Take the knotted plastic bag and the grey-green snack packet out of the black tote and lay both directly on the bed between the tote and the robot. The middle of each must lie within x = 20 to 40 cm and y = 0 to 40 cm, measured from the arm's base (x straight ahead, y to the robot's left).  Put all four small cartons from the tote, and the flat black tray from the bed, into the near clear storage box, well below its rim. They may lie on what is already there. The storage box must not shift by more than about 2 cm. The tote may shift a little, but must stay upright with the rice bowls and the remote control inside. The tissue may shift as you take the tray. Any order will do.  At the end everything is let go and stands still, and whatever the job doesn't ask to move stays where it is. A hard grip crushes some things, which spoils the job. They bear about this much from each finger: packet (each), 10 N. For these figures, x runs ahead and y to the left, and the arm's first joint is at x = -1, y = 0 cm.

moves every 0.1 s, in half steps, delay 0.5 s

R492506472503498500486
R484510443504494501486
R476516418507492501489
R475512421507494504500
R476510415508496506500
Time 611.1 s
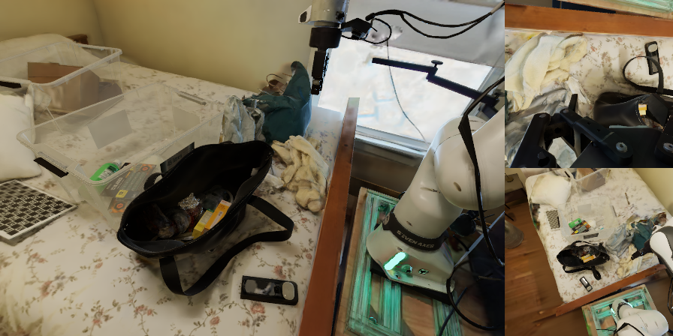C538 R548565420502597476465479409088e626483348

R477510411510496507500
R476512404508496509500
R478510418507498507500
R477512413507498507500
R476512412507498507500
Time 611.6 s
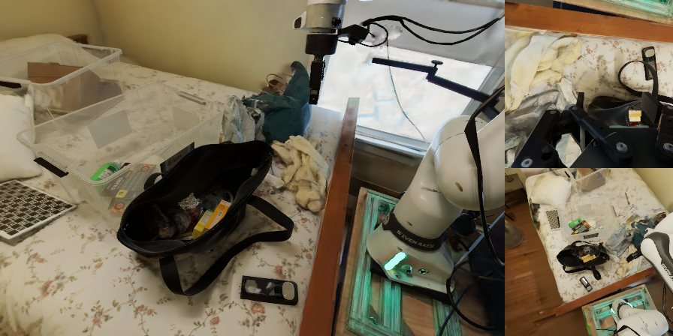C538 R544568411505597478470480407073e628484345

R471514402507496510500
R476512418506498509500
R477512416507498507500
R477512413507498507500
R473514406507496507500
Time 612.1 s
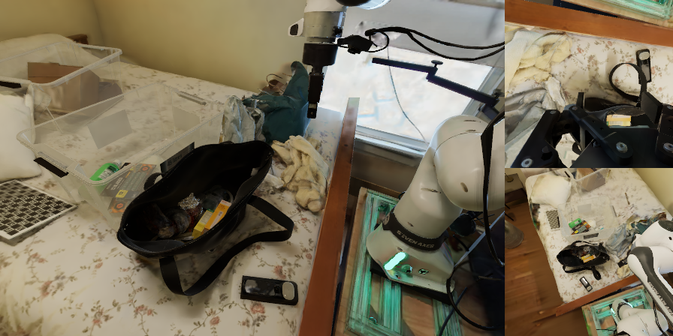C538 R541570397506598482474484405073e634486341

R478512421506498509500
R478514418507498507500
R477514416506498509500
R473516406506496509500
R478512421506496509500
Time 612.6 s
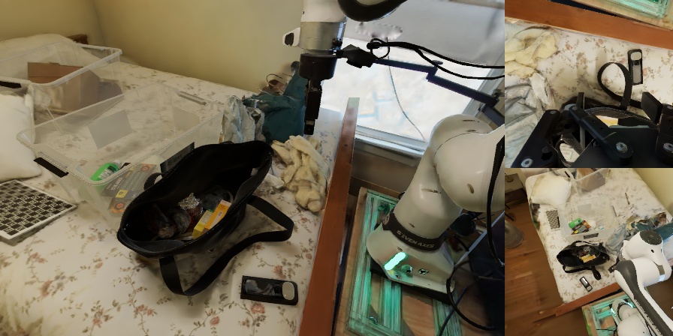C538 R536573382505599486479487403073e639488339

R480512419506496506500
R477512416506498506500
R474514408506496506500
R478514423506498506500
R477518422506498506500
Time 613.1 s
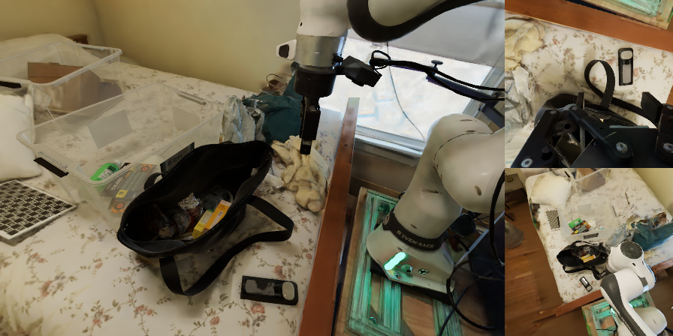C538 R531575367504599490484491402073e642489338

R474520419506496506500
R471524411506496506500
R477520428
R477534430503496503500
R475544432503496503500
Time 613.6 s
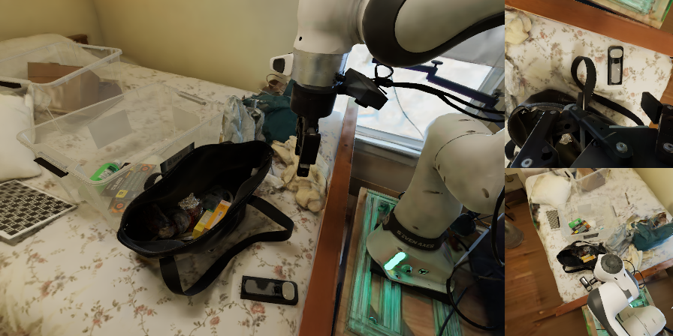C538 R527578353503600494489495401073e642489338

R477550433503496503500
R479566439
R482578445
R485578456
R489588466
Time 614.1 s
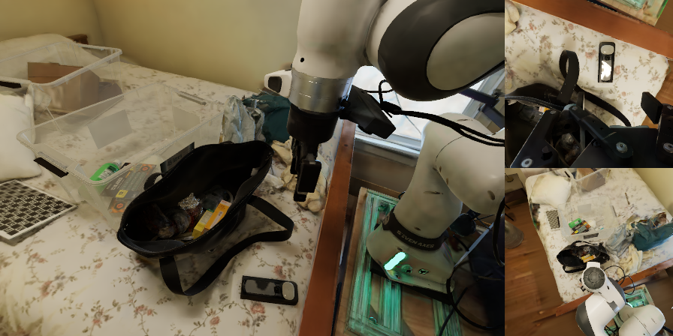C538 R524581340501600499494499400073e640489338

R492594477
R493600482
R496578484
R497578486
R496582487
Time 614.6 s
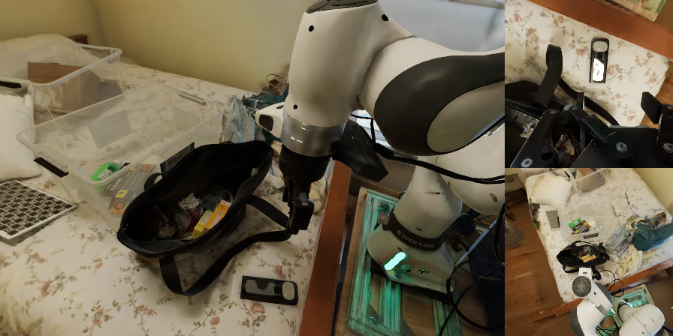C538 R521593331501600501497501400073e633486338

R497592489
R499580490
R499584493
R497588494
R494594497
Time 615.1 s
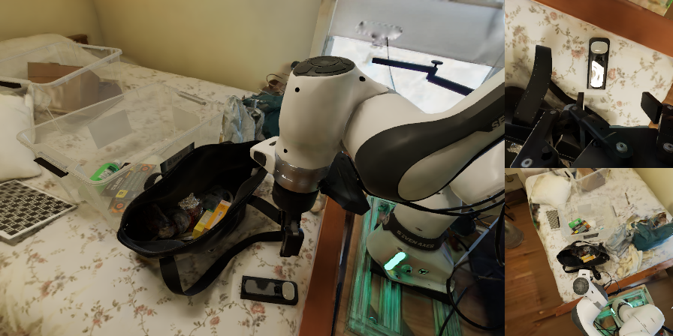C538 R520608329501600501497501400073e622483339

R496582499
R496576499
R494566500
R494558500
R496550499
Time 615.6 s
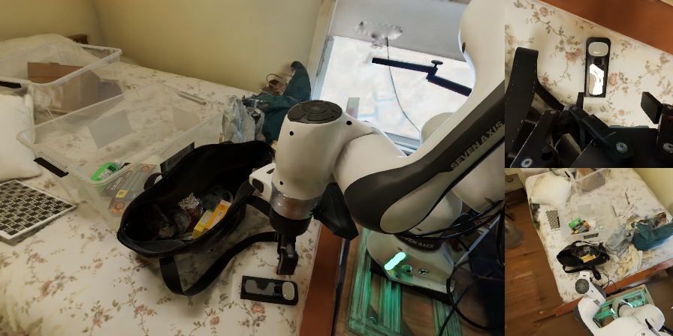C538 R521623328500600499496499400073e609482340

R494542497
R494532497
R492526497
R490522498
R489522500
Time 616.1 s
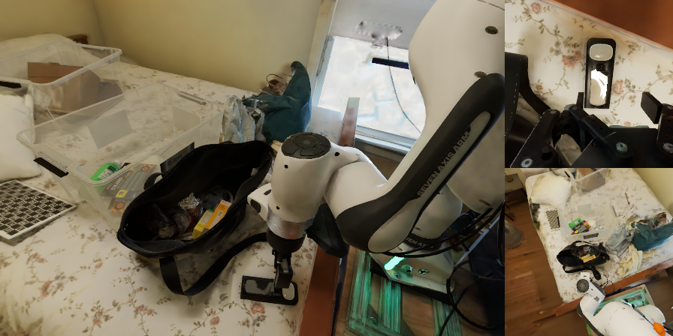C538 R521636329501600500496500400073e594483342

R490522501
R489518503
R489512503
R487506501
R489502500
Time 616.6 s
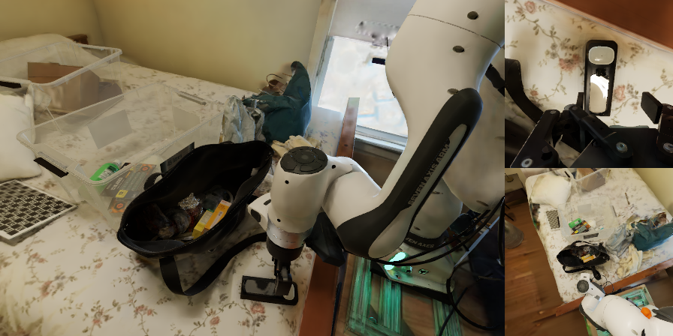C538 R521642328501600500496500400073e586484344

R489500500
R490500501
R493500501
R496502501
hold
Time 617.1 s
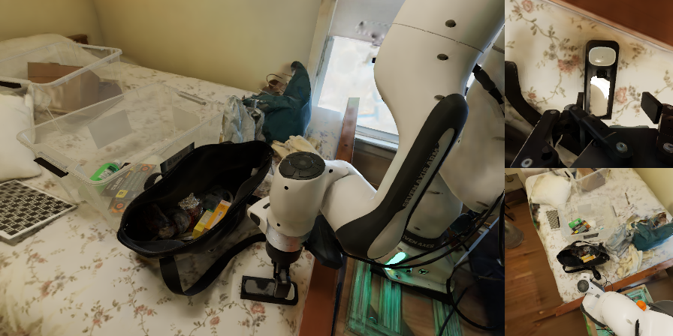C538 R521644328501600500496500400073e582485345

hold
hold
hold
hold
hold
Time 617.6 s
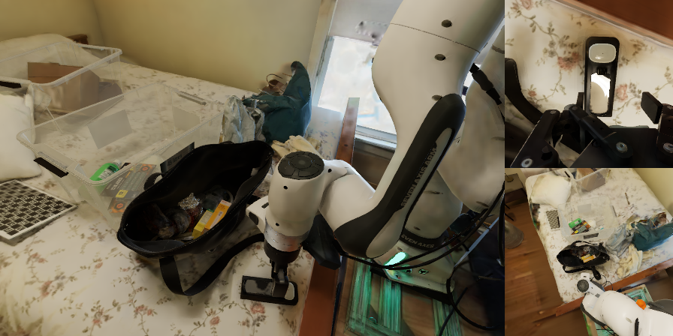C538 R520644328500600500495500400073e582486346

R501526504
R501554507500504500500
R504580510
R507598507499506499500
R504592501499506496500
R501580499
R496560496
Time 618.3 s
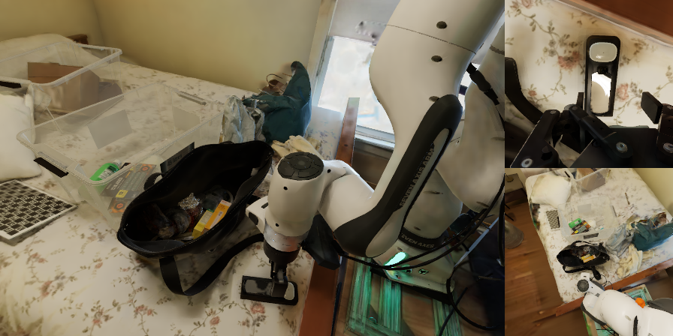C538 R520645329500600500495500400073e579486346

R493544496
R494530497
R494522497
R496514499
R496506499
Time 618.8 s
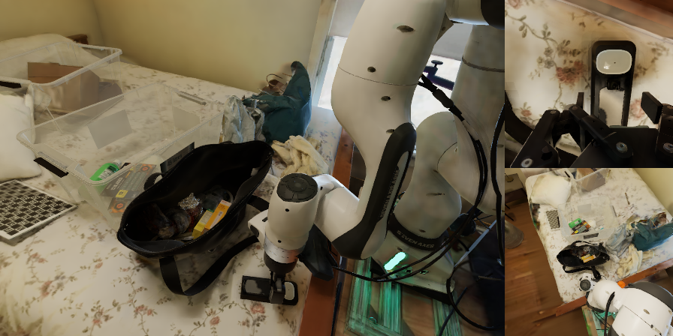C538 R522659331501600500492500400073e565494346

hold
hold
R499498499500500503462
R500498500501500501462
R501500499500500500466
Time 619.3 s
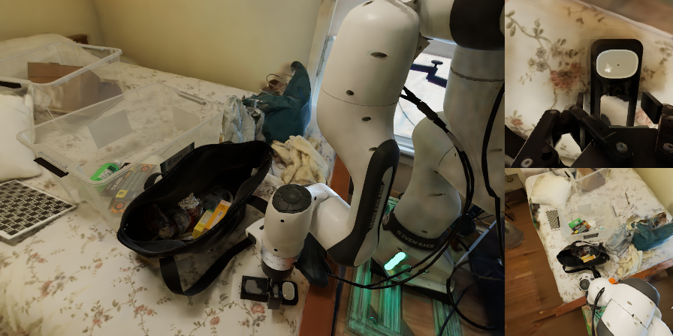C538 R521665330501600500492500400073e558498343

R504500499500500500476
R504500499500500500478
R504500499500500500478
R504500499500500500478
R504500499
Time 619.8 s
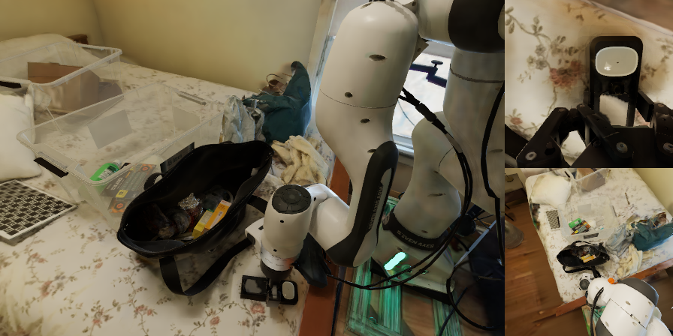C538 R520665330500600500492500400059e558499343

R504500499
R504500499
R504500499
R499486501
R491470506
R483452508
R479434512
R476416518
R477406522
R484394524
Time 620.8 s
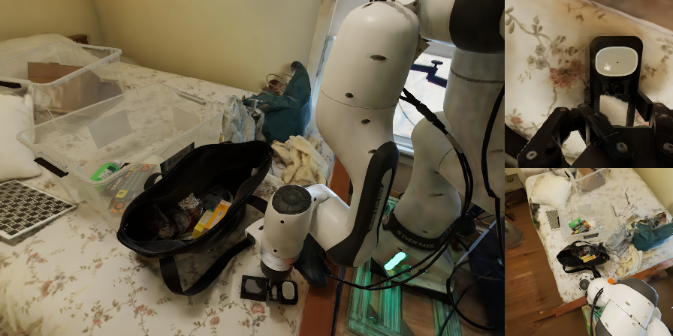C538 R520665330500600500492500400058e559498343

R491388523
R503412520
R513440519503494497490
R521466516503494497490
R522482512501494496490
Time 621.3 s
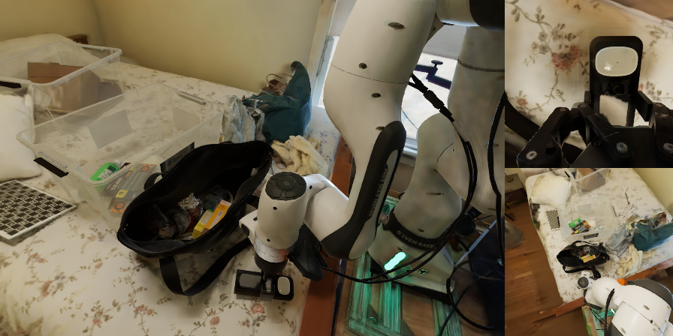C538 R515656330500600499490499401058e565493348

R520488512
R517488512
R511488511
R506488509
R503492503
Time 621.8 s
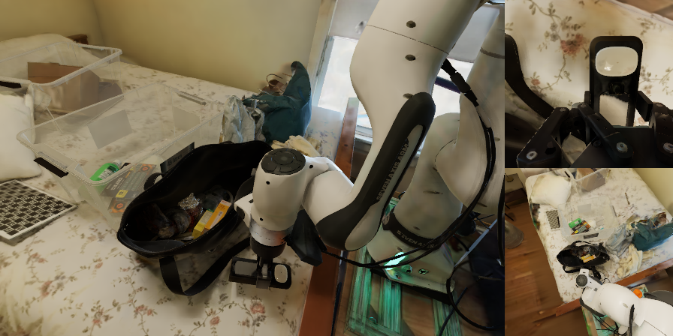C538 R513645332499600500490500400058e577487348

R501496499
hold
hold
hold
R497502500
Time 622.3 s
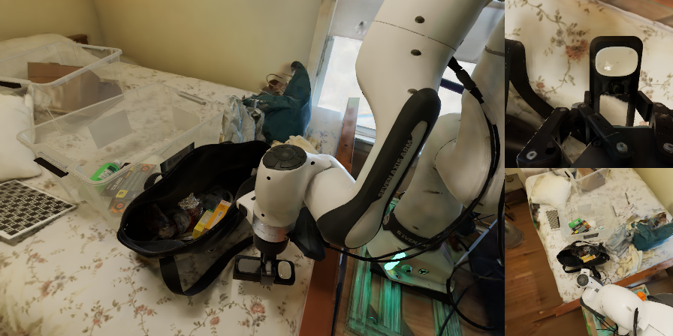C538 R515644333501600500492500400058e579486348

R497502500
R497502500
R497502500
R497502500
R497502500
R497502500
R497502500
R497502500
R497502500
R497502500
R497502500
R491450503500512500490
R486396505500526500490
R482346507503534500490
R480310511506536503490
R489296514508536503490
R496296516508540503490
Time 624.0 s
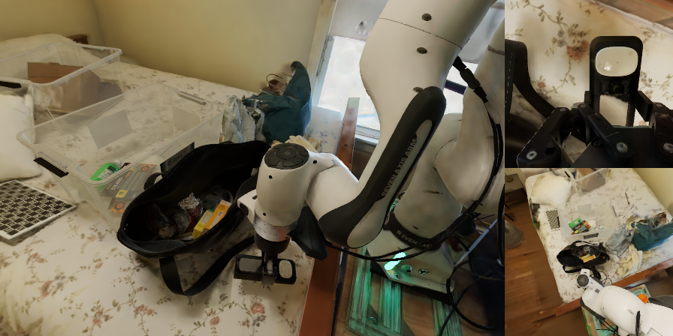C538 R515643333501600500492500400058e582486347

R494312525508544503490
R491330537507546501490
R482358556506550500490
R475382572504554499490
R466412592504562496490
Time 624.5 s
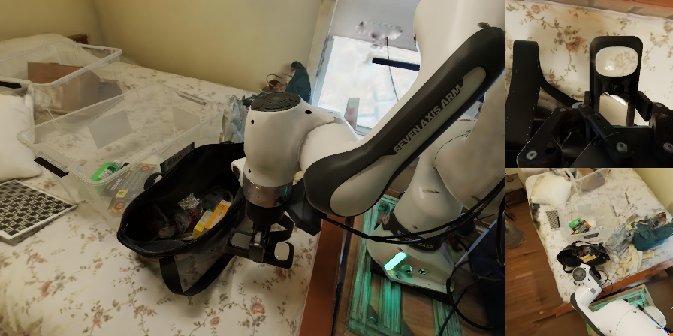C538 R510618334503600498472499404058e601482342

R461434606506566494490
R453460627507570493490
R446478639507572493490
R439496649506572492490
R436504655504572490490
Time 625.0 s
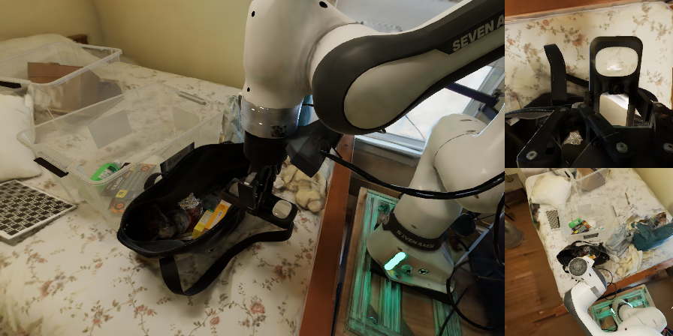C538 R506589340501600499448500415058e618483337

R435508656504572490490
R432508656504574490490
R432506656504574490490
R429506656504572490490
R429504656504572490490
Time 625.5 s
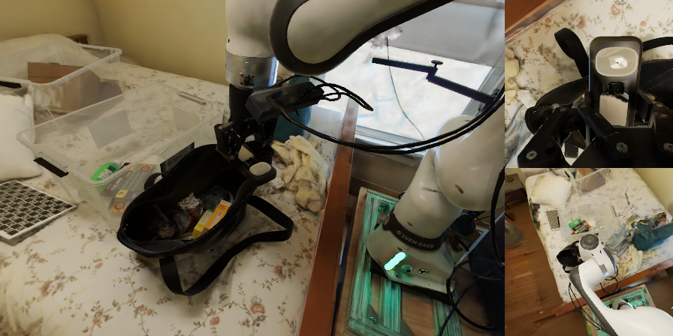C538 R499581364501600499418501443058e611482340

R429504656506572492490
R427506658506574492490
R427506658506574492490
R427506658504574490490
R426506659503572492490
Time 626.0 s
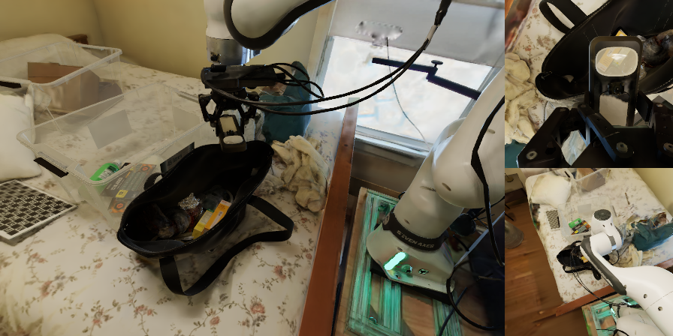C538 R488581392504600498402503482058e595483353

R426508659503572492490
R426512656506572492490
R426528645506572492490
R425542632506570492490
R421574614506550492490
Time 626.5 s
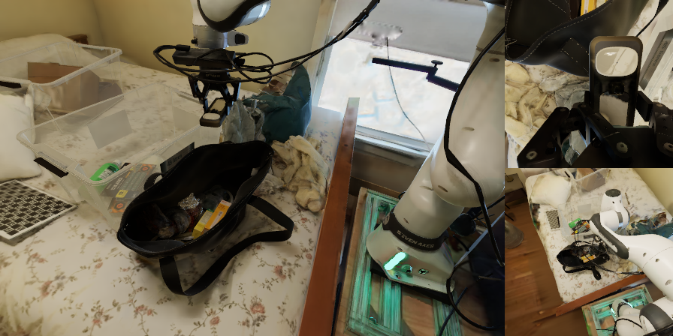C538 R478581420505600497403506525058e579489368

R417600598504532493490
R416632574504518493490
R419652557506512494490
R429666542506510494490
R437670536507510496490
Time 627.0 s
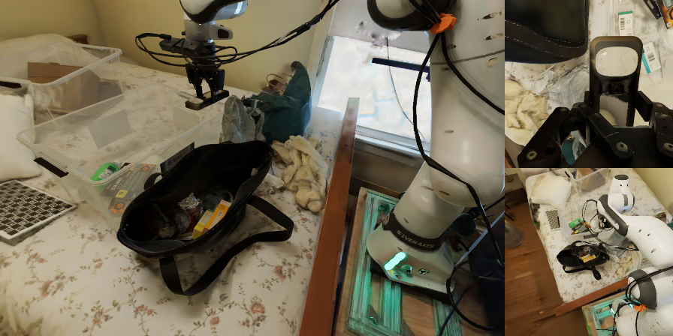C538 R467585446506600495421508561058e563504383

R447672532507510499490
R456672529508508500490
R464674526507508501490
R469674522507508501490
R474646520507508501490
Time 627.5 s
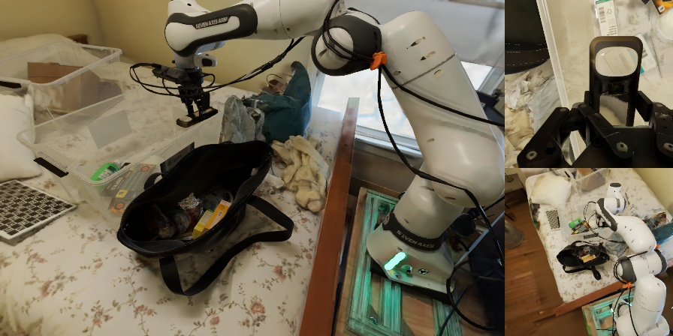C538 R456610456508599493426511566058e549527393

R476618515508508503490
R477570514508508503514
R480530511507508504514
R482502510507508504514
R486492508506508503506
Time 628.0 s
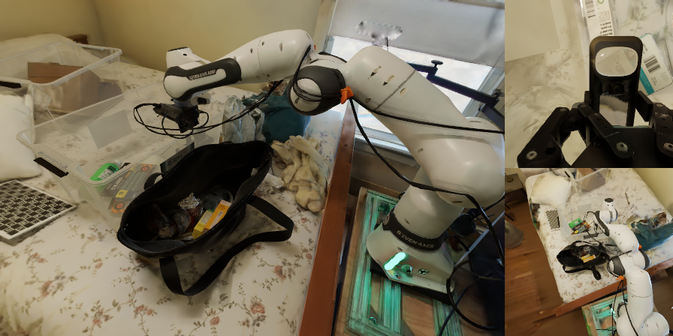C538 R452642458510599493426512566058e543549396

R489494506504508501500e497510497
R493498504504508501500
R496504501504506499500
R500506500e497508497
R500506500
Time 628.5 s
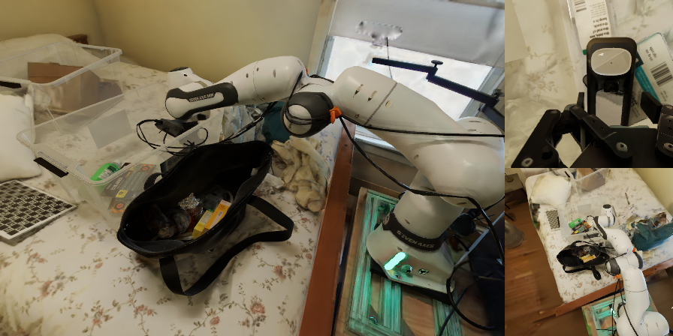C538 R450654460509599494426510566072e541562396

R500504503
R501502504
R500500506
R501500504
hold
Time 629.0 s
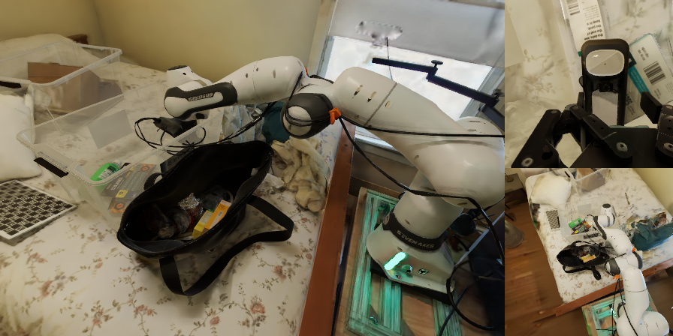C538 R449654460508600496428509569072e541562396

hold
hold
hold
hold
hold
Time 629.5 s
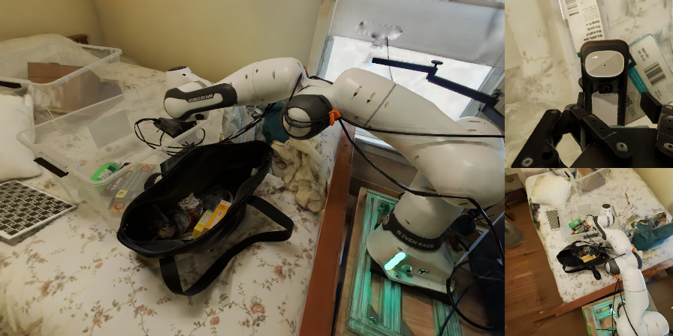C538 R449654460508600496428509569072e541563396

hold
R501464499
R503428497
R507382493
R514346489
R526324480494500497500
R536318474492500494500
R546322467492500494500
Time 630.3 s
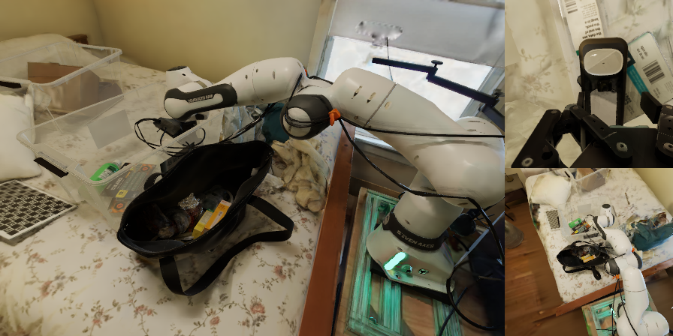C538 R449653461508600497428508569072e541562396

R551328461490500493500
R560336455490500493500
R567340451492500494500
R571348444492500494500
R579352437492498494500
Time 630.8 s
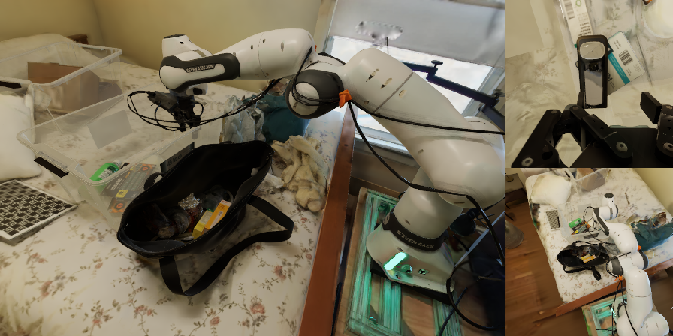C538 R447627463505600500428504569072e543547395

R582368420492498494476
R583384405493496496476
R580414391494490497479
R579438384496486499489
R572460388497484500500
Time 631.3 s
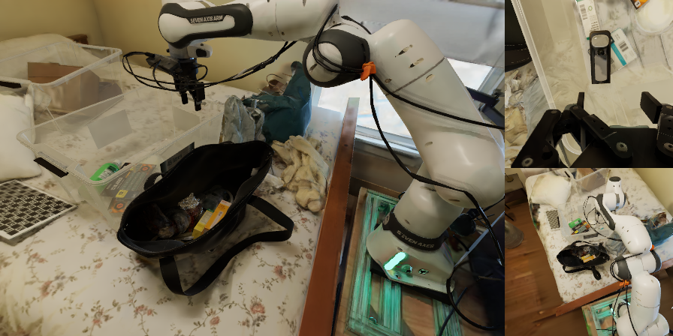C538 R453597461506600500428504570072e548528392

R569478388499482501500
R568488386500480503500
R568494383500478503500
R562496406500480503500
R562496406501480504500
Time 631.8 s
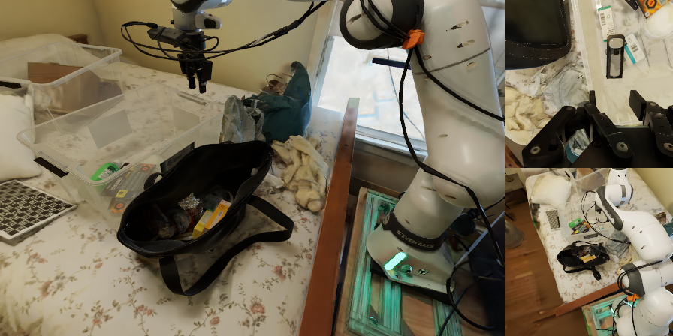C538 R461577448505600499426505567047e558508384

R561496405501480504500
R561496396503480506500
R555496410501482504500
R555494407501482504500
R556494406500482506500
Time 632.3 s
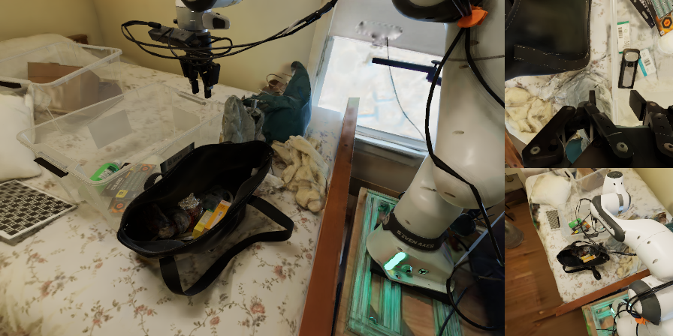C538 R467575432504600500421503561047e569495374

R556494400501480507500
R551496411500482506500
R552494407500482506500
R552496404500482508500
R554496397500480508500
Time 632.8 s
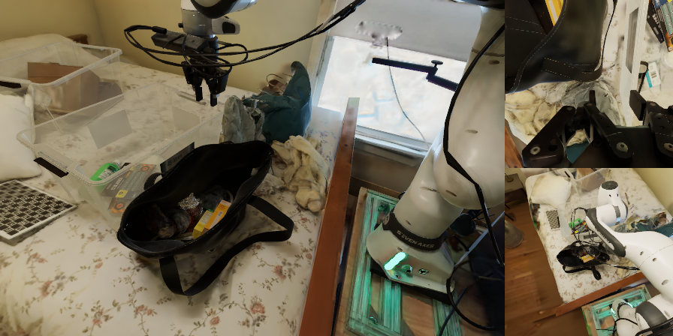C538 R472574417502600502416500553047e579488365

R548498414499484507500
R549504413499482507500
R549512410498478510500
R543516418497480508500
R543536421499484507500
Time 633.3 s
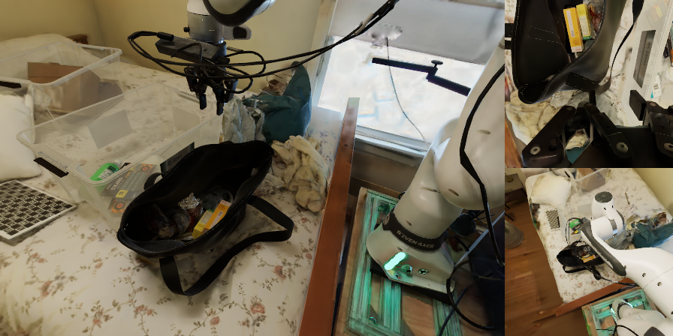C538 R477573403499600505411497546047e588484357

R543552427497488506500
R539556440496490504500
R533572457496494504500
R526580472497496503500
R520592480
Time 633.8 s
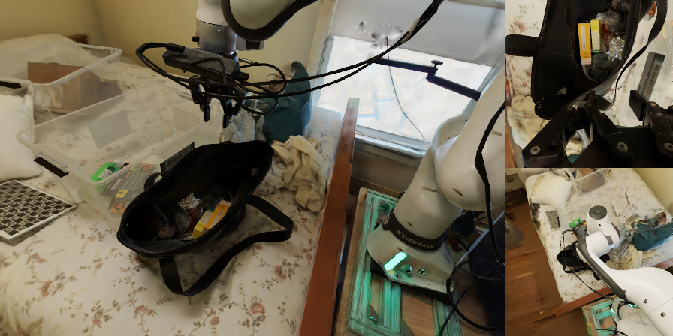C538 R482575389495600506407493537047e597482351

R516574485
R510580487
R506584492
R504596493
R504578493
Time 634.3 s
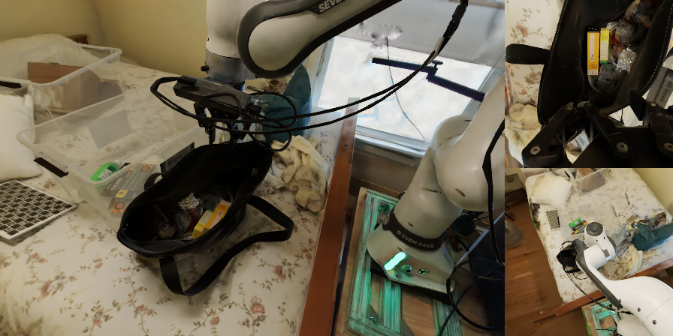C538 R485586381493600506406492532047e599482349

R503582497
R501584499
R500586500
R503572500
R503564500
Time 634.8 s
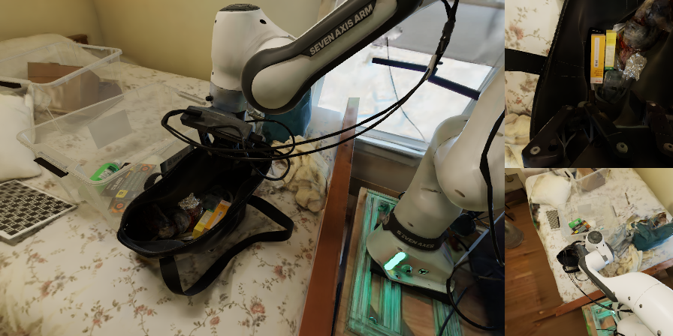C538 R486601380493600505405491532047e594482351

R503554500
R503548503
R506544503
R507538504
R508532506
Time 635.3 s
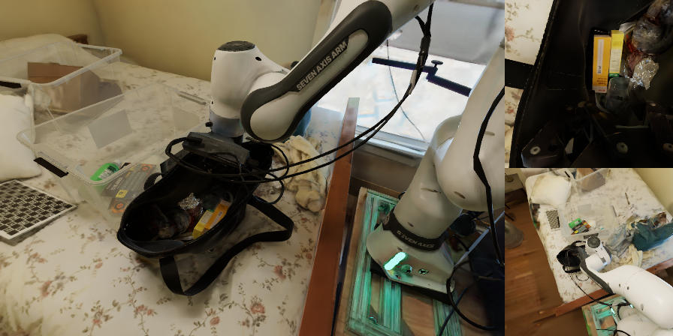C538 R485615380493600505405492531047e586484355

R508528506
R507524507
R507524507
R508522506
R508518506
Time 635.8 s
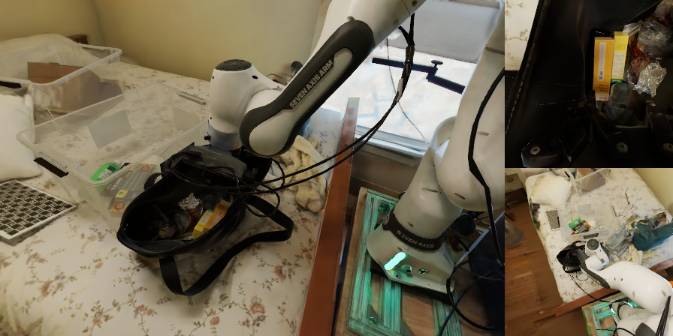C538 R484623379493600504405492531047e580486358

R508512506
R508508506
R508504506
R508504506
R508504506
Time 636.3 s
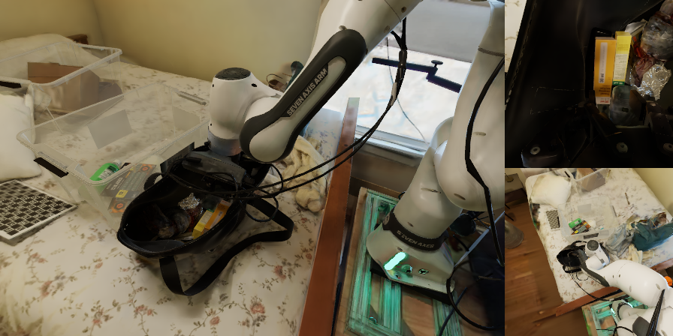C538 R484626380493600504405492531047e578487359

R507502501
R506502500
hold
hold
hold
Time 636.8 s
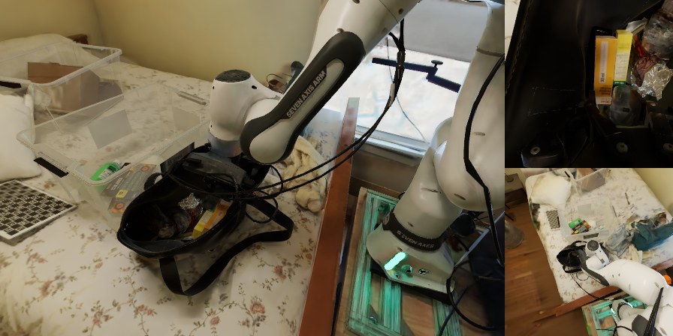C538 R485627380493600505405492532047e577488360

hold
R496520499
R493542499
R490564498
R487580498
R486586500
R483586500
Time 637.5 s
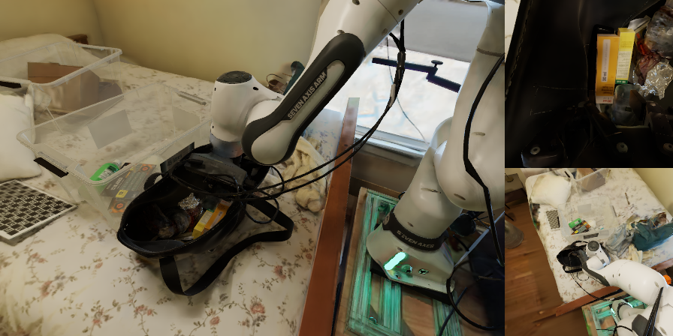C538 R485628381493600505406492532047e577488360

R482578501
R483570503
R484556504
R484546504
R486536503
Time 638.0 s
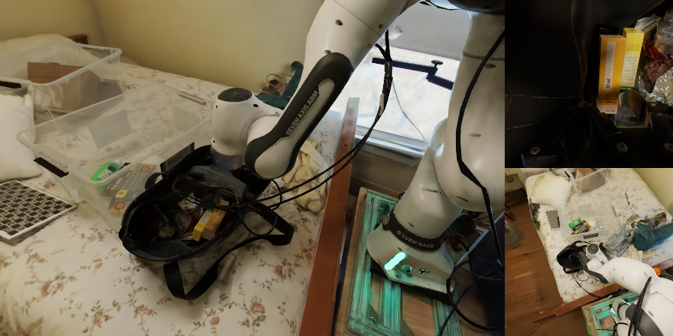C538 R485638380492600505406491532047e571491362

R486530503
R487522501
R489516500
R490512498
R492510500
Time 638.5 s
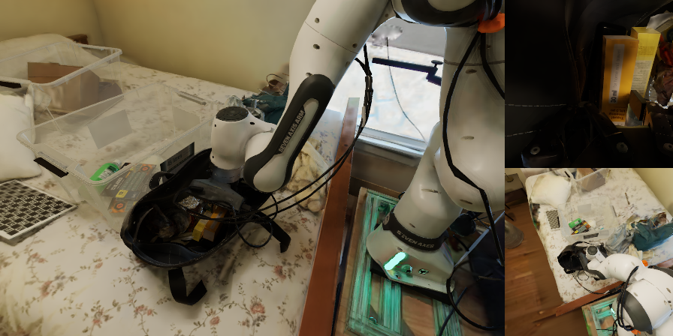C538 R484648381492600505406491532047e563497365

R492510500499500499483
R496508501499500499483
R497504500499500499487
hold
hold
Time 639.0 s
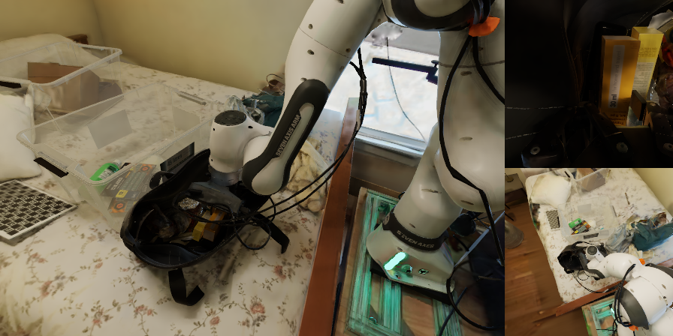C538 R483650381493600505406491532047e561498366

hold
hold
hold
hold
hold
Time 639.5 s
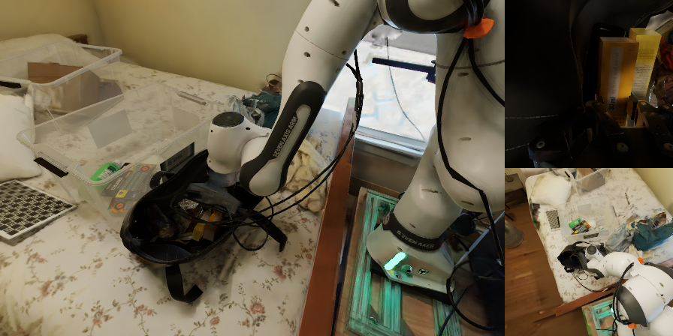C538 R482651381493600505406491532031e560499366

hold
R504482499
R506462497
R509432497
R510400496
R510374496
R516358496
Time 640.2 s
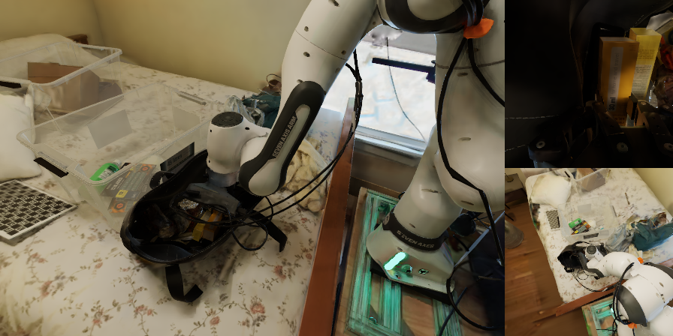C538 R482651381493600505406492532031e560499366

R520388497
R524422499
R525458497
R523480497
R518486499
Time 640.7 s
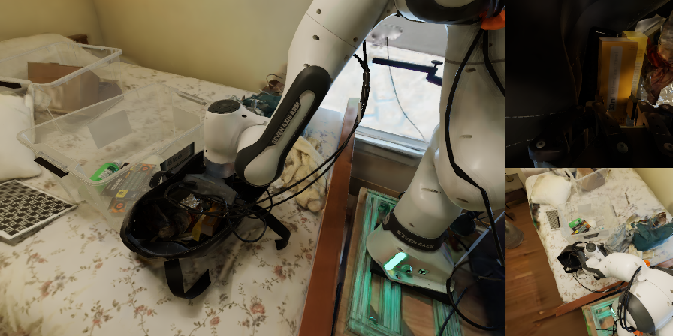C538 R481642380494600503406494533031e565495365

R514484500
R508482500
R506484500
R501488499
R500494497
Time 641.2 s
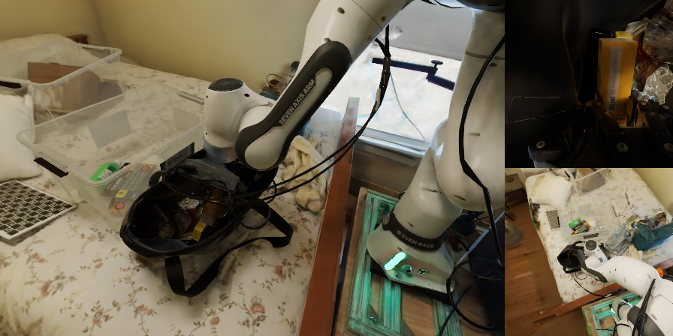C538 R483632380495600504406493533031e573490362

hold
R497504500
R496506501
R496506501
R496506501
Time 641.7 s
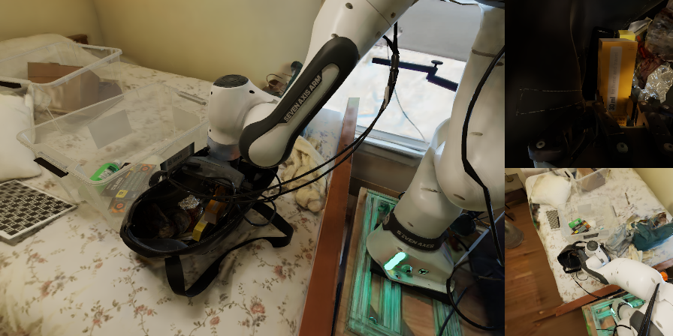C538 R484630380494600504405493532031e575489361

R496504501
R496506501
R496506501
R496506501
R496504501
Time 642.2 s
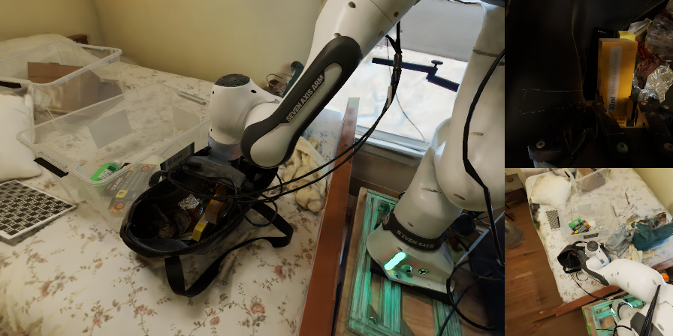C538 R485629380493600504405492532031e576488360

R496502501
R496500501
R496500501
R496498501
R496500501
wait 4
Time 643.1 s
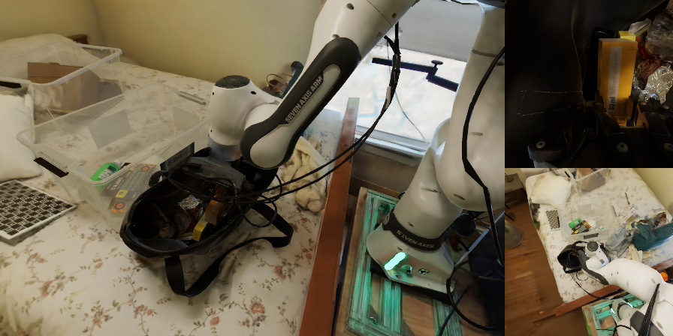C538 R484630379493600504406492532031e575489361

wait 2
R504450499
R509402497
R514356495
R520324489
R523360489
R527360488503502500500
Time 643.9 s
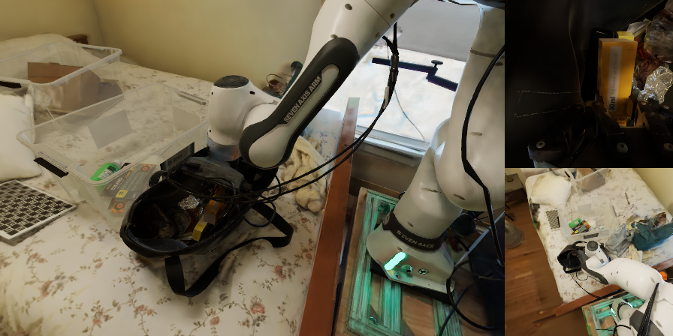C538 R484630380493600504406492532031e576488360

R528364489500506497500
R521354493499510496500
R516340496497514494500
R497354514497516494500
R481372529497520494500
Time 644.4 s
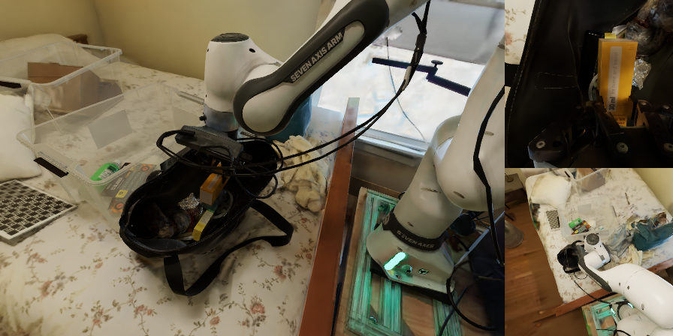C538 R483608380492600504406491533031e587484354

R461414546496522493500
R447450560494526491500
R450478555494522491500
R441500560496522490500
R434510564497520491500
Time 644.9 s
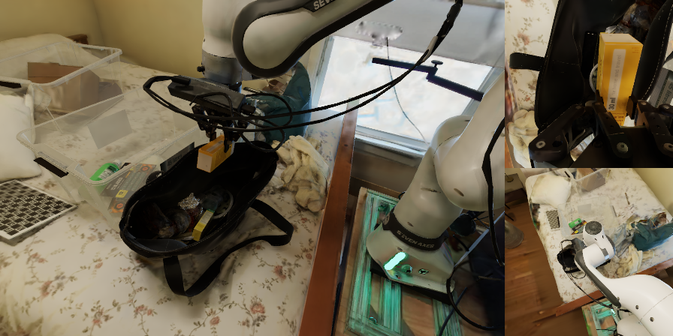C538 R483582380494600504408493538031e598482349

R428510570499520490500
R444506557500516492500
R443506559500516492500
R440504562500518492500
R436502569502520490500
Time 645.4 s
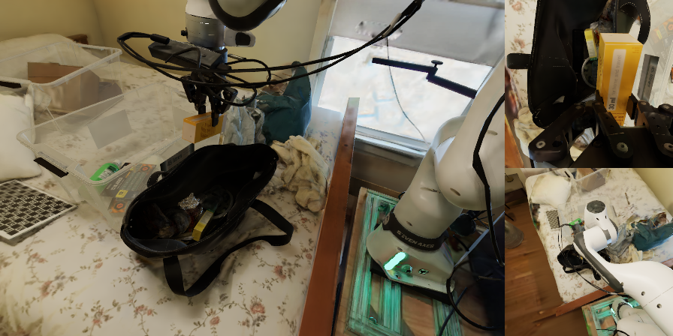C538 R475573389496600501412496548031e591483354

R446502559500518492500
R440508562500518492500
R437510564500518492500
R431512570500520492500
R446508556501516493500
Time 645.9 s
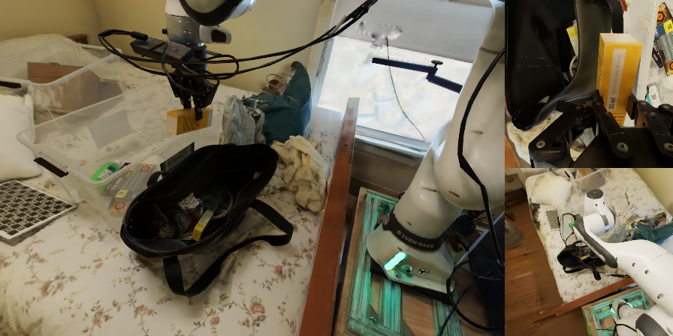C538 R465575399498600499416499555031e578488362

R443520553500518492500
R443530553500518492500
R440534553500518492500
R439548552501514493500
R439562549503512494500
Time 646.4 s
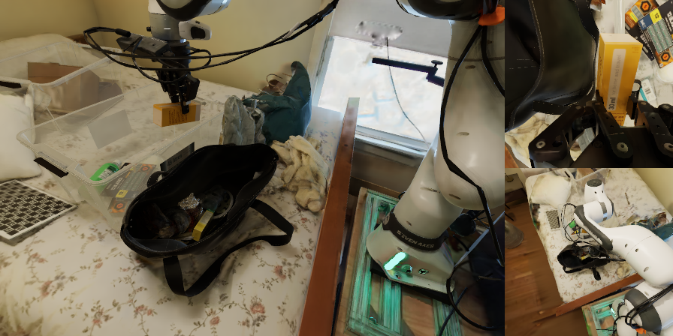C538 R454577410501600498421502561031e566496370

R443564542506508494500
R450572535506508494500
R456576529507506496500
R460580525506506497500
R469560519506506497500
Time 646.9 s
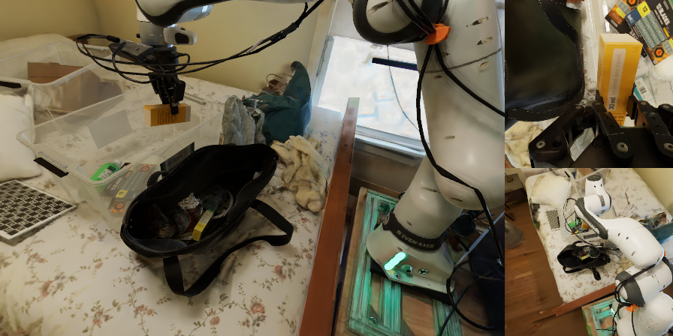C538 R445583419503600495426505567031e555508377

R467562521507506499500e463560500
R467566521506506500500
R464576521506506500500
R467562512504504501500
R469570511503504503500
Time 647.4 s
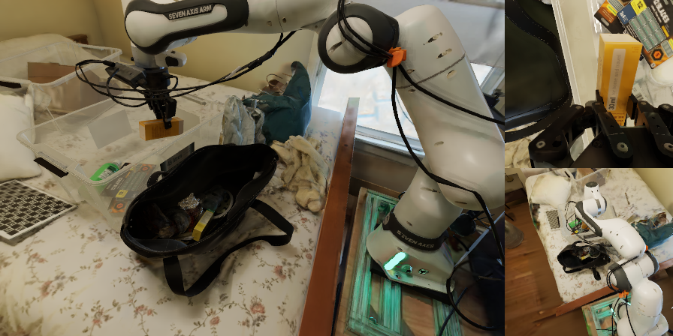C538 R438599423505600495426507567031e545521381

R472574511503504503500
R473580510
R477564508
R479568510
R480574508
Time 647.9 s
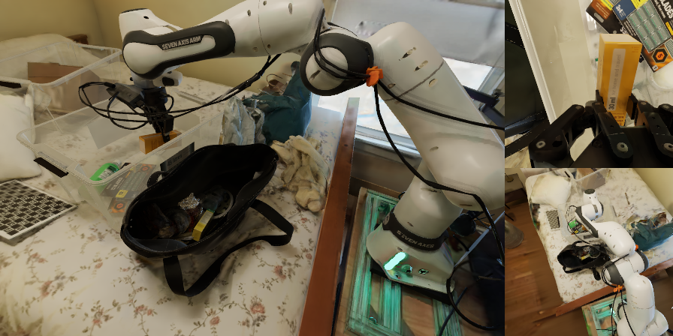C538 R434613426506600497427507568031e540532382

R482582510
R483568508
R483570508
R483566508
R484564507
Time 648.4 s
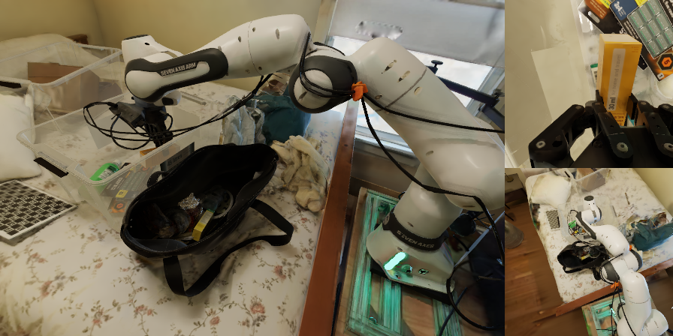C538 R431627427506600496427507568031e537541383

R484558507
R486548508
R486538508
R487528507
R487520507
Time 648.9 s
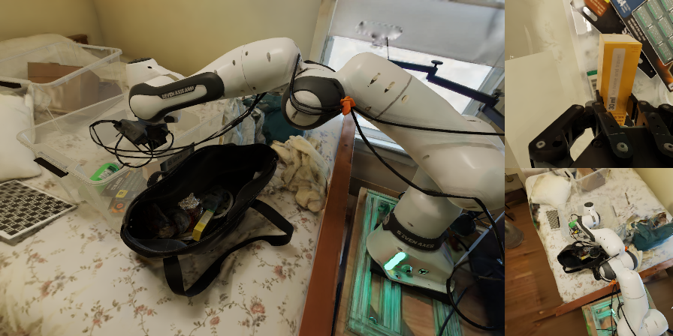C538 R430642427506600496427507568031e535551384

R490516507
R490514507
R491516506
R491516506
R494512506
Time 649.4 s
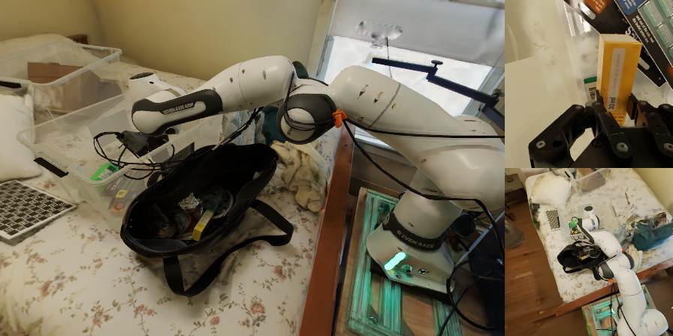C538 R430651428506600496427507568031e534559384

R494506506504502501517
R494500506504502501517
R494496506504502501513
R494496506
R496496504
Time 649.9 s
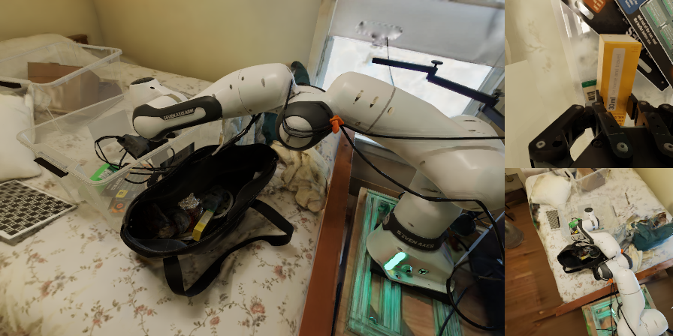C538 R429654428506600496427507568031e534563383

R496498504
R499498501
hold
Re499504496
Re500504497
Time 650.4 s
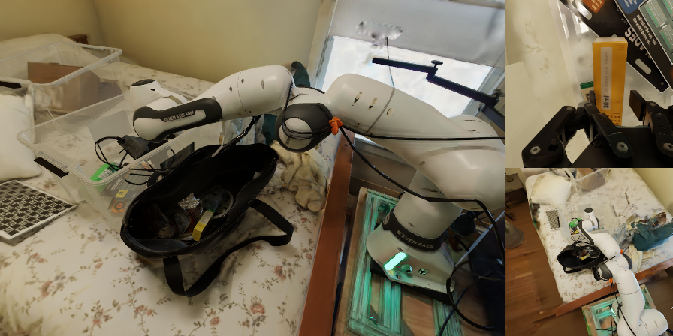C538 R429655428505600497427506568047e534564383

hold
hold
hold
hold
hold
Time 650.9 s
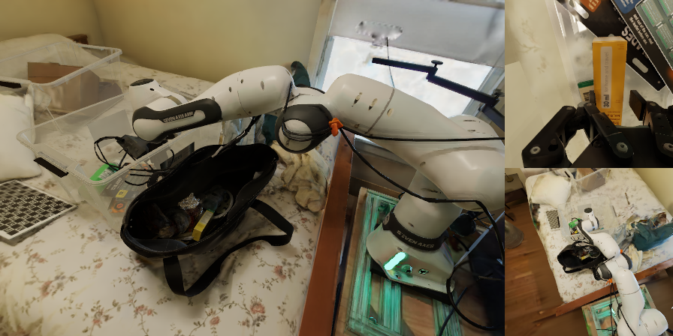C538 R428655429505600498428505569047e534564383

hold
hold
R504464499
R504428499
R509382497
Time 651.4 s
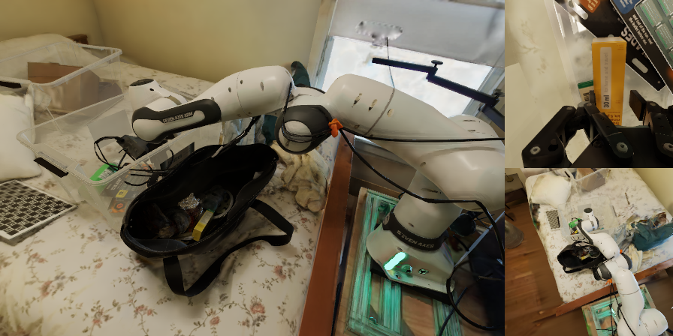C538 R428655428505600498428505569047e534563383

R514348495
R524330490
R536324485496500493500
R545328481496500493500
R551336478496500493500
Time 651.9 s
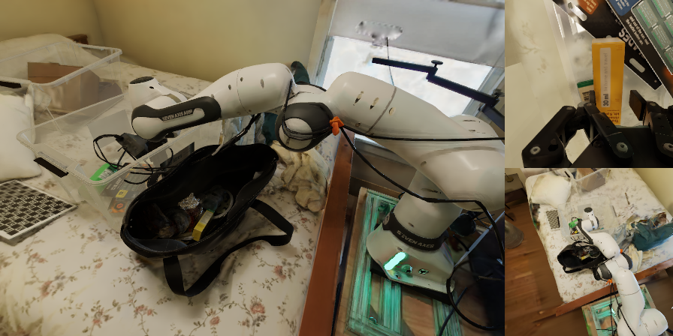C538 R428651429504600499428504569047e534560383

R558342474496500493500
R565346470496500493500
R570350463496500493500
R575354457494500494500
R580370442496500496540
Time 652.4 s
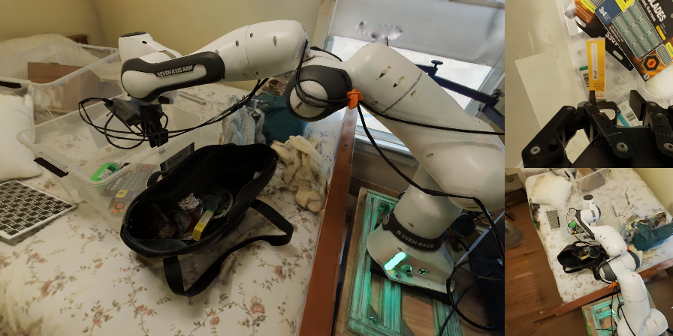C538 R427621429502600500428502569047e536541382

R581386429496500496540
R580414416499500501537e591370442
R577436405500498506528e601374435
R570456409501498510518
R570472409504498513509
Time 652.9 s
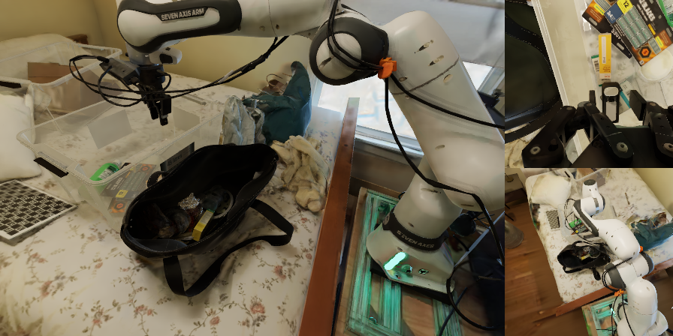C538 R435593425502600499428502569049e544522378

R570484406504500513500
R570488403505500514500
R557492421504498510500
R555490419506498511500
R549488416504498513500
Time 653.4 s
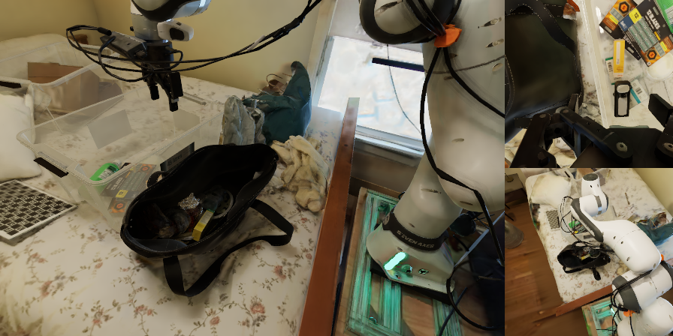C538 R444578413498600498428500570088e557503370

R548488406504498516500
R539488417504496513500
R542486414505496514500
R542484411507496516500
R544484404505496517500
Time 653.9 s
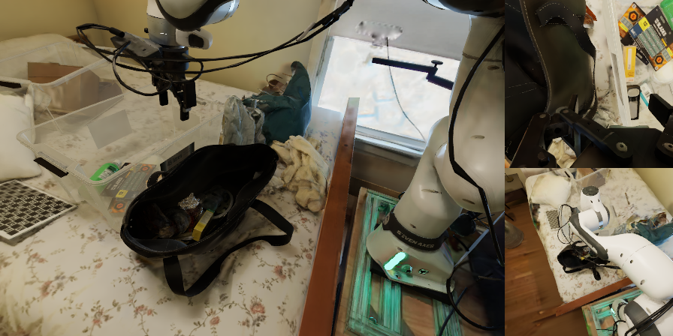C538 R454576399491600500429494570088e572491362

R538484418505496514500
R538486416505496514500
R538490416505496517500
R535492416507496518500
R536508411505496517500
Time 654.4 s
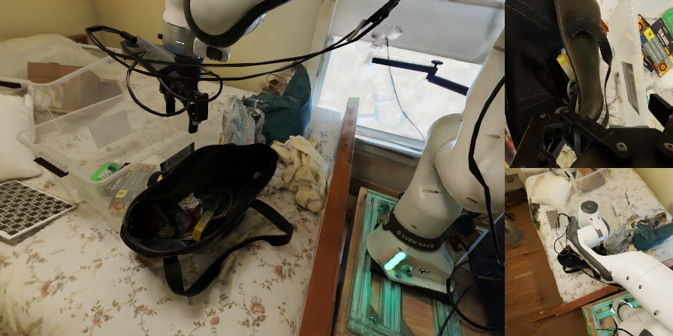C538 R461576386484599502430487570088e585485355

R538520413505496517500
R529520430505496514500
R520538446506496509500
R509554461506496506500
R500566469504496504500
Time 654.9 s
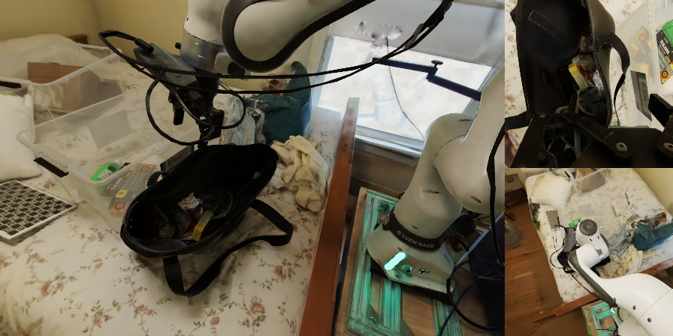C538 R468577372475597504432479570088e597482350

R488578479504496501500
R476584487504494501500
R465590493504494501500
R460568494504494501500
R452566499504494501500
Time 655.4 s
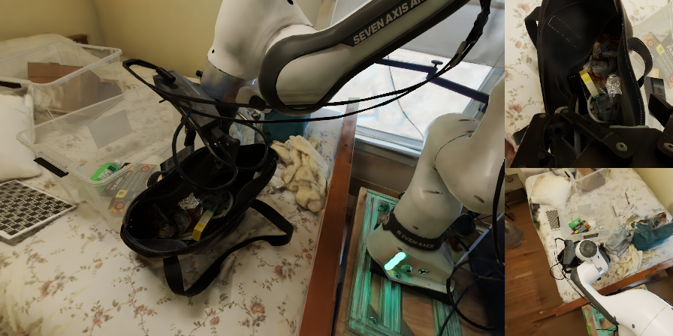C538 R475585362469595505434475570088e603481347

R443566508504492501500
R438568513504492501500
R428574518504492501500
R418576522504494501500
R413572520504494501500
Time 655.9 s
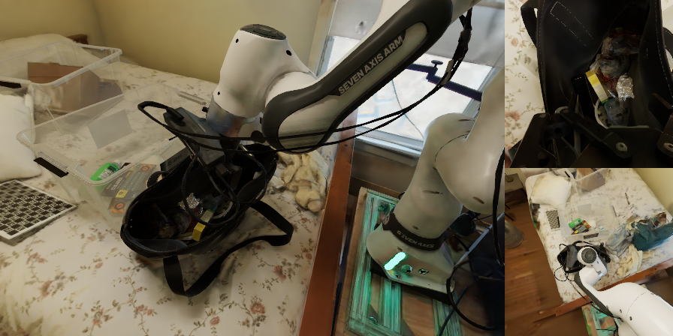C538 R475601362469595505434475571088e596482348

R422556515503494500500
R425548509501492501500
R428538506501492501500
R432532505503492503500
R436528506504492501500
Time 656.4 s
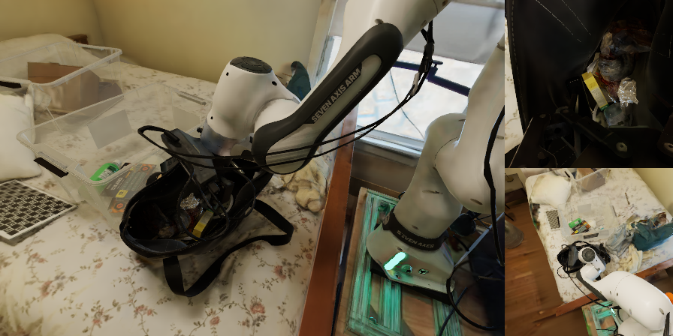C538 R471614366469595506434474571088e583485352

R442526504504492501500
R445522501503492503500
R446518497503492503500
R449516497503492503500
R449516497503492503500
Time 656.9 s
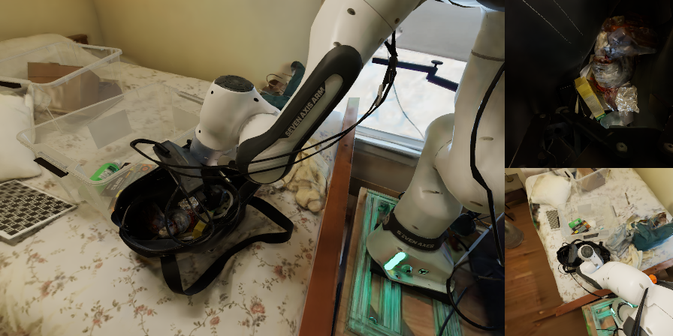C538 R465623369470595506434475571088e572490356

R451514498503492503500
R453510495503492503500
R456506492504490501500
R459502492504490501500
R461500491504490501500
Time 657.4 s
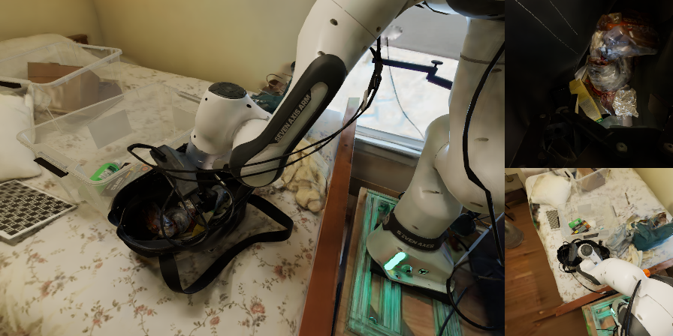C538 R462627371470595506435475571088e568492358

R463500491503492503500
R463500491503492503500
R466500491503492503500
R475502491
R485502490
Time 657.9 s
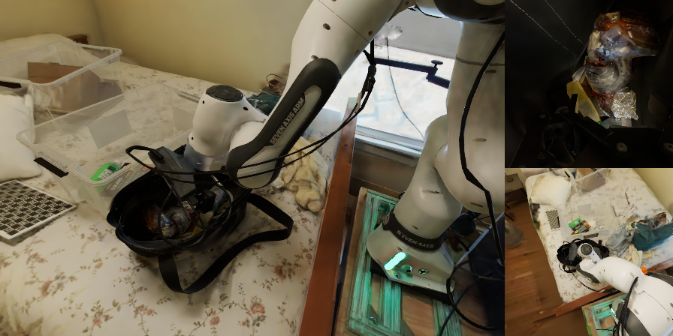C538 R461628371470595506435475571088e566493358

R493500493
R499498496
R503496500
R504496501
R504496501
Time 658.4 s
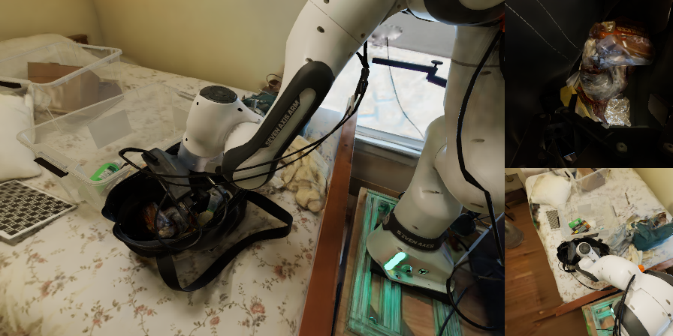C538 R457628371468595506432473568088e564495359

R506496500
R504496501
R504496501
R504496501
R504496501
R504496501
R504496501
R506496500
R506498500
R506498500
R506500500
R506500500
R506502500
hold
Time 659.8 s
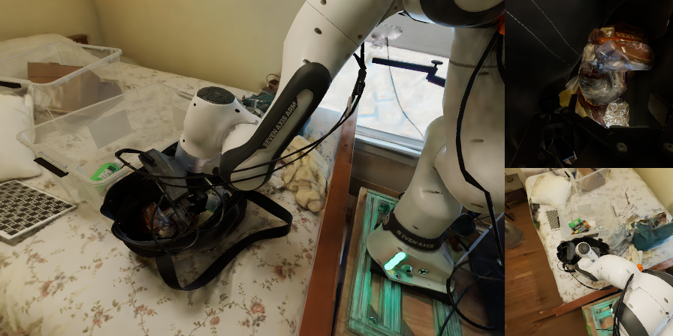C538 R456628370468595506432473568088e563495359

hold
hold
hold
hold
R489528500500504500500
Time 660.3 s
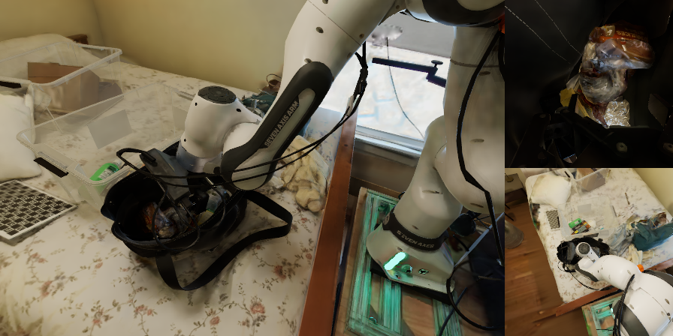C538 R457628370468595506432473568088e564495359

R477556500
R477556500
R470572501501504499500
R462576504503506500500
R458574505503506500500
R460562505
R463556505
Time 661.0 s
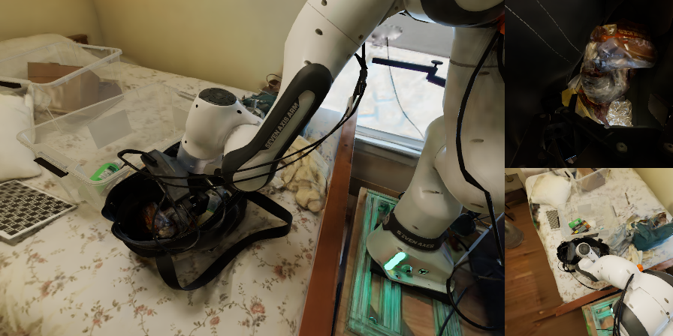C538 R457630370468595506433473569088e562496359

R466550508
R467546510
R469542508
R469540508
R470536507
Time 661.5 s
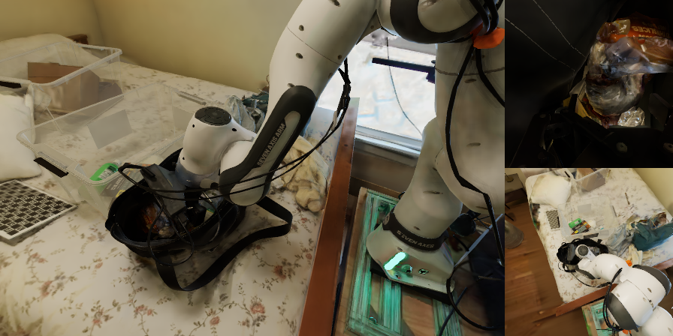C538 R455640369469595506435474571088e556501359

R473534507
R473536507
R473534507
R474530505
R477526505
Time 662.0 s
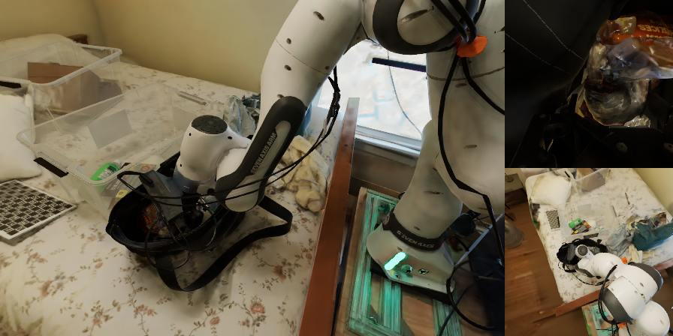C538 R453644370469595506435474572088e552504359

R479522507
R480520505
R480518505
R480518505
R482518504
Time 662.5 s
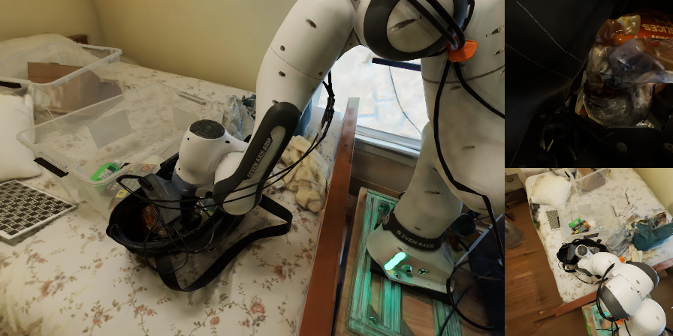C538 R452647370469595506435474572088e550507359

R486514503
R491508503
R496502501
R500496503
R501494501
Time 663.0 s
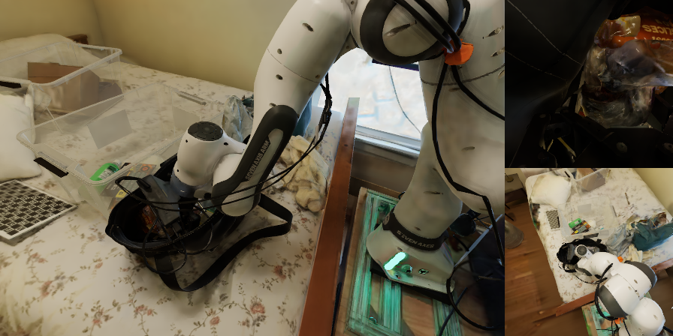C538 R451648371469595507435474571088e549508359

R503494500
R504494499
R504494499
R504494499
R504494499
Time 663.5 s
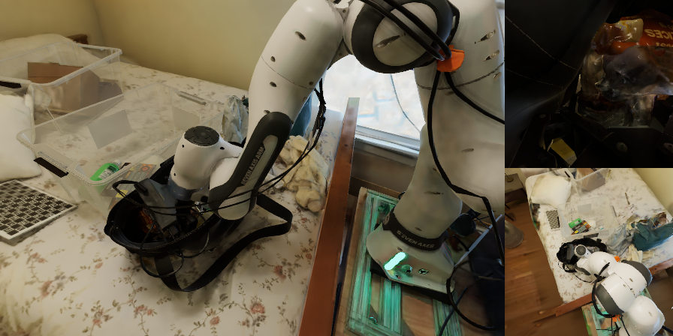C538 R449650371469595508435473571088e546510358

R504494499
R504494499
R506494500
R506496500
R506498500
R507500499
R507500499
R507502499
R506502500
R503502500
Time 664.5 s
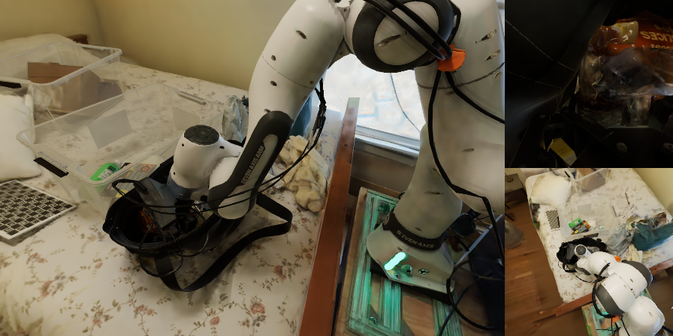C538 R449650371468595508435473571088e547510358

hold
hold
R500502500500500500460
R500502500500500500460
R500502500500500500460
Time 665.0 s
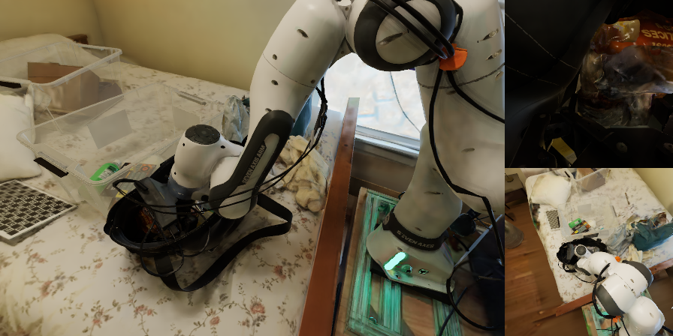C538 R449650371469595508435473571088e547509358

R500502500500500500460
R500502500500500500460
R500502500500500500460
R500502500500500500460
hold
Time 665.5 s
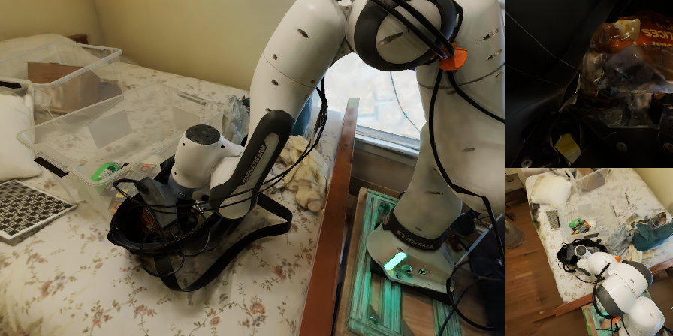C538 R449650371469595508435473571072e547509358

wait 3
R507484499
R513466499
R523436495
R530410493
R538388491
R544374491
R538402493
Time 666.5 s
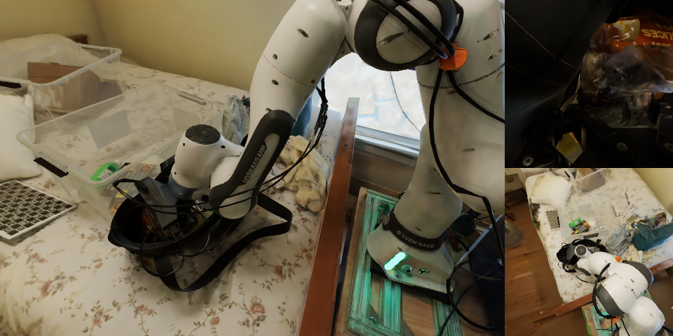C538 R450649371469595508435473571070e548508358

R530436496
R521468496
R513490496
R507498496
R503496497
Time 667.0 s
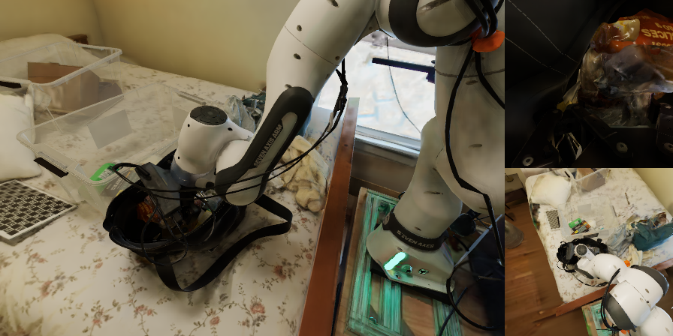C538 R453636370468594508436472571070e556501357

R499494499
R499494499
R499494499
R497494500
R497496500
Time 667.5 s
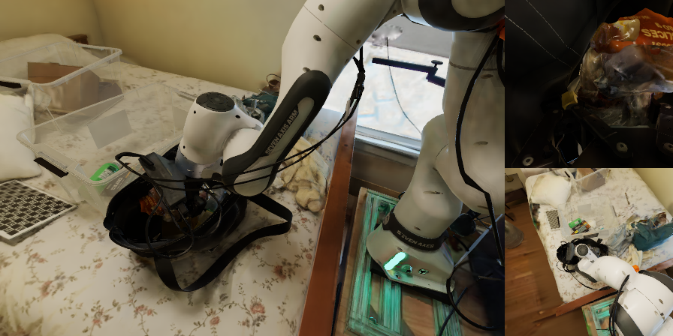C538 R456630370468595508436472571070e562496357

hold
hold
hold
hold
R524464485
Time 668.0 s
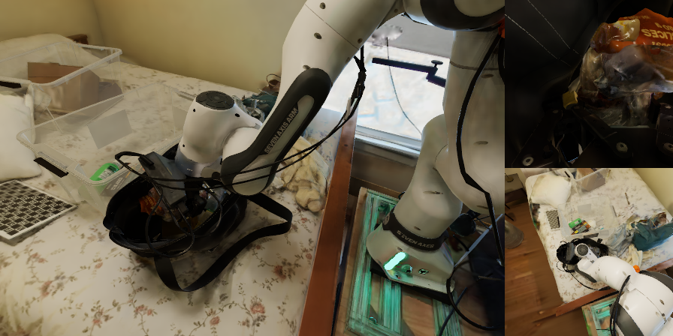C538 R456630369469595508435473571070e562495357

R551426467
R577392453
R598368443
R584398457
R591400456
R592402454
R593394440
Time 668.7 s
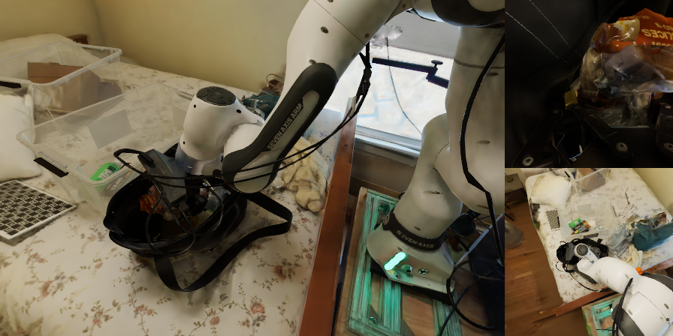C538 R458626367469595507435473571070e566493355

R591382428
R589382413
R586386408
R580424408499498499490
R573458412500496494490
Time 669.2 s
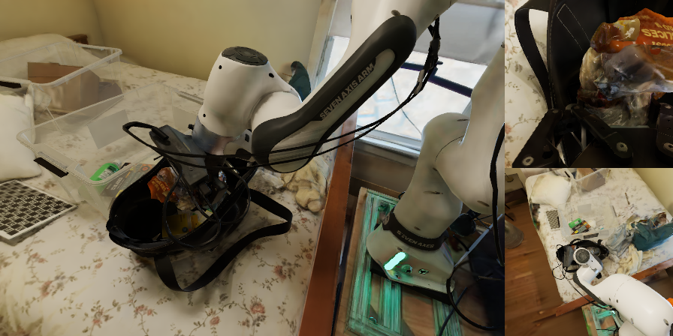C538 R471605359469595508435473571070e589484350

R556486429500496494490
R549514433502490487490
R543532433502482482490
R536536437502482482490
R532546435503478480490
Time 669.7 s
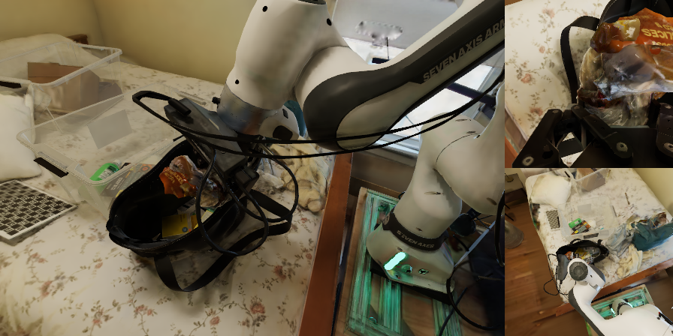C538 R485586343470595507431474568070e613481344

R529556435503476480490
R529564432503474477490
R525574434502472476490
R521582438502472476490
R515580444500474477490
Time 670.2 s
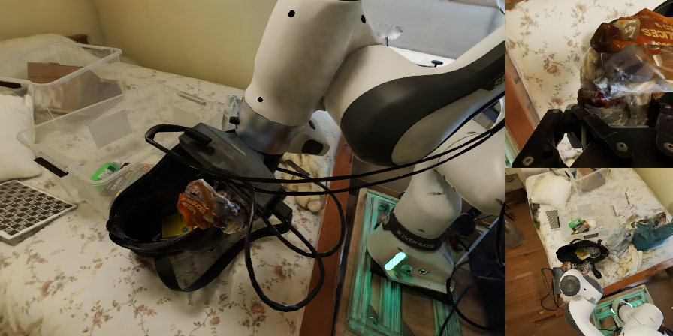C538 R495587330479597507422479559070e619482343

R508586451500482483490
R502592456499490490490
R496594459
R492602469
R490608479
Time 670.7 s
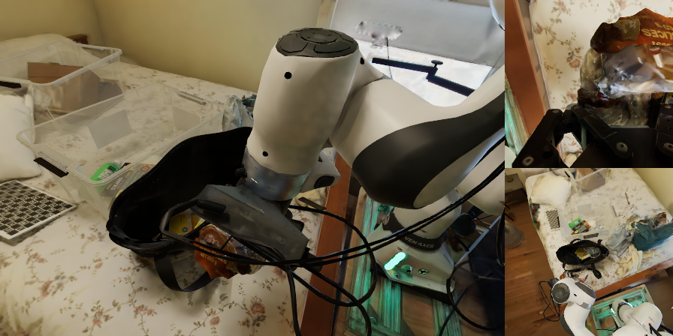C538 R503599320491599508411488544070e613482343

R490612484
R490590487501504504490
R490592487500504506490
R489594489500504506490
R489604489499504504490
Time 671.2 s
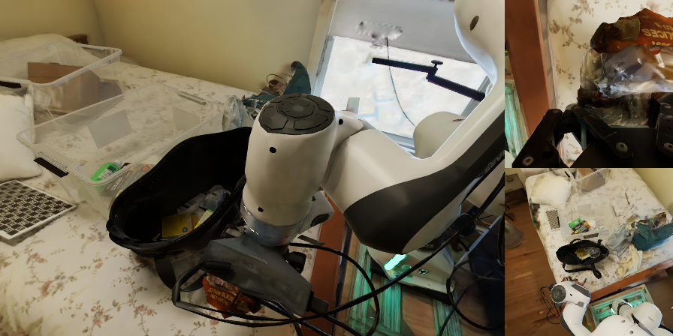C538 R507614314498600507407495537070e601482341

R489590491499506504490
R490594493497506503490
R487590493497506503490
R486588491499504504490
R486582489499504504490
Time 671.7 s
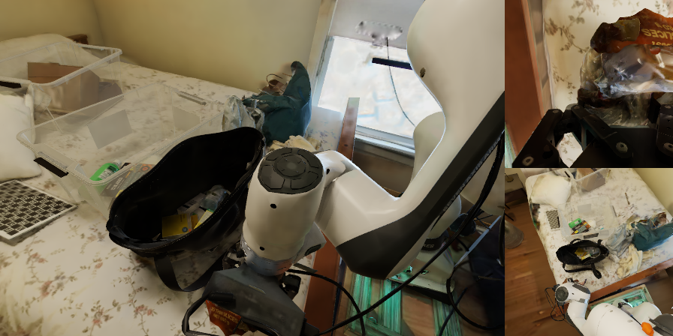C538 R508629312497600508407494537070e588484340

R486572486499504504490
R485562484499504504490e447536460
R483552486499504504490e458530457
R483544486499504504490
R486538486
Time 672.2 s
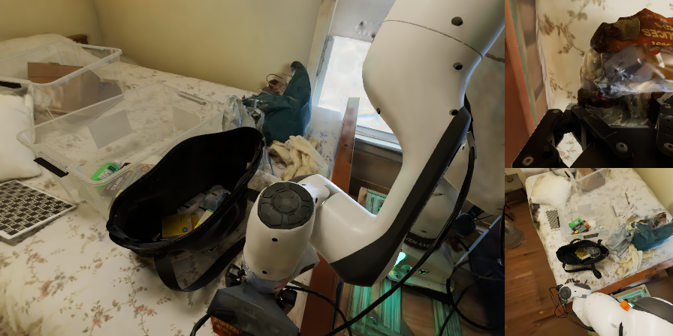C538 R509643313498600508407495537070e575489340

R485534490
R486534494e476524464
R486536494e478524460
R487530493
R487524493499500504518
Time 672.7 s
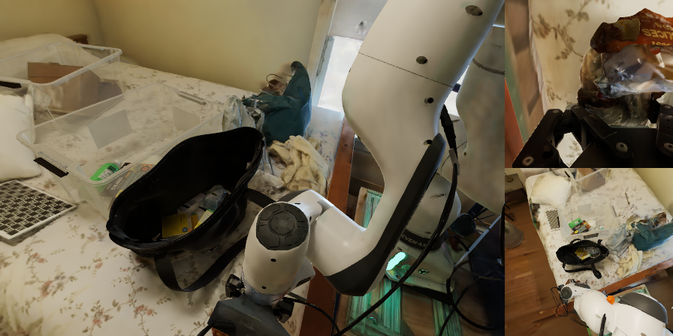C538 R509651312498600509408494538070e568493336

R486518494499500504518
R484516498499500504518
R484514498499500504511
R484514498
R489514497
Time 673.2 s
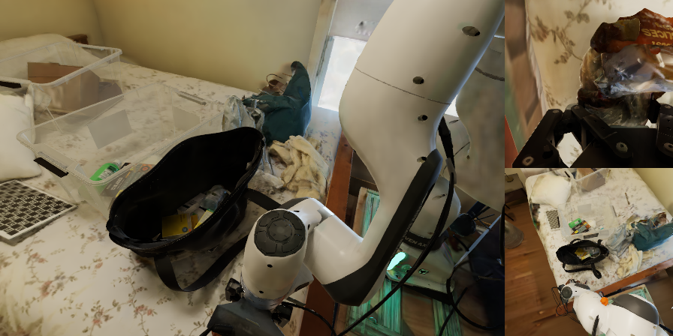C538 R509655312498600508408495539070e566495332

R493512496
R497508497
hold
hold
R500496500
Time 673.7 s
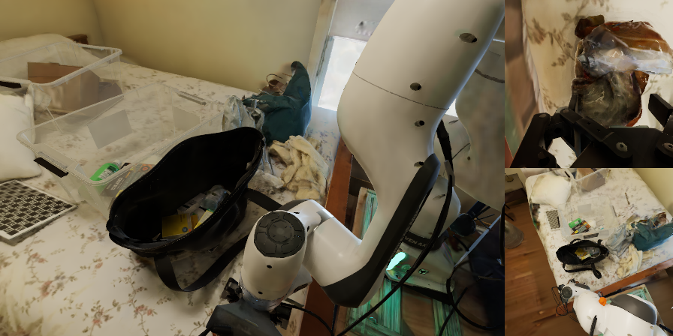C538 R508656312497600508408494539088e565496331

R500496500
R501496501
R501496501
R501496501
R503496500
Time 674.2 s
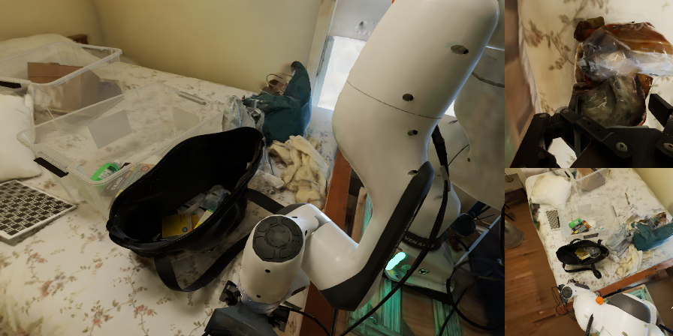C538 R507657311496600508408493539088e564497330

R503496500
R503496500
R503496500
R503496500
R503496500
R503496500
R503496500
R504496501
R504498501
R504498501
R504500501
R504500501
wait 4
R500460497
R503422494
R501384493500500500460
R503360494500498500460
R500342503500496500461
R498336510499494501471
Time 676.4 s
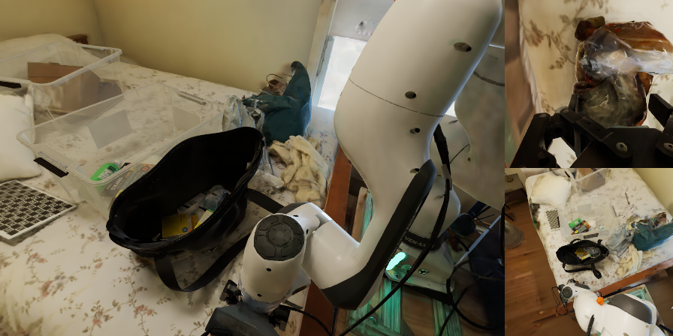C538 R507657311496600508408493539088e566496331

R496334516499494501482
R493334518499494501492
R488340520499494501500
R484342518499494501500
R476358529497494500500
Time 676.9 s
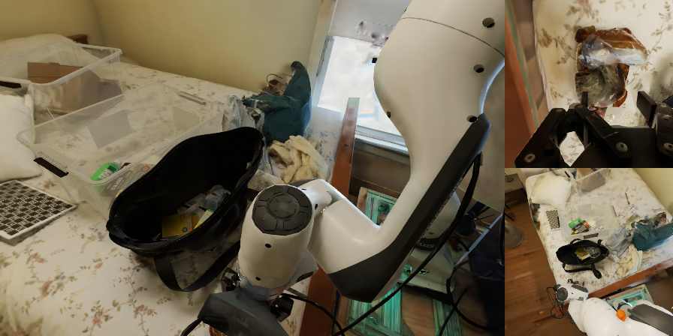C538 R506637310497600508409494541059e580488336

R468370542
R461396566496492501500
R454414584494490506500
R452442594493488507500
R455462597494488506500
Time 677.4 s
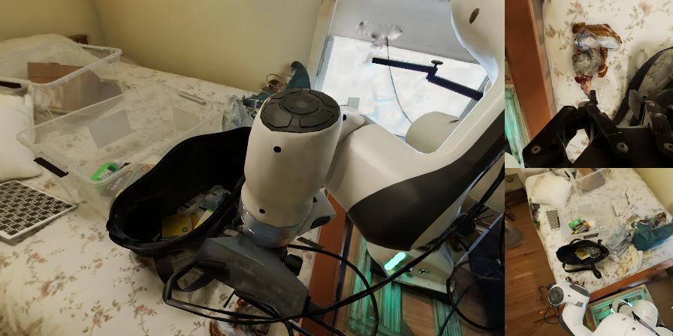C538 R505607313496600509409493541046e603481345

R458474594494488506500
R468486565496490504500
R465490565496490504500
R461490569496490507500
R454488581494490508500
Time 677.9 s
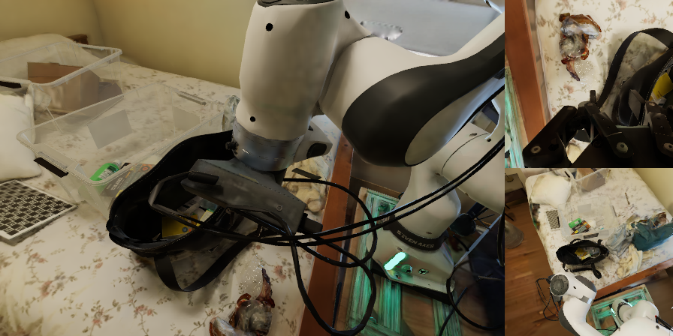C538 R500589326492600506408491539046e614481350

R457490570497492508500
R454488576496490510500
R452488577496490510500
R448486587496490510500
R452490572497492508500
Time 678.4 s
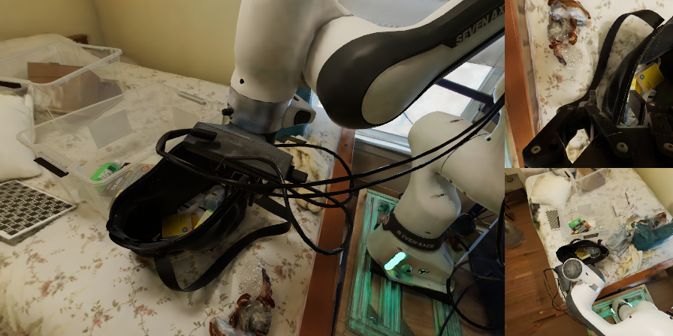C538 R497586340491600503407490536046e615481352

R451496576496490510500
R447502580496490510500
R448506573497490508500
R447528580499492507500
R447546580500492506500
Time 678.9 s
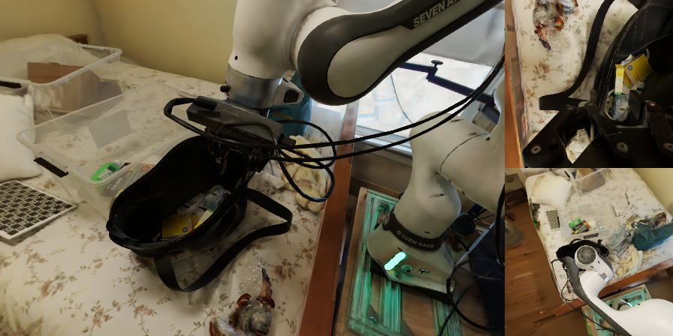C538 R493584354487599500406487533046e615481354

R448552570501494504500
R453572555503494503500
R456586538503496503500
R460600528504496501500
R466590522504496501500
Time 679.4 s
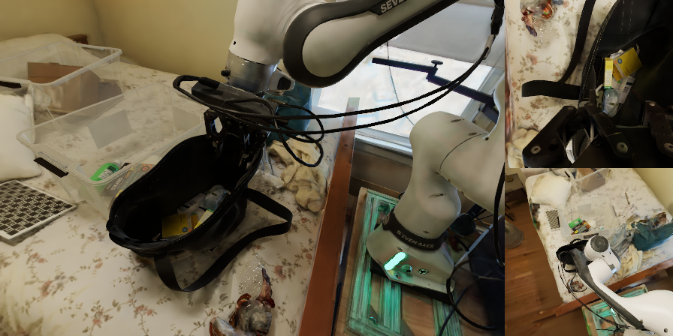C538 R490584366482598496406484530046e614481356

R466594522504496501500
R464596524506496503500
R463592525506496503500
R461600529506496503500
R459602529506496503500
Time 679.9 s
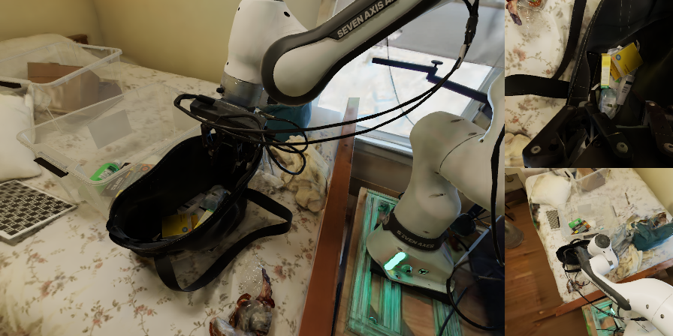C538 R486596372482598494406484530046e604481355

R459600532507496501500
R461578529507496501500
R459568526508494500500
R457558522507494501500
R457552522507494504500
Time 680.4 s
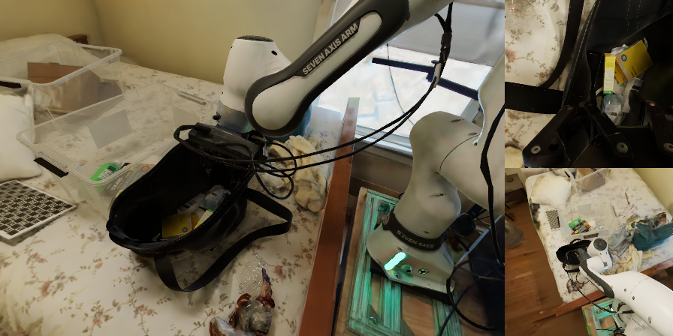C538 R484611373481598493406484530046e591483353

R462550524507494504500
R466546528507496501500
R469540528507496501500
R469536525507496501500
R470534524506494503500
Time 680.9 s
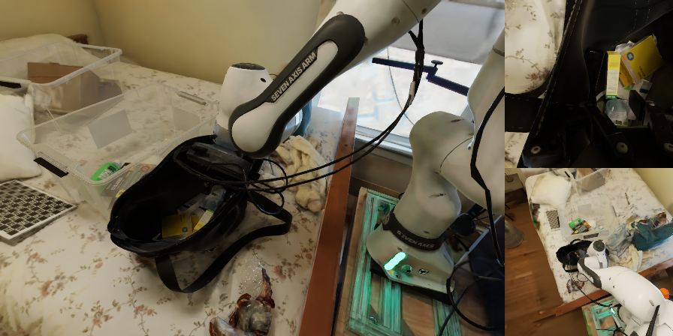C538 R482623375482598494406485530046e579486351

R471534522506494503500
R471532522506496503500
R474528522507496501500
R474522520507496501500
R476518518506494503500
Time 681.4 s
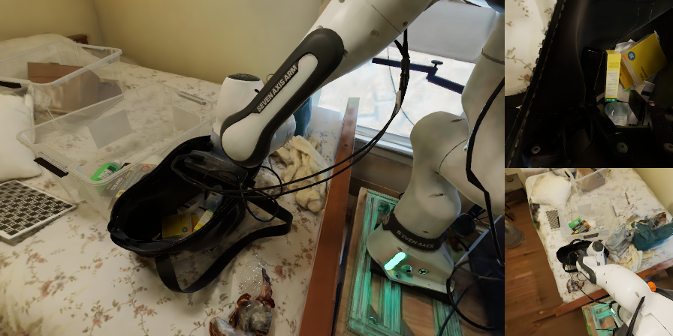C538 R480628376482598494406485530046e574489350

R476516518506494503500
R477516520506496503500
R477516520506496503500
R480516517506496503500
R486514511
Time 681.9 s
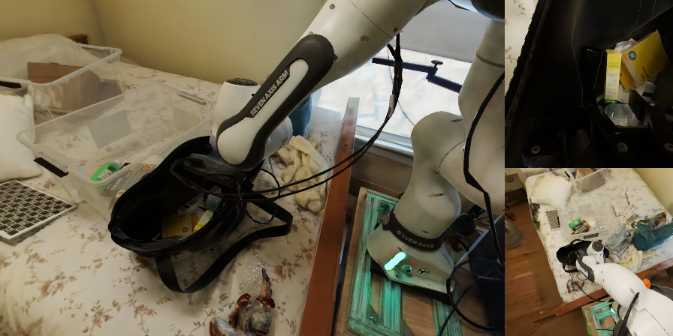C538 R479631376482598494406485530046e571490350

R491508506
hold
R500496500
R503492497
R504492499
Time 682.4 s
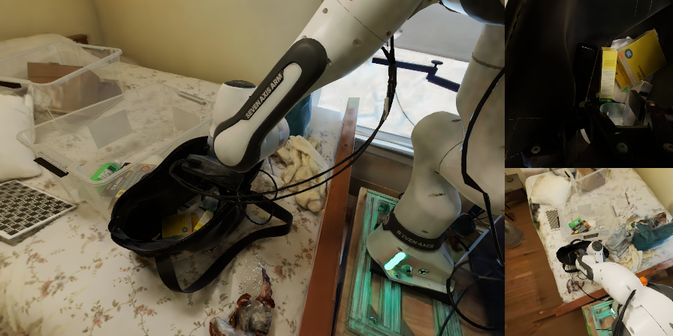C538 R477632378481598495406483528046e569491350

R506494497
R506494497
R506494497
R506494497
R506494497
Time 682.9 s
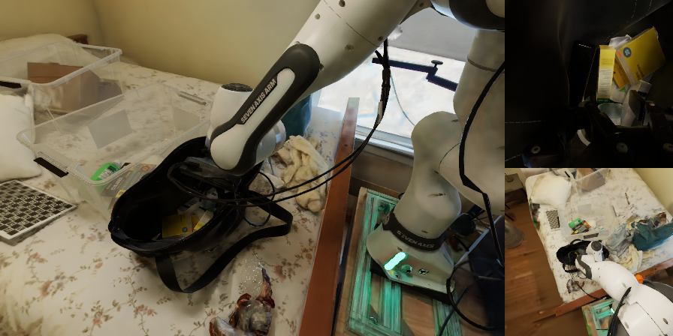C538 R476634379481598496405482527046e567492350

R506496497
R506498497
R507500499
R506500497
hold
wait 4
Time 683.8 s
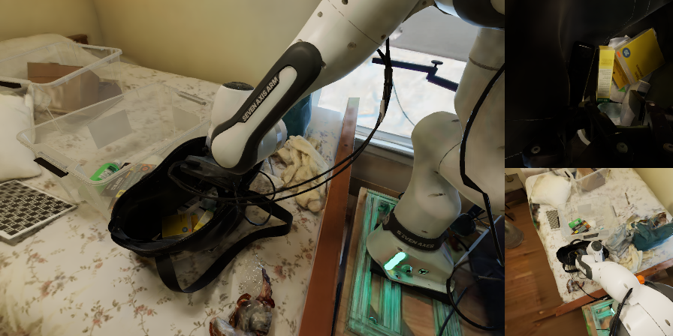C538 R476633379480598496406482528046e568492350

R493530501
R487560501
R484562504
R480584511
R472598514
R470586512
R469580511
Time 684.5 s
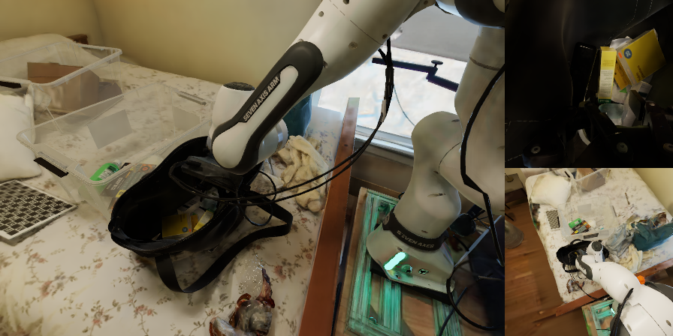C538 R477633378480598495406482528046e567492350

R470572510
R472562508
R476556507
R479548507
R482544507
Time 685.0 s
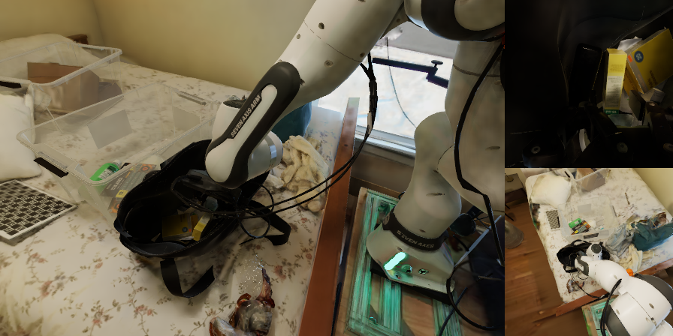C538 R476644377480598495406482528046e560497351

R483536505
R486530505
R487526507
R489522506
R489522506501500499460
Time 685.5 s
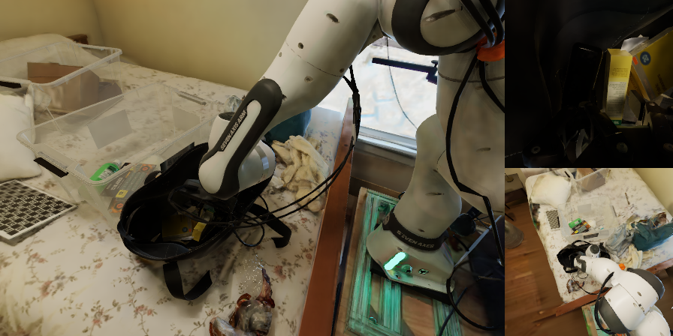C538 R474651378480598495406482528046e554502353

R489522506501500499460
R491522506501500499460
R493516504501500499468
R497512503501500499478
R500510503501500499481
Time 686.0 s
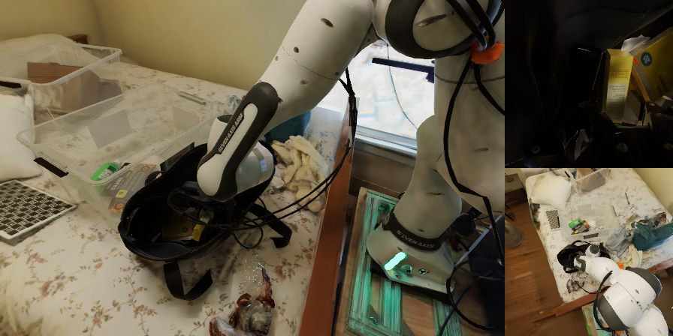C538 R473652378480598495406482528044e553503353

R500510503501500499481
R500510503501500499481
R500510503
R500510503
R500510503
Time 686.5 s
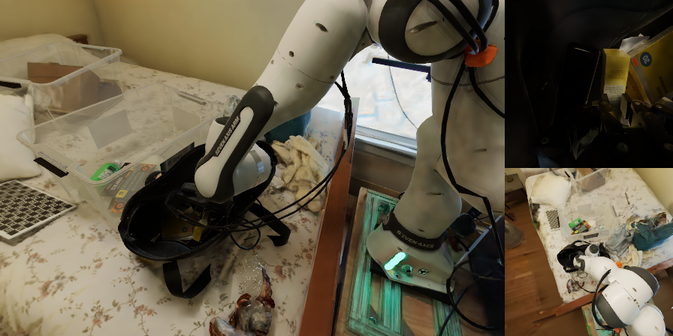C538 R472654378480598496406482528019e552504353

R500510503
R503492503
R507472504
R513442504
R520410506
R527382502
R540362495
R541386488496504499490
R541418485494504497490
R538452485496504496490
R534474489497504494490
R530484490499504496490
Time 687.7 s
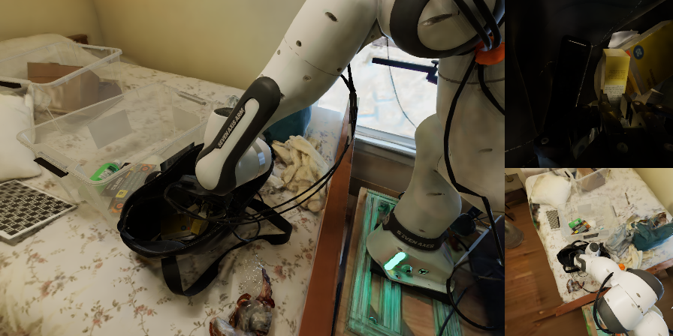C538 R471646381480598498405481526019e555501352

R527484490499504496490
R521482490
R514482492
R507484496
R503492497
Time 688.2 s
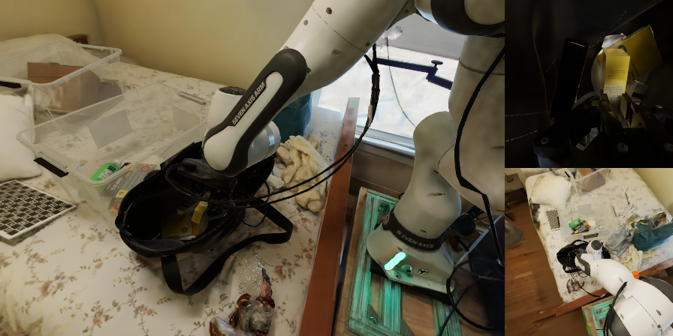C538 R473636380479598496405481526019e564494351

hold
R497504503
R497506503
R496506504
R494506503
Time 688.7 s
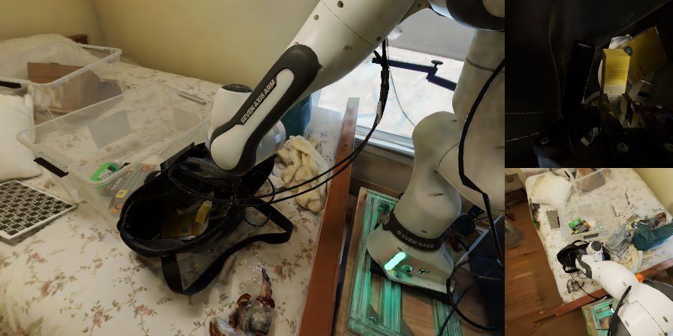C538 R476634379481598496405483528019e566492350

R494506503
R494506503
R494506503
R494506503
R494506503
R494504503
R494502503
R494500503
R496498501
hold
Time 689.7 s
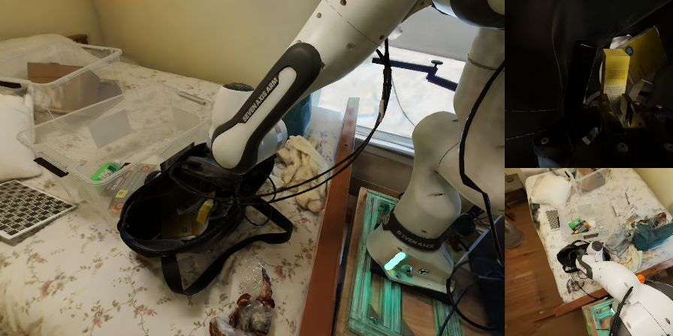C538 R477634379481598496406483528019e567492350

hold
hold
hold
R510454493
R520408486
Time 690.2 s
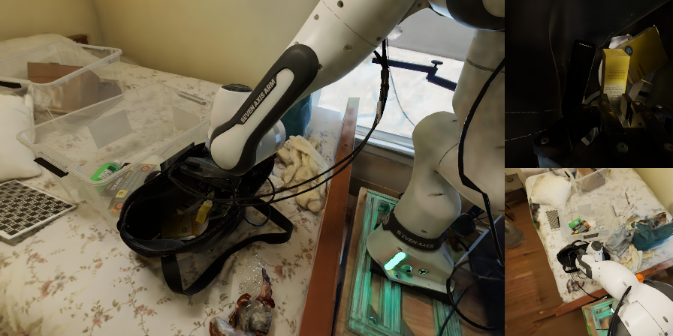C538 R476634379481598496405483528019e567492350

R531366478
R547336465
R550368462
R556368462493502499490
R558370465493504499490
R551358472494508497490
R544344476494514497490
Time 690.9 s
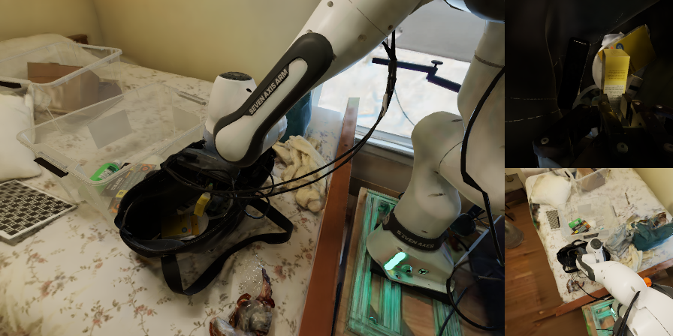C538 R475625380481598499405482527019e573490351

R527344485493516496490
R510348493493518496490
R480380505493520496490
R456410518496522496490
R435450530496522493490
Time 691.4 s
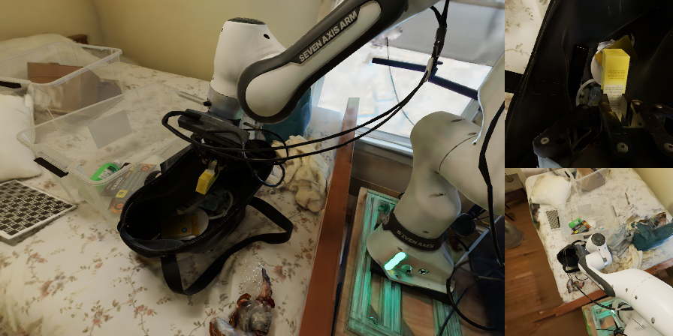C538 R479600376480598498406482529019e593483353

R420478536497522491490
R419498534496520490490
R412512533496518490490
R406516533494518491490
R402514534493518493490
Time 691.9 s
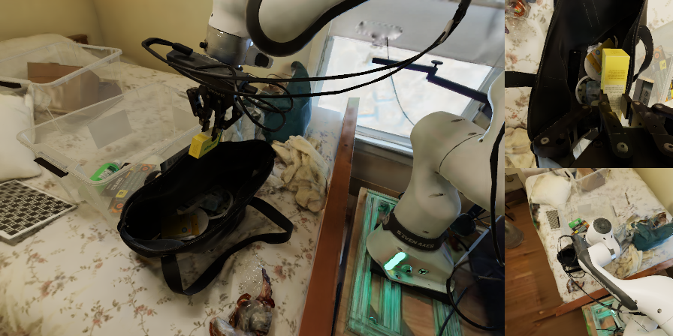C538 R477575377479598497410482539019e604481355

R423510525494514494490
R422508526494514494490
R420506527494514494490
R412504530493516493490
R428504523494514494490
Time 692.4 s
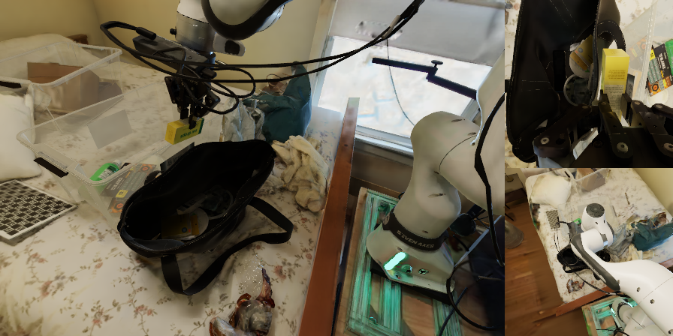C538 R463573384481598499414484549019e589483354

R421508525494514494490
R418512524494516494490
R408510529493516496490
R428508520494512497490
R425518520494514497490
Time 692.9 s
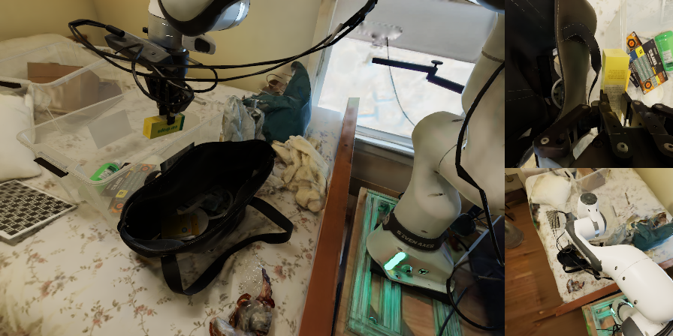C538 R450575391482598499418486556019e574489353

R423528519494516494490
R422530517493516496490
R419544517493512496490
R419558517494508497490
R428560515494504497490
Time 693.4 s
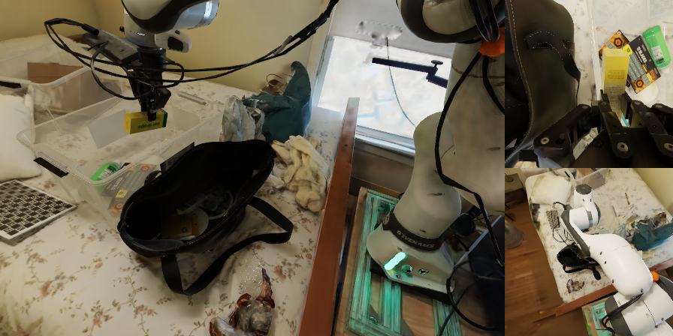C538 R437577397483599499423488563019e559498355

R435570511
R442574506
R445580504
R450584501
R452586499
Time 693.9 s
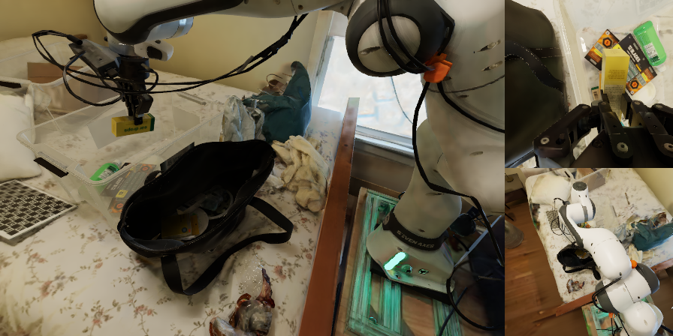C538 R425584403485599499428490568019e547509358

R455586499
R460562497496502504490
R462564495497502506490
R463566494497502506490
R463576494496502504490
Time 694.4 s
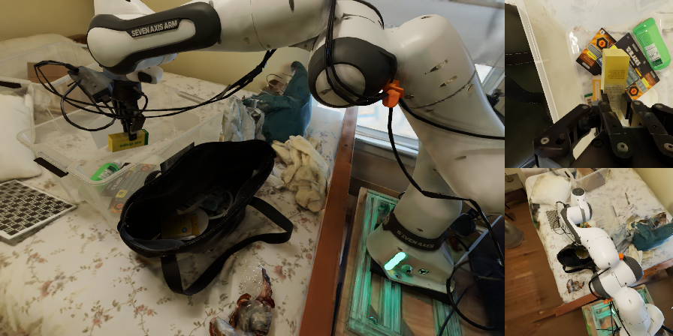C538 R418600407487599499428491568019e538523363

R469560491496502504490
R470568493496502504490
R472572491496502504490
R470582490496502504490
R473564490496502504490
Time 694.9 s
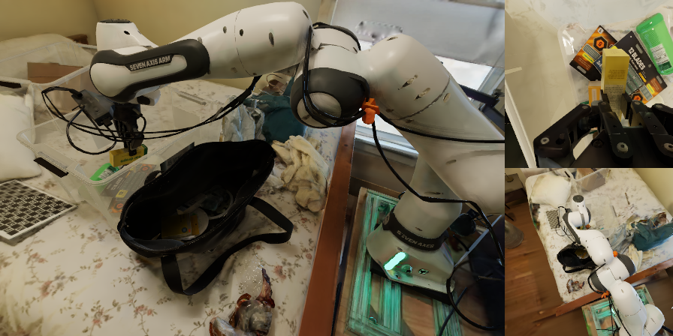C538 R414615409487599499428491569019e533534366

R473568490497502506490
R476564490497502506490
R476560487497502506490
R479554487496500504490
R479544487496500504490
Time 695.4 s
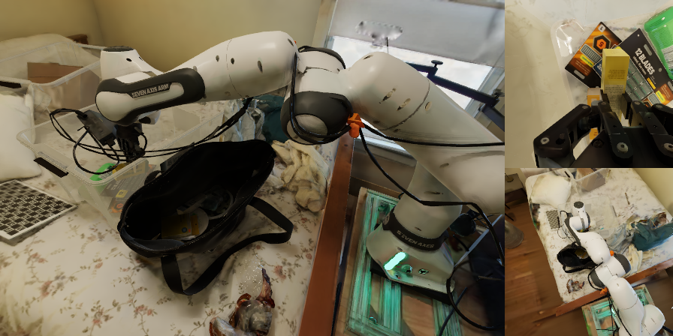C538 R412629410488599499428492569019e531544368

R480534488496502504490
R482528487496502504490
R483522486496502504490
R486520486
R487522484
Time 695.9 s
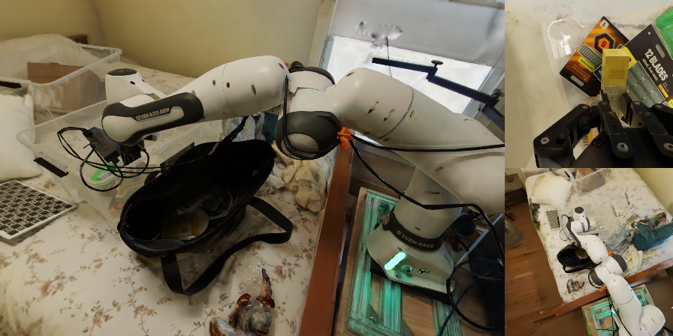C538 R410642410488599499428492569019e530553369

R490522484
R492526483
R493524482496500501524
R493522482496500501524
R496522482496500501524
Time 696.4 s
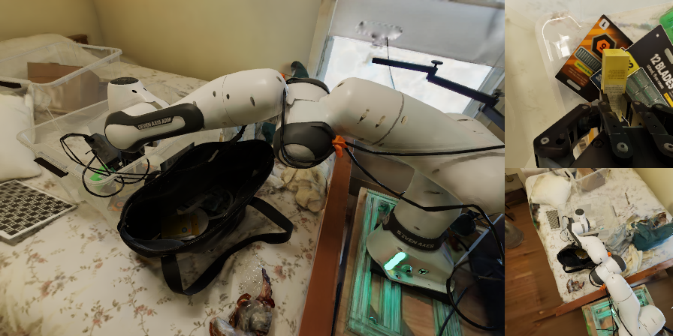C538 R409647410487599499428491569019e529560371

R496514484496500501515
R492504486497500503505
R490498484
R492498486
R494498489
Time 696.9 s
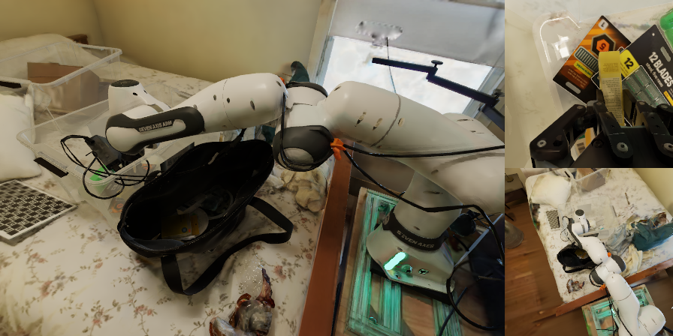C538 R409649410486599499428491569033e529562371

R499500493
hold
hold
hold
hold
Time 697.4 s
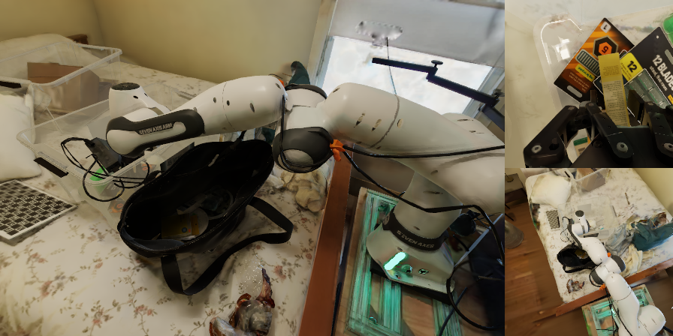C538 R408650409486599498428491569043e529563371

hold
R504502501
R503500503
R503500503
hold
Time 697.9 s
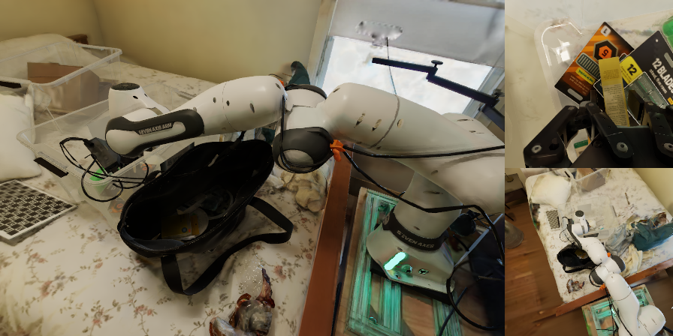C538 R408650408485599497428491569043e529563371

hold
hold
hold
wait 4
R503464497
R504428496
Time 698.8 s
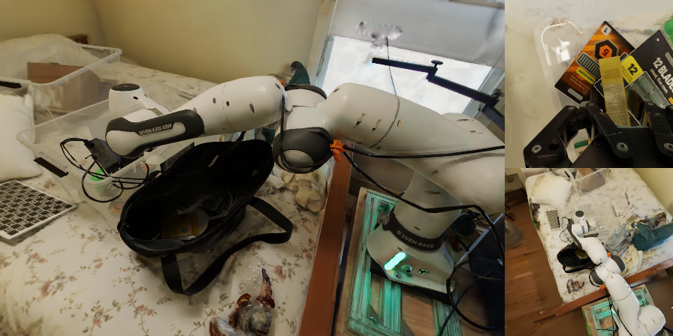C538 R408650409485599497428491569043e529562371

R509386494
R514354492
R526336489
R536330485497500494500
R547336482499500493500
R555344479499498493500
R564352477500498492500
R570356474500498492500
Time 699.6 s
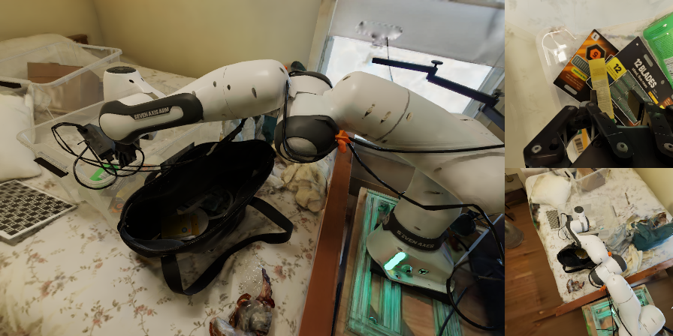C538 R406636409483598498429489569043e530553370

R580364470501498493500
R585372467501500493500
R601390463503498494517
R612404457506498494517
R619432456510498499513e612364440
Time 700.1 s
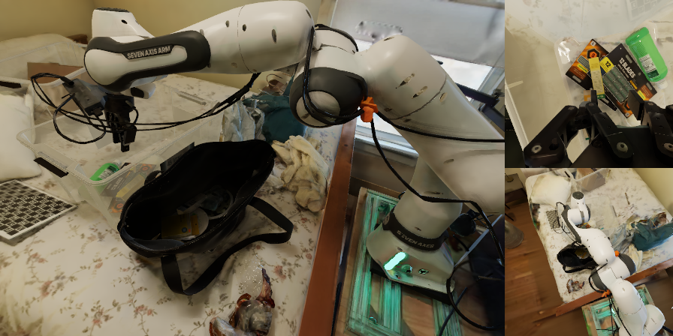C538 R410605407482598497429490570043e535532366

R621452455513498502500e621374441
R614470456514496503500
R614484456516494504500
R612490457514496506500
R612492457515496507500
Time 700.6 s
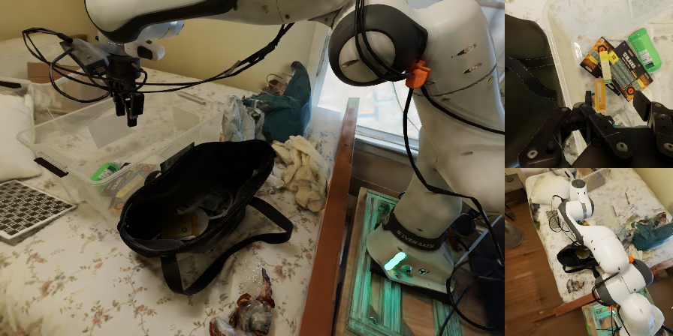C538 R422582402483599497428490569058e546512361

R588492464513498507500
R587488463513498507500
R587484463513498510500
R591482464515498510500
R573482468513498510500
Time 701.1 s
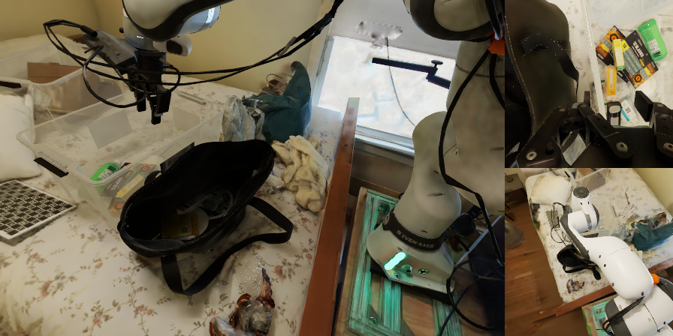C538 R440577396482598504427484567059e564495353

R575480466513496510500
R577478464511496511500
R584478466514496511500
R564476471511498511500
R564482468514498514500
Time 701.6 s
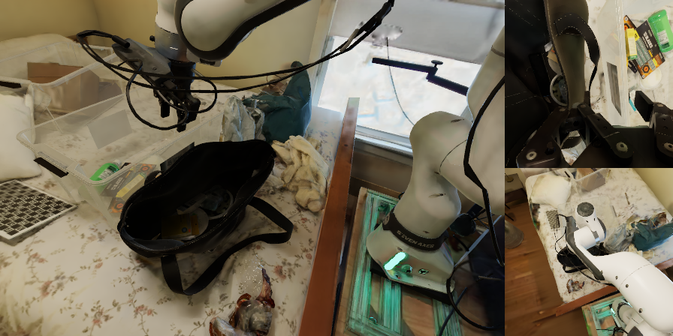C538 R456577390480597511426478564059e581486352

R565488467515496516500
R555490471517496514500
R555508471513498513500
R553524477511498511500
R540524486508500511500
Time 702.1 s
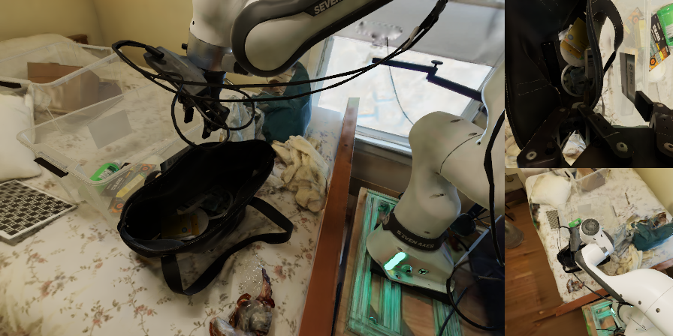C538 R471577385478596515426473561059e598482354

R521540496507500510500
R504550501507500510500
R491564506506500509500
R483546508507502507500
R472552514508502506500
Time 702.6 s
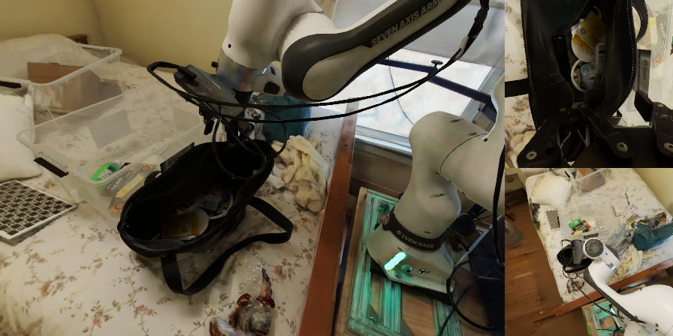C538 R483582379474595520425468558059e611481356

R459558518508502506500
R452572522508500506500
R443582528507500504500
R436586532507500504500
R432580536507500504500
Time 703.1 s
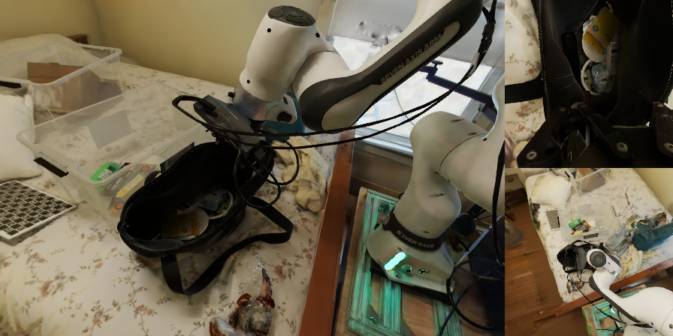C538 R489594377473594520426466558059e611481356

R423578539507500504500
R416576543507500504500
R413574543507500504500
R412578544506500503500
R412580541504500504500
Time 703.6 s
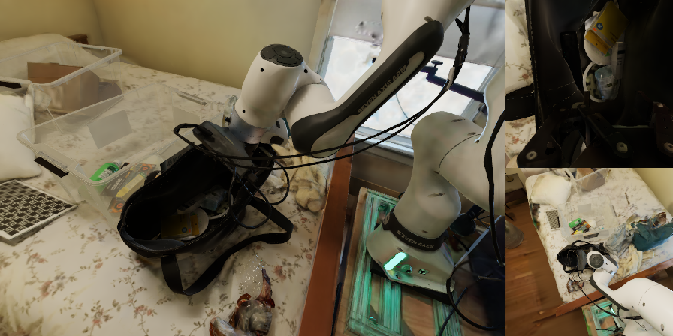C538 R487609379472594520426466558059e598482354

R413578537
R423560527504496504500
R429552522503496503500
R433544518501494504500
R436536515501494504500
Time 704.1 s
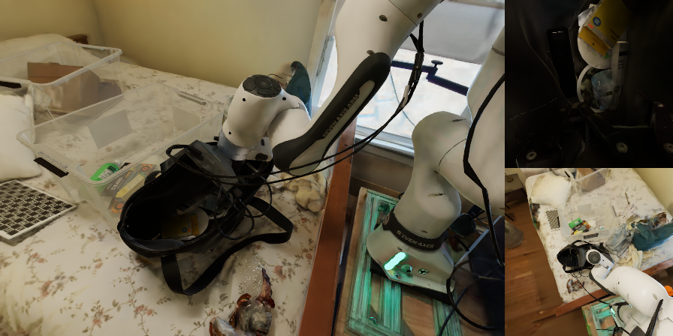C538 R480623385472594522427465558059e579487353

R440532513501494504500
R443528511501494504500
R446524508501494504500
R448522506501494504500
R449520505501494504500
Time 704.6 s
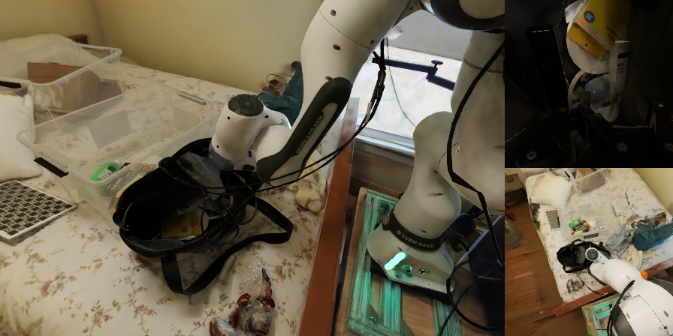C538 R474634389473594523428465559059e565493353

R449520505501494504500
R450518504501492504500
R453514501501492504500
R456510501500492506500
R459506498500494506500
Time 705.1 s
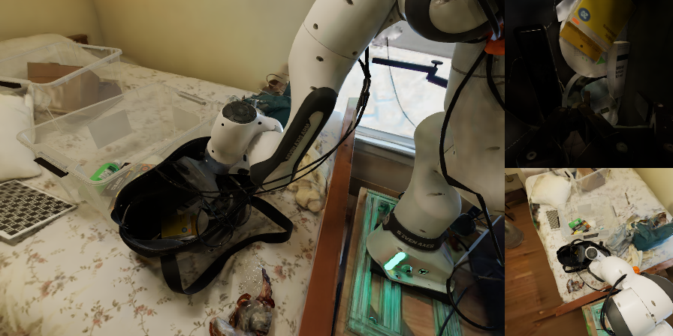C538 R471638392473593523428464559059e560497354

R460502500500494506500
R462502498501494504500
R462502498500494503500
R467502498500494503500
R477504500
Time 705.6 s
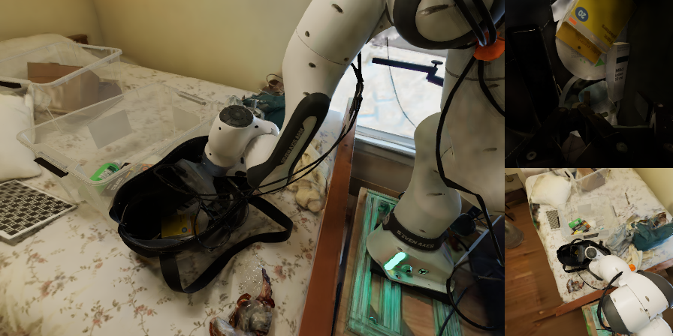C538 R470641392473593524428464559059e558499354

R487502501
R493500501
hold
hold
R503496497
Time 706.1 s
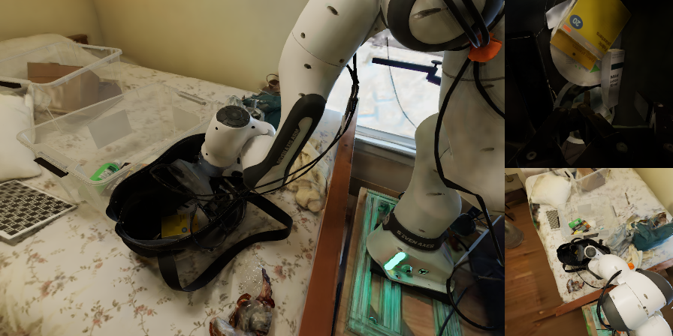C538 R466641392471593523427463558059e556500355

R504496499
R504498499
R504498499
R504498499
R504498499
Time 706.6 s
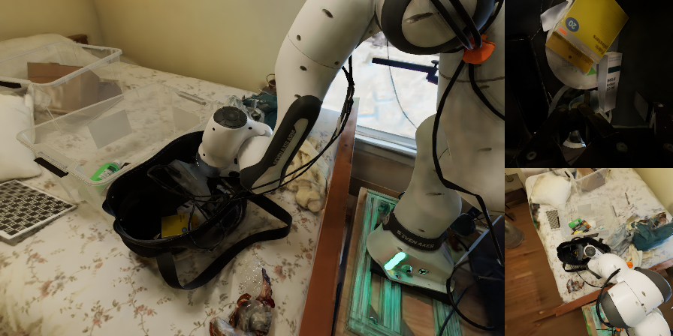C538 R465641392470593523427463557059e555501355

R504498499
R504498499
R504498499
R504498499
R504498499
R504498499
R504498499
R496520504500504500500
R489542511
R479564518500508500500
R469582522501510499500
R464580524503508500500
R462574524503506500500
R466558519
R469546517
R470536515
R473532515
R474532514496504496500
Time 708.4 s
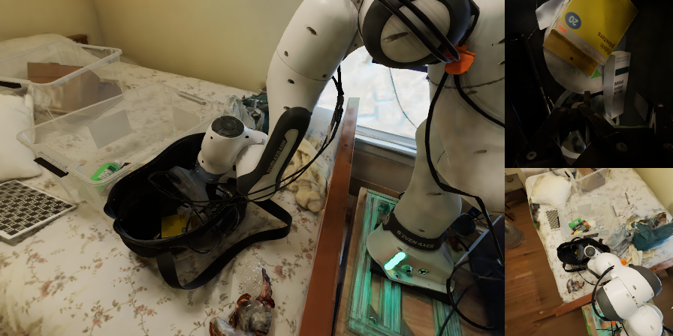C538 R464649394472593523428464559059e550506356

R477532514490504490500
R479532512485504484500
R480530517482502479500
R480528517480502477500
R480528514480500477500
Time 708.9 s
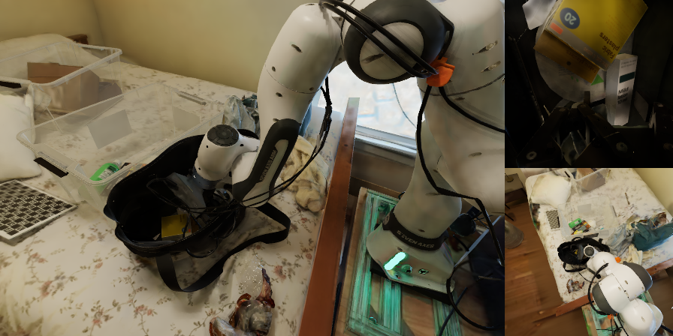C538 R462655395472593523428464559059e546510357

R480526511486500483500
R482526510492500489500
R483528508496500493500
R484528507
R486528505499502496463
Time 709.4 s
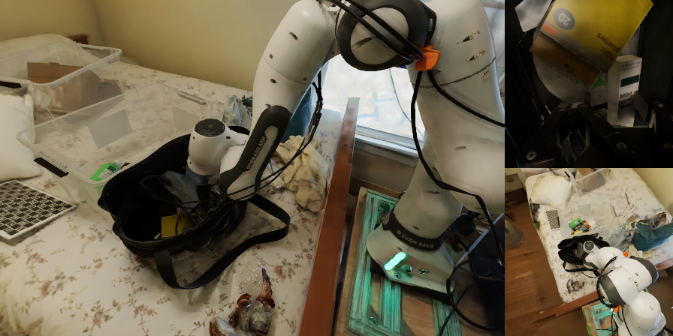C538 R461657395482597515426477563059e547511366

R486528505499502496463
R487530504499502496466
R493534501497500494476
R499538499497500494486
R503542497496500493494
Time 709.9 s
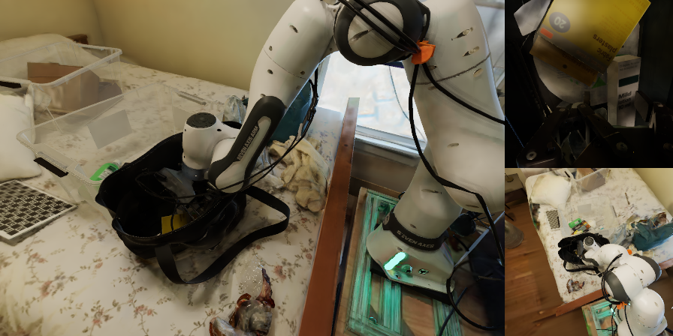C538 R461657396487599511425483564058e548512371

R503544497496500493500
R503544497496500493500
R503544497496500493500
R503544497497500494500
R503544497497500494500
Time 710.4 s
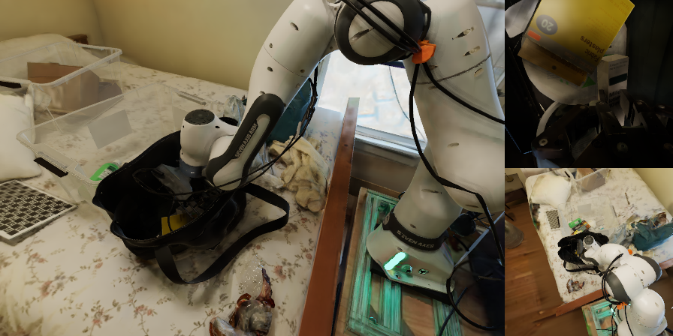C538 R458655397485598511425481564023e548512371

R503544497497500494500
R503544497497500494500
R506526494507502504500
R509508492515502516500
R517478486518502519500
R527450479517502514500
R534418475510502507500
R537390475506504503500
R531408486
R530440496
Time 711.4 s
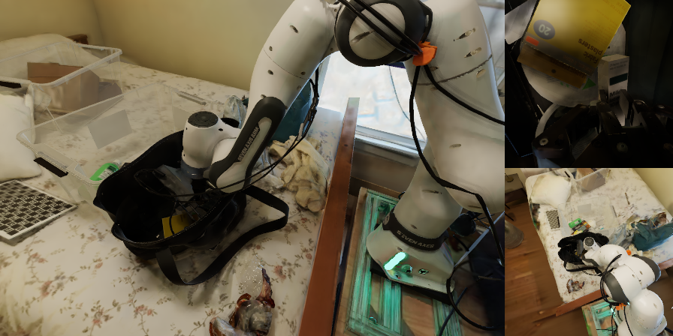C538 R458655397481597514426476563022e548511368

R525472500501504496500
R521496502501504496500
R517506503501504496500
R513508504501504496500
R507504504
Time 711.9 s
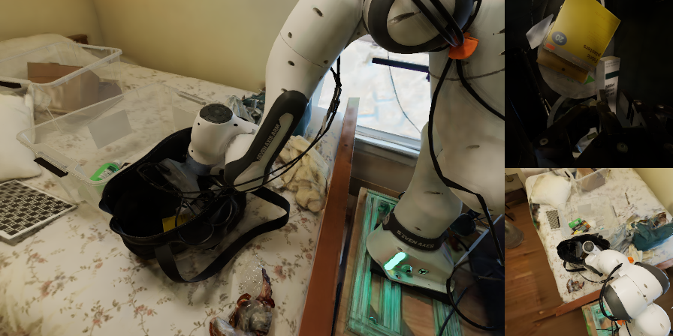C538 R461642393475595519427468561022e554503361

R503502503
hold
hold
R496498501
R496498501
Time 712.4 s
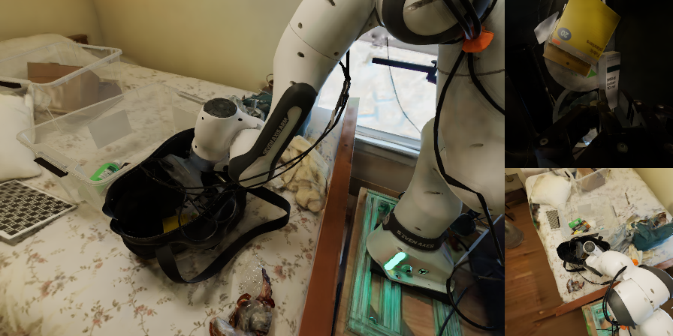C538 R463640392476595519427469562022e557500360

R496498501
R496498501
R496498501
hold
hold
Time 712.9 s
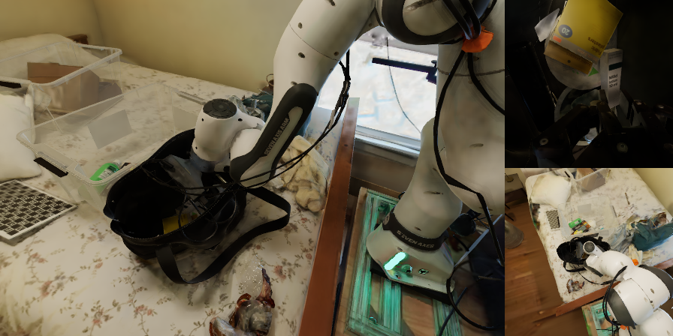C538 R464640393477595520428469562022e557500360

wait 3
R494518503501498501538
R490532507504496504538
R486548511506496506535
R480562511506494509525
R476572512504494510516
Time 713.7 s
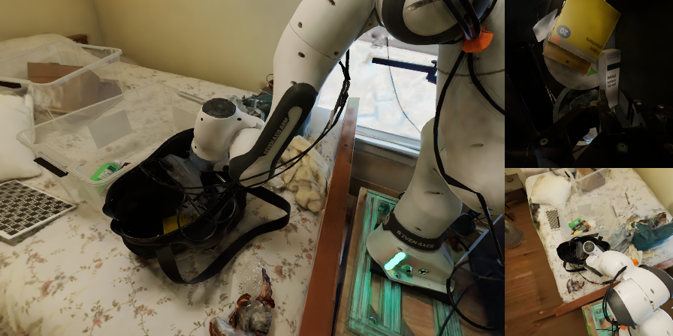C538 R464640393476595520428469562022e557500360

R473574515504494510506
R472568517503496509500
R472560514501498507500
R473548512501498507500
R476540510500498506500
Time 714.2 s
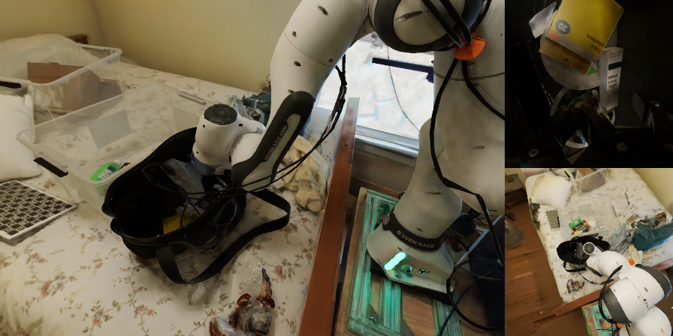C538 R463644394475594522427467560057e554503359

R477534508
R480532508
R482530507494500500500
R482530507489500491500
R484530507483500486500
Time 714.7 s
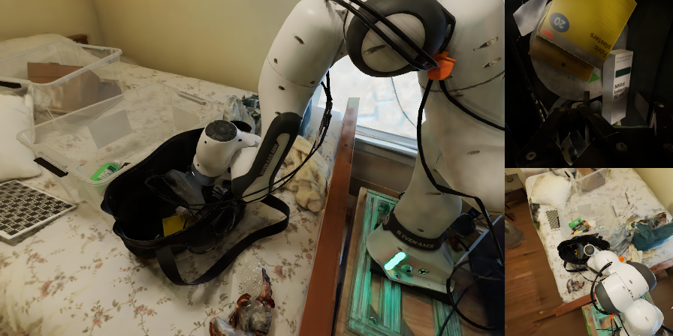C538 R461653396473593523427464558060e547509358

R483528508480498483500
R481524513479498481500
R483526511478498480500
R483524505482498487500
R482524501486496494500
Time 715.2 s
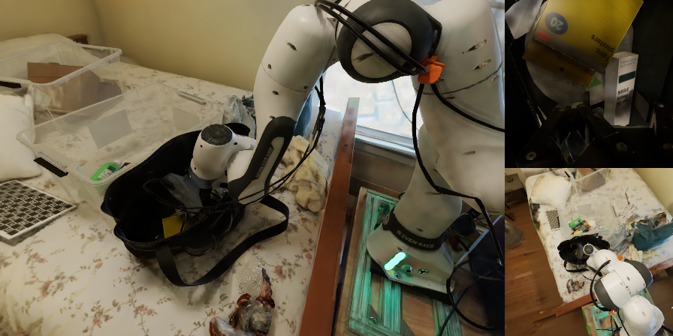C538 R460656396476595522426468559060e545512360

R483522500492496500500
R484522498493496501500
R484518498493498501500
R484516498493498501500
R486514500494498503500
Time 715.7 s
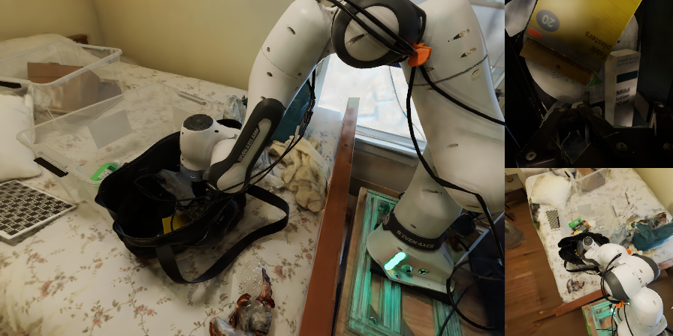C538 R460658398488598513424483562060e547513371

R489512500
R492512500
R492512500
R492512500
R492512500
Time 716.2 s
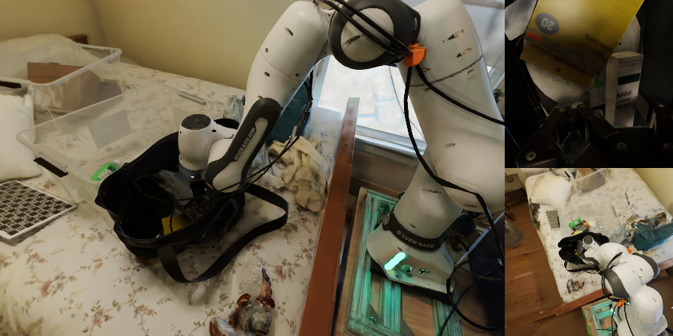C538 R459659398489599511423484562060e546514373

R492512500497498503462
R492512500497498503462
R492514500497498503465
R496516499499500501476
R499516499497500500485
R499516499497500500486
R499516499499500501487
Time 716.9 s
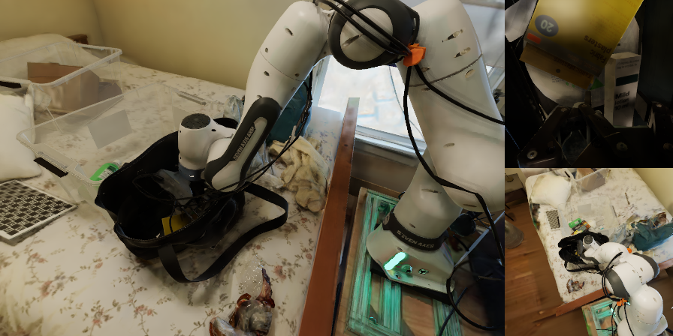C538 R459659398489599511423484562052e546515373

R499516499499500501487
R499516499
R499516499
R499516499
R499516499
R499516499
R499516499
R499516499
R499516499
R499516499
R499516499
R499516499
R499516499
R499500499501500504490
R499484499503500509490
R500470497507500513490
R503456497510500516490
R513430490513500516490
R524404482514500514490
R534382475514502514490
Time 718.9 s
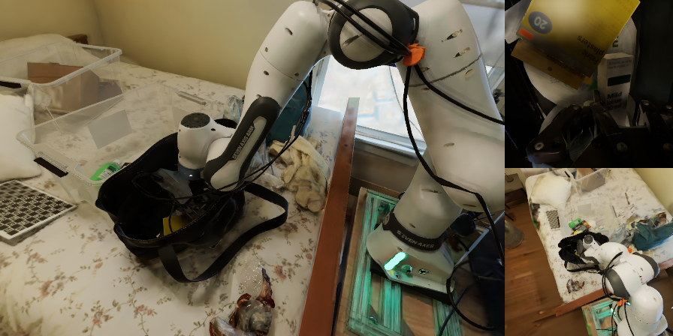C538 R458659398488599511423484562036e547515373

R543370469513502516490
R543396475508504511490
R543428481506504509490
R538458488503504506490
R533478493
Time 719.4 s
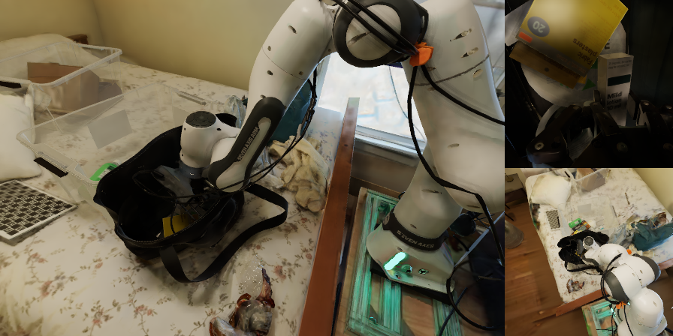C538 R457653398481597514423477560036e548512370

R526486495
R521486493
R520486492
R516486493
R509490494
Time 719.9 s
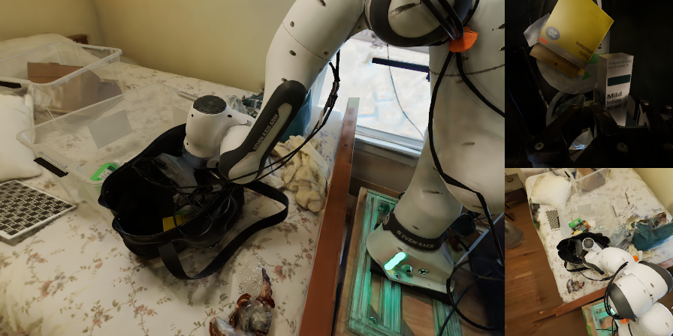C538 R459641395477596518424471559036e555502364

R504494499
hold
R499504501
R497506503
R496506501
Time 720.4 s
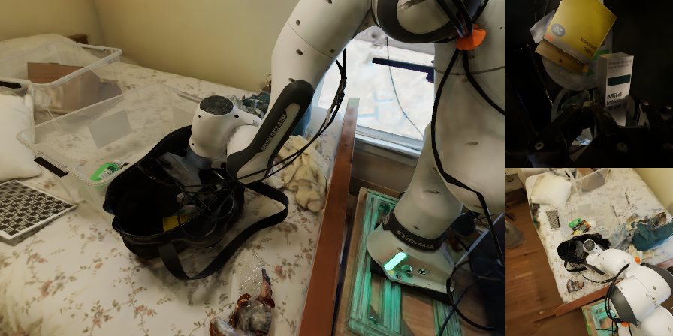C538 R462639394476595519426469559036e557501363

R496506501
R496506501
R496506501
R496506501
R496506501
R496504501
R496504501
R494502503
R493500501
R493500501
R496500501
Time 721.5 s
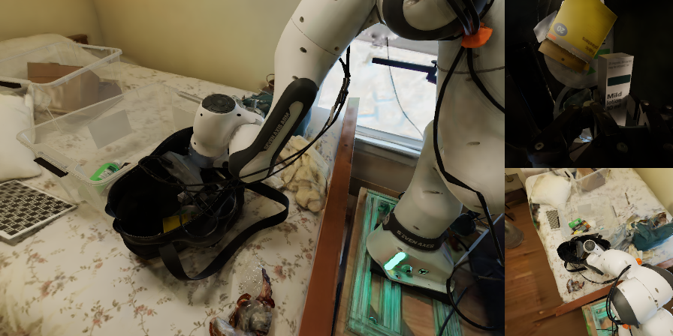C538 R463638394476595519426469560036e558500362

hold
hold
hold
hold
R523462483
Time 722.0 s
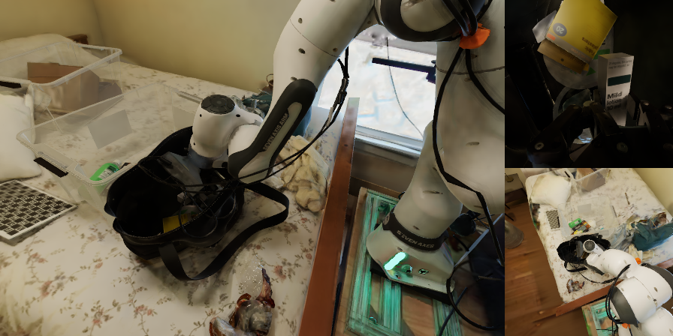C538 R462639394476595519426469560035e558500362

R547424468
R570388451
R594362436
R590386446
R600386442
R607388440497502494490
R608378439497502494490
R607364438
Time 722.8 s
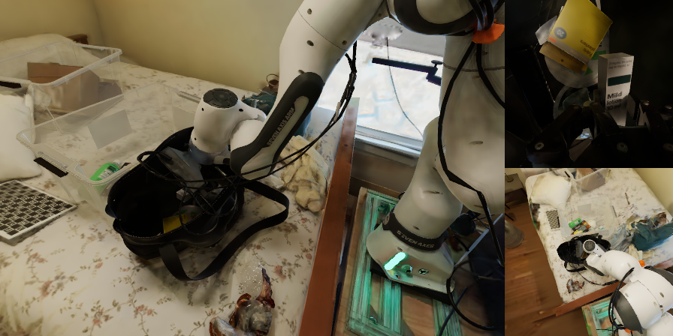C538 R463632392474595519426468559035e563496361

R587396452
R574390461494500494490
R563384472493500493490
R545372486490498490490
R531360495490498490490
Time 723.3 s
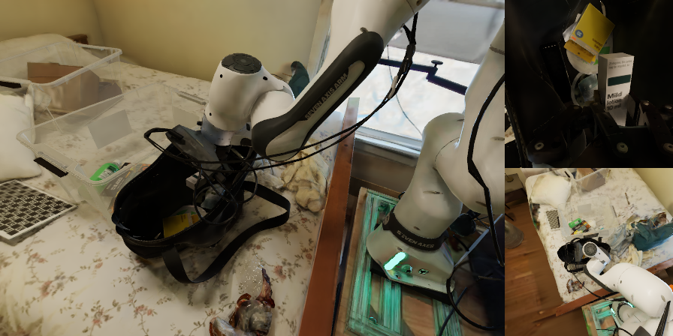C538 R474611384475595520426467559035e583485355

R513376519490498490490
R498400541490498490490
R487438561489496489490
R479468573489496489490
R477490565489498489490
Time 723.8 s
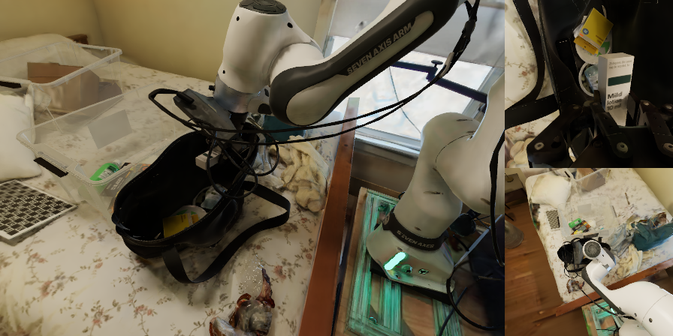C538 R482589380477595519426470560036e603481350

R471506568490498490490
R465512570490498490490
R462512576490496490490
R472510558490496490490
R471508559490498493490
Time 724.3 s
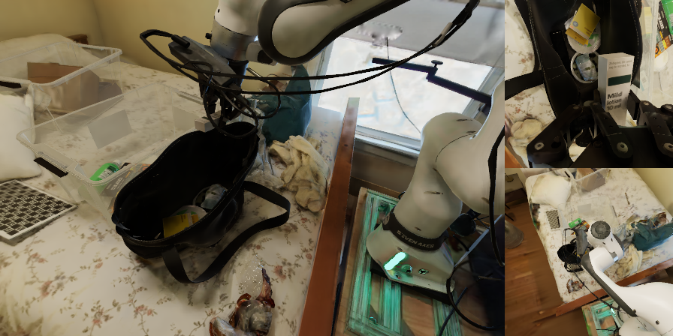C538 R480572391480596517425474561036e606481351

R470508563490498493490
R467506572489498491490
R474506556490496493490
R470508560490496493490
R467508563490496493490
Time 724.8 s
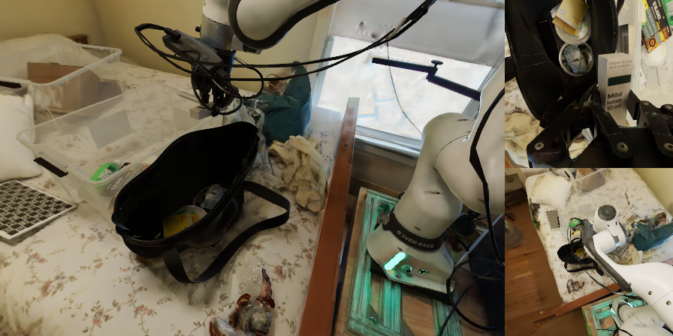C538 R475573405483597514424478562036e596482355

R464508572489498491490
R471506556490498493490
R468506559490498493490
R467508563490496493490
R461506572489496494490
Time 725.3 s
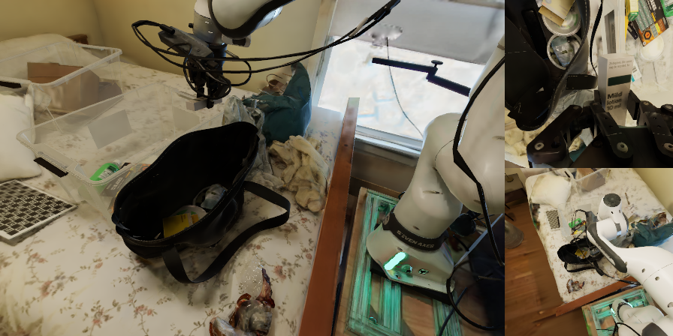C538 R470574418485598512424481562036e585485359

R467504558489496494490
R465508562489496494490
R462512565489496494490
R457512570489496494490
R454526573489496494490
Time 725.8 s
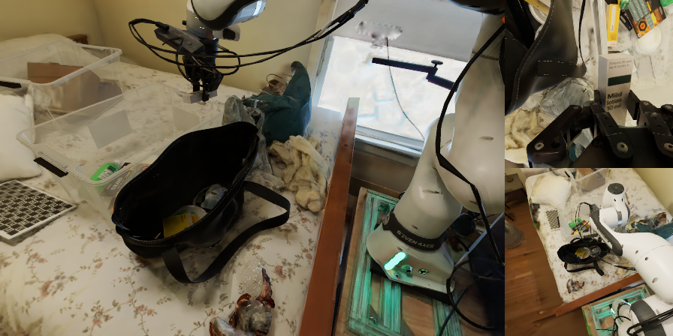C538 R465575431489599511424484563036e575490364

R450536574489496494490
R453540563489496494490
R451552553490496496490
R449562545493496499490
R453560535493496499490
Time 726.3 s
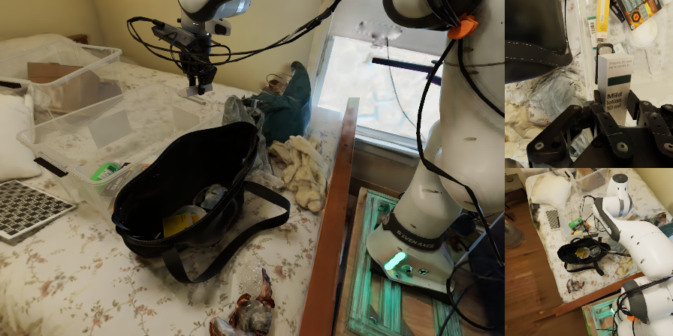C538 R460577445491599508423488563035e564498371

R454570525493496501490
R457576516493496501490
R459582512493496501490
R465556507491496503490
R465560507493496504490
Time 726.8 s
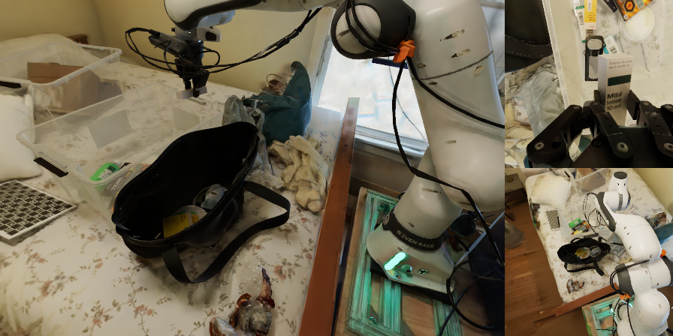C538 R453586458494600506423492564035e553511380

R463564505494498506490
R463576505494498506490
R467562504494498506490
R469568502494498506490
R470572504494498506490
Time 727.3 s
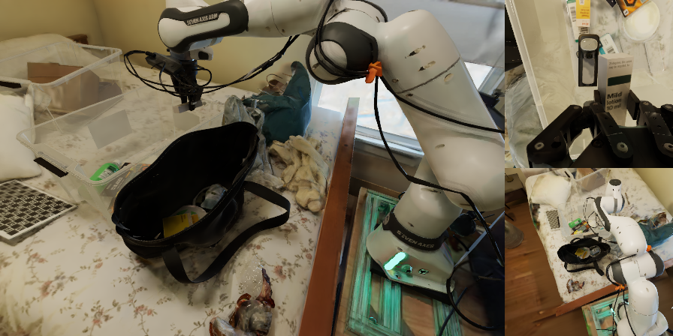C538 R448600462497600506423494563035e546523385

R470582504493498507490
R473564501493498507490
R476568501493500507490
R477572500494500506490
R479582498494500506490
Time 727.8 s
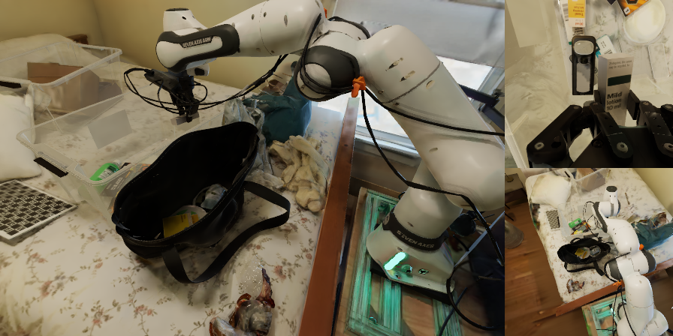C538 R444613464497600506422494563035e543533388

R480564497494500506490
R480568497494500506490
R480564497493500507490
R480560497493500507490
R482556498493500507490
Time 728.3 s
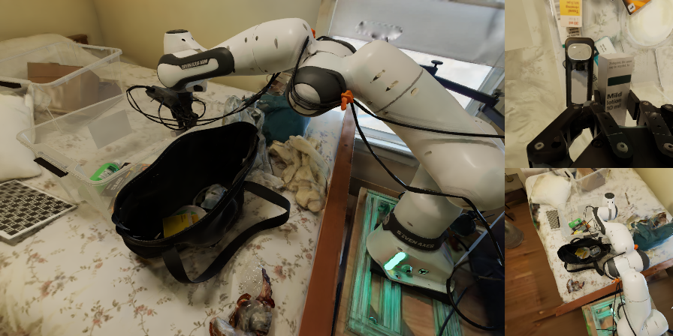C538 R442628465497600505422494563035e540543390

R483546497494500506490
R483536497496502507490
R484528496496502507490
R486522494494502506490
R487516493493502507490
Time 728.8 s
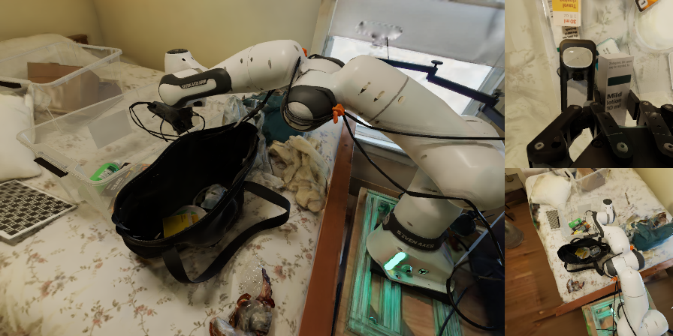C538 R441641465497600505422494562035e539552392

R490516493493502507490e504522507
R492516491491502506490
R492516491493502504490
R492510491494502506515
R492506491493502504515
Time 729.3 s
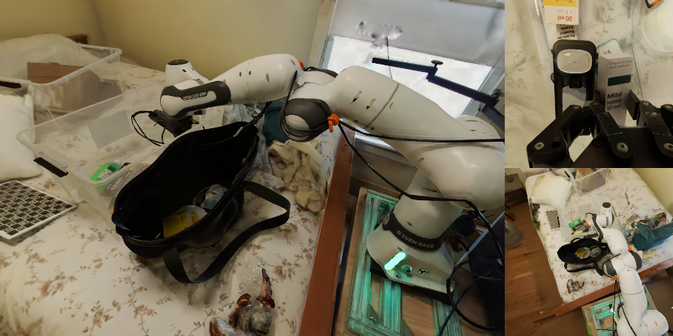C538 R440648466496600506421494561035e539559393

R493500490493502504514e503506506
R493498490493502504506e503504506
R496498490493502504500
R497498494494502503500
R499496496
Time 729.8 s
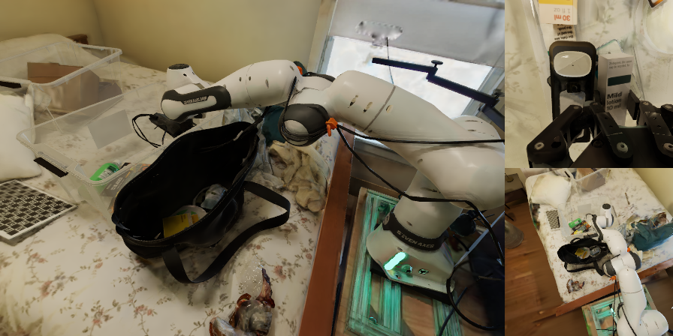C538 R440652466496600506421493562039e539562393

R499496496
R500498494
R503500494
R503500494
R503500497
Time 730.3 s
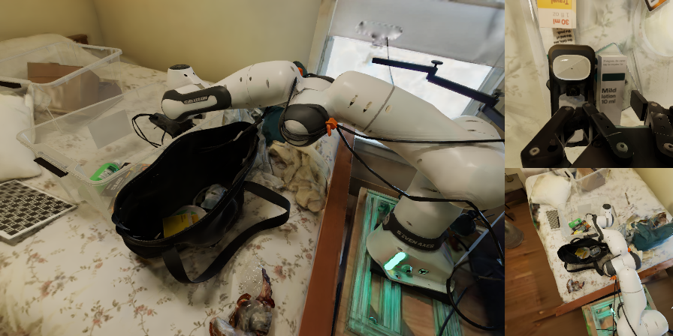C538 R439652465494600504422493562050e539563394

R503500497
hold
hold
hold
hold
R501464499
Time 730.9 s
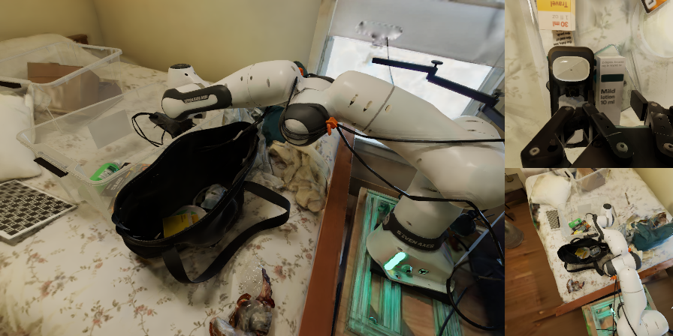C538 R439652465494600503422493562050e540563394

R503428497
R507386496
R514356492
R526338486
R533334482
R544338479499500493500
R553346477499500493500
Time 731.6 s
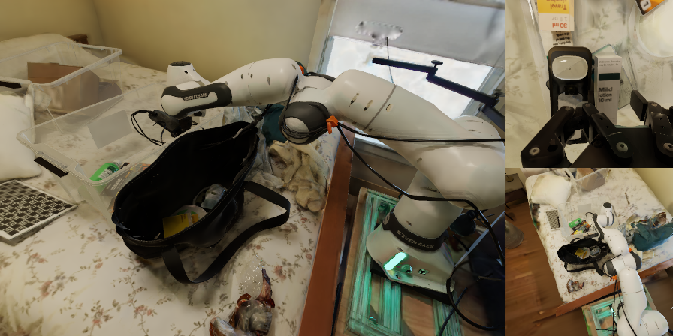C538 R438648466493600503422492562050e540560394

R561354474501498493500
R568358473501498493500
R574364464501498493500
R580368459501498493500
R578386443501498493538
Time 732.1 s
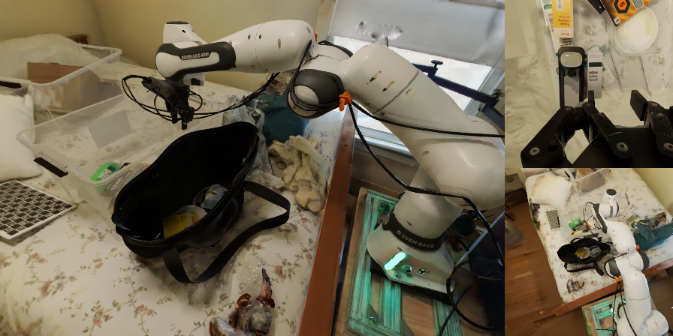C538 R438618465491600502423491563050e542543392

R577402427501498493538
R572432413500502497535
R568454406499504499525
R560472413500508500515
R555486413500508503506
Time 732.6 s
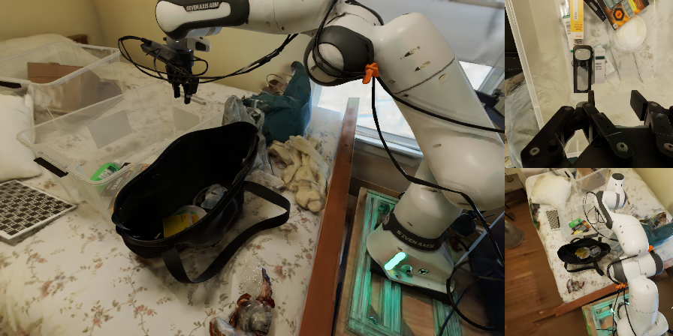C538 R445590460491600502423492564051e548523386

R551496411501510504500
R549502407501510504500
R542504428503508503500
R540502427501508504500
R539500425503508506500
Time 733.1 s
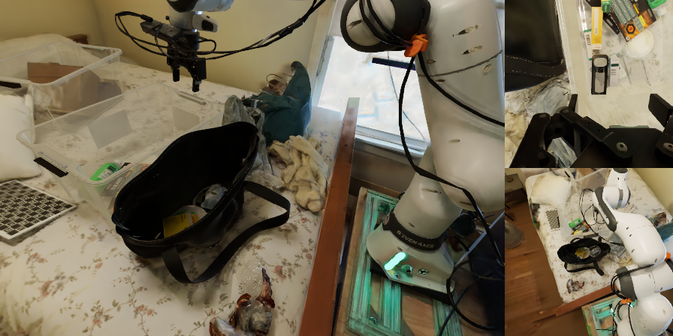C538 R452576445491600498424494564088e557506377

R539500417503510506500
R535500430503508506500
R535498424503508506500
R535498421501508507500
R535498413503508509500
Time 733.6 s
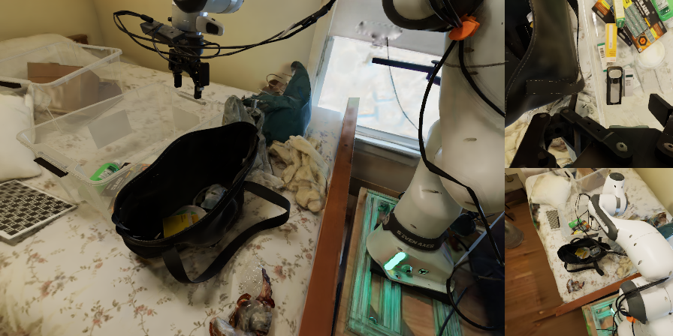C538 R456576430489599496427495568088e565496369

R531500431504508507500
R531498425503508509500
R532498424503508509500
R532498416503508509500
R529498432504508507500
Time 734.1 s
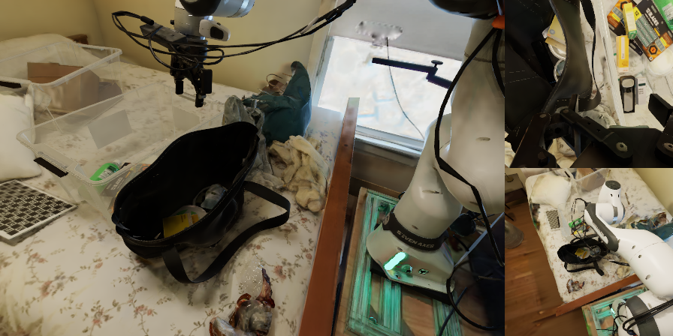C538 R459575415487599494430495571088e573490363

R531498428503508509500
R531498425503508509500
R531498417503510509500
R528498434503508509500
R526498430503508509500
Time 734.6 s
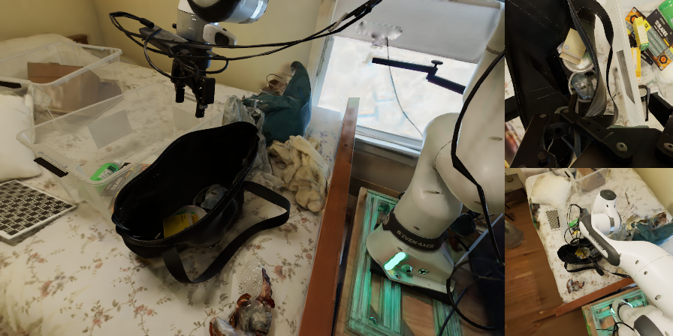C538 R462575400484598492433495574088e581486358

R528500428501508510500
R528500420501510510500
R523500438501508510500
R523508435501508510500
R525516431500510511500
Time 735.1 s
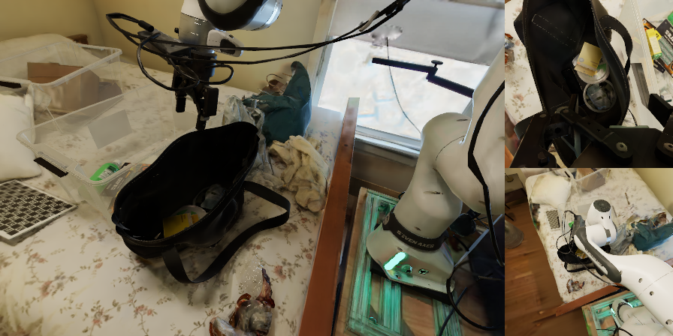C538 R466574385481598491436495576088e589483355

R520518441498510510500
R520536441498508510500
R518552444498506510500
R515554455500506508500
R510570470501504507500
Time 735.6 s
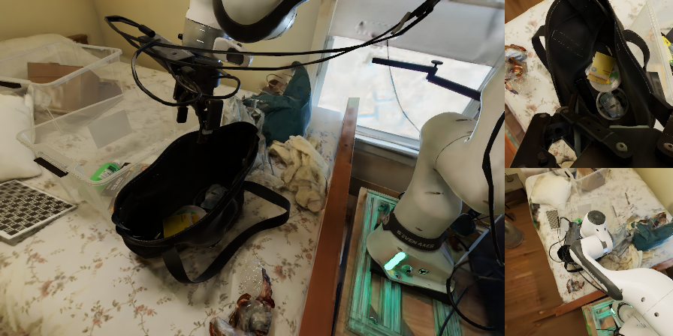C538 R469574372478597490439494579088e596482352

R506580486500504506500
R500592494500504506500
R494574500500502506500
R486578505503502506500
R479580510503502506500
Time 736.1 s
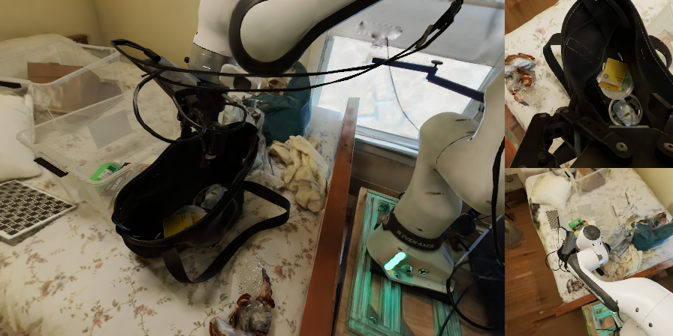C538 R471582361476596490441494581088e599482350

R474588511503504506500
R466596517501506504500
R459600524503510506500
R454594525503510506500
R449590528503512506500
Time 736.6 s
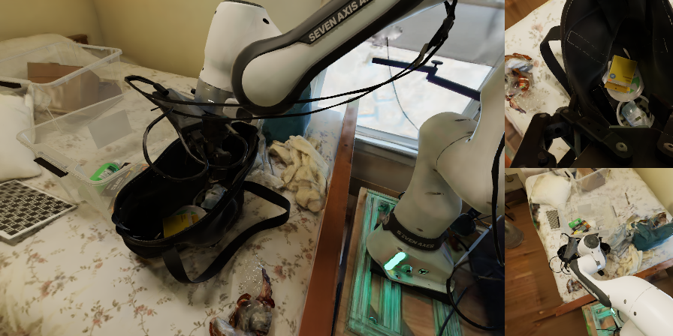C538 R473596360475596490444494583088e594482350

R443588530501512504500
R439584532501514504500
R436586535504514504500
R436586537504516504500
R439582537504516504500
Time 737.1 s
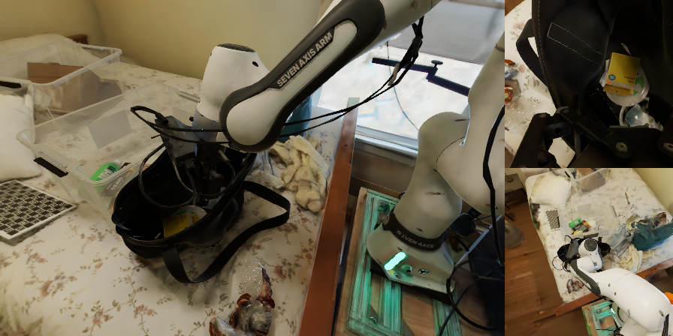C538 R469612363474596492450494586088e581486351

R450562532503512503500
R456554529501512504500
R460544528503510506500
R463538525503510506500
R467534521503508506500
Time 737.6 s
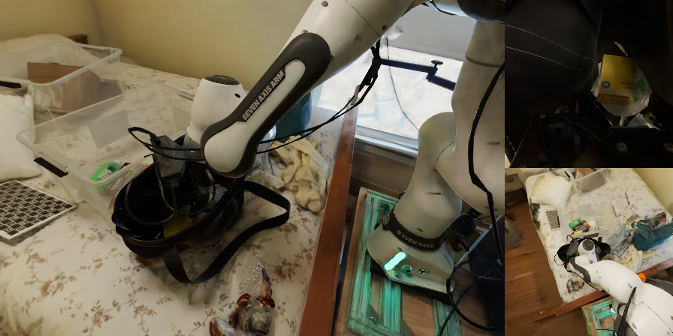C538 R462627367474596494457494590088e567492353

R471530519503508506500
R473526518503508506500e469526494
R474524517503506503500e472524494
R476522518504506504500
R477522517504502504500
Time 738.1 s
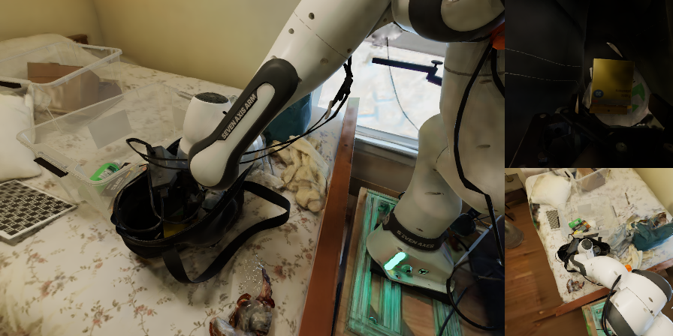C538 R457636370474596496462494593088e558499354

R479520515504502504500
R480514514504502504500
R483510514504500504500
R484506513506500506500
R486504514506500506500
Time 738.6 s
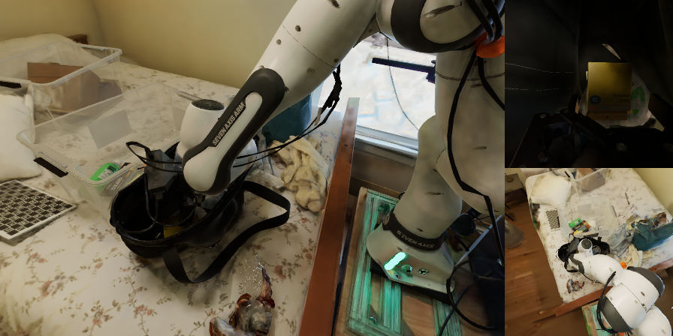C538 R455640372473596496466495594088e554502354

R487502513506500506500
R487502513504500504500
R490504510
R491502508
R494502506
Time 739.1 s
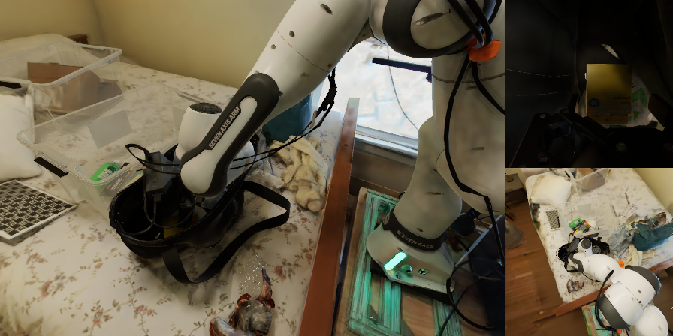C538 R454642372473596496467495594088e552503354

hold
hold
hold
hold
hold
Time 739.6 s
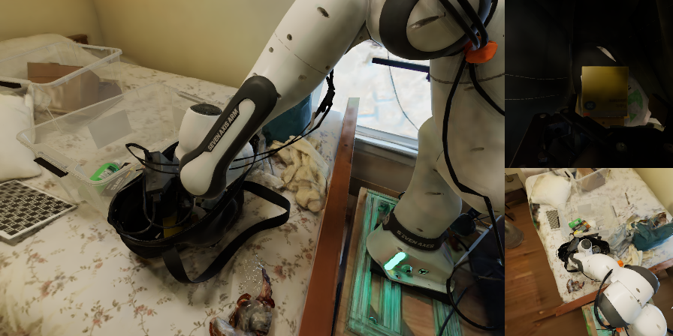C538 R452642374472596498468493595088e552504354

R494520497
R487544498
R482566498
R477582497
R477578494
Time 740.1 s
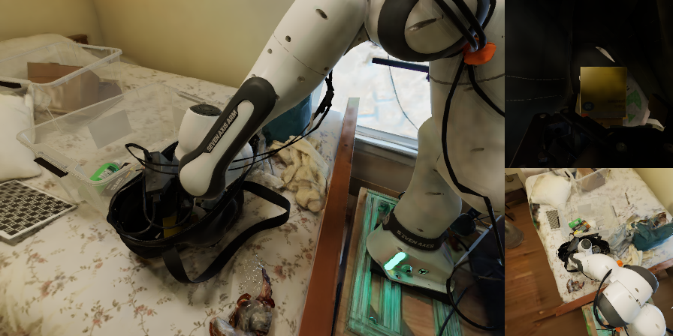C538 R452643374472596498468492594088e551505354

R477566494
R482548496
R484532496
R487524496
R490520496
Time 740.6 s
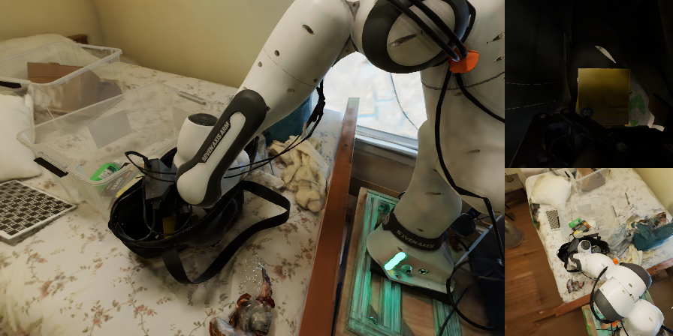C538 R451650374472596499467491594088e547509354

R492518494
R492520494
R494516494
R494512494
R497508494
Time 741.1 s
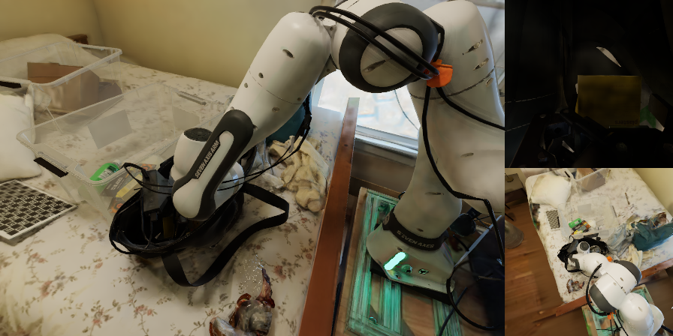C538 R448658374472596500467491594088e542515355

R497504494
R499502493497500500479
R499502493497500500479
R500502494497500500482
R501504496497500500489
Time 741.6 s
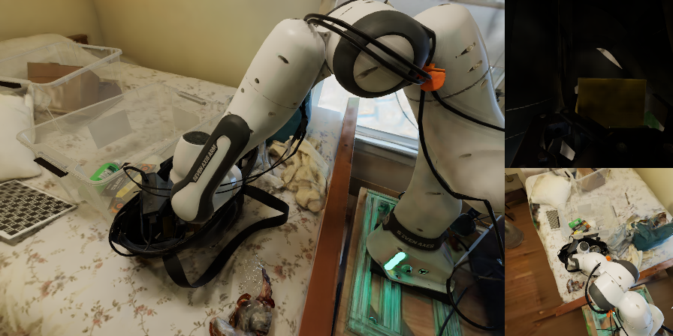C538 R447660374472596500467491594088e540517355

R503504497497500500490
R504504496500500500490
R504506496500500500490
R506506497
R506506497
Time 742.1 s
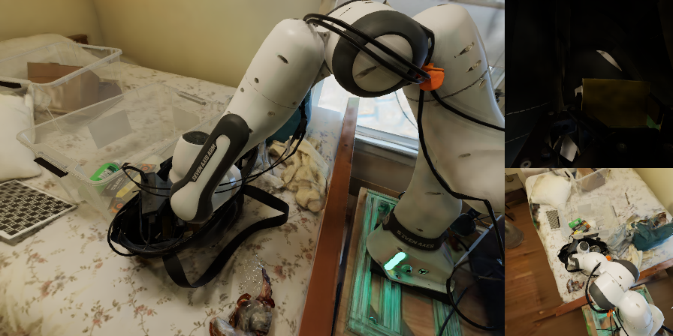C538 R447660374471596499467491594077e540518356

R506504497
R506504497
R511486497
R517468497
R525438497
R535408499
R544380499
R551360501
R549384502
R542414503
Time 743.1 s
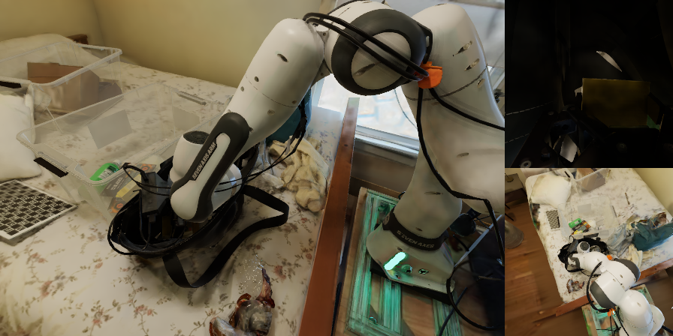C538 R447660374471596498468492594077e541517357

R537448503
R530470505501502493490
R527482505501502493490
R524482505503502494490
R520482503
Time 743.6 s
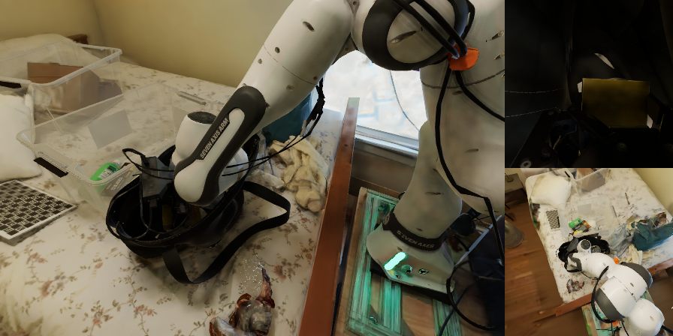C538 R449645374469595497467492594077e548508355

R513482499
R509486497
R503492497
hold
R499504501
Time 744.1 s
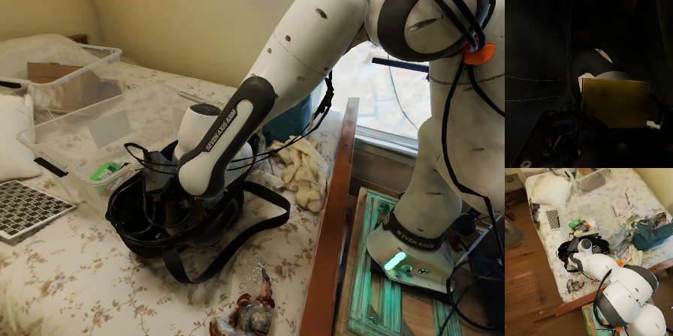C538 R452642374471596498466491594077e551504354

R496506501
R496506501
R496506501
R496506501
R496506501
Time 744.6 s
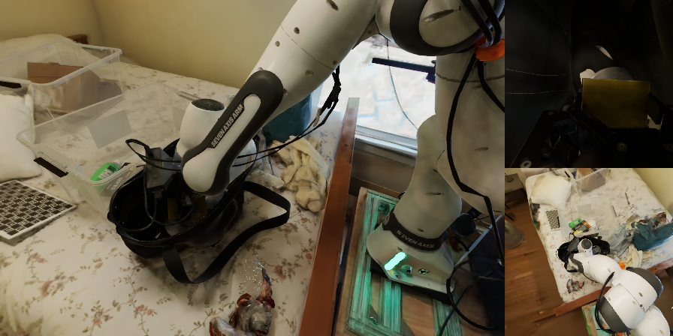C538 R454639374472596499468492594077e554502353

R496506501
R496506501
R496506501
R496504501
R496502501
R493500501
R493500501
R493500501
R493500501
R496498501
hold
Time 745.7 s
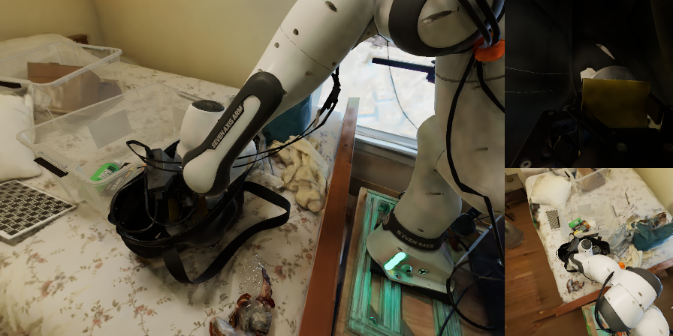C538 R454640374472596499468492594076e553502353

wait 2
R520460486500492500490
R540420472500484500490
R561382457499476501490
R583354444497470500490
R580378450497476497490
R590376449497476497490
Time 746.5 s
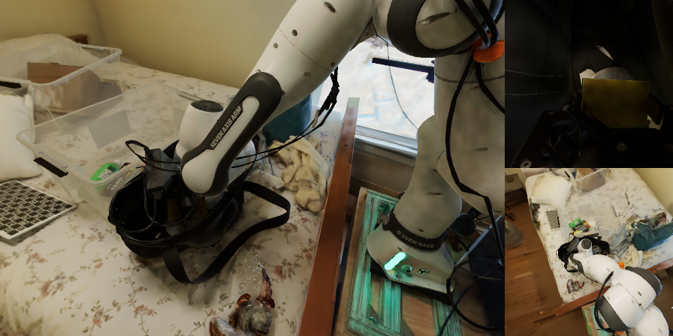C538 R453640374472596499467492594077e554502353

R598380446499474496490
R600372447499472496490
R601360449497470494490
R587348460499476493490
R574342470499480493490
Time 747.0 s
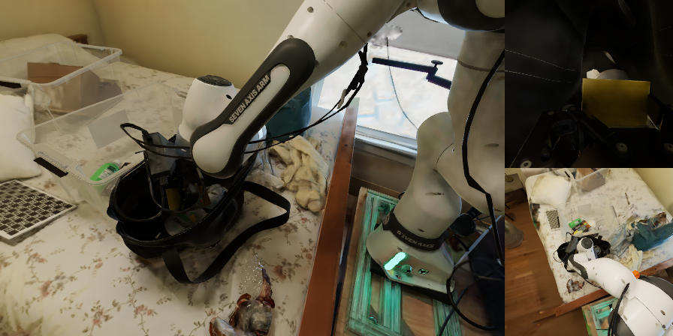C538 R457623369470595496457490590077e566493352

R557348489499486490490
R541356505499490490490
R524384536497494489490
R511410560499494487490
R502448579499494487490
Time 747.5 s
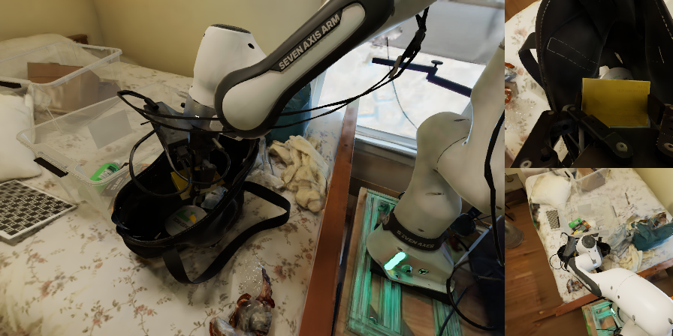C538 R466599362472596492444491583077e586484351

R495474589500492489490
R489492578499492490490
R486506578499490490490
R484510578499490490490
R482512582497490489490
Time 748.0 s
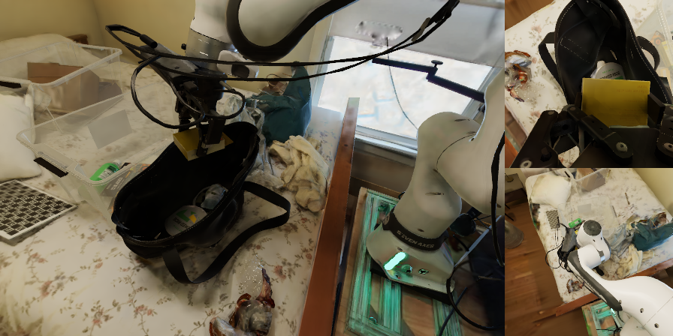C538 R470575367476597492440492579077e599482351

R485508559497490491490
R484508561496490493490
R482506562494490491490
R482506571494490491490
R485504554493492493490
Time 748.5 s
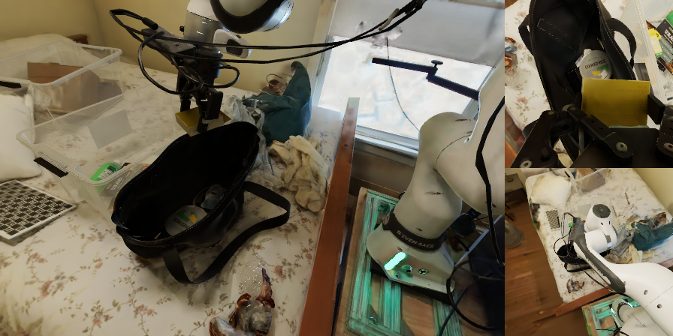C538 R468573384480598493438493578077e593483354

R482504556492492494490
R480506559492492494490
R477504568492490494490
R481504552492492494490
R478504555492490494490
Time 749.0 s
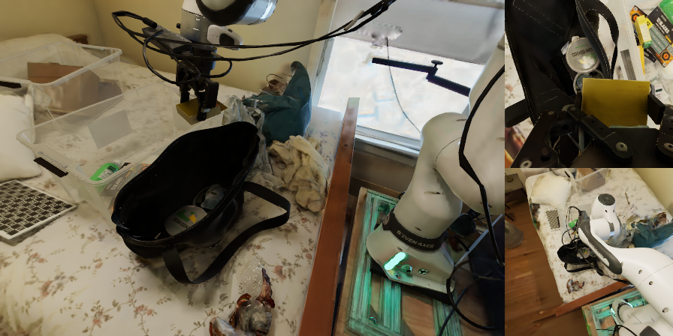C538 R465574399484598494436494576077e585485357

R477506559492490494490
R474504568492490494490
R478504552492492497490
R477504556492492497490
R474506559492490497490
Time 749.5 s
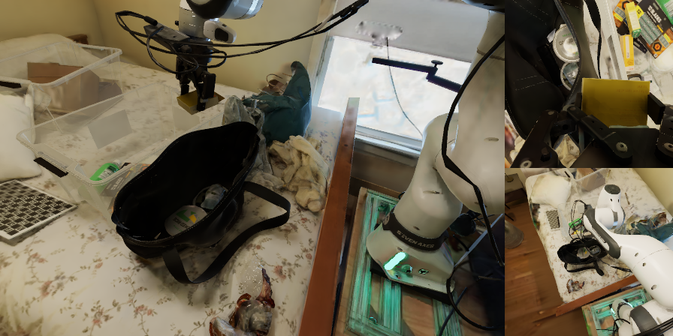C538 R462575413487599495434495575077e576489361

R472504569493490496490
R477504551492490497490
R473514552493490496490
R468522553492490494490
R467524552493490496490
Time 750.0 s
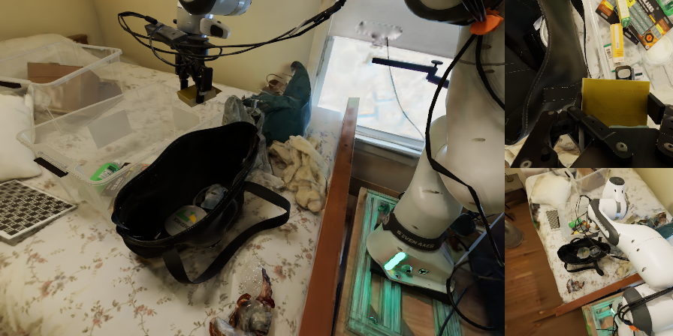C538 R459576427489599495432497574077e568494367

R461540552492490497490
R458554552492492497490
R460552539492492500490
R459562529492492500490
R457570519492492500490
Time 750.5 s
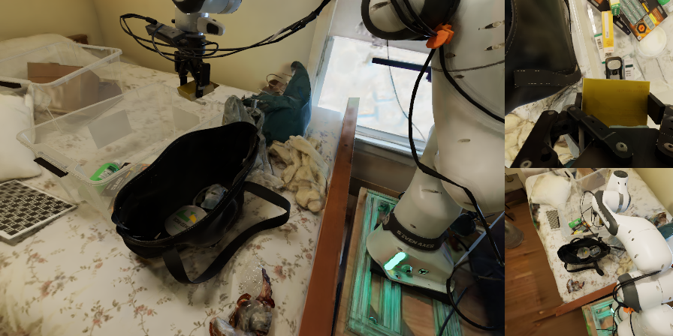C538 R456578440493600495431498572077e559502374

R457572511490494501490
R458578505491494503490
R459582501491494503490
R458584500493494504490
R462560498493494507490
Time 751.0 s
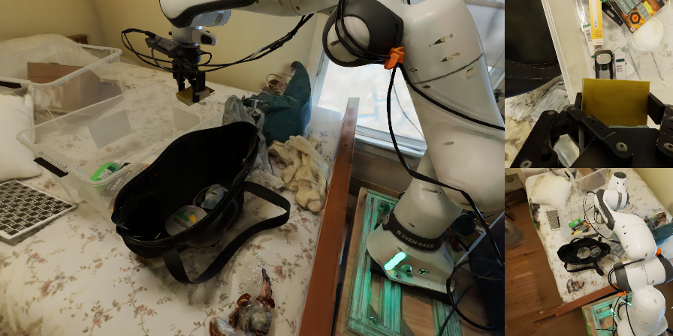C538 R452589452495600495430500571077e551514381

R463562497493494507490
R463566497493496507490
R463576497493496507490
R468560495493496507490
R470566495494496506490
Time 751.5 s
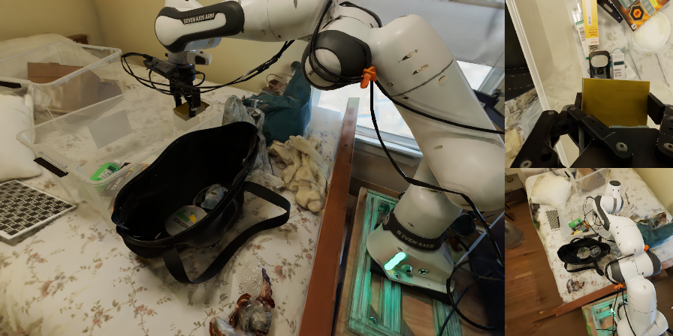C538 R447605455497600494429502571077e545526386

R472572494493496507490
R472580494493496507490
R475564491493496507490
R476568493493496507490
R477562491493496507490
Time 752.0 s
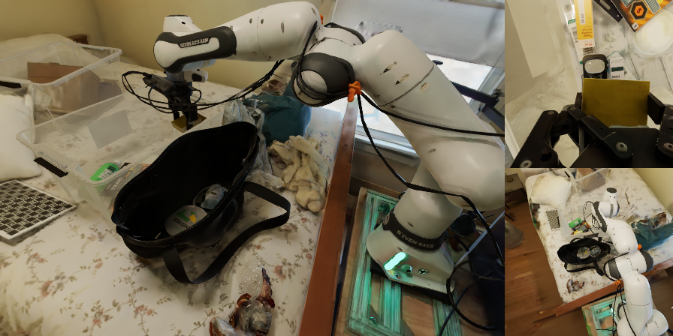C538 R443618456497600494429502570077e542536389

R476560490493496507490
R479554490493496507490
R479544490494496506490
R480534488494496506490
R480526488493498507490
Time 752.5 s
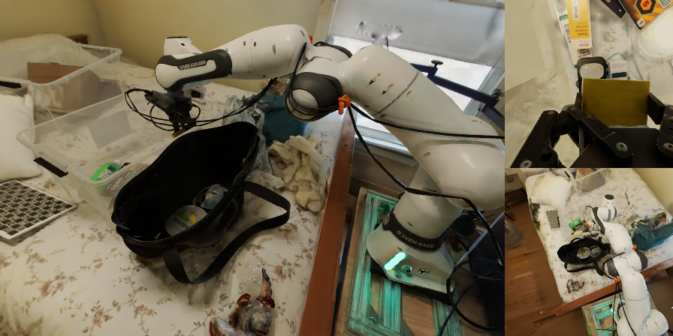C538 R442632457497600494429502570077e540546391

R482520487493498507490
R485516487493498507490
R485516487493498507490
R486516486493498507490
R486516486493498507490
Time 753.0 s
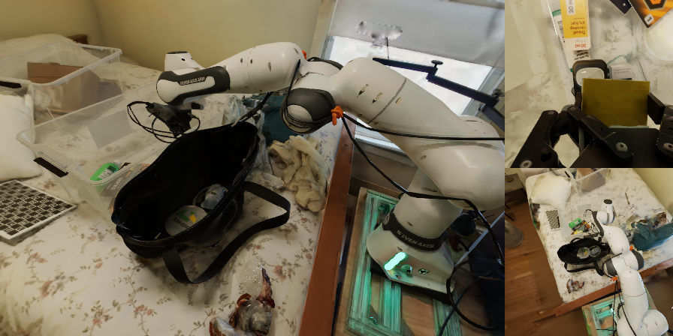C538 R441642458497600494428502570077e539554392

R486510486494498506514
R486504486493498504512
R486498486493498504512
R487496484493498504500e500508500
R493498482491498503500e500502500
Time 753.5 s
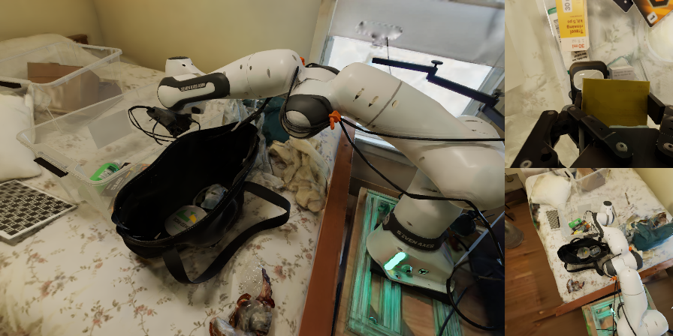C538 R440646458496600494428501570076e539557393

R495498480491498503500
R499496484493498501500
R499496490496498501500
R500498494
hold
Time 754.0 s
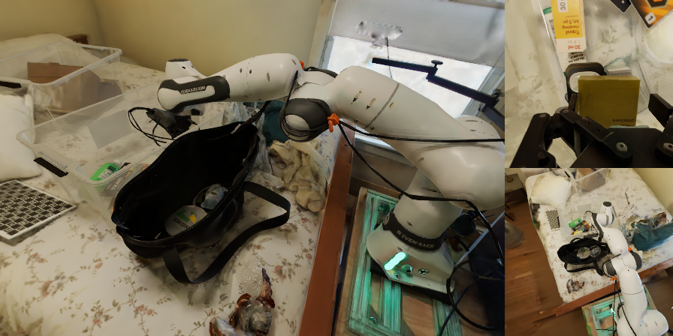C538 R439647458495600495428500570088e539559393

hold
hold
hold
hold
hold
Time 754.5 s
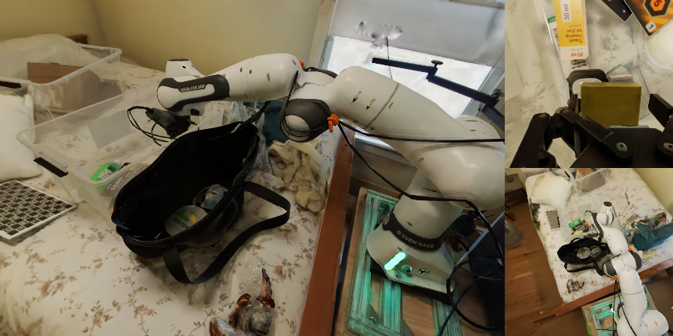C538 R438647456494599492428501570088e539559393

hold
hold
hold
hold
hold
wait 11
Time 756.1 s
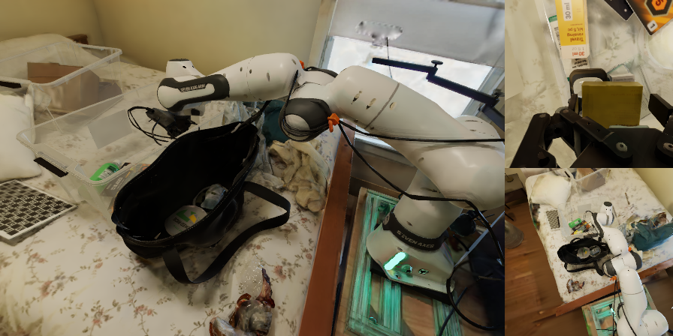C538 R439647456494599491428502569088e539559393

R499466499
R501432499
R506390497
R511362494
R523344486
R533338482
R543344478496498496500
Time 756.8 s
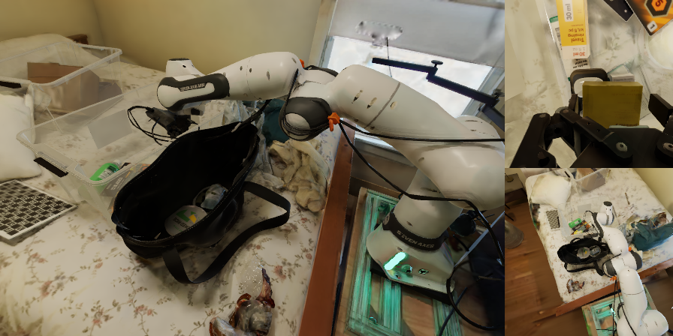C538 R439646456494599491428502569088e539557392

R548354475497498494500
R557362472497498494500
R561366471499500493500
R567374463499500493500
R570380457500498494500
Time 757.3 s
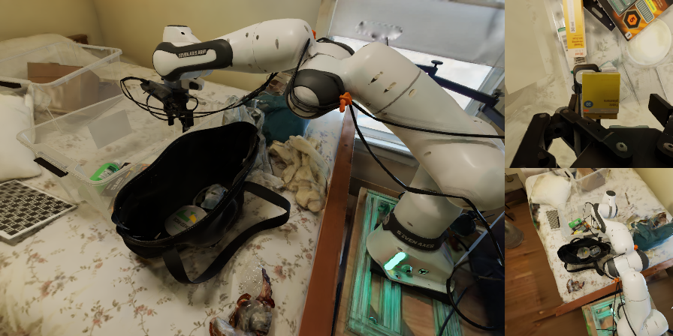C538 R439620456492599493428499570088e541541390

R576398443504496493488
R581412432509494492488
R582438420514490492491
R576456417520488495500
R567472423520488497500
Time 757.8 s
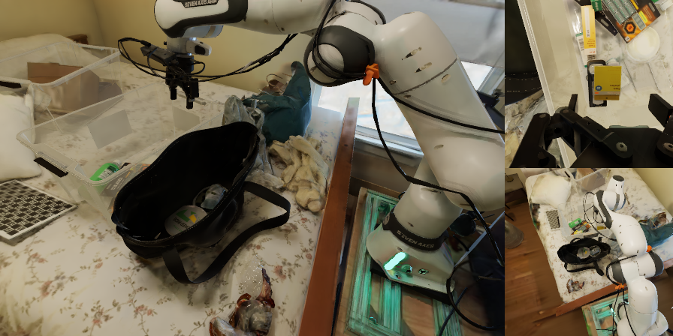C538 R446593452491599491428500570088e547522385

R567484423520488497500
R566490424521490499500
R565492423521490499500
R547492445517494500500
R543488444518496502500
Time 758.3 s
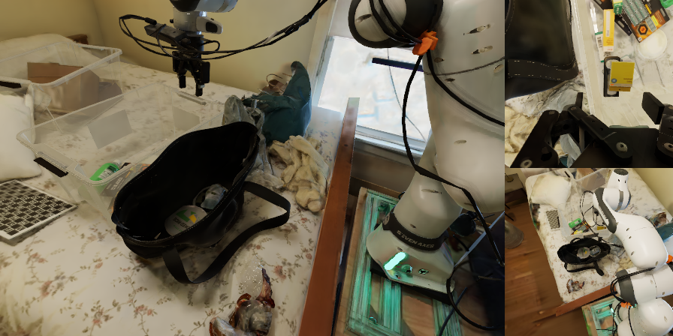C538 R457577440494600495425499566075e559503373

R543484444520496503500
R546482438523494503500
R533482451520496503500
R532478447520496503500
R532476444521496504500
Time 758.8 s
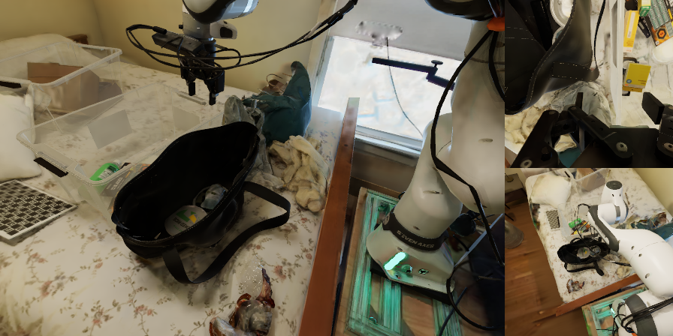C538 R468577425496600503419495558075e573490363

R535476438523494506500
R522476454520496506500
R525476451520496506500
R526476449523494506500
R526478449524494507500
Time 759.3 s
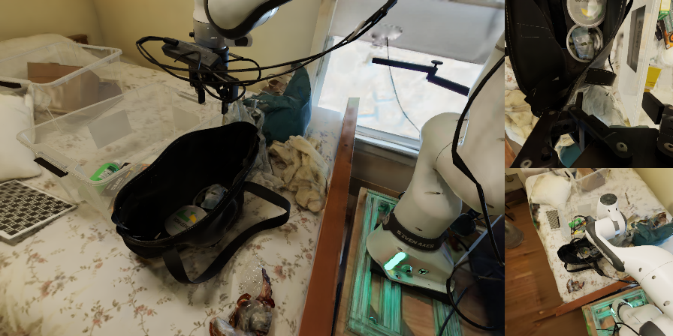C538 R477577413497599510416492553075e586485358

R528490442527492507500
R528500440527492507500
R516496459521494507500
R506516472517498509500
R497532483511502509500
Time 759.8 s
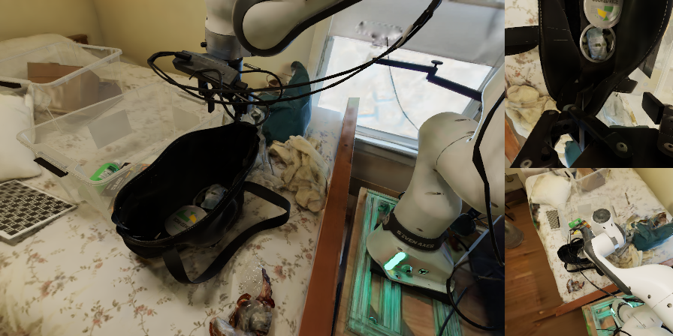C538 R486577401497598518412488547075e599482354

R490538493508504509500
R480552503508504509500
R470558510508504509500
R462568518510504507500
R457550522508504506500
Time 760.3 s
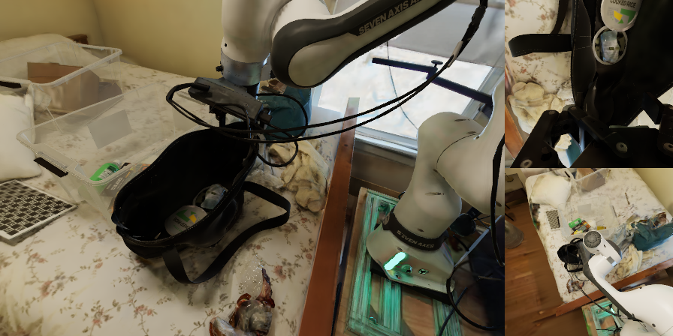C538 R494582389495596527409485539075e609481352

R449554531508506506500
R440558536508506506500
R436564537508506506500
R430572543508504506500
R425578546507504504500
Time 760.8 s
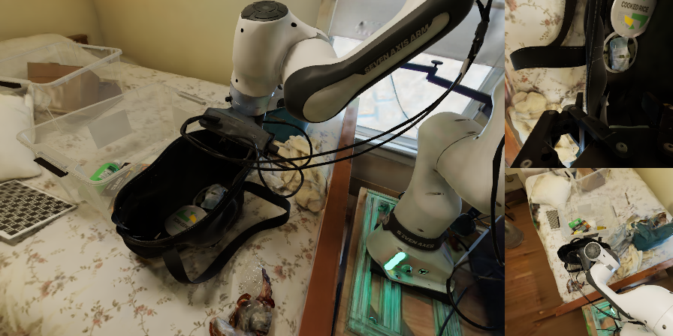C538 R498596386494596527409484539075e607481352

R420574547507504504500
R415576550507504504500
R409574553508504506500
R409572553508504506500
R417554547508502506500
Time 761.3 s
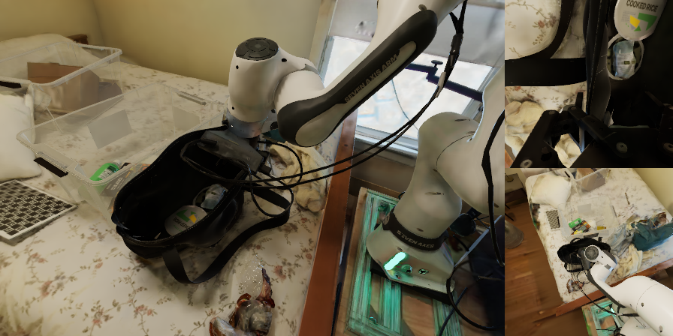C538 R495609388494596527410483539075e596482353

R420546544506502506500
R423538542506502506500
R425534540507502507500
R427530537507502507500
R430528535507502507500
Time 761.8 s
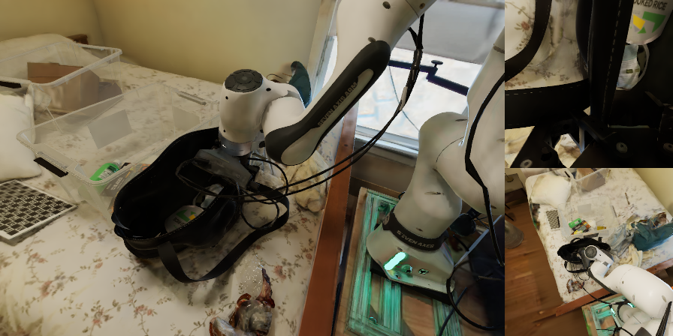C538 R491624391494596528410483540075e582486355

R433524532507502507500
R433520532507502507500
R432518533507502507500
R432518533507502507500
R430516532507502507500
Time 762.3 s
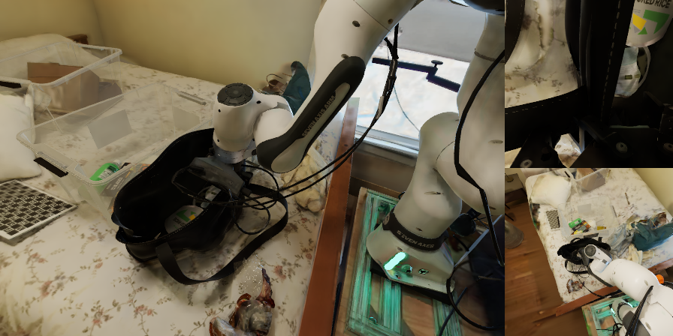C538 R488631394495596528410484540075e573489356

R433512532507502507500
R436506529507502507500
R436502529506502509500
R437500528506502509500
R439500526506500509500
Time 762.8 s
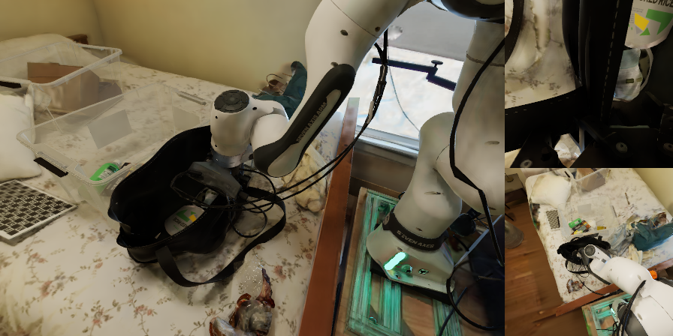C538 R487635395495596528410484540076e569491357

R446498519504500507500
R456494515503500506500
R465490509503500506500
R472488505
R483490500
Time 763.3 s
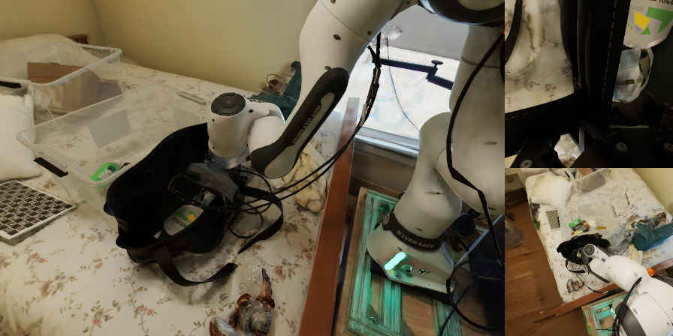C538 R484636397495596529410483540076e567493357

R492494497
R499498496
R501498496
R503498494
R514484489493500499500
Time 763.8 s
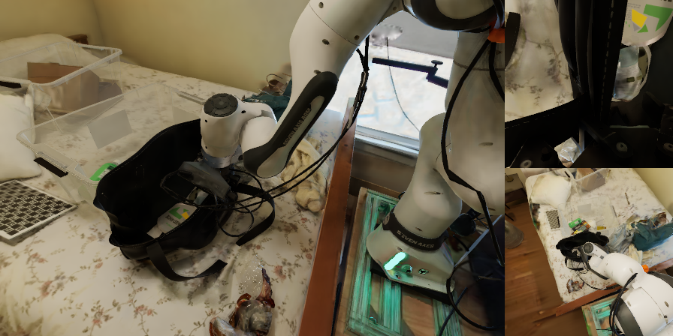C538 R479636399493595531411480540076e564495358

R528468483487502498500
R543452478482502498500
R555438474477500497500
R570430471477500494500
R581428468476498493500
R589432469476496490500
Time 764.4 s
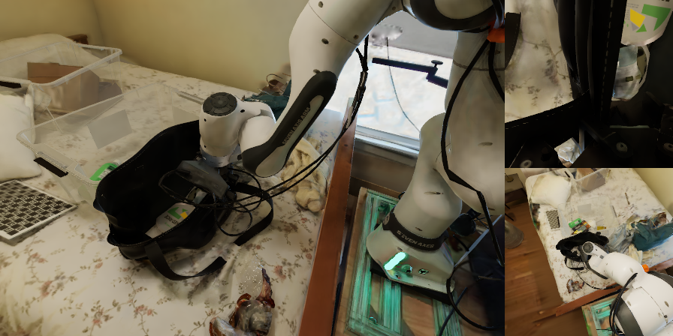C538 R478636399492595530411480541076e564494359

R594436467476496490500
R582454473482496490500
R567472477487496493500
R554486478492494491500
R547498479493494493500
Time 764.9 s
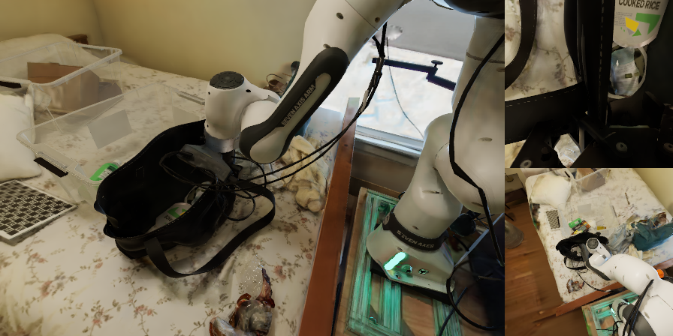C538 R481627397491598519412483545076e572490360

R543500481493494493500
R543500484493496493500
R536496488494496494500
R524492493
R513492496
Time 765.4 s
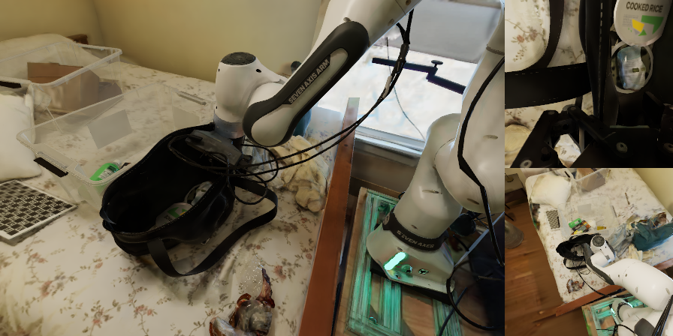C538 R486620395492599513412487547076e581486358

R504496499
hold
R497504503
R496504501
R496504501
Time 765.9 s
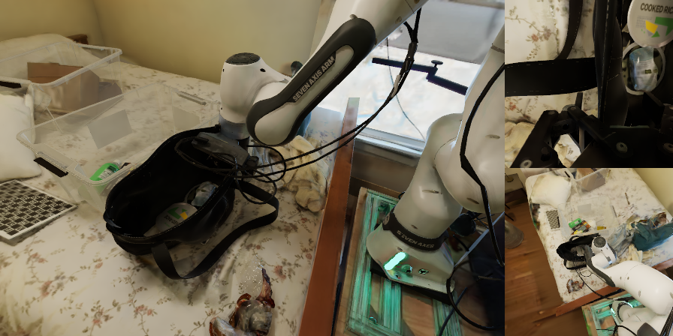C538 R491621393495599510411491545076e583485357

R496504501
R496504501
R496504501
R496504501
R496504501
R496504501
R496504501
R494502503
R494502503
R494500503
R494500503
R496500501
hold
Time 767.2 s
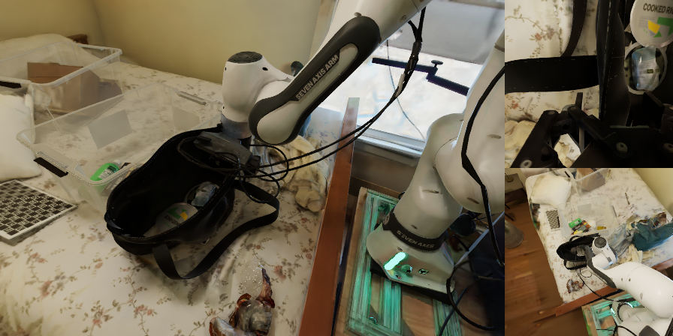C538 R492620393496599510411492545076e585485357

hold
hold
hold
R504504501503498509471
R506506503504498518471
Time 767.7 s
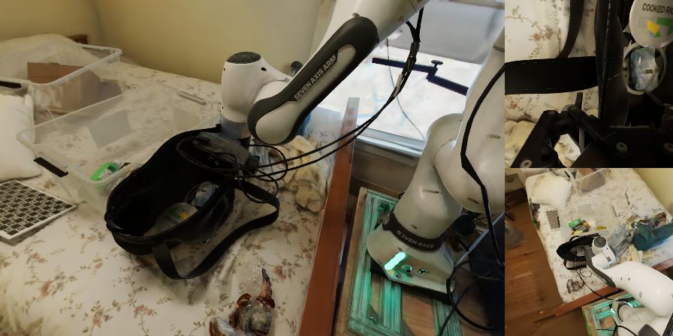C538 R492620393496599510411492545076e584485357

R514512503508496526474
R524514502508496528485
R528508500508496520460
R527500499506496511460
R523490497503498506460
R517486497501500504467
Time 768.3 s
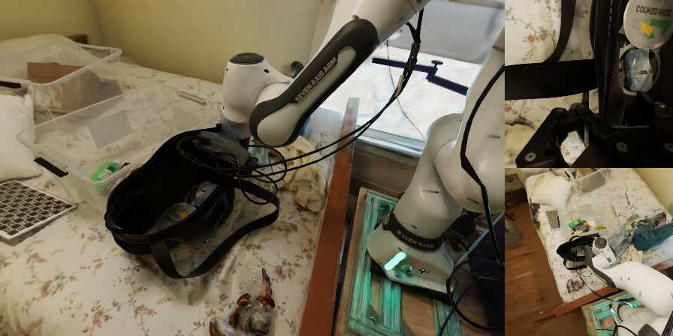C538 R490621393490599511412487545057e584485357

R514484497503500503477
R514486497503500503486
R517488497501500501489
R514492497501502501489
R511498500500504500489
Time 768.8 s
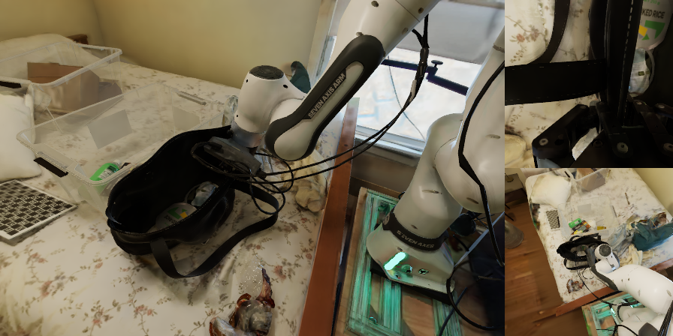C538 R491624394481597513412478542018e584485358

R510502502
R506506503
R504506504
R501506504
R513506499500502500490
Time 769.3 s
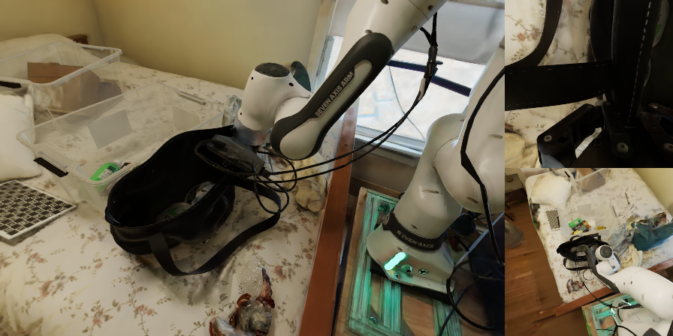C538 R492622393479597514412475541011e587484357

R523506492500502503490
R531506486501504504490
R538502482501504507490
R543500481501504507490
R544498479501504507490
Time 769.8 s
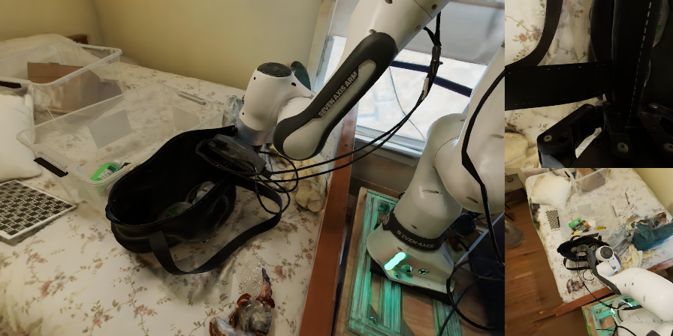C538 R493622393479597514413475542011e588484357

R545496481501504507490
R545496481501504507490
R543496481501504507490
R538496482501504507490
R530494482501502504490
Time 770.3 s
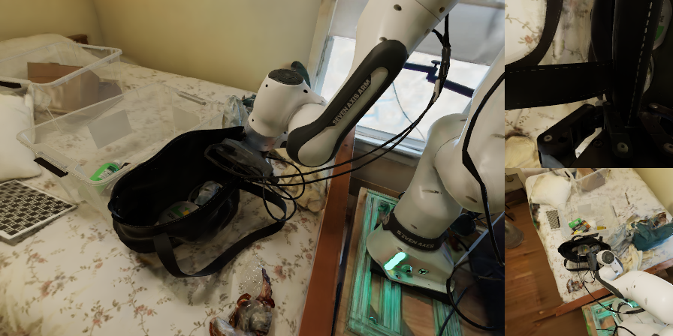C538 R498623391477596515415472545011e590483356

R519494485
R514492486501500504490
R511494486
R513494485501500504490
R514494483500500506490
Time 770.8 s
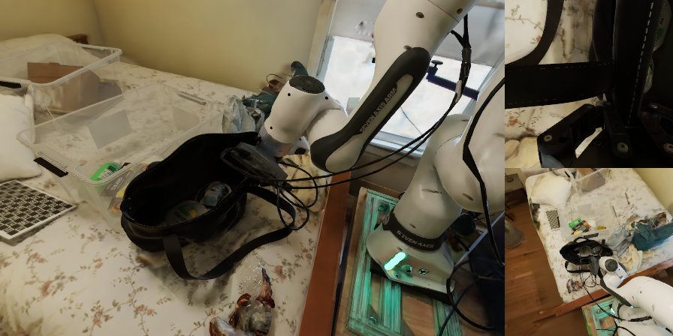C538 R505624388474595517418469547010e596482355

R510492485
R504492487
R499492490
R494492491
R492492491
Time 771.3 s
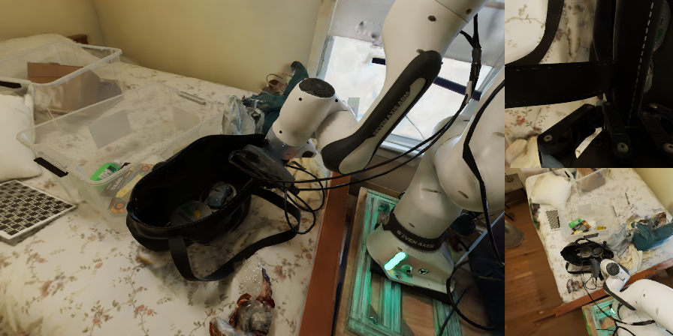C538 R509624387473595517419468549010e598482354

R492492491
R492492491
R493492493
R493494493
R494494494
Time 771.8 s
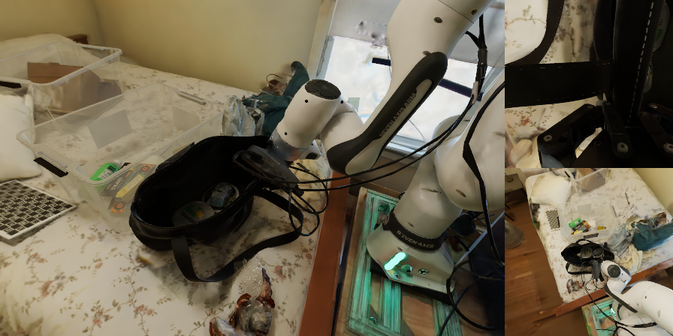C538 R511624386472595517419467549010e600482354

R493496496
R494498497
R496498499
hold
hold
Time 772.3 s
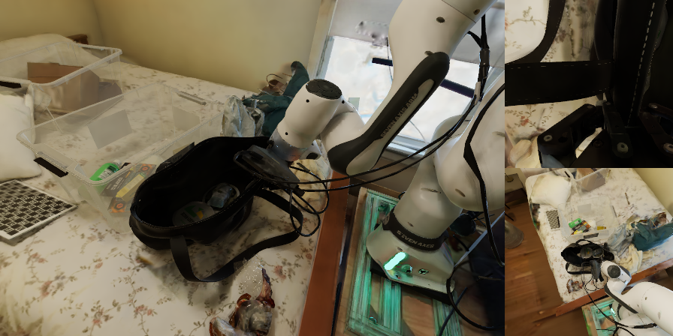C538 R511624386472594517419467549010e600481353

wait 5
R492500491503500500490
R483502483504498499490
R478502477506496497490
R473504476507496496490
R471504478507496496490
R471506481509498494490
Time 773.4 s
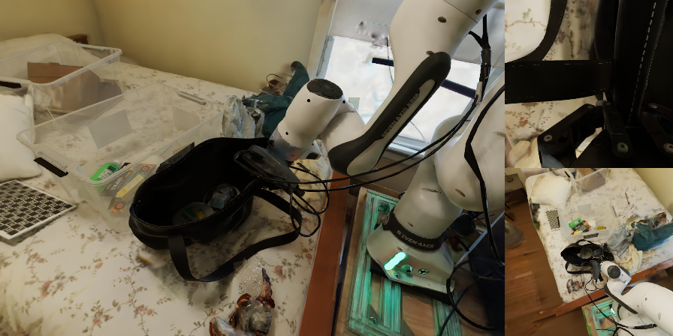C538 R510623385471594517419466548010e600481353

R476508493506498494490
R482510501506500494490
R487510507503500494540
R490512510501502496540
R490512510501502496539
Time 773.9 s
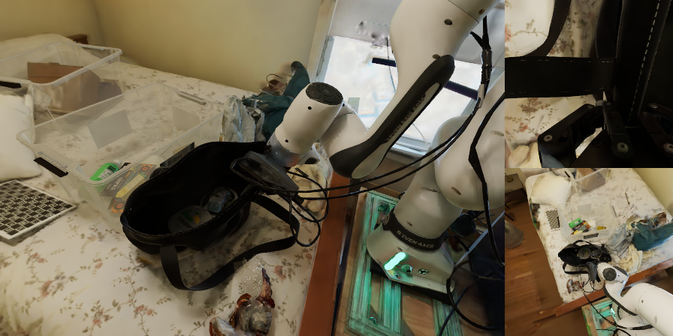C538 R507623379470594519418465545010e600481351

R496514513501502496529
R498516513501504496519
R501514513501504496510
R501510510
R501504507
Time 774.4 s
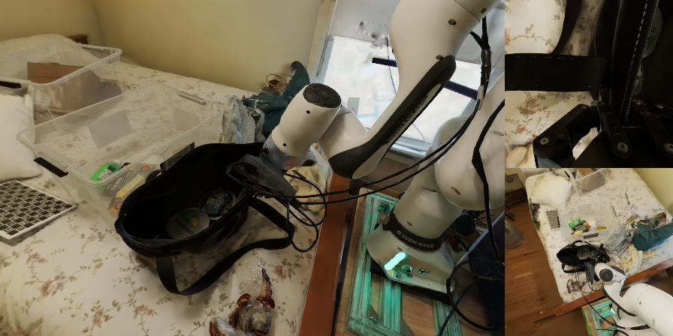C538 R505622377470593520417464543026e599482351

R501500504
R503498500
R503496500
R504496499
R503496500
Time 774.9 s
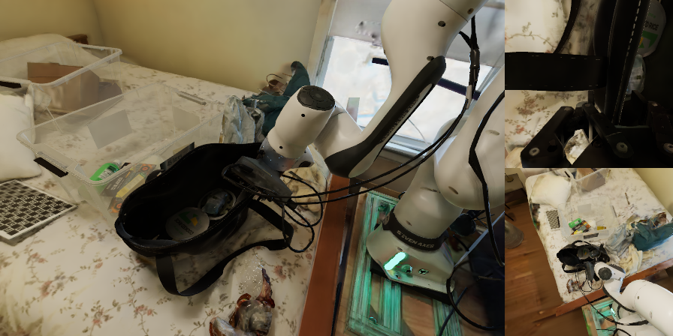C538 R505624379472594521417465544050e596482352

R510470493
R519444487
R526420483
R534404478
R533394485503492497500
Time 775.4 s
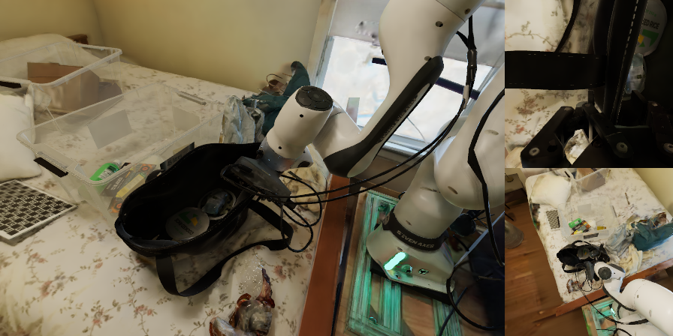C538 R504624379472594521417466544050e597482352

R527390490503490494500
R506396506503486486500
R484402518504484479500
R457434531506480477500
R442466535503478480500
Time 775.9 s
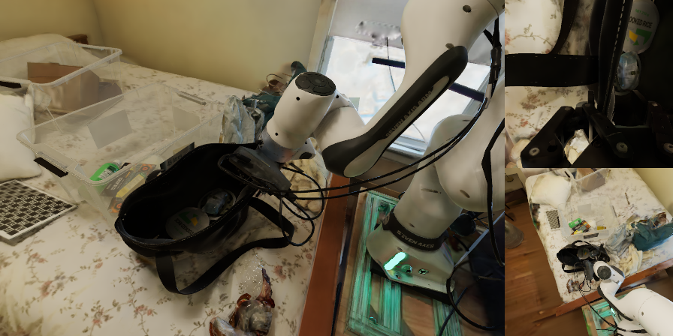C538 R505615378474594522418467546050e606481348

R445496529502478484500
R449518528500480486500
R456526524500484486500
R462526524502486487500
R466520522502486490500
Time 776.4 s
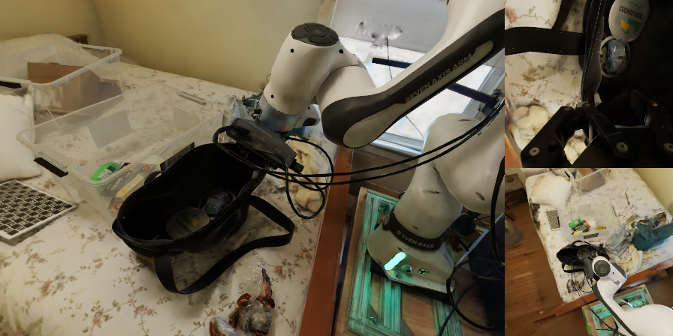C538 R504597382481594527412471539050e619482345

R470516521501488493500
R476514521501488493500
R477512520501488493500
R480510520500490494500
R480510520500490494500
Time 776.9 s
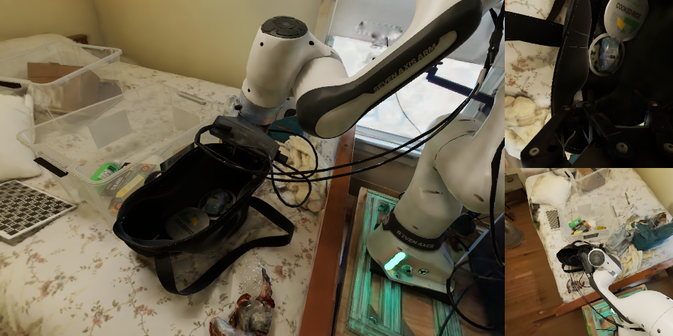C538 R497598386485595528408476532050e609481348

R484508515500492494500
R489508514501492496500
R493506510500492497500
R496506507500494497500
R496504507499494499500
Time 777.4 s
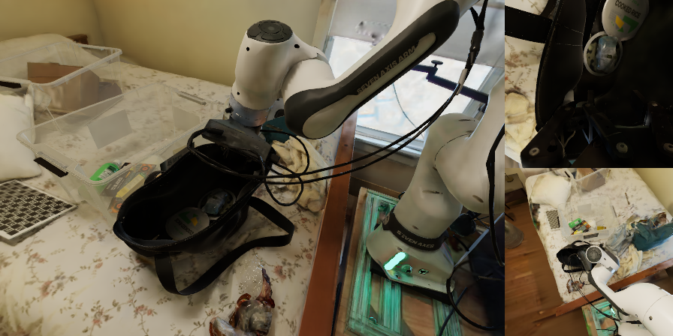C538 R493600388487595529407478528050e604481350

R496504507499494499500
R497504506499494499500
R497502503
R496502499
R496502496
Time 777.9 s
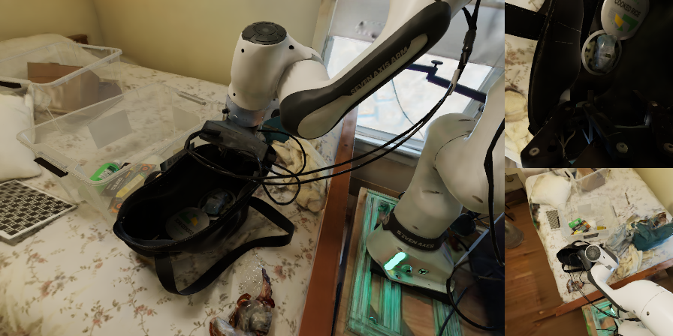C538 R492601389487595530406479527050e602481350

R496502493
R496500493
R497500494
R499500496
hold
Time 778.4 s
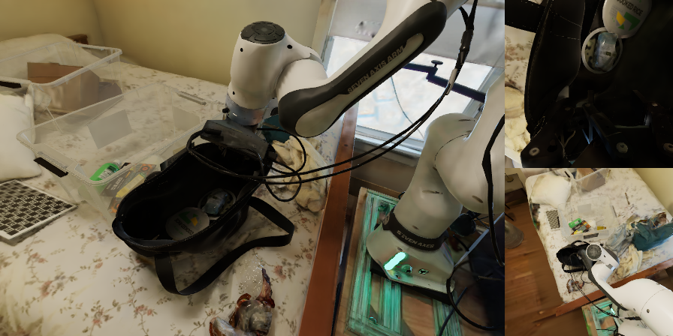C538 R492601391488595530405480524050e601481351

hold
hold
hold
R493528504500502500526
R483556508500504500526
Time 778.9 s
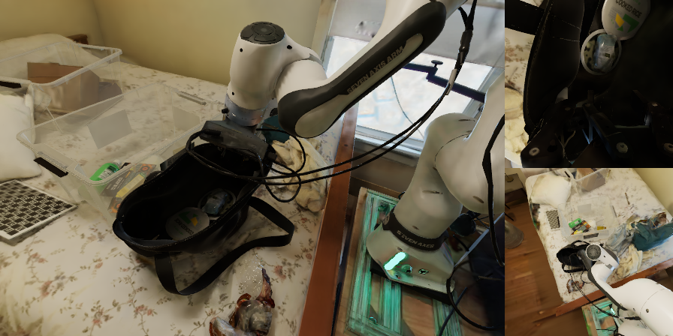C538 R491601390487595529405480524050e601481351

R480568511500506500522
R474584517501508499513
R470590524503510500500
R470580524504510499500
R469584525503510500500
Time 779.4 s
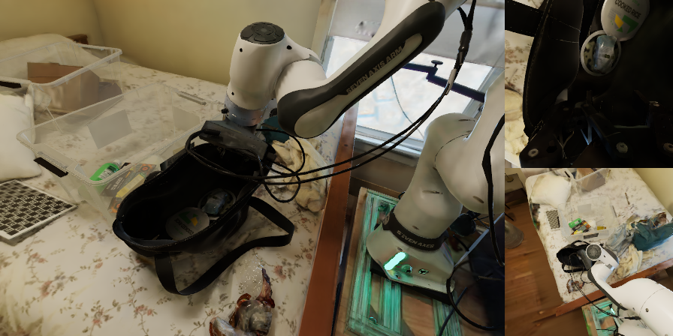C538 R491602390487595528405479524058e599482351

R469582522503510500500
R470578524503510500500
R479558518503508500500
R480550517503508500500
R481540513504508501500
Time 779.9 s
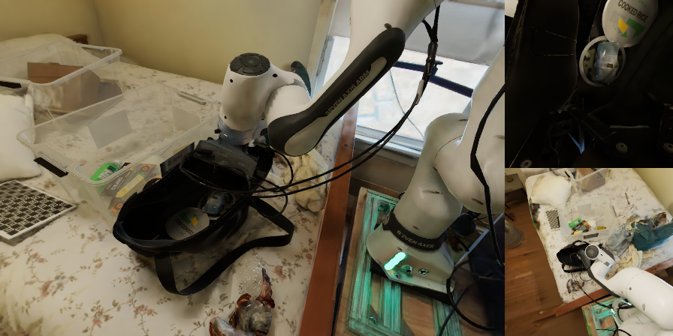C538 R487616391488595528406480527076e587484355

R481534513504506501500
R483530511504506504500
R484526510503506503500
R486522508503506503500
R487518507503504503500
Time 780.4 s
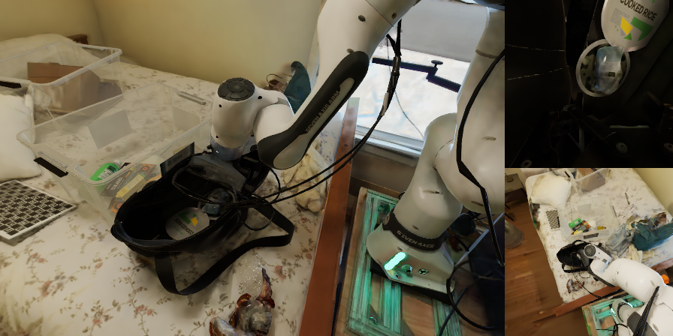C538 R484628393490596528406482530076e575489358

R487518507503504503500
R489518506504504501500
R491514506504504501500
R491508503503504503500
R491502503504504504500
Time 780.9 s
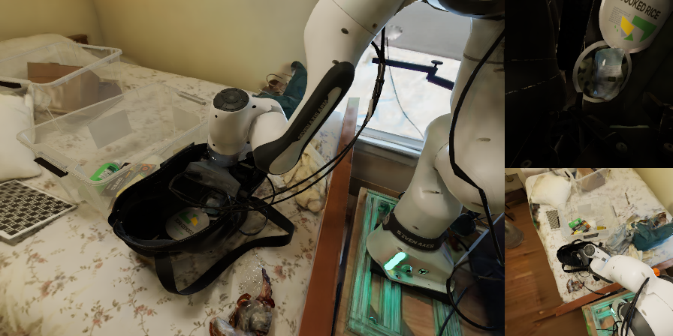C538 R482633394491596528407482532076e570491360

R494498503504504504500
R496498501
R496498501
R496498501
hold
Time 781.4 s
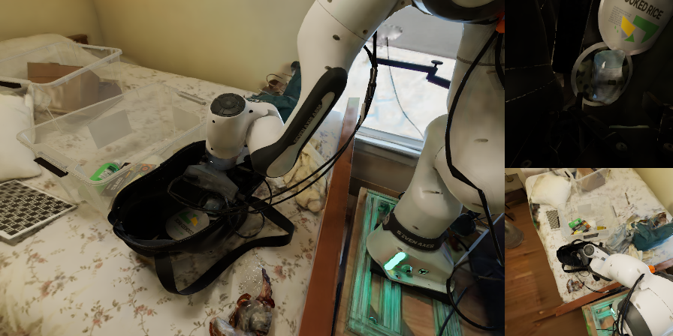C538 R481636395491596528407482532076e567493361

hold
hold
hold
hold
R497528508
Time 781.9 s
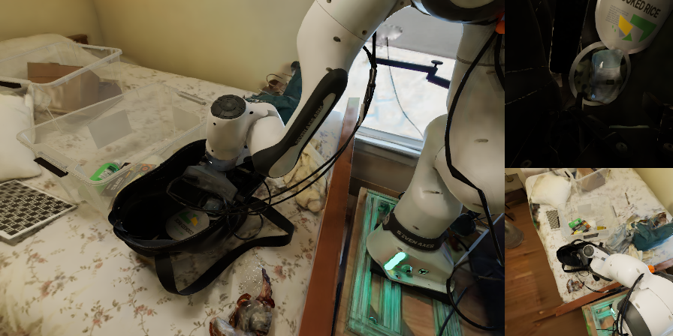C538 R481636395490595530408480533076e567493361

R496558518
R496558518
R493576521
R490584524
R488566520
R488558517
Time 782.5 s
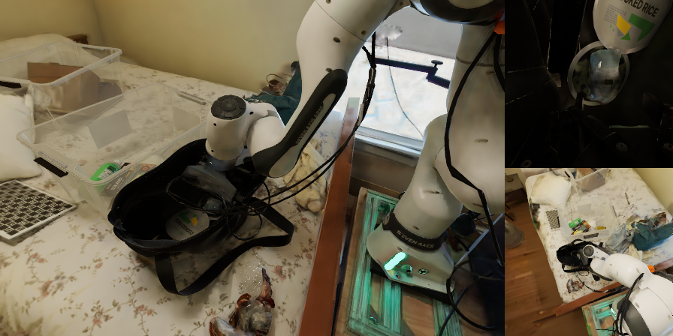C538 R480637396489595530408479533076e566494361

R491550514
R493542513
R494536511
R496530510
R499526507
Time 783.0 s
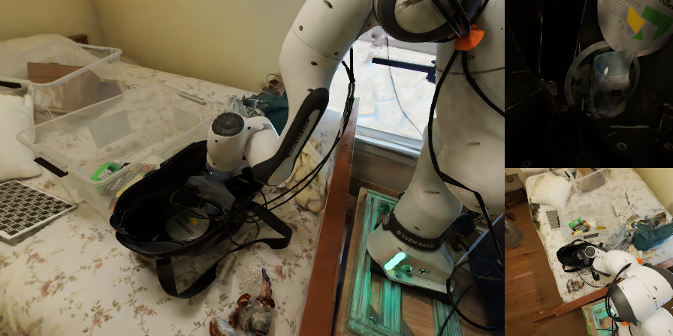C538 R480649400490595530408479533076e557501363

R500518503
R500510500
R500508500
R500508500
R500508500499500499481
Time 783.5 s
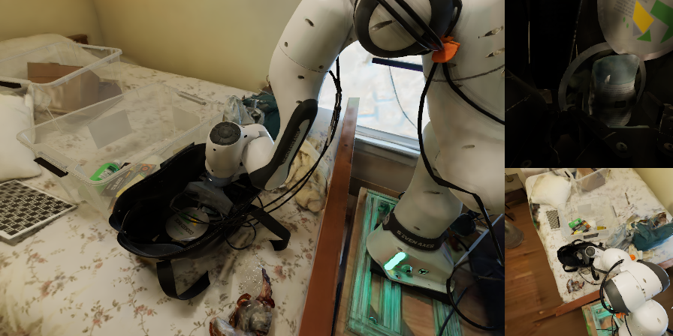C538 R478655402490595530408479533076e552505364

R500508500499500499481
R503510500499500499485
R504510499499500499495
R507510499
R507510499
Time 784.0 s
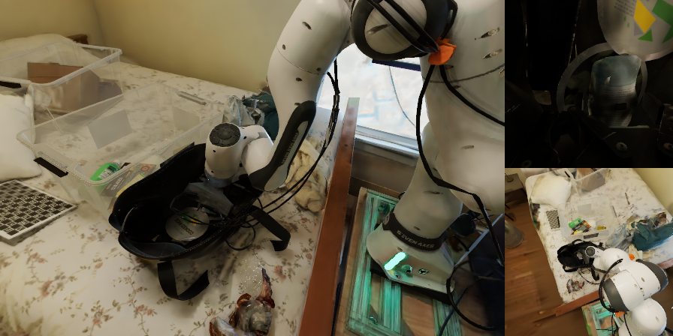C538 R478656402490595530408479533074e551506364

R507510499
R507510499
R507510499
R507510499
R507510499
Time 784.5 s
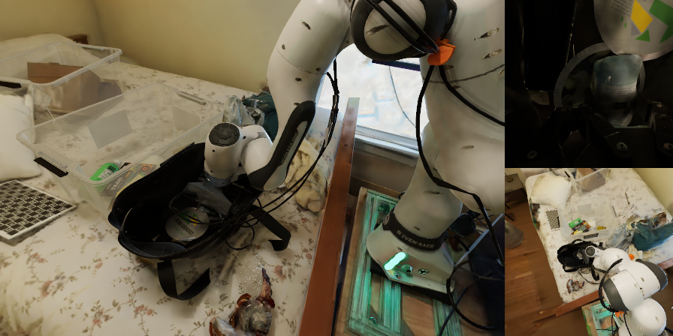C538 R477656402489595530408479533057e551506364

R509492492
R510474487
R514444478
R517414469
R523384461
R529360458
R533382468
R536412479
R537446489
R533468493
R528478495497498494500
R521478496
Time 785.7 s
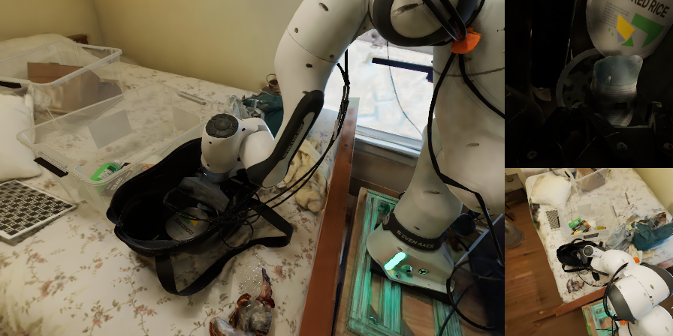C538 R476646398489595530409478534057e557501362

R513480496
R506484497
R501492499
hold
R497504500
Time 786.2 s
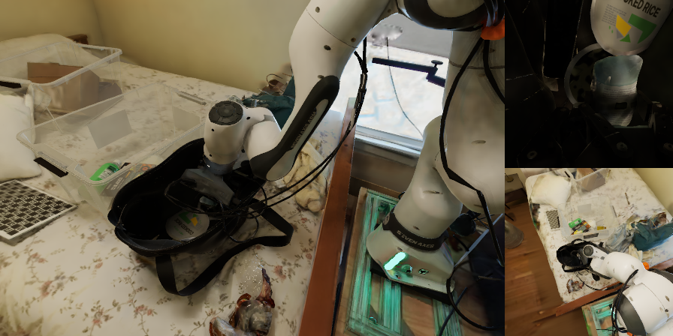C538 R479639396490595530408479534057e563495361

R496506501
R496506501
R496506501
R496506501
R496506501
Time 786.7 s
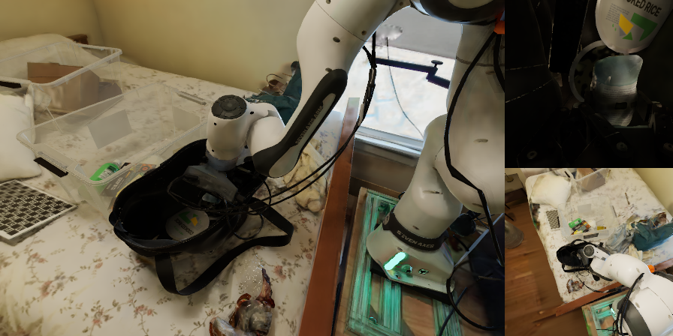C538 R481636395490595530408480533057e567493361

R496506501
R496506501
R496504501
R493504501
R493502501
R493502501
R494500500
R496500501
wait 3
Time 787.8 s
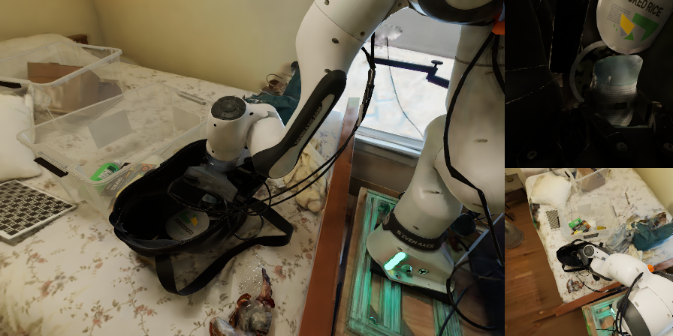C538 R481637396490595529408480533057e566494361

hold
R514456489
R529412478
R544370468
R563340461
R563368467
R573368468
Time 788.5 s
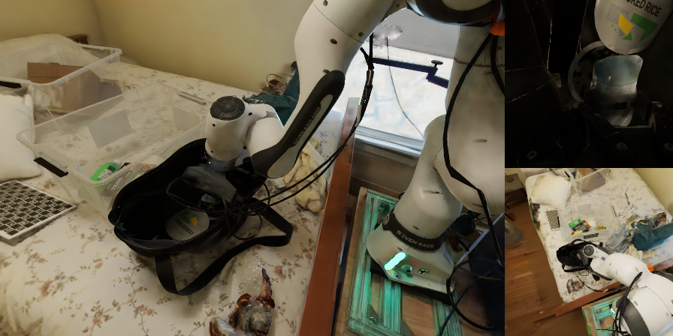C538 R480637396490595529408480533057e567493361

R580372467
R588364467
R595354466
R609356466
R619364467
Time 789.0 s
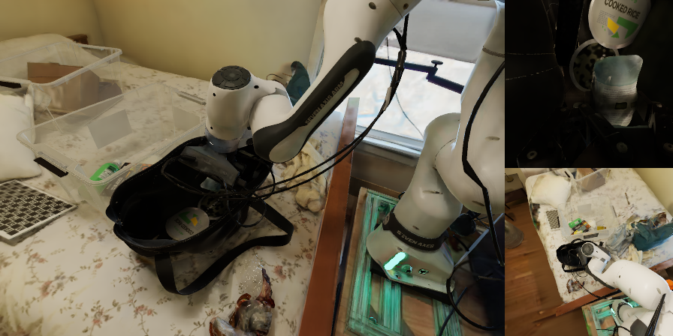C538 R482618392489595529409479535057e581486356

R626404469501490499500
R628442473500482497500
R611480476496468496500
R592502480494456494500
R577514484492450494500
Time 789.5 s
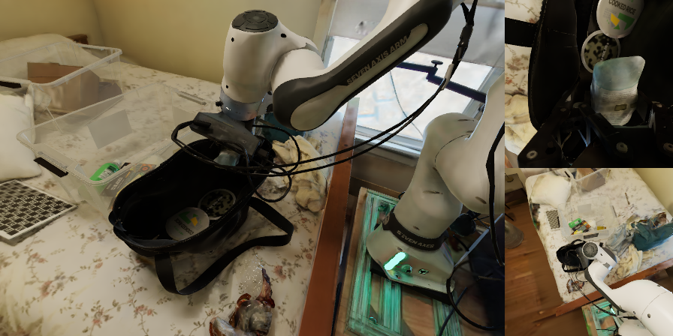C538 R492595387490595529409480535057e604481350

R567518485490446493500
R560522484490444496500
R555524482490442496500
R557528481489442497500
R557530478489442497500
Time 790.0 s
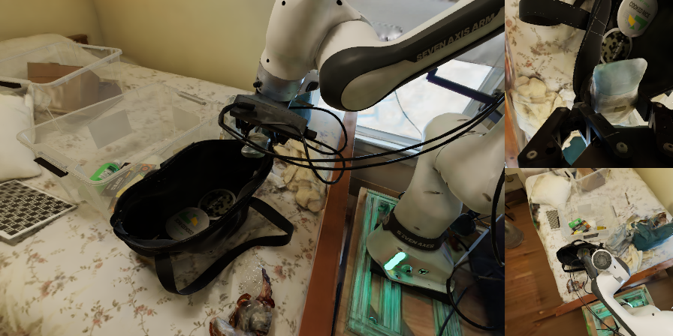C538 R508585384488596527404482522057e627483346

R555534477489442500500
R555536477489440500500
R553538477489440500500
R550540477489440500500
R546542478490442498500
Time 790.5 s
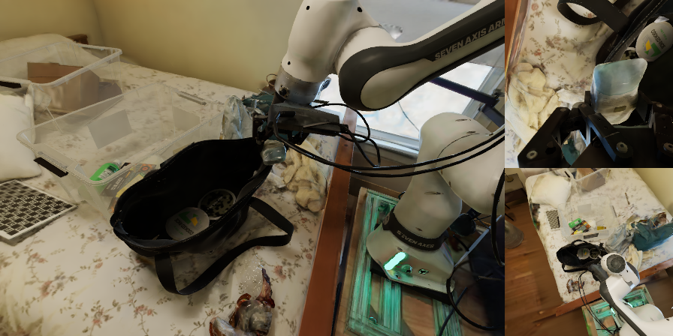C538 R517589383487598517401488490057e637486349

R541542479490442498500
R537544481490442498500
R534546483493440499500
R534560486494448500500
R534572486497456500500
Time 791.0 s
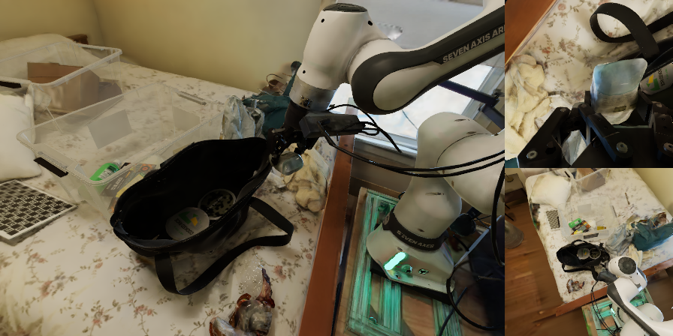C538 R526596381487599506410490458057e644490354

R528590489499470501500
R523602492500480500500e440476525
R517606495501488499500
R510608499503490497500
R504610501503492497500
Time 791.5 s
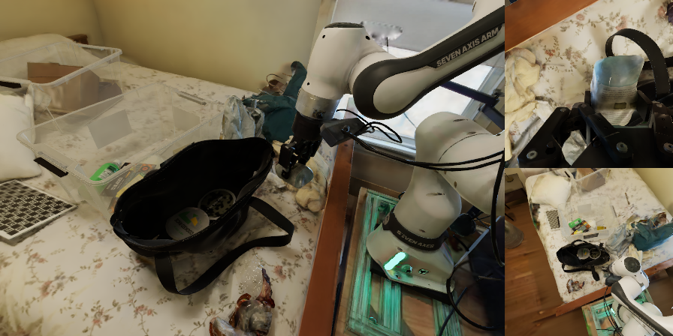C538 R532604379489599495427488433057e646491359

R500612506506492497500
R501588507504494496500
R500590508506494494500
R497594508504494496500
R494602511506494497500
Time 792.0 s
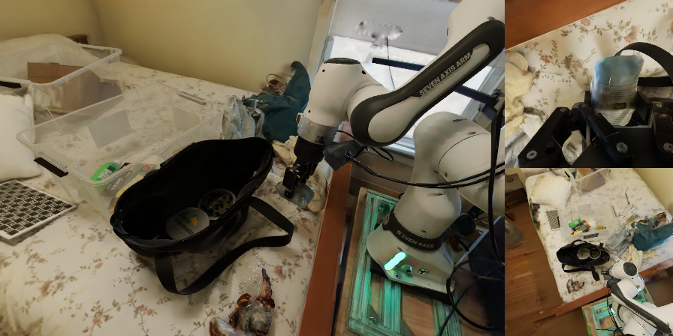C538 R535620377488599492433485427057e636487363

R496584518507496496500e332508488
R494588525511494497500e339524515
R493590524510494499500e343536534
R493596521508494500500e342546545
R496602518508496500500e341554552
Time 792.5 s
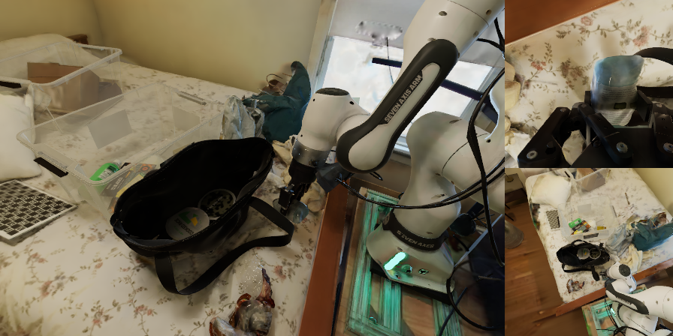C538 R534636375488599490433484427057e612483366

R503606517507496499500e342560553
R508610514507496496500e344564555
R517610514506496494500e349566555
R525608514506496492500e358566552
R528602514506494492500e371566548
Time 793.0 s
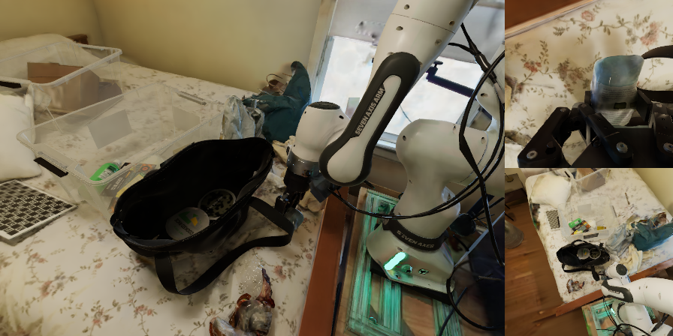C538 R532643376488599491434485427057e596484368

R530592513504494490500e389562544
R523576506503494492500
R513556499500494494500
R506536497500496497521
R504524496499496499521
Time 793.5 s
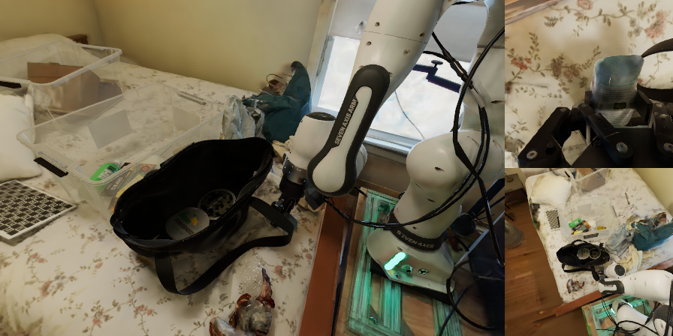C538 R529650377485599492434484427057e584488373

R506516494500496500517
R507512496500494500508
R509510494
R509510494
R509510494
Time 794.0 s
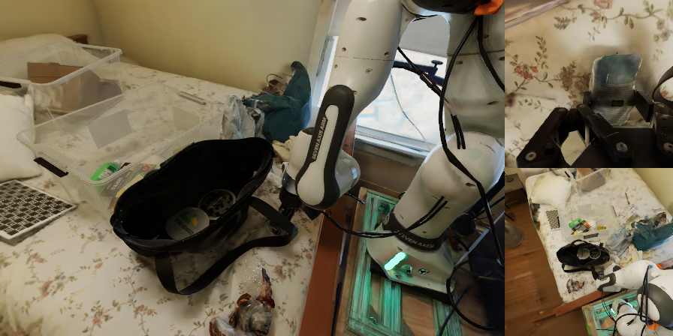C538 R532660379489599494433488426065e572495378

R507508496
R506506497
hold
hold
hold
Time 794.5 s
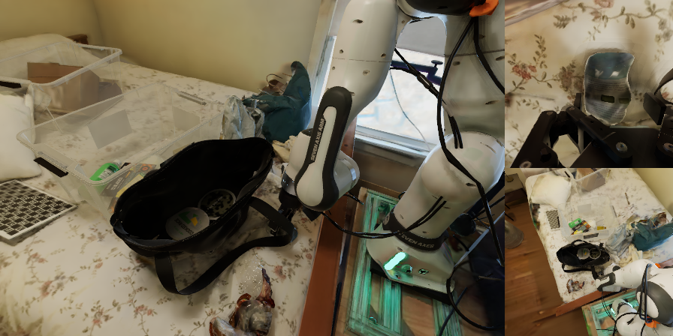C538 R532661378489599494435488425078e571496379

hold
hold
hold
hold
hold
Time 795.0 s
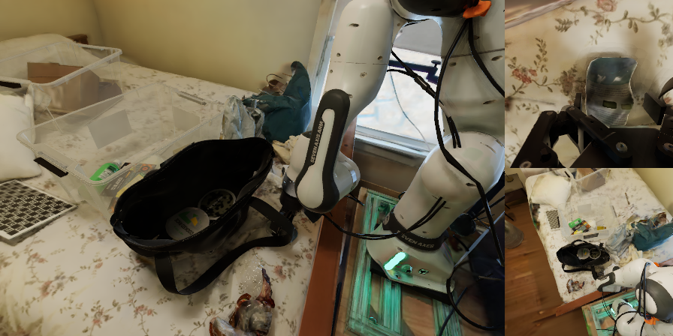C538 R533662378489599493435488425078e571497380

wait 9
R501466501
R501438501
R506404497
R511378497
R525356503
R541344510504504493500e647454141
R545330509504502493500e656502087
R531358500e629524139
R516338496506496503500e646568148
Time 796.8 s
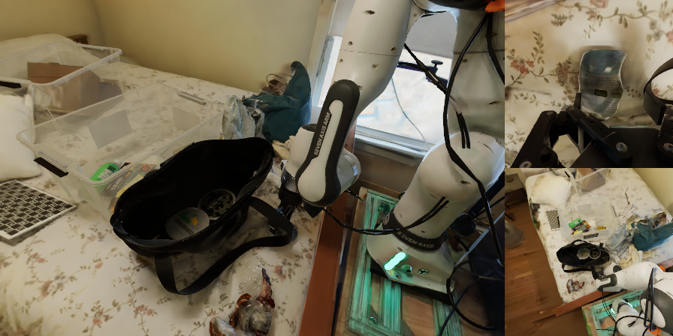C538 R530655377487599492436486424078e577492373

R504320501513496507500
R500354517518496510500
R501350521520498509500
R514354509513500504500
R524352499e569610371
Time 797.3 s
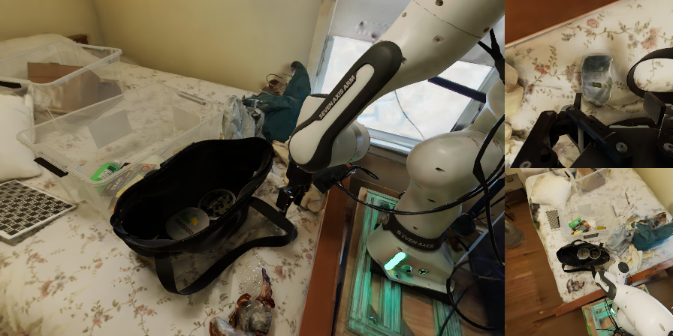C538 R535637376493599487433485427078e596484339

R514392495e539582411
R504434493
R503474494
R503494497
R500502497494502497500
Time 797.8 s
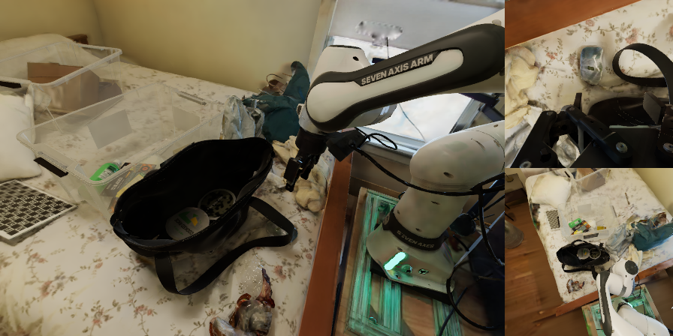C538 R536610378490599493436488424078e616498301

R499502499494502497500
R494502497
R493500496
R490502496
R493502496
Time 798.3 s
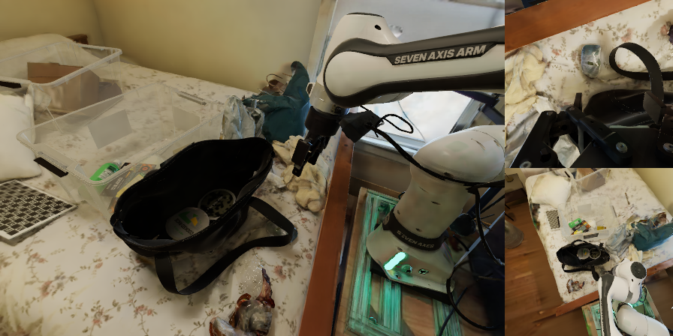C538 R538599377488599496435489424078e622508291

R494502497
hold
hold
hold
hold
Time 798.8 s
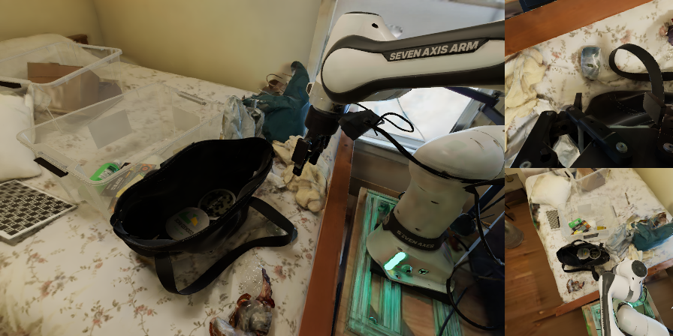C538 R538599377489599494434488425078e620507291

hold
hold
hold
hold
hold
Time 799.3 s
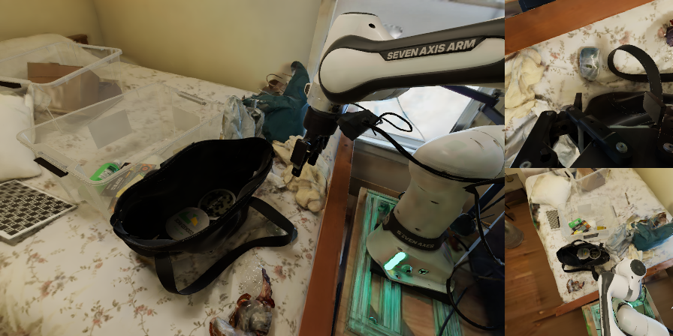C538 R537599377490599493435488425078e620506292

hold
hold
hold
hold
hold
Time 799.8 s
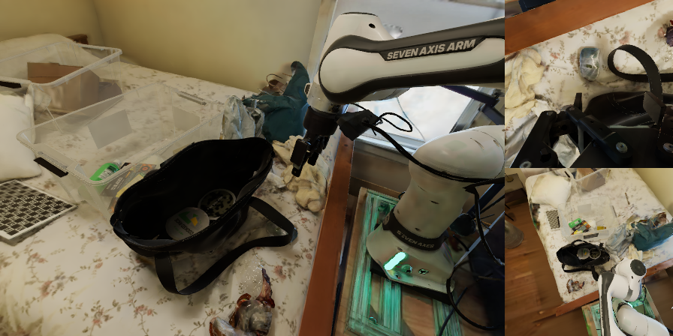C538 R537599377490599493435488425078e620506292

hold
hold
hold
hold
hold
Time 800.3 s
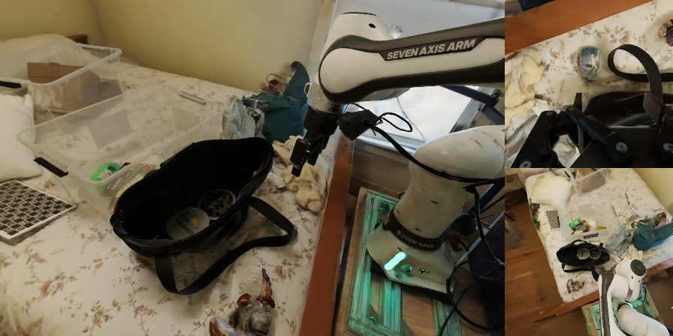C538 R537599377490599493435488425078e620506292

done
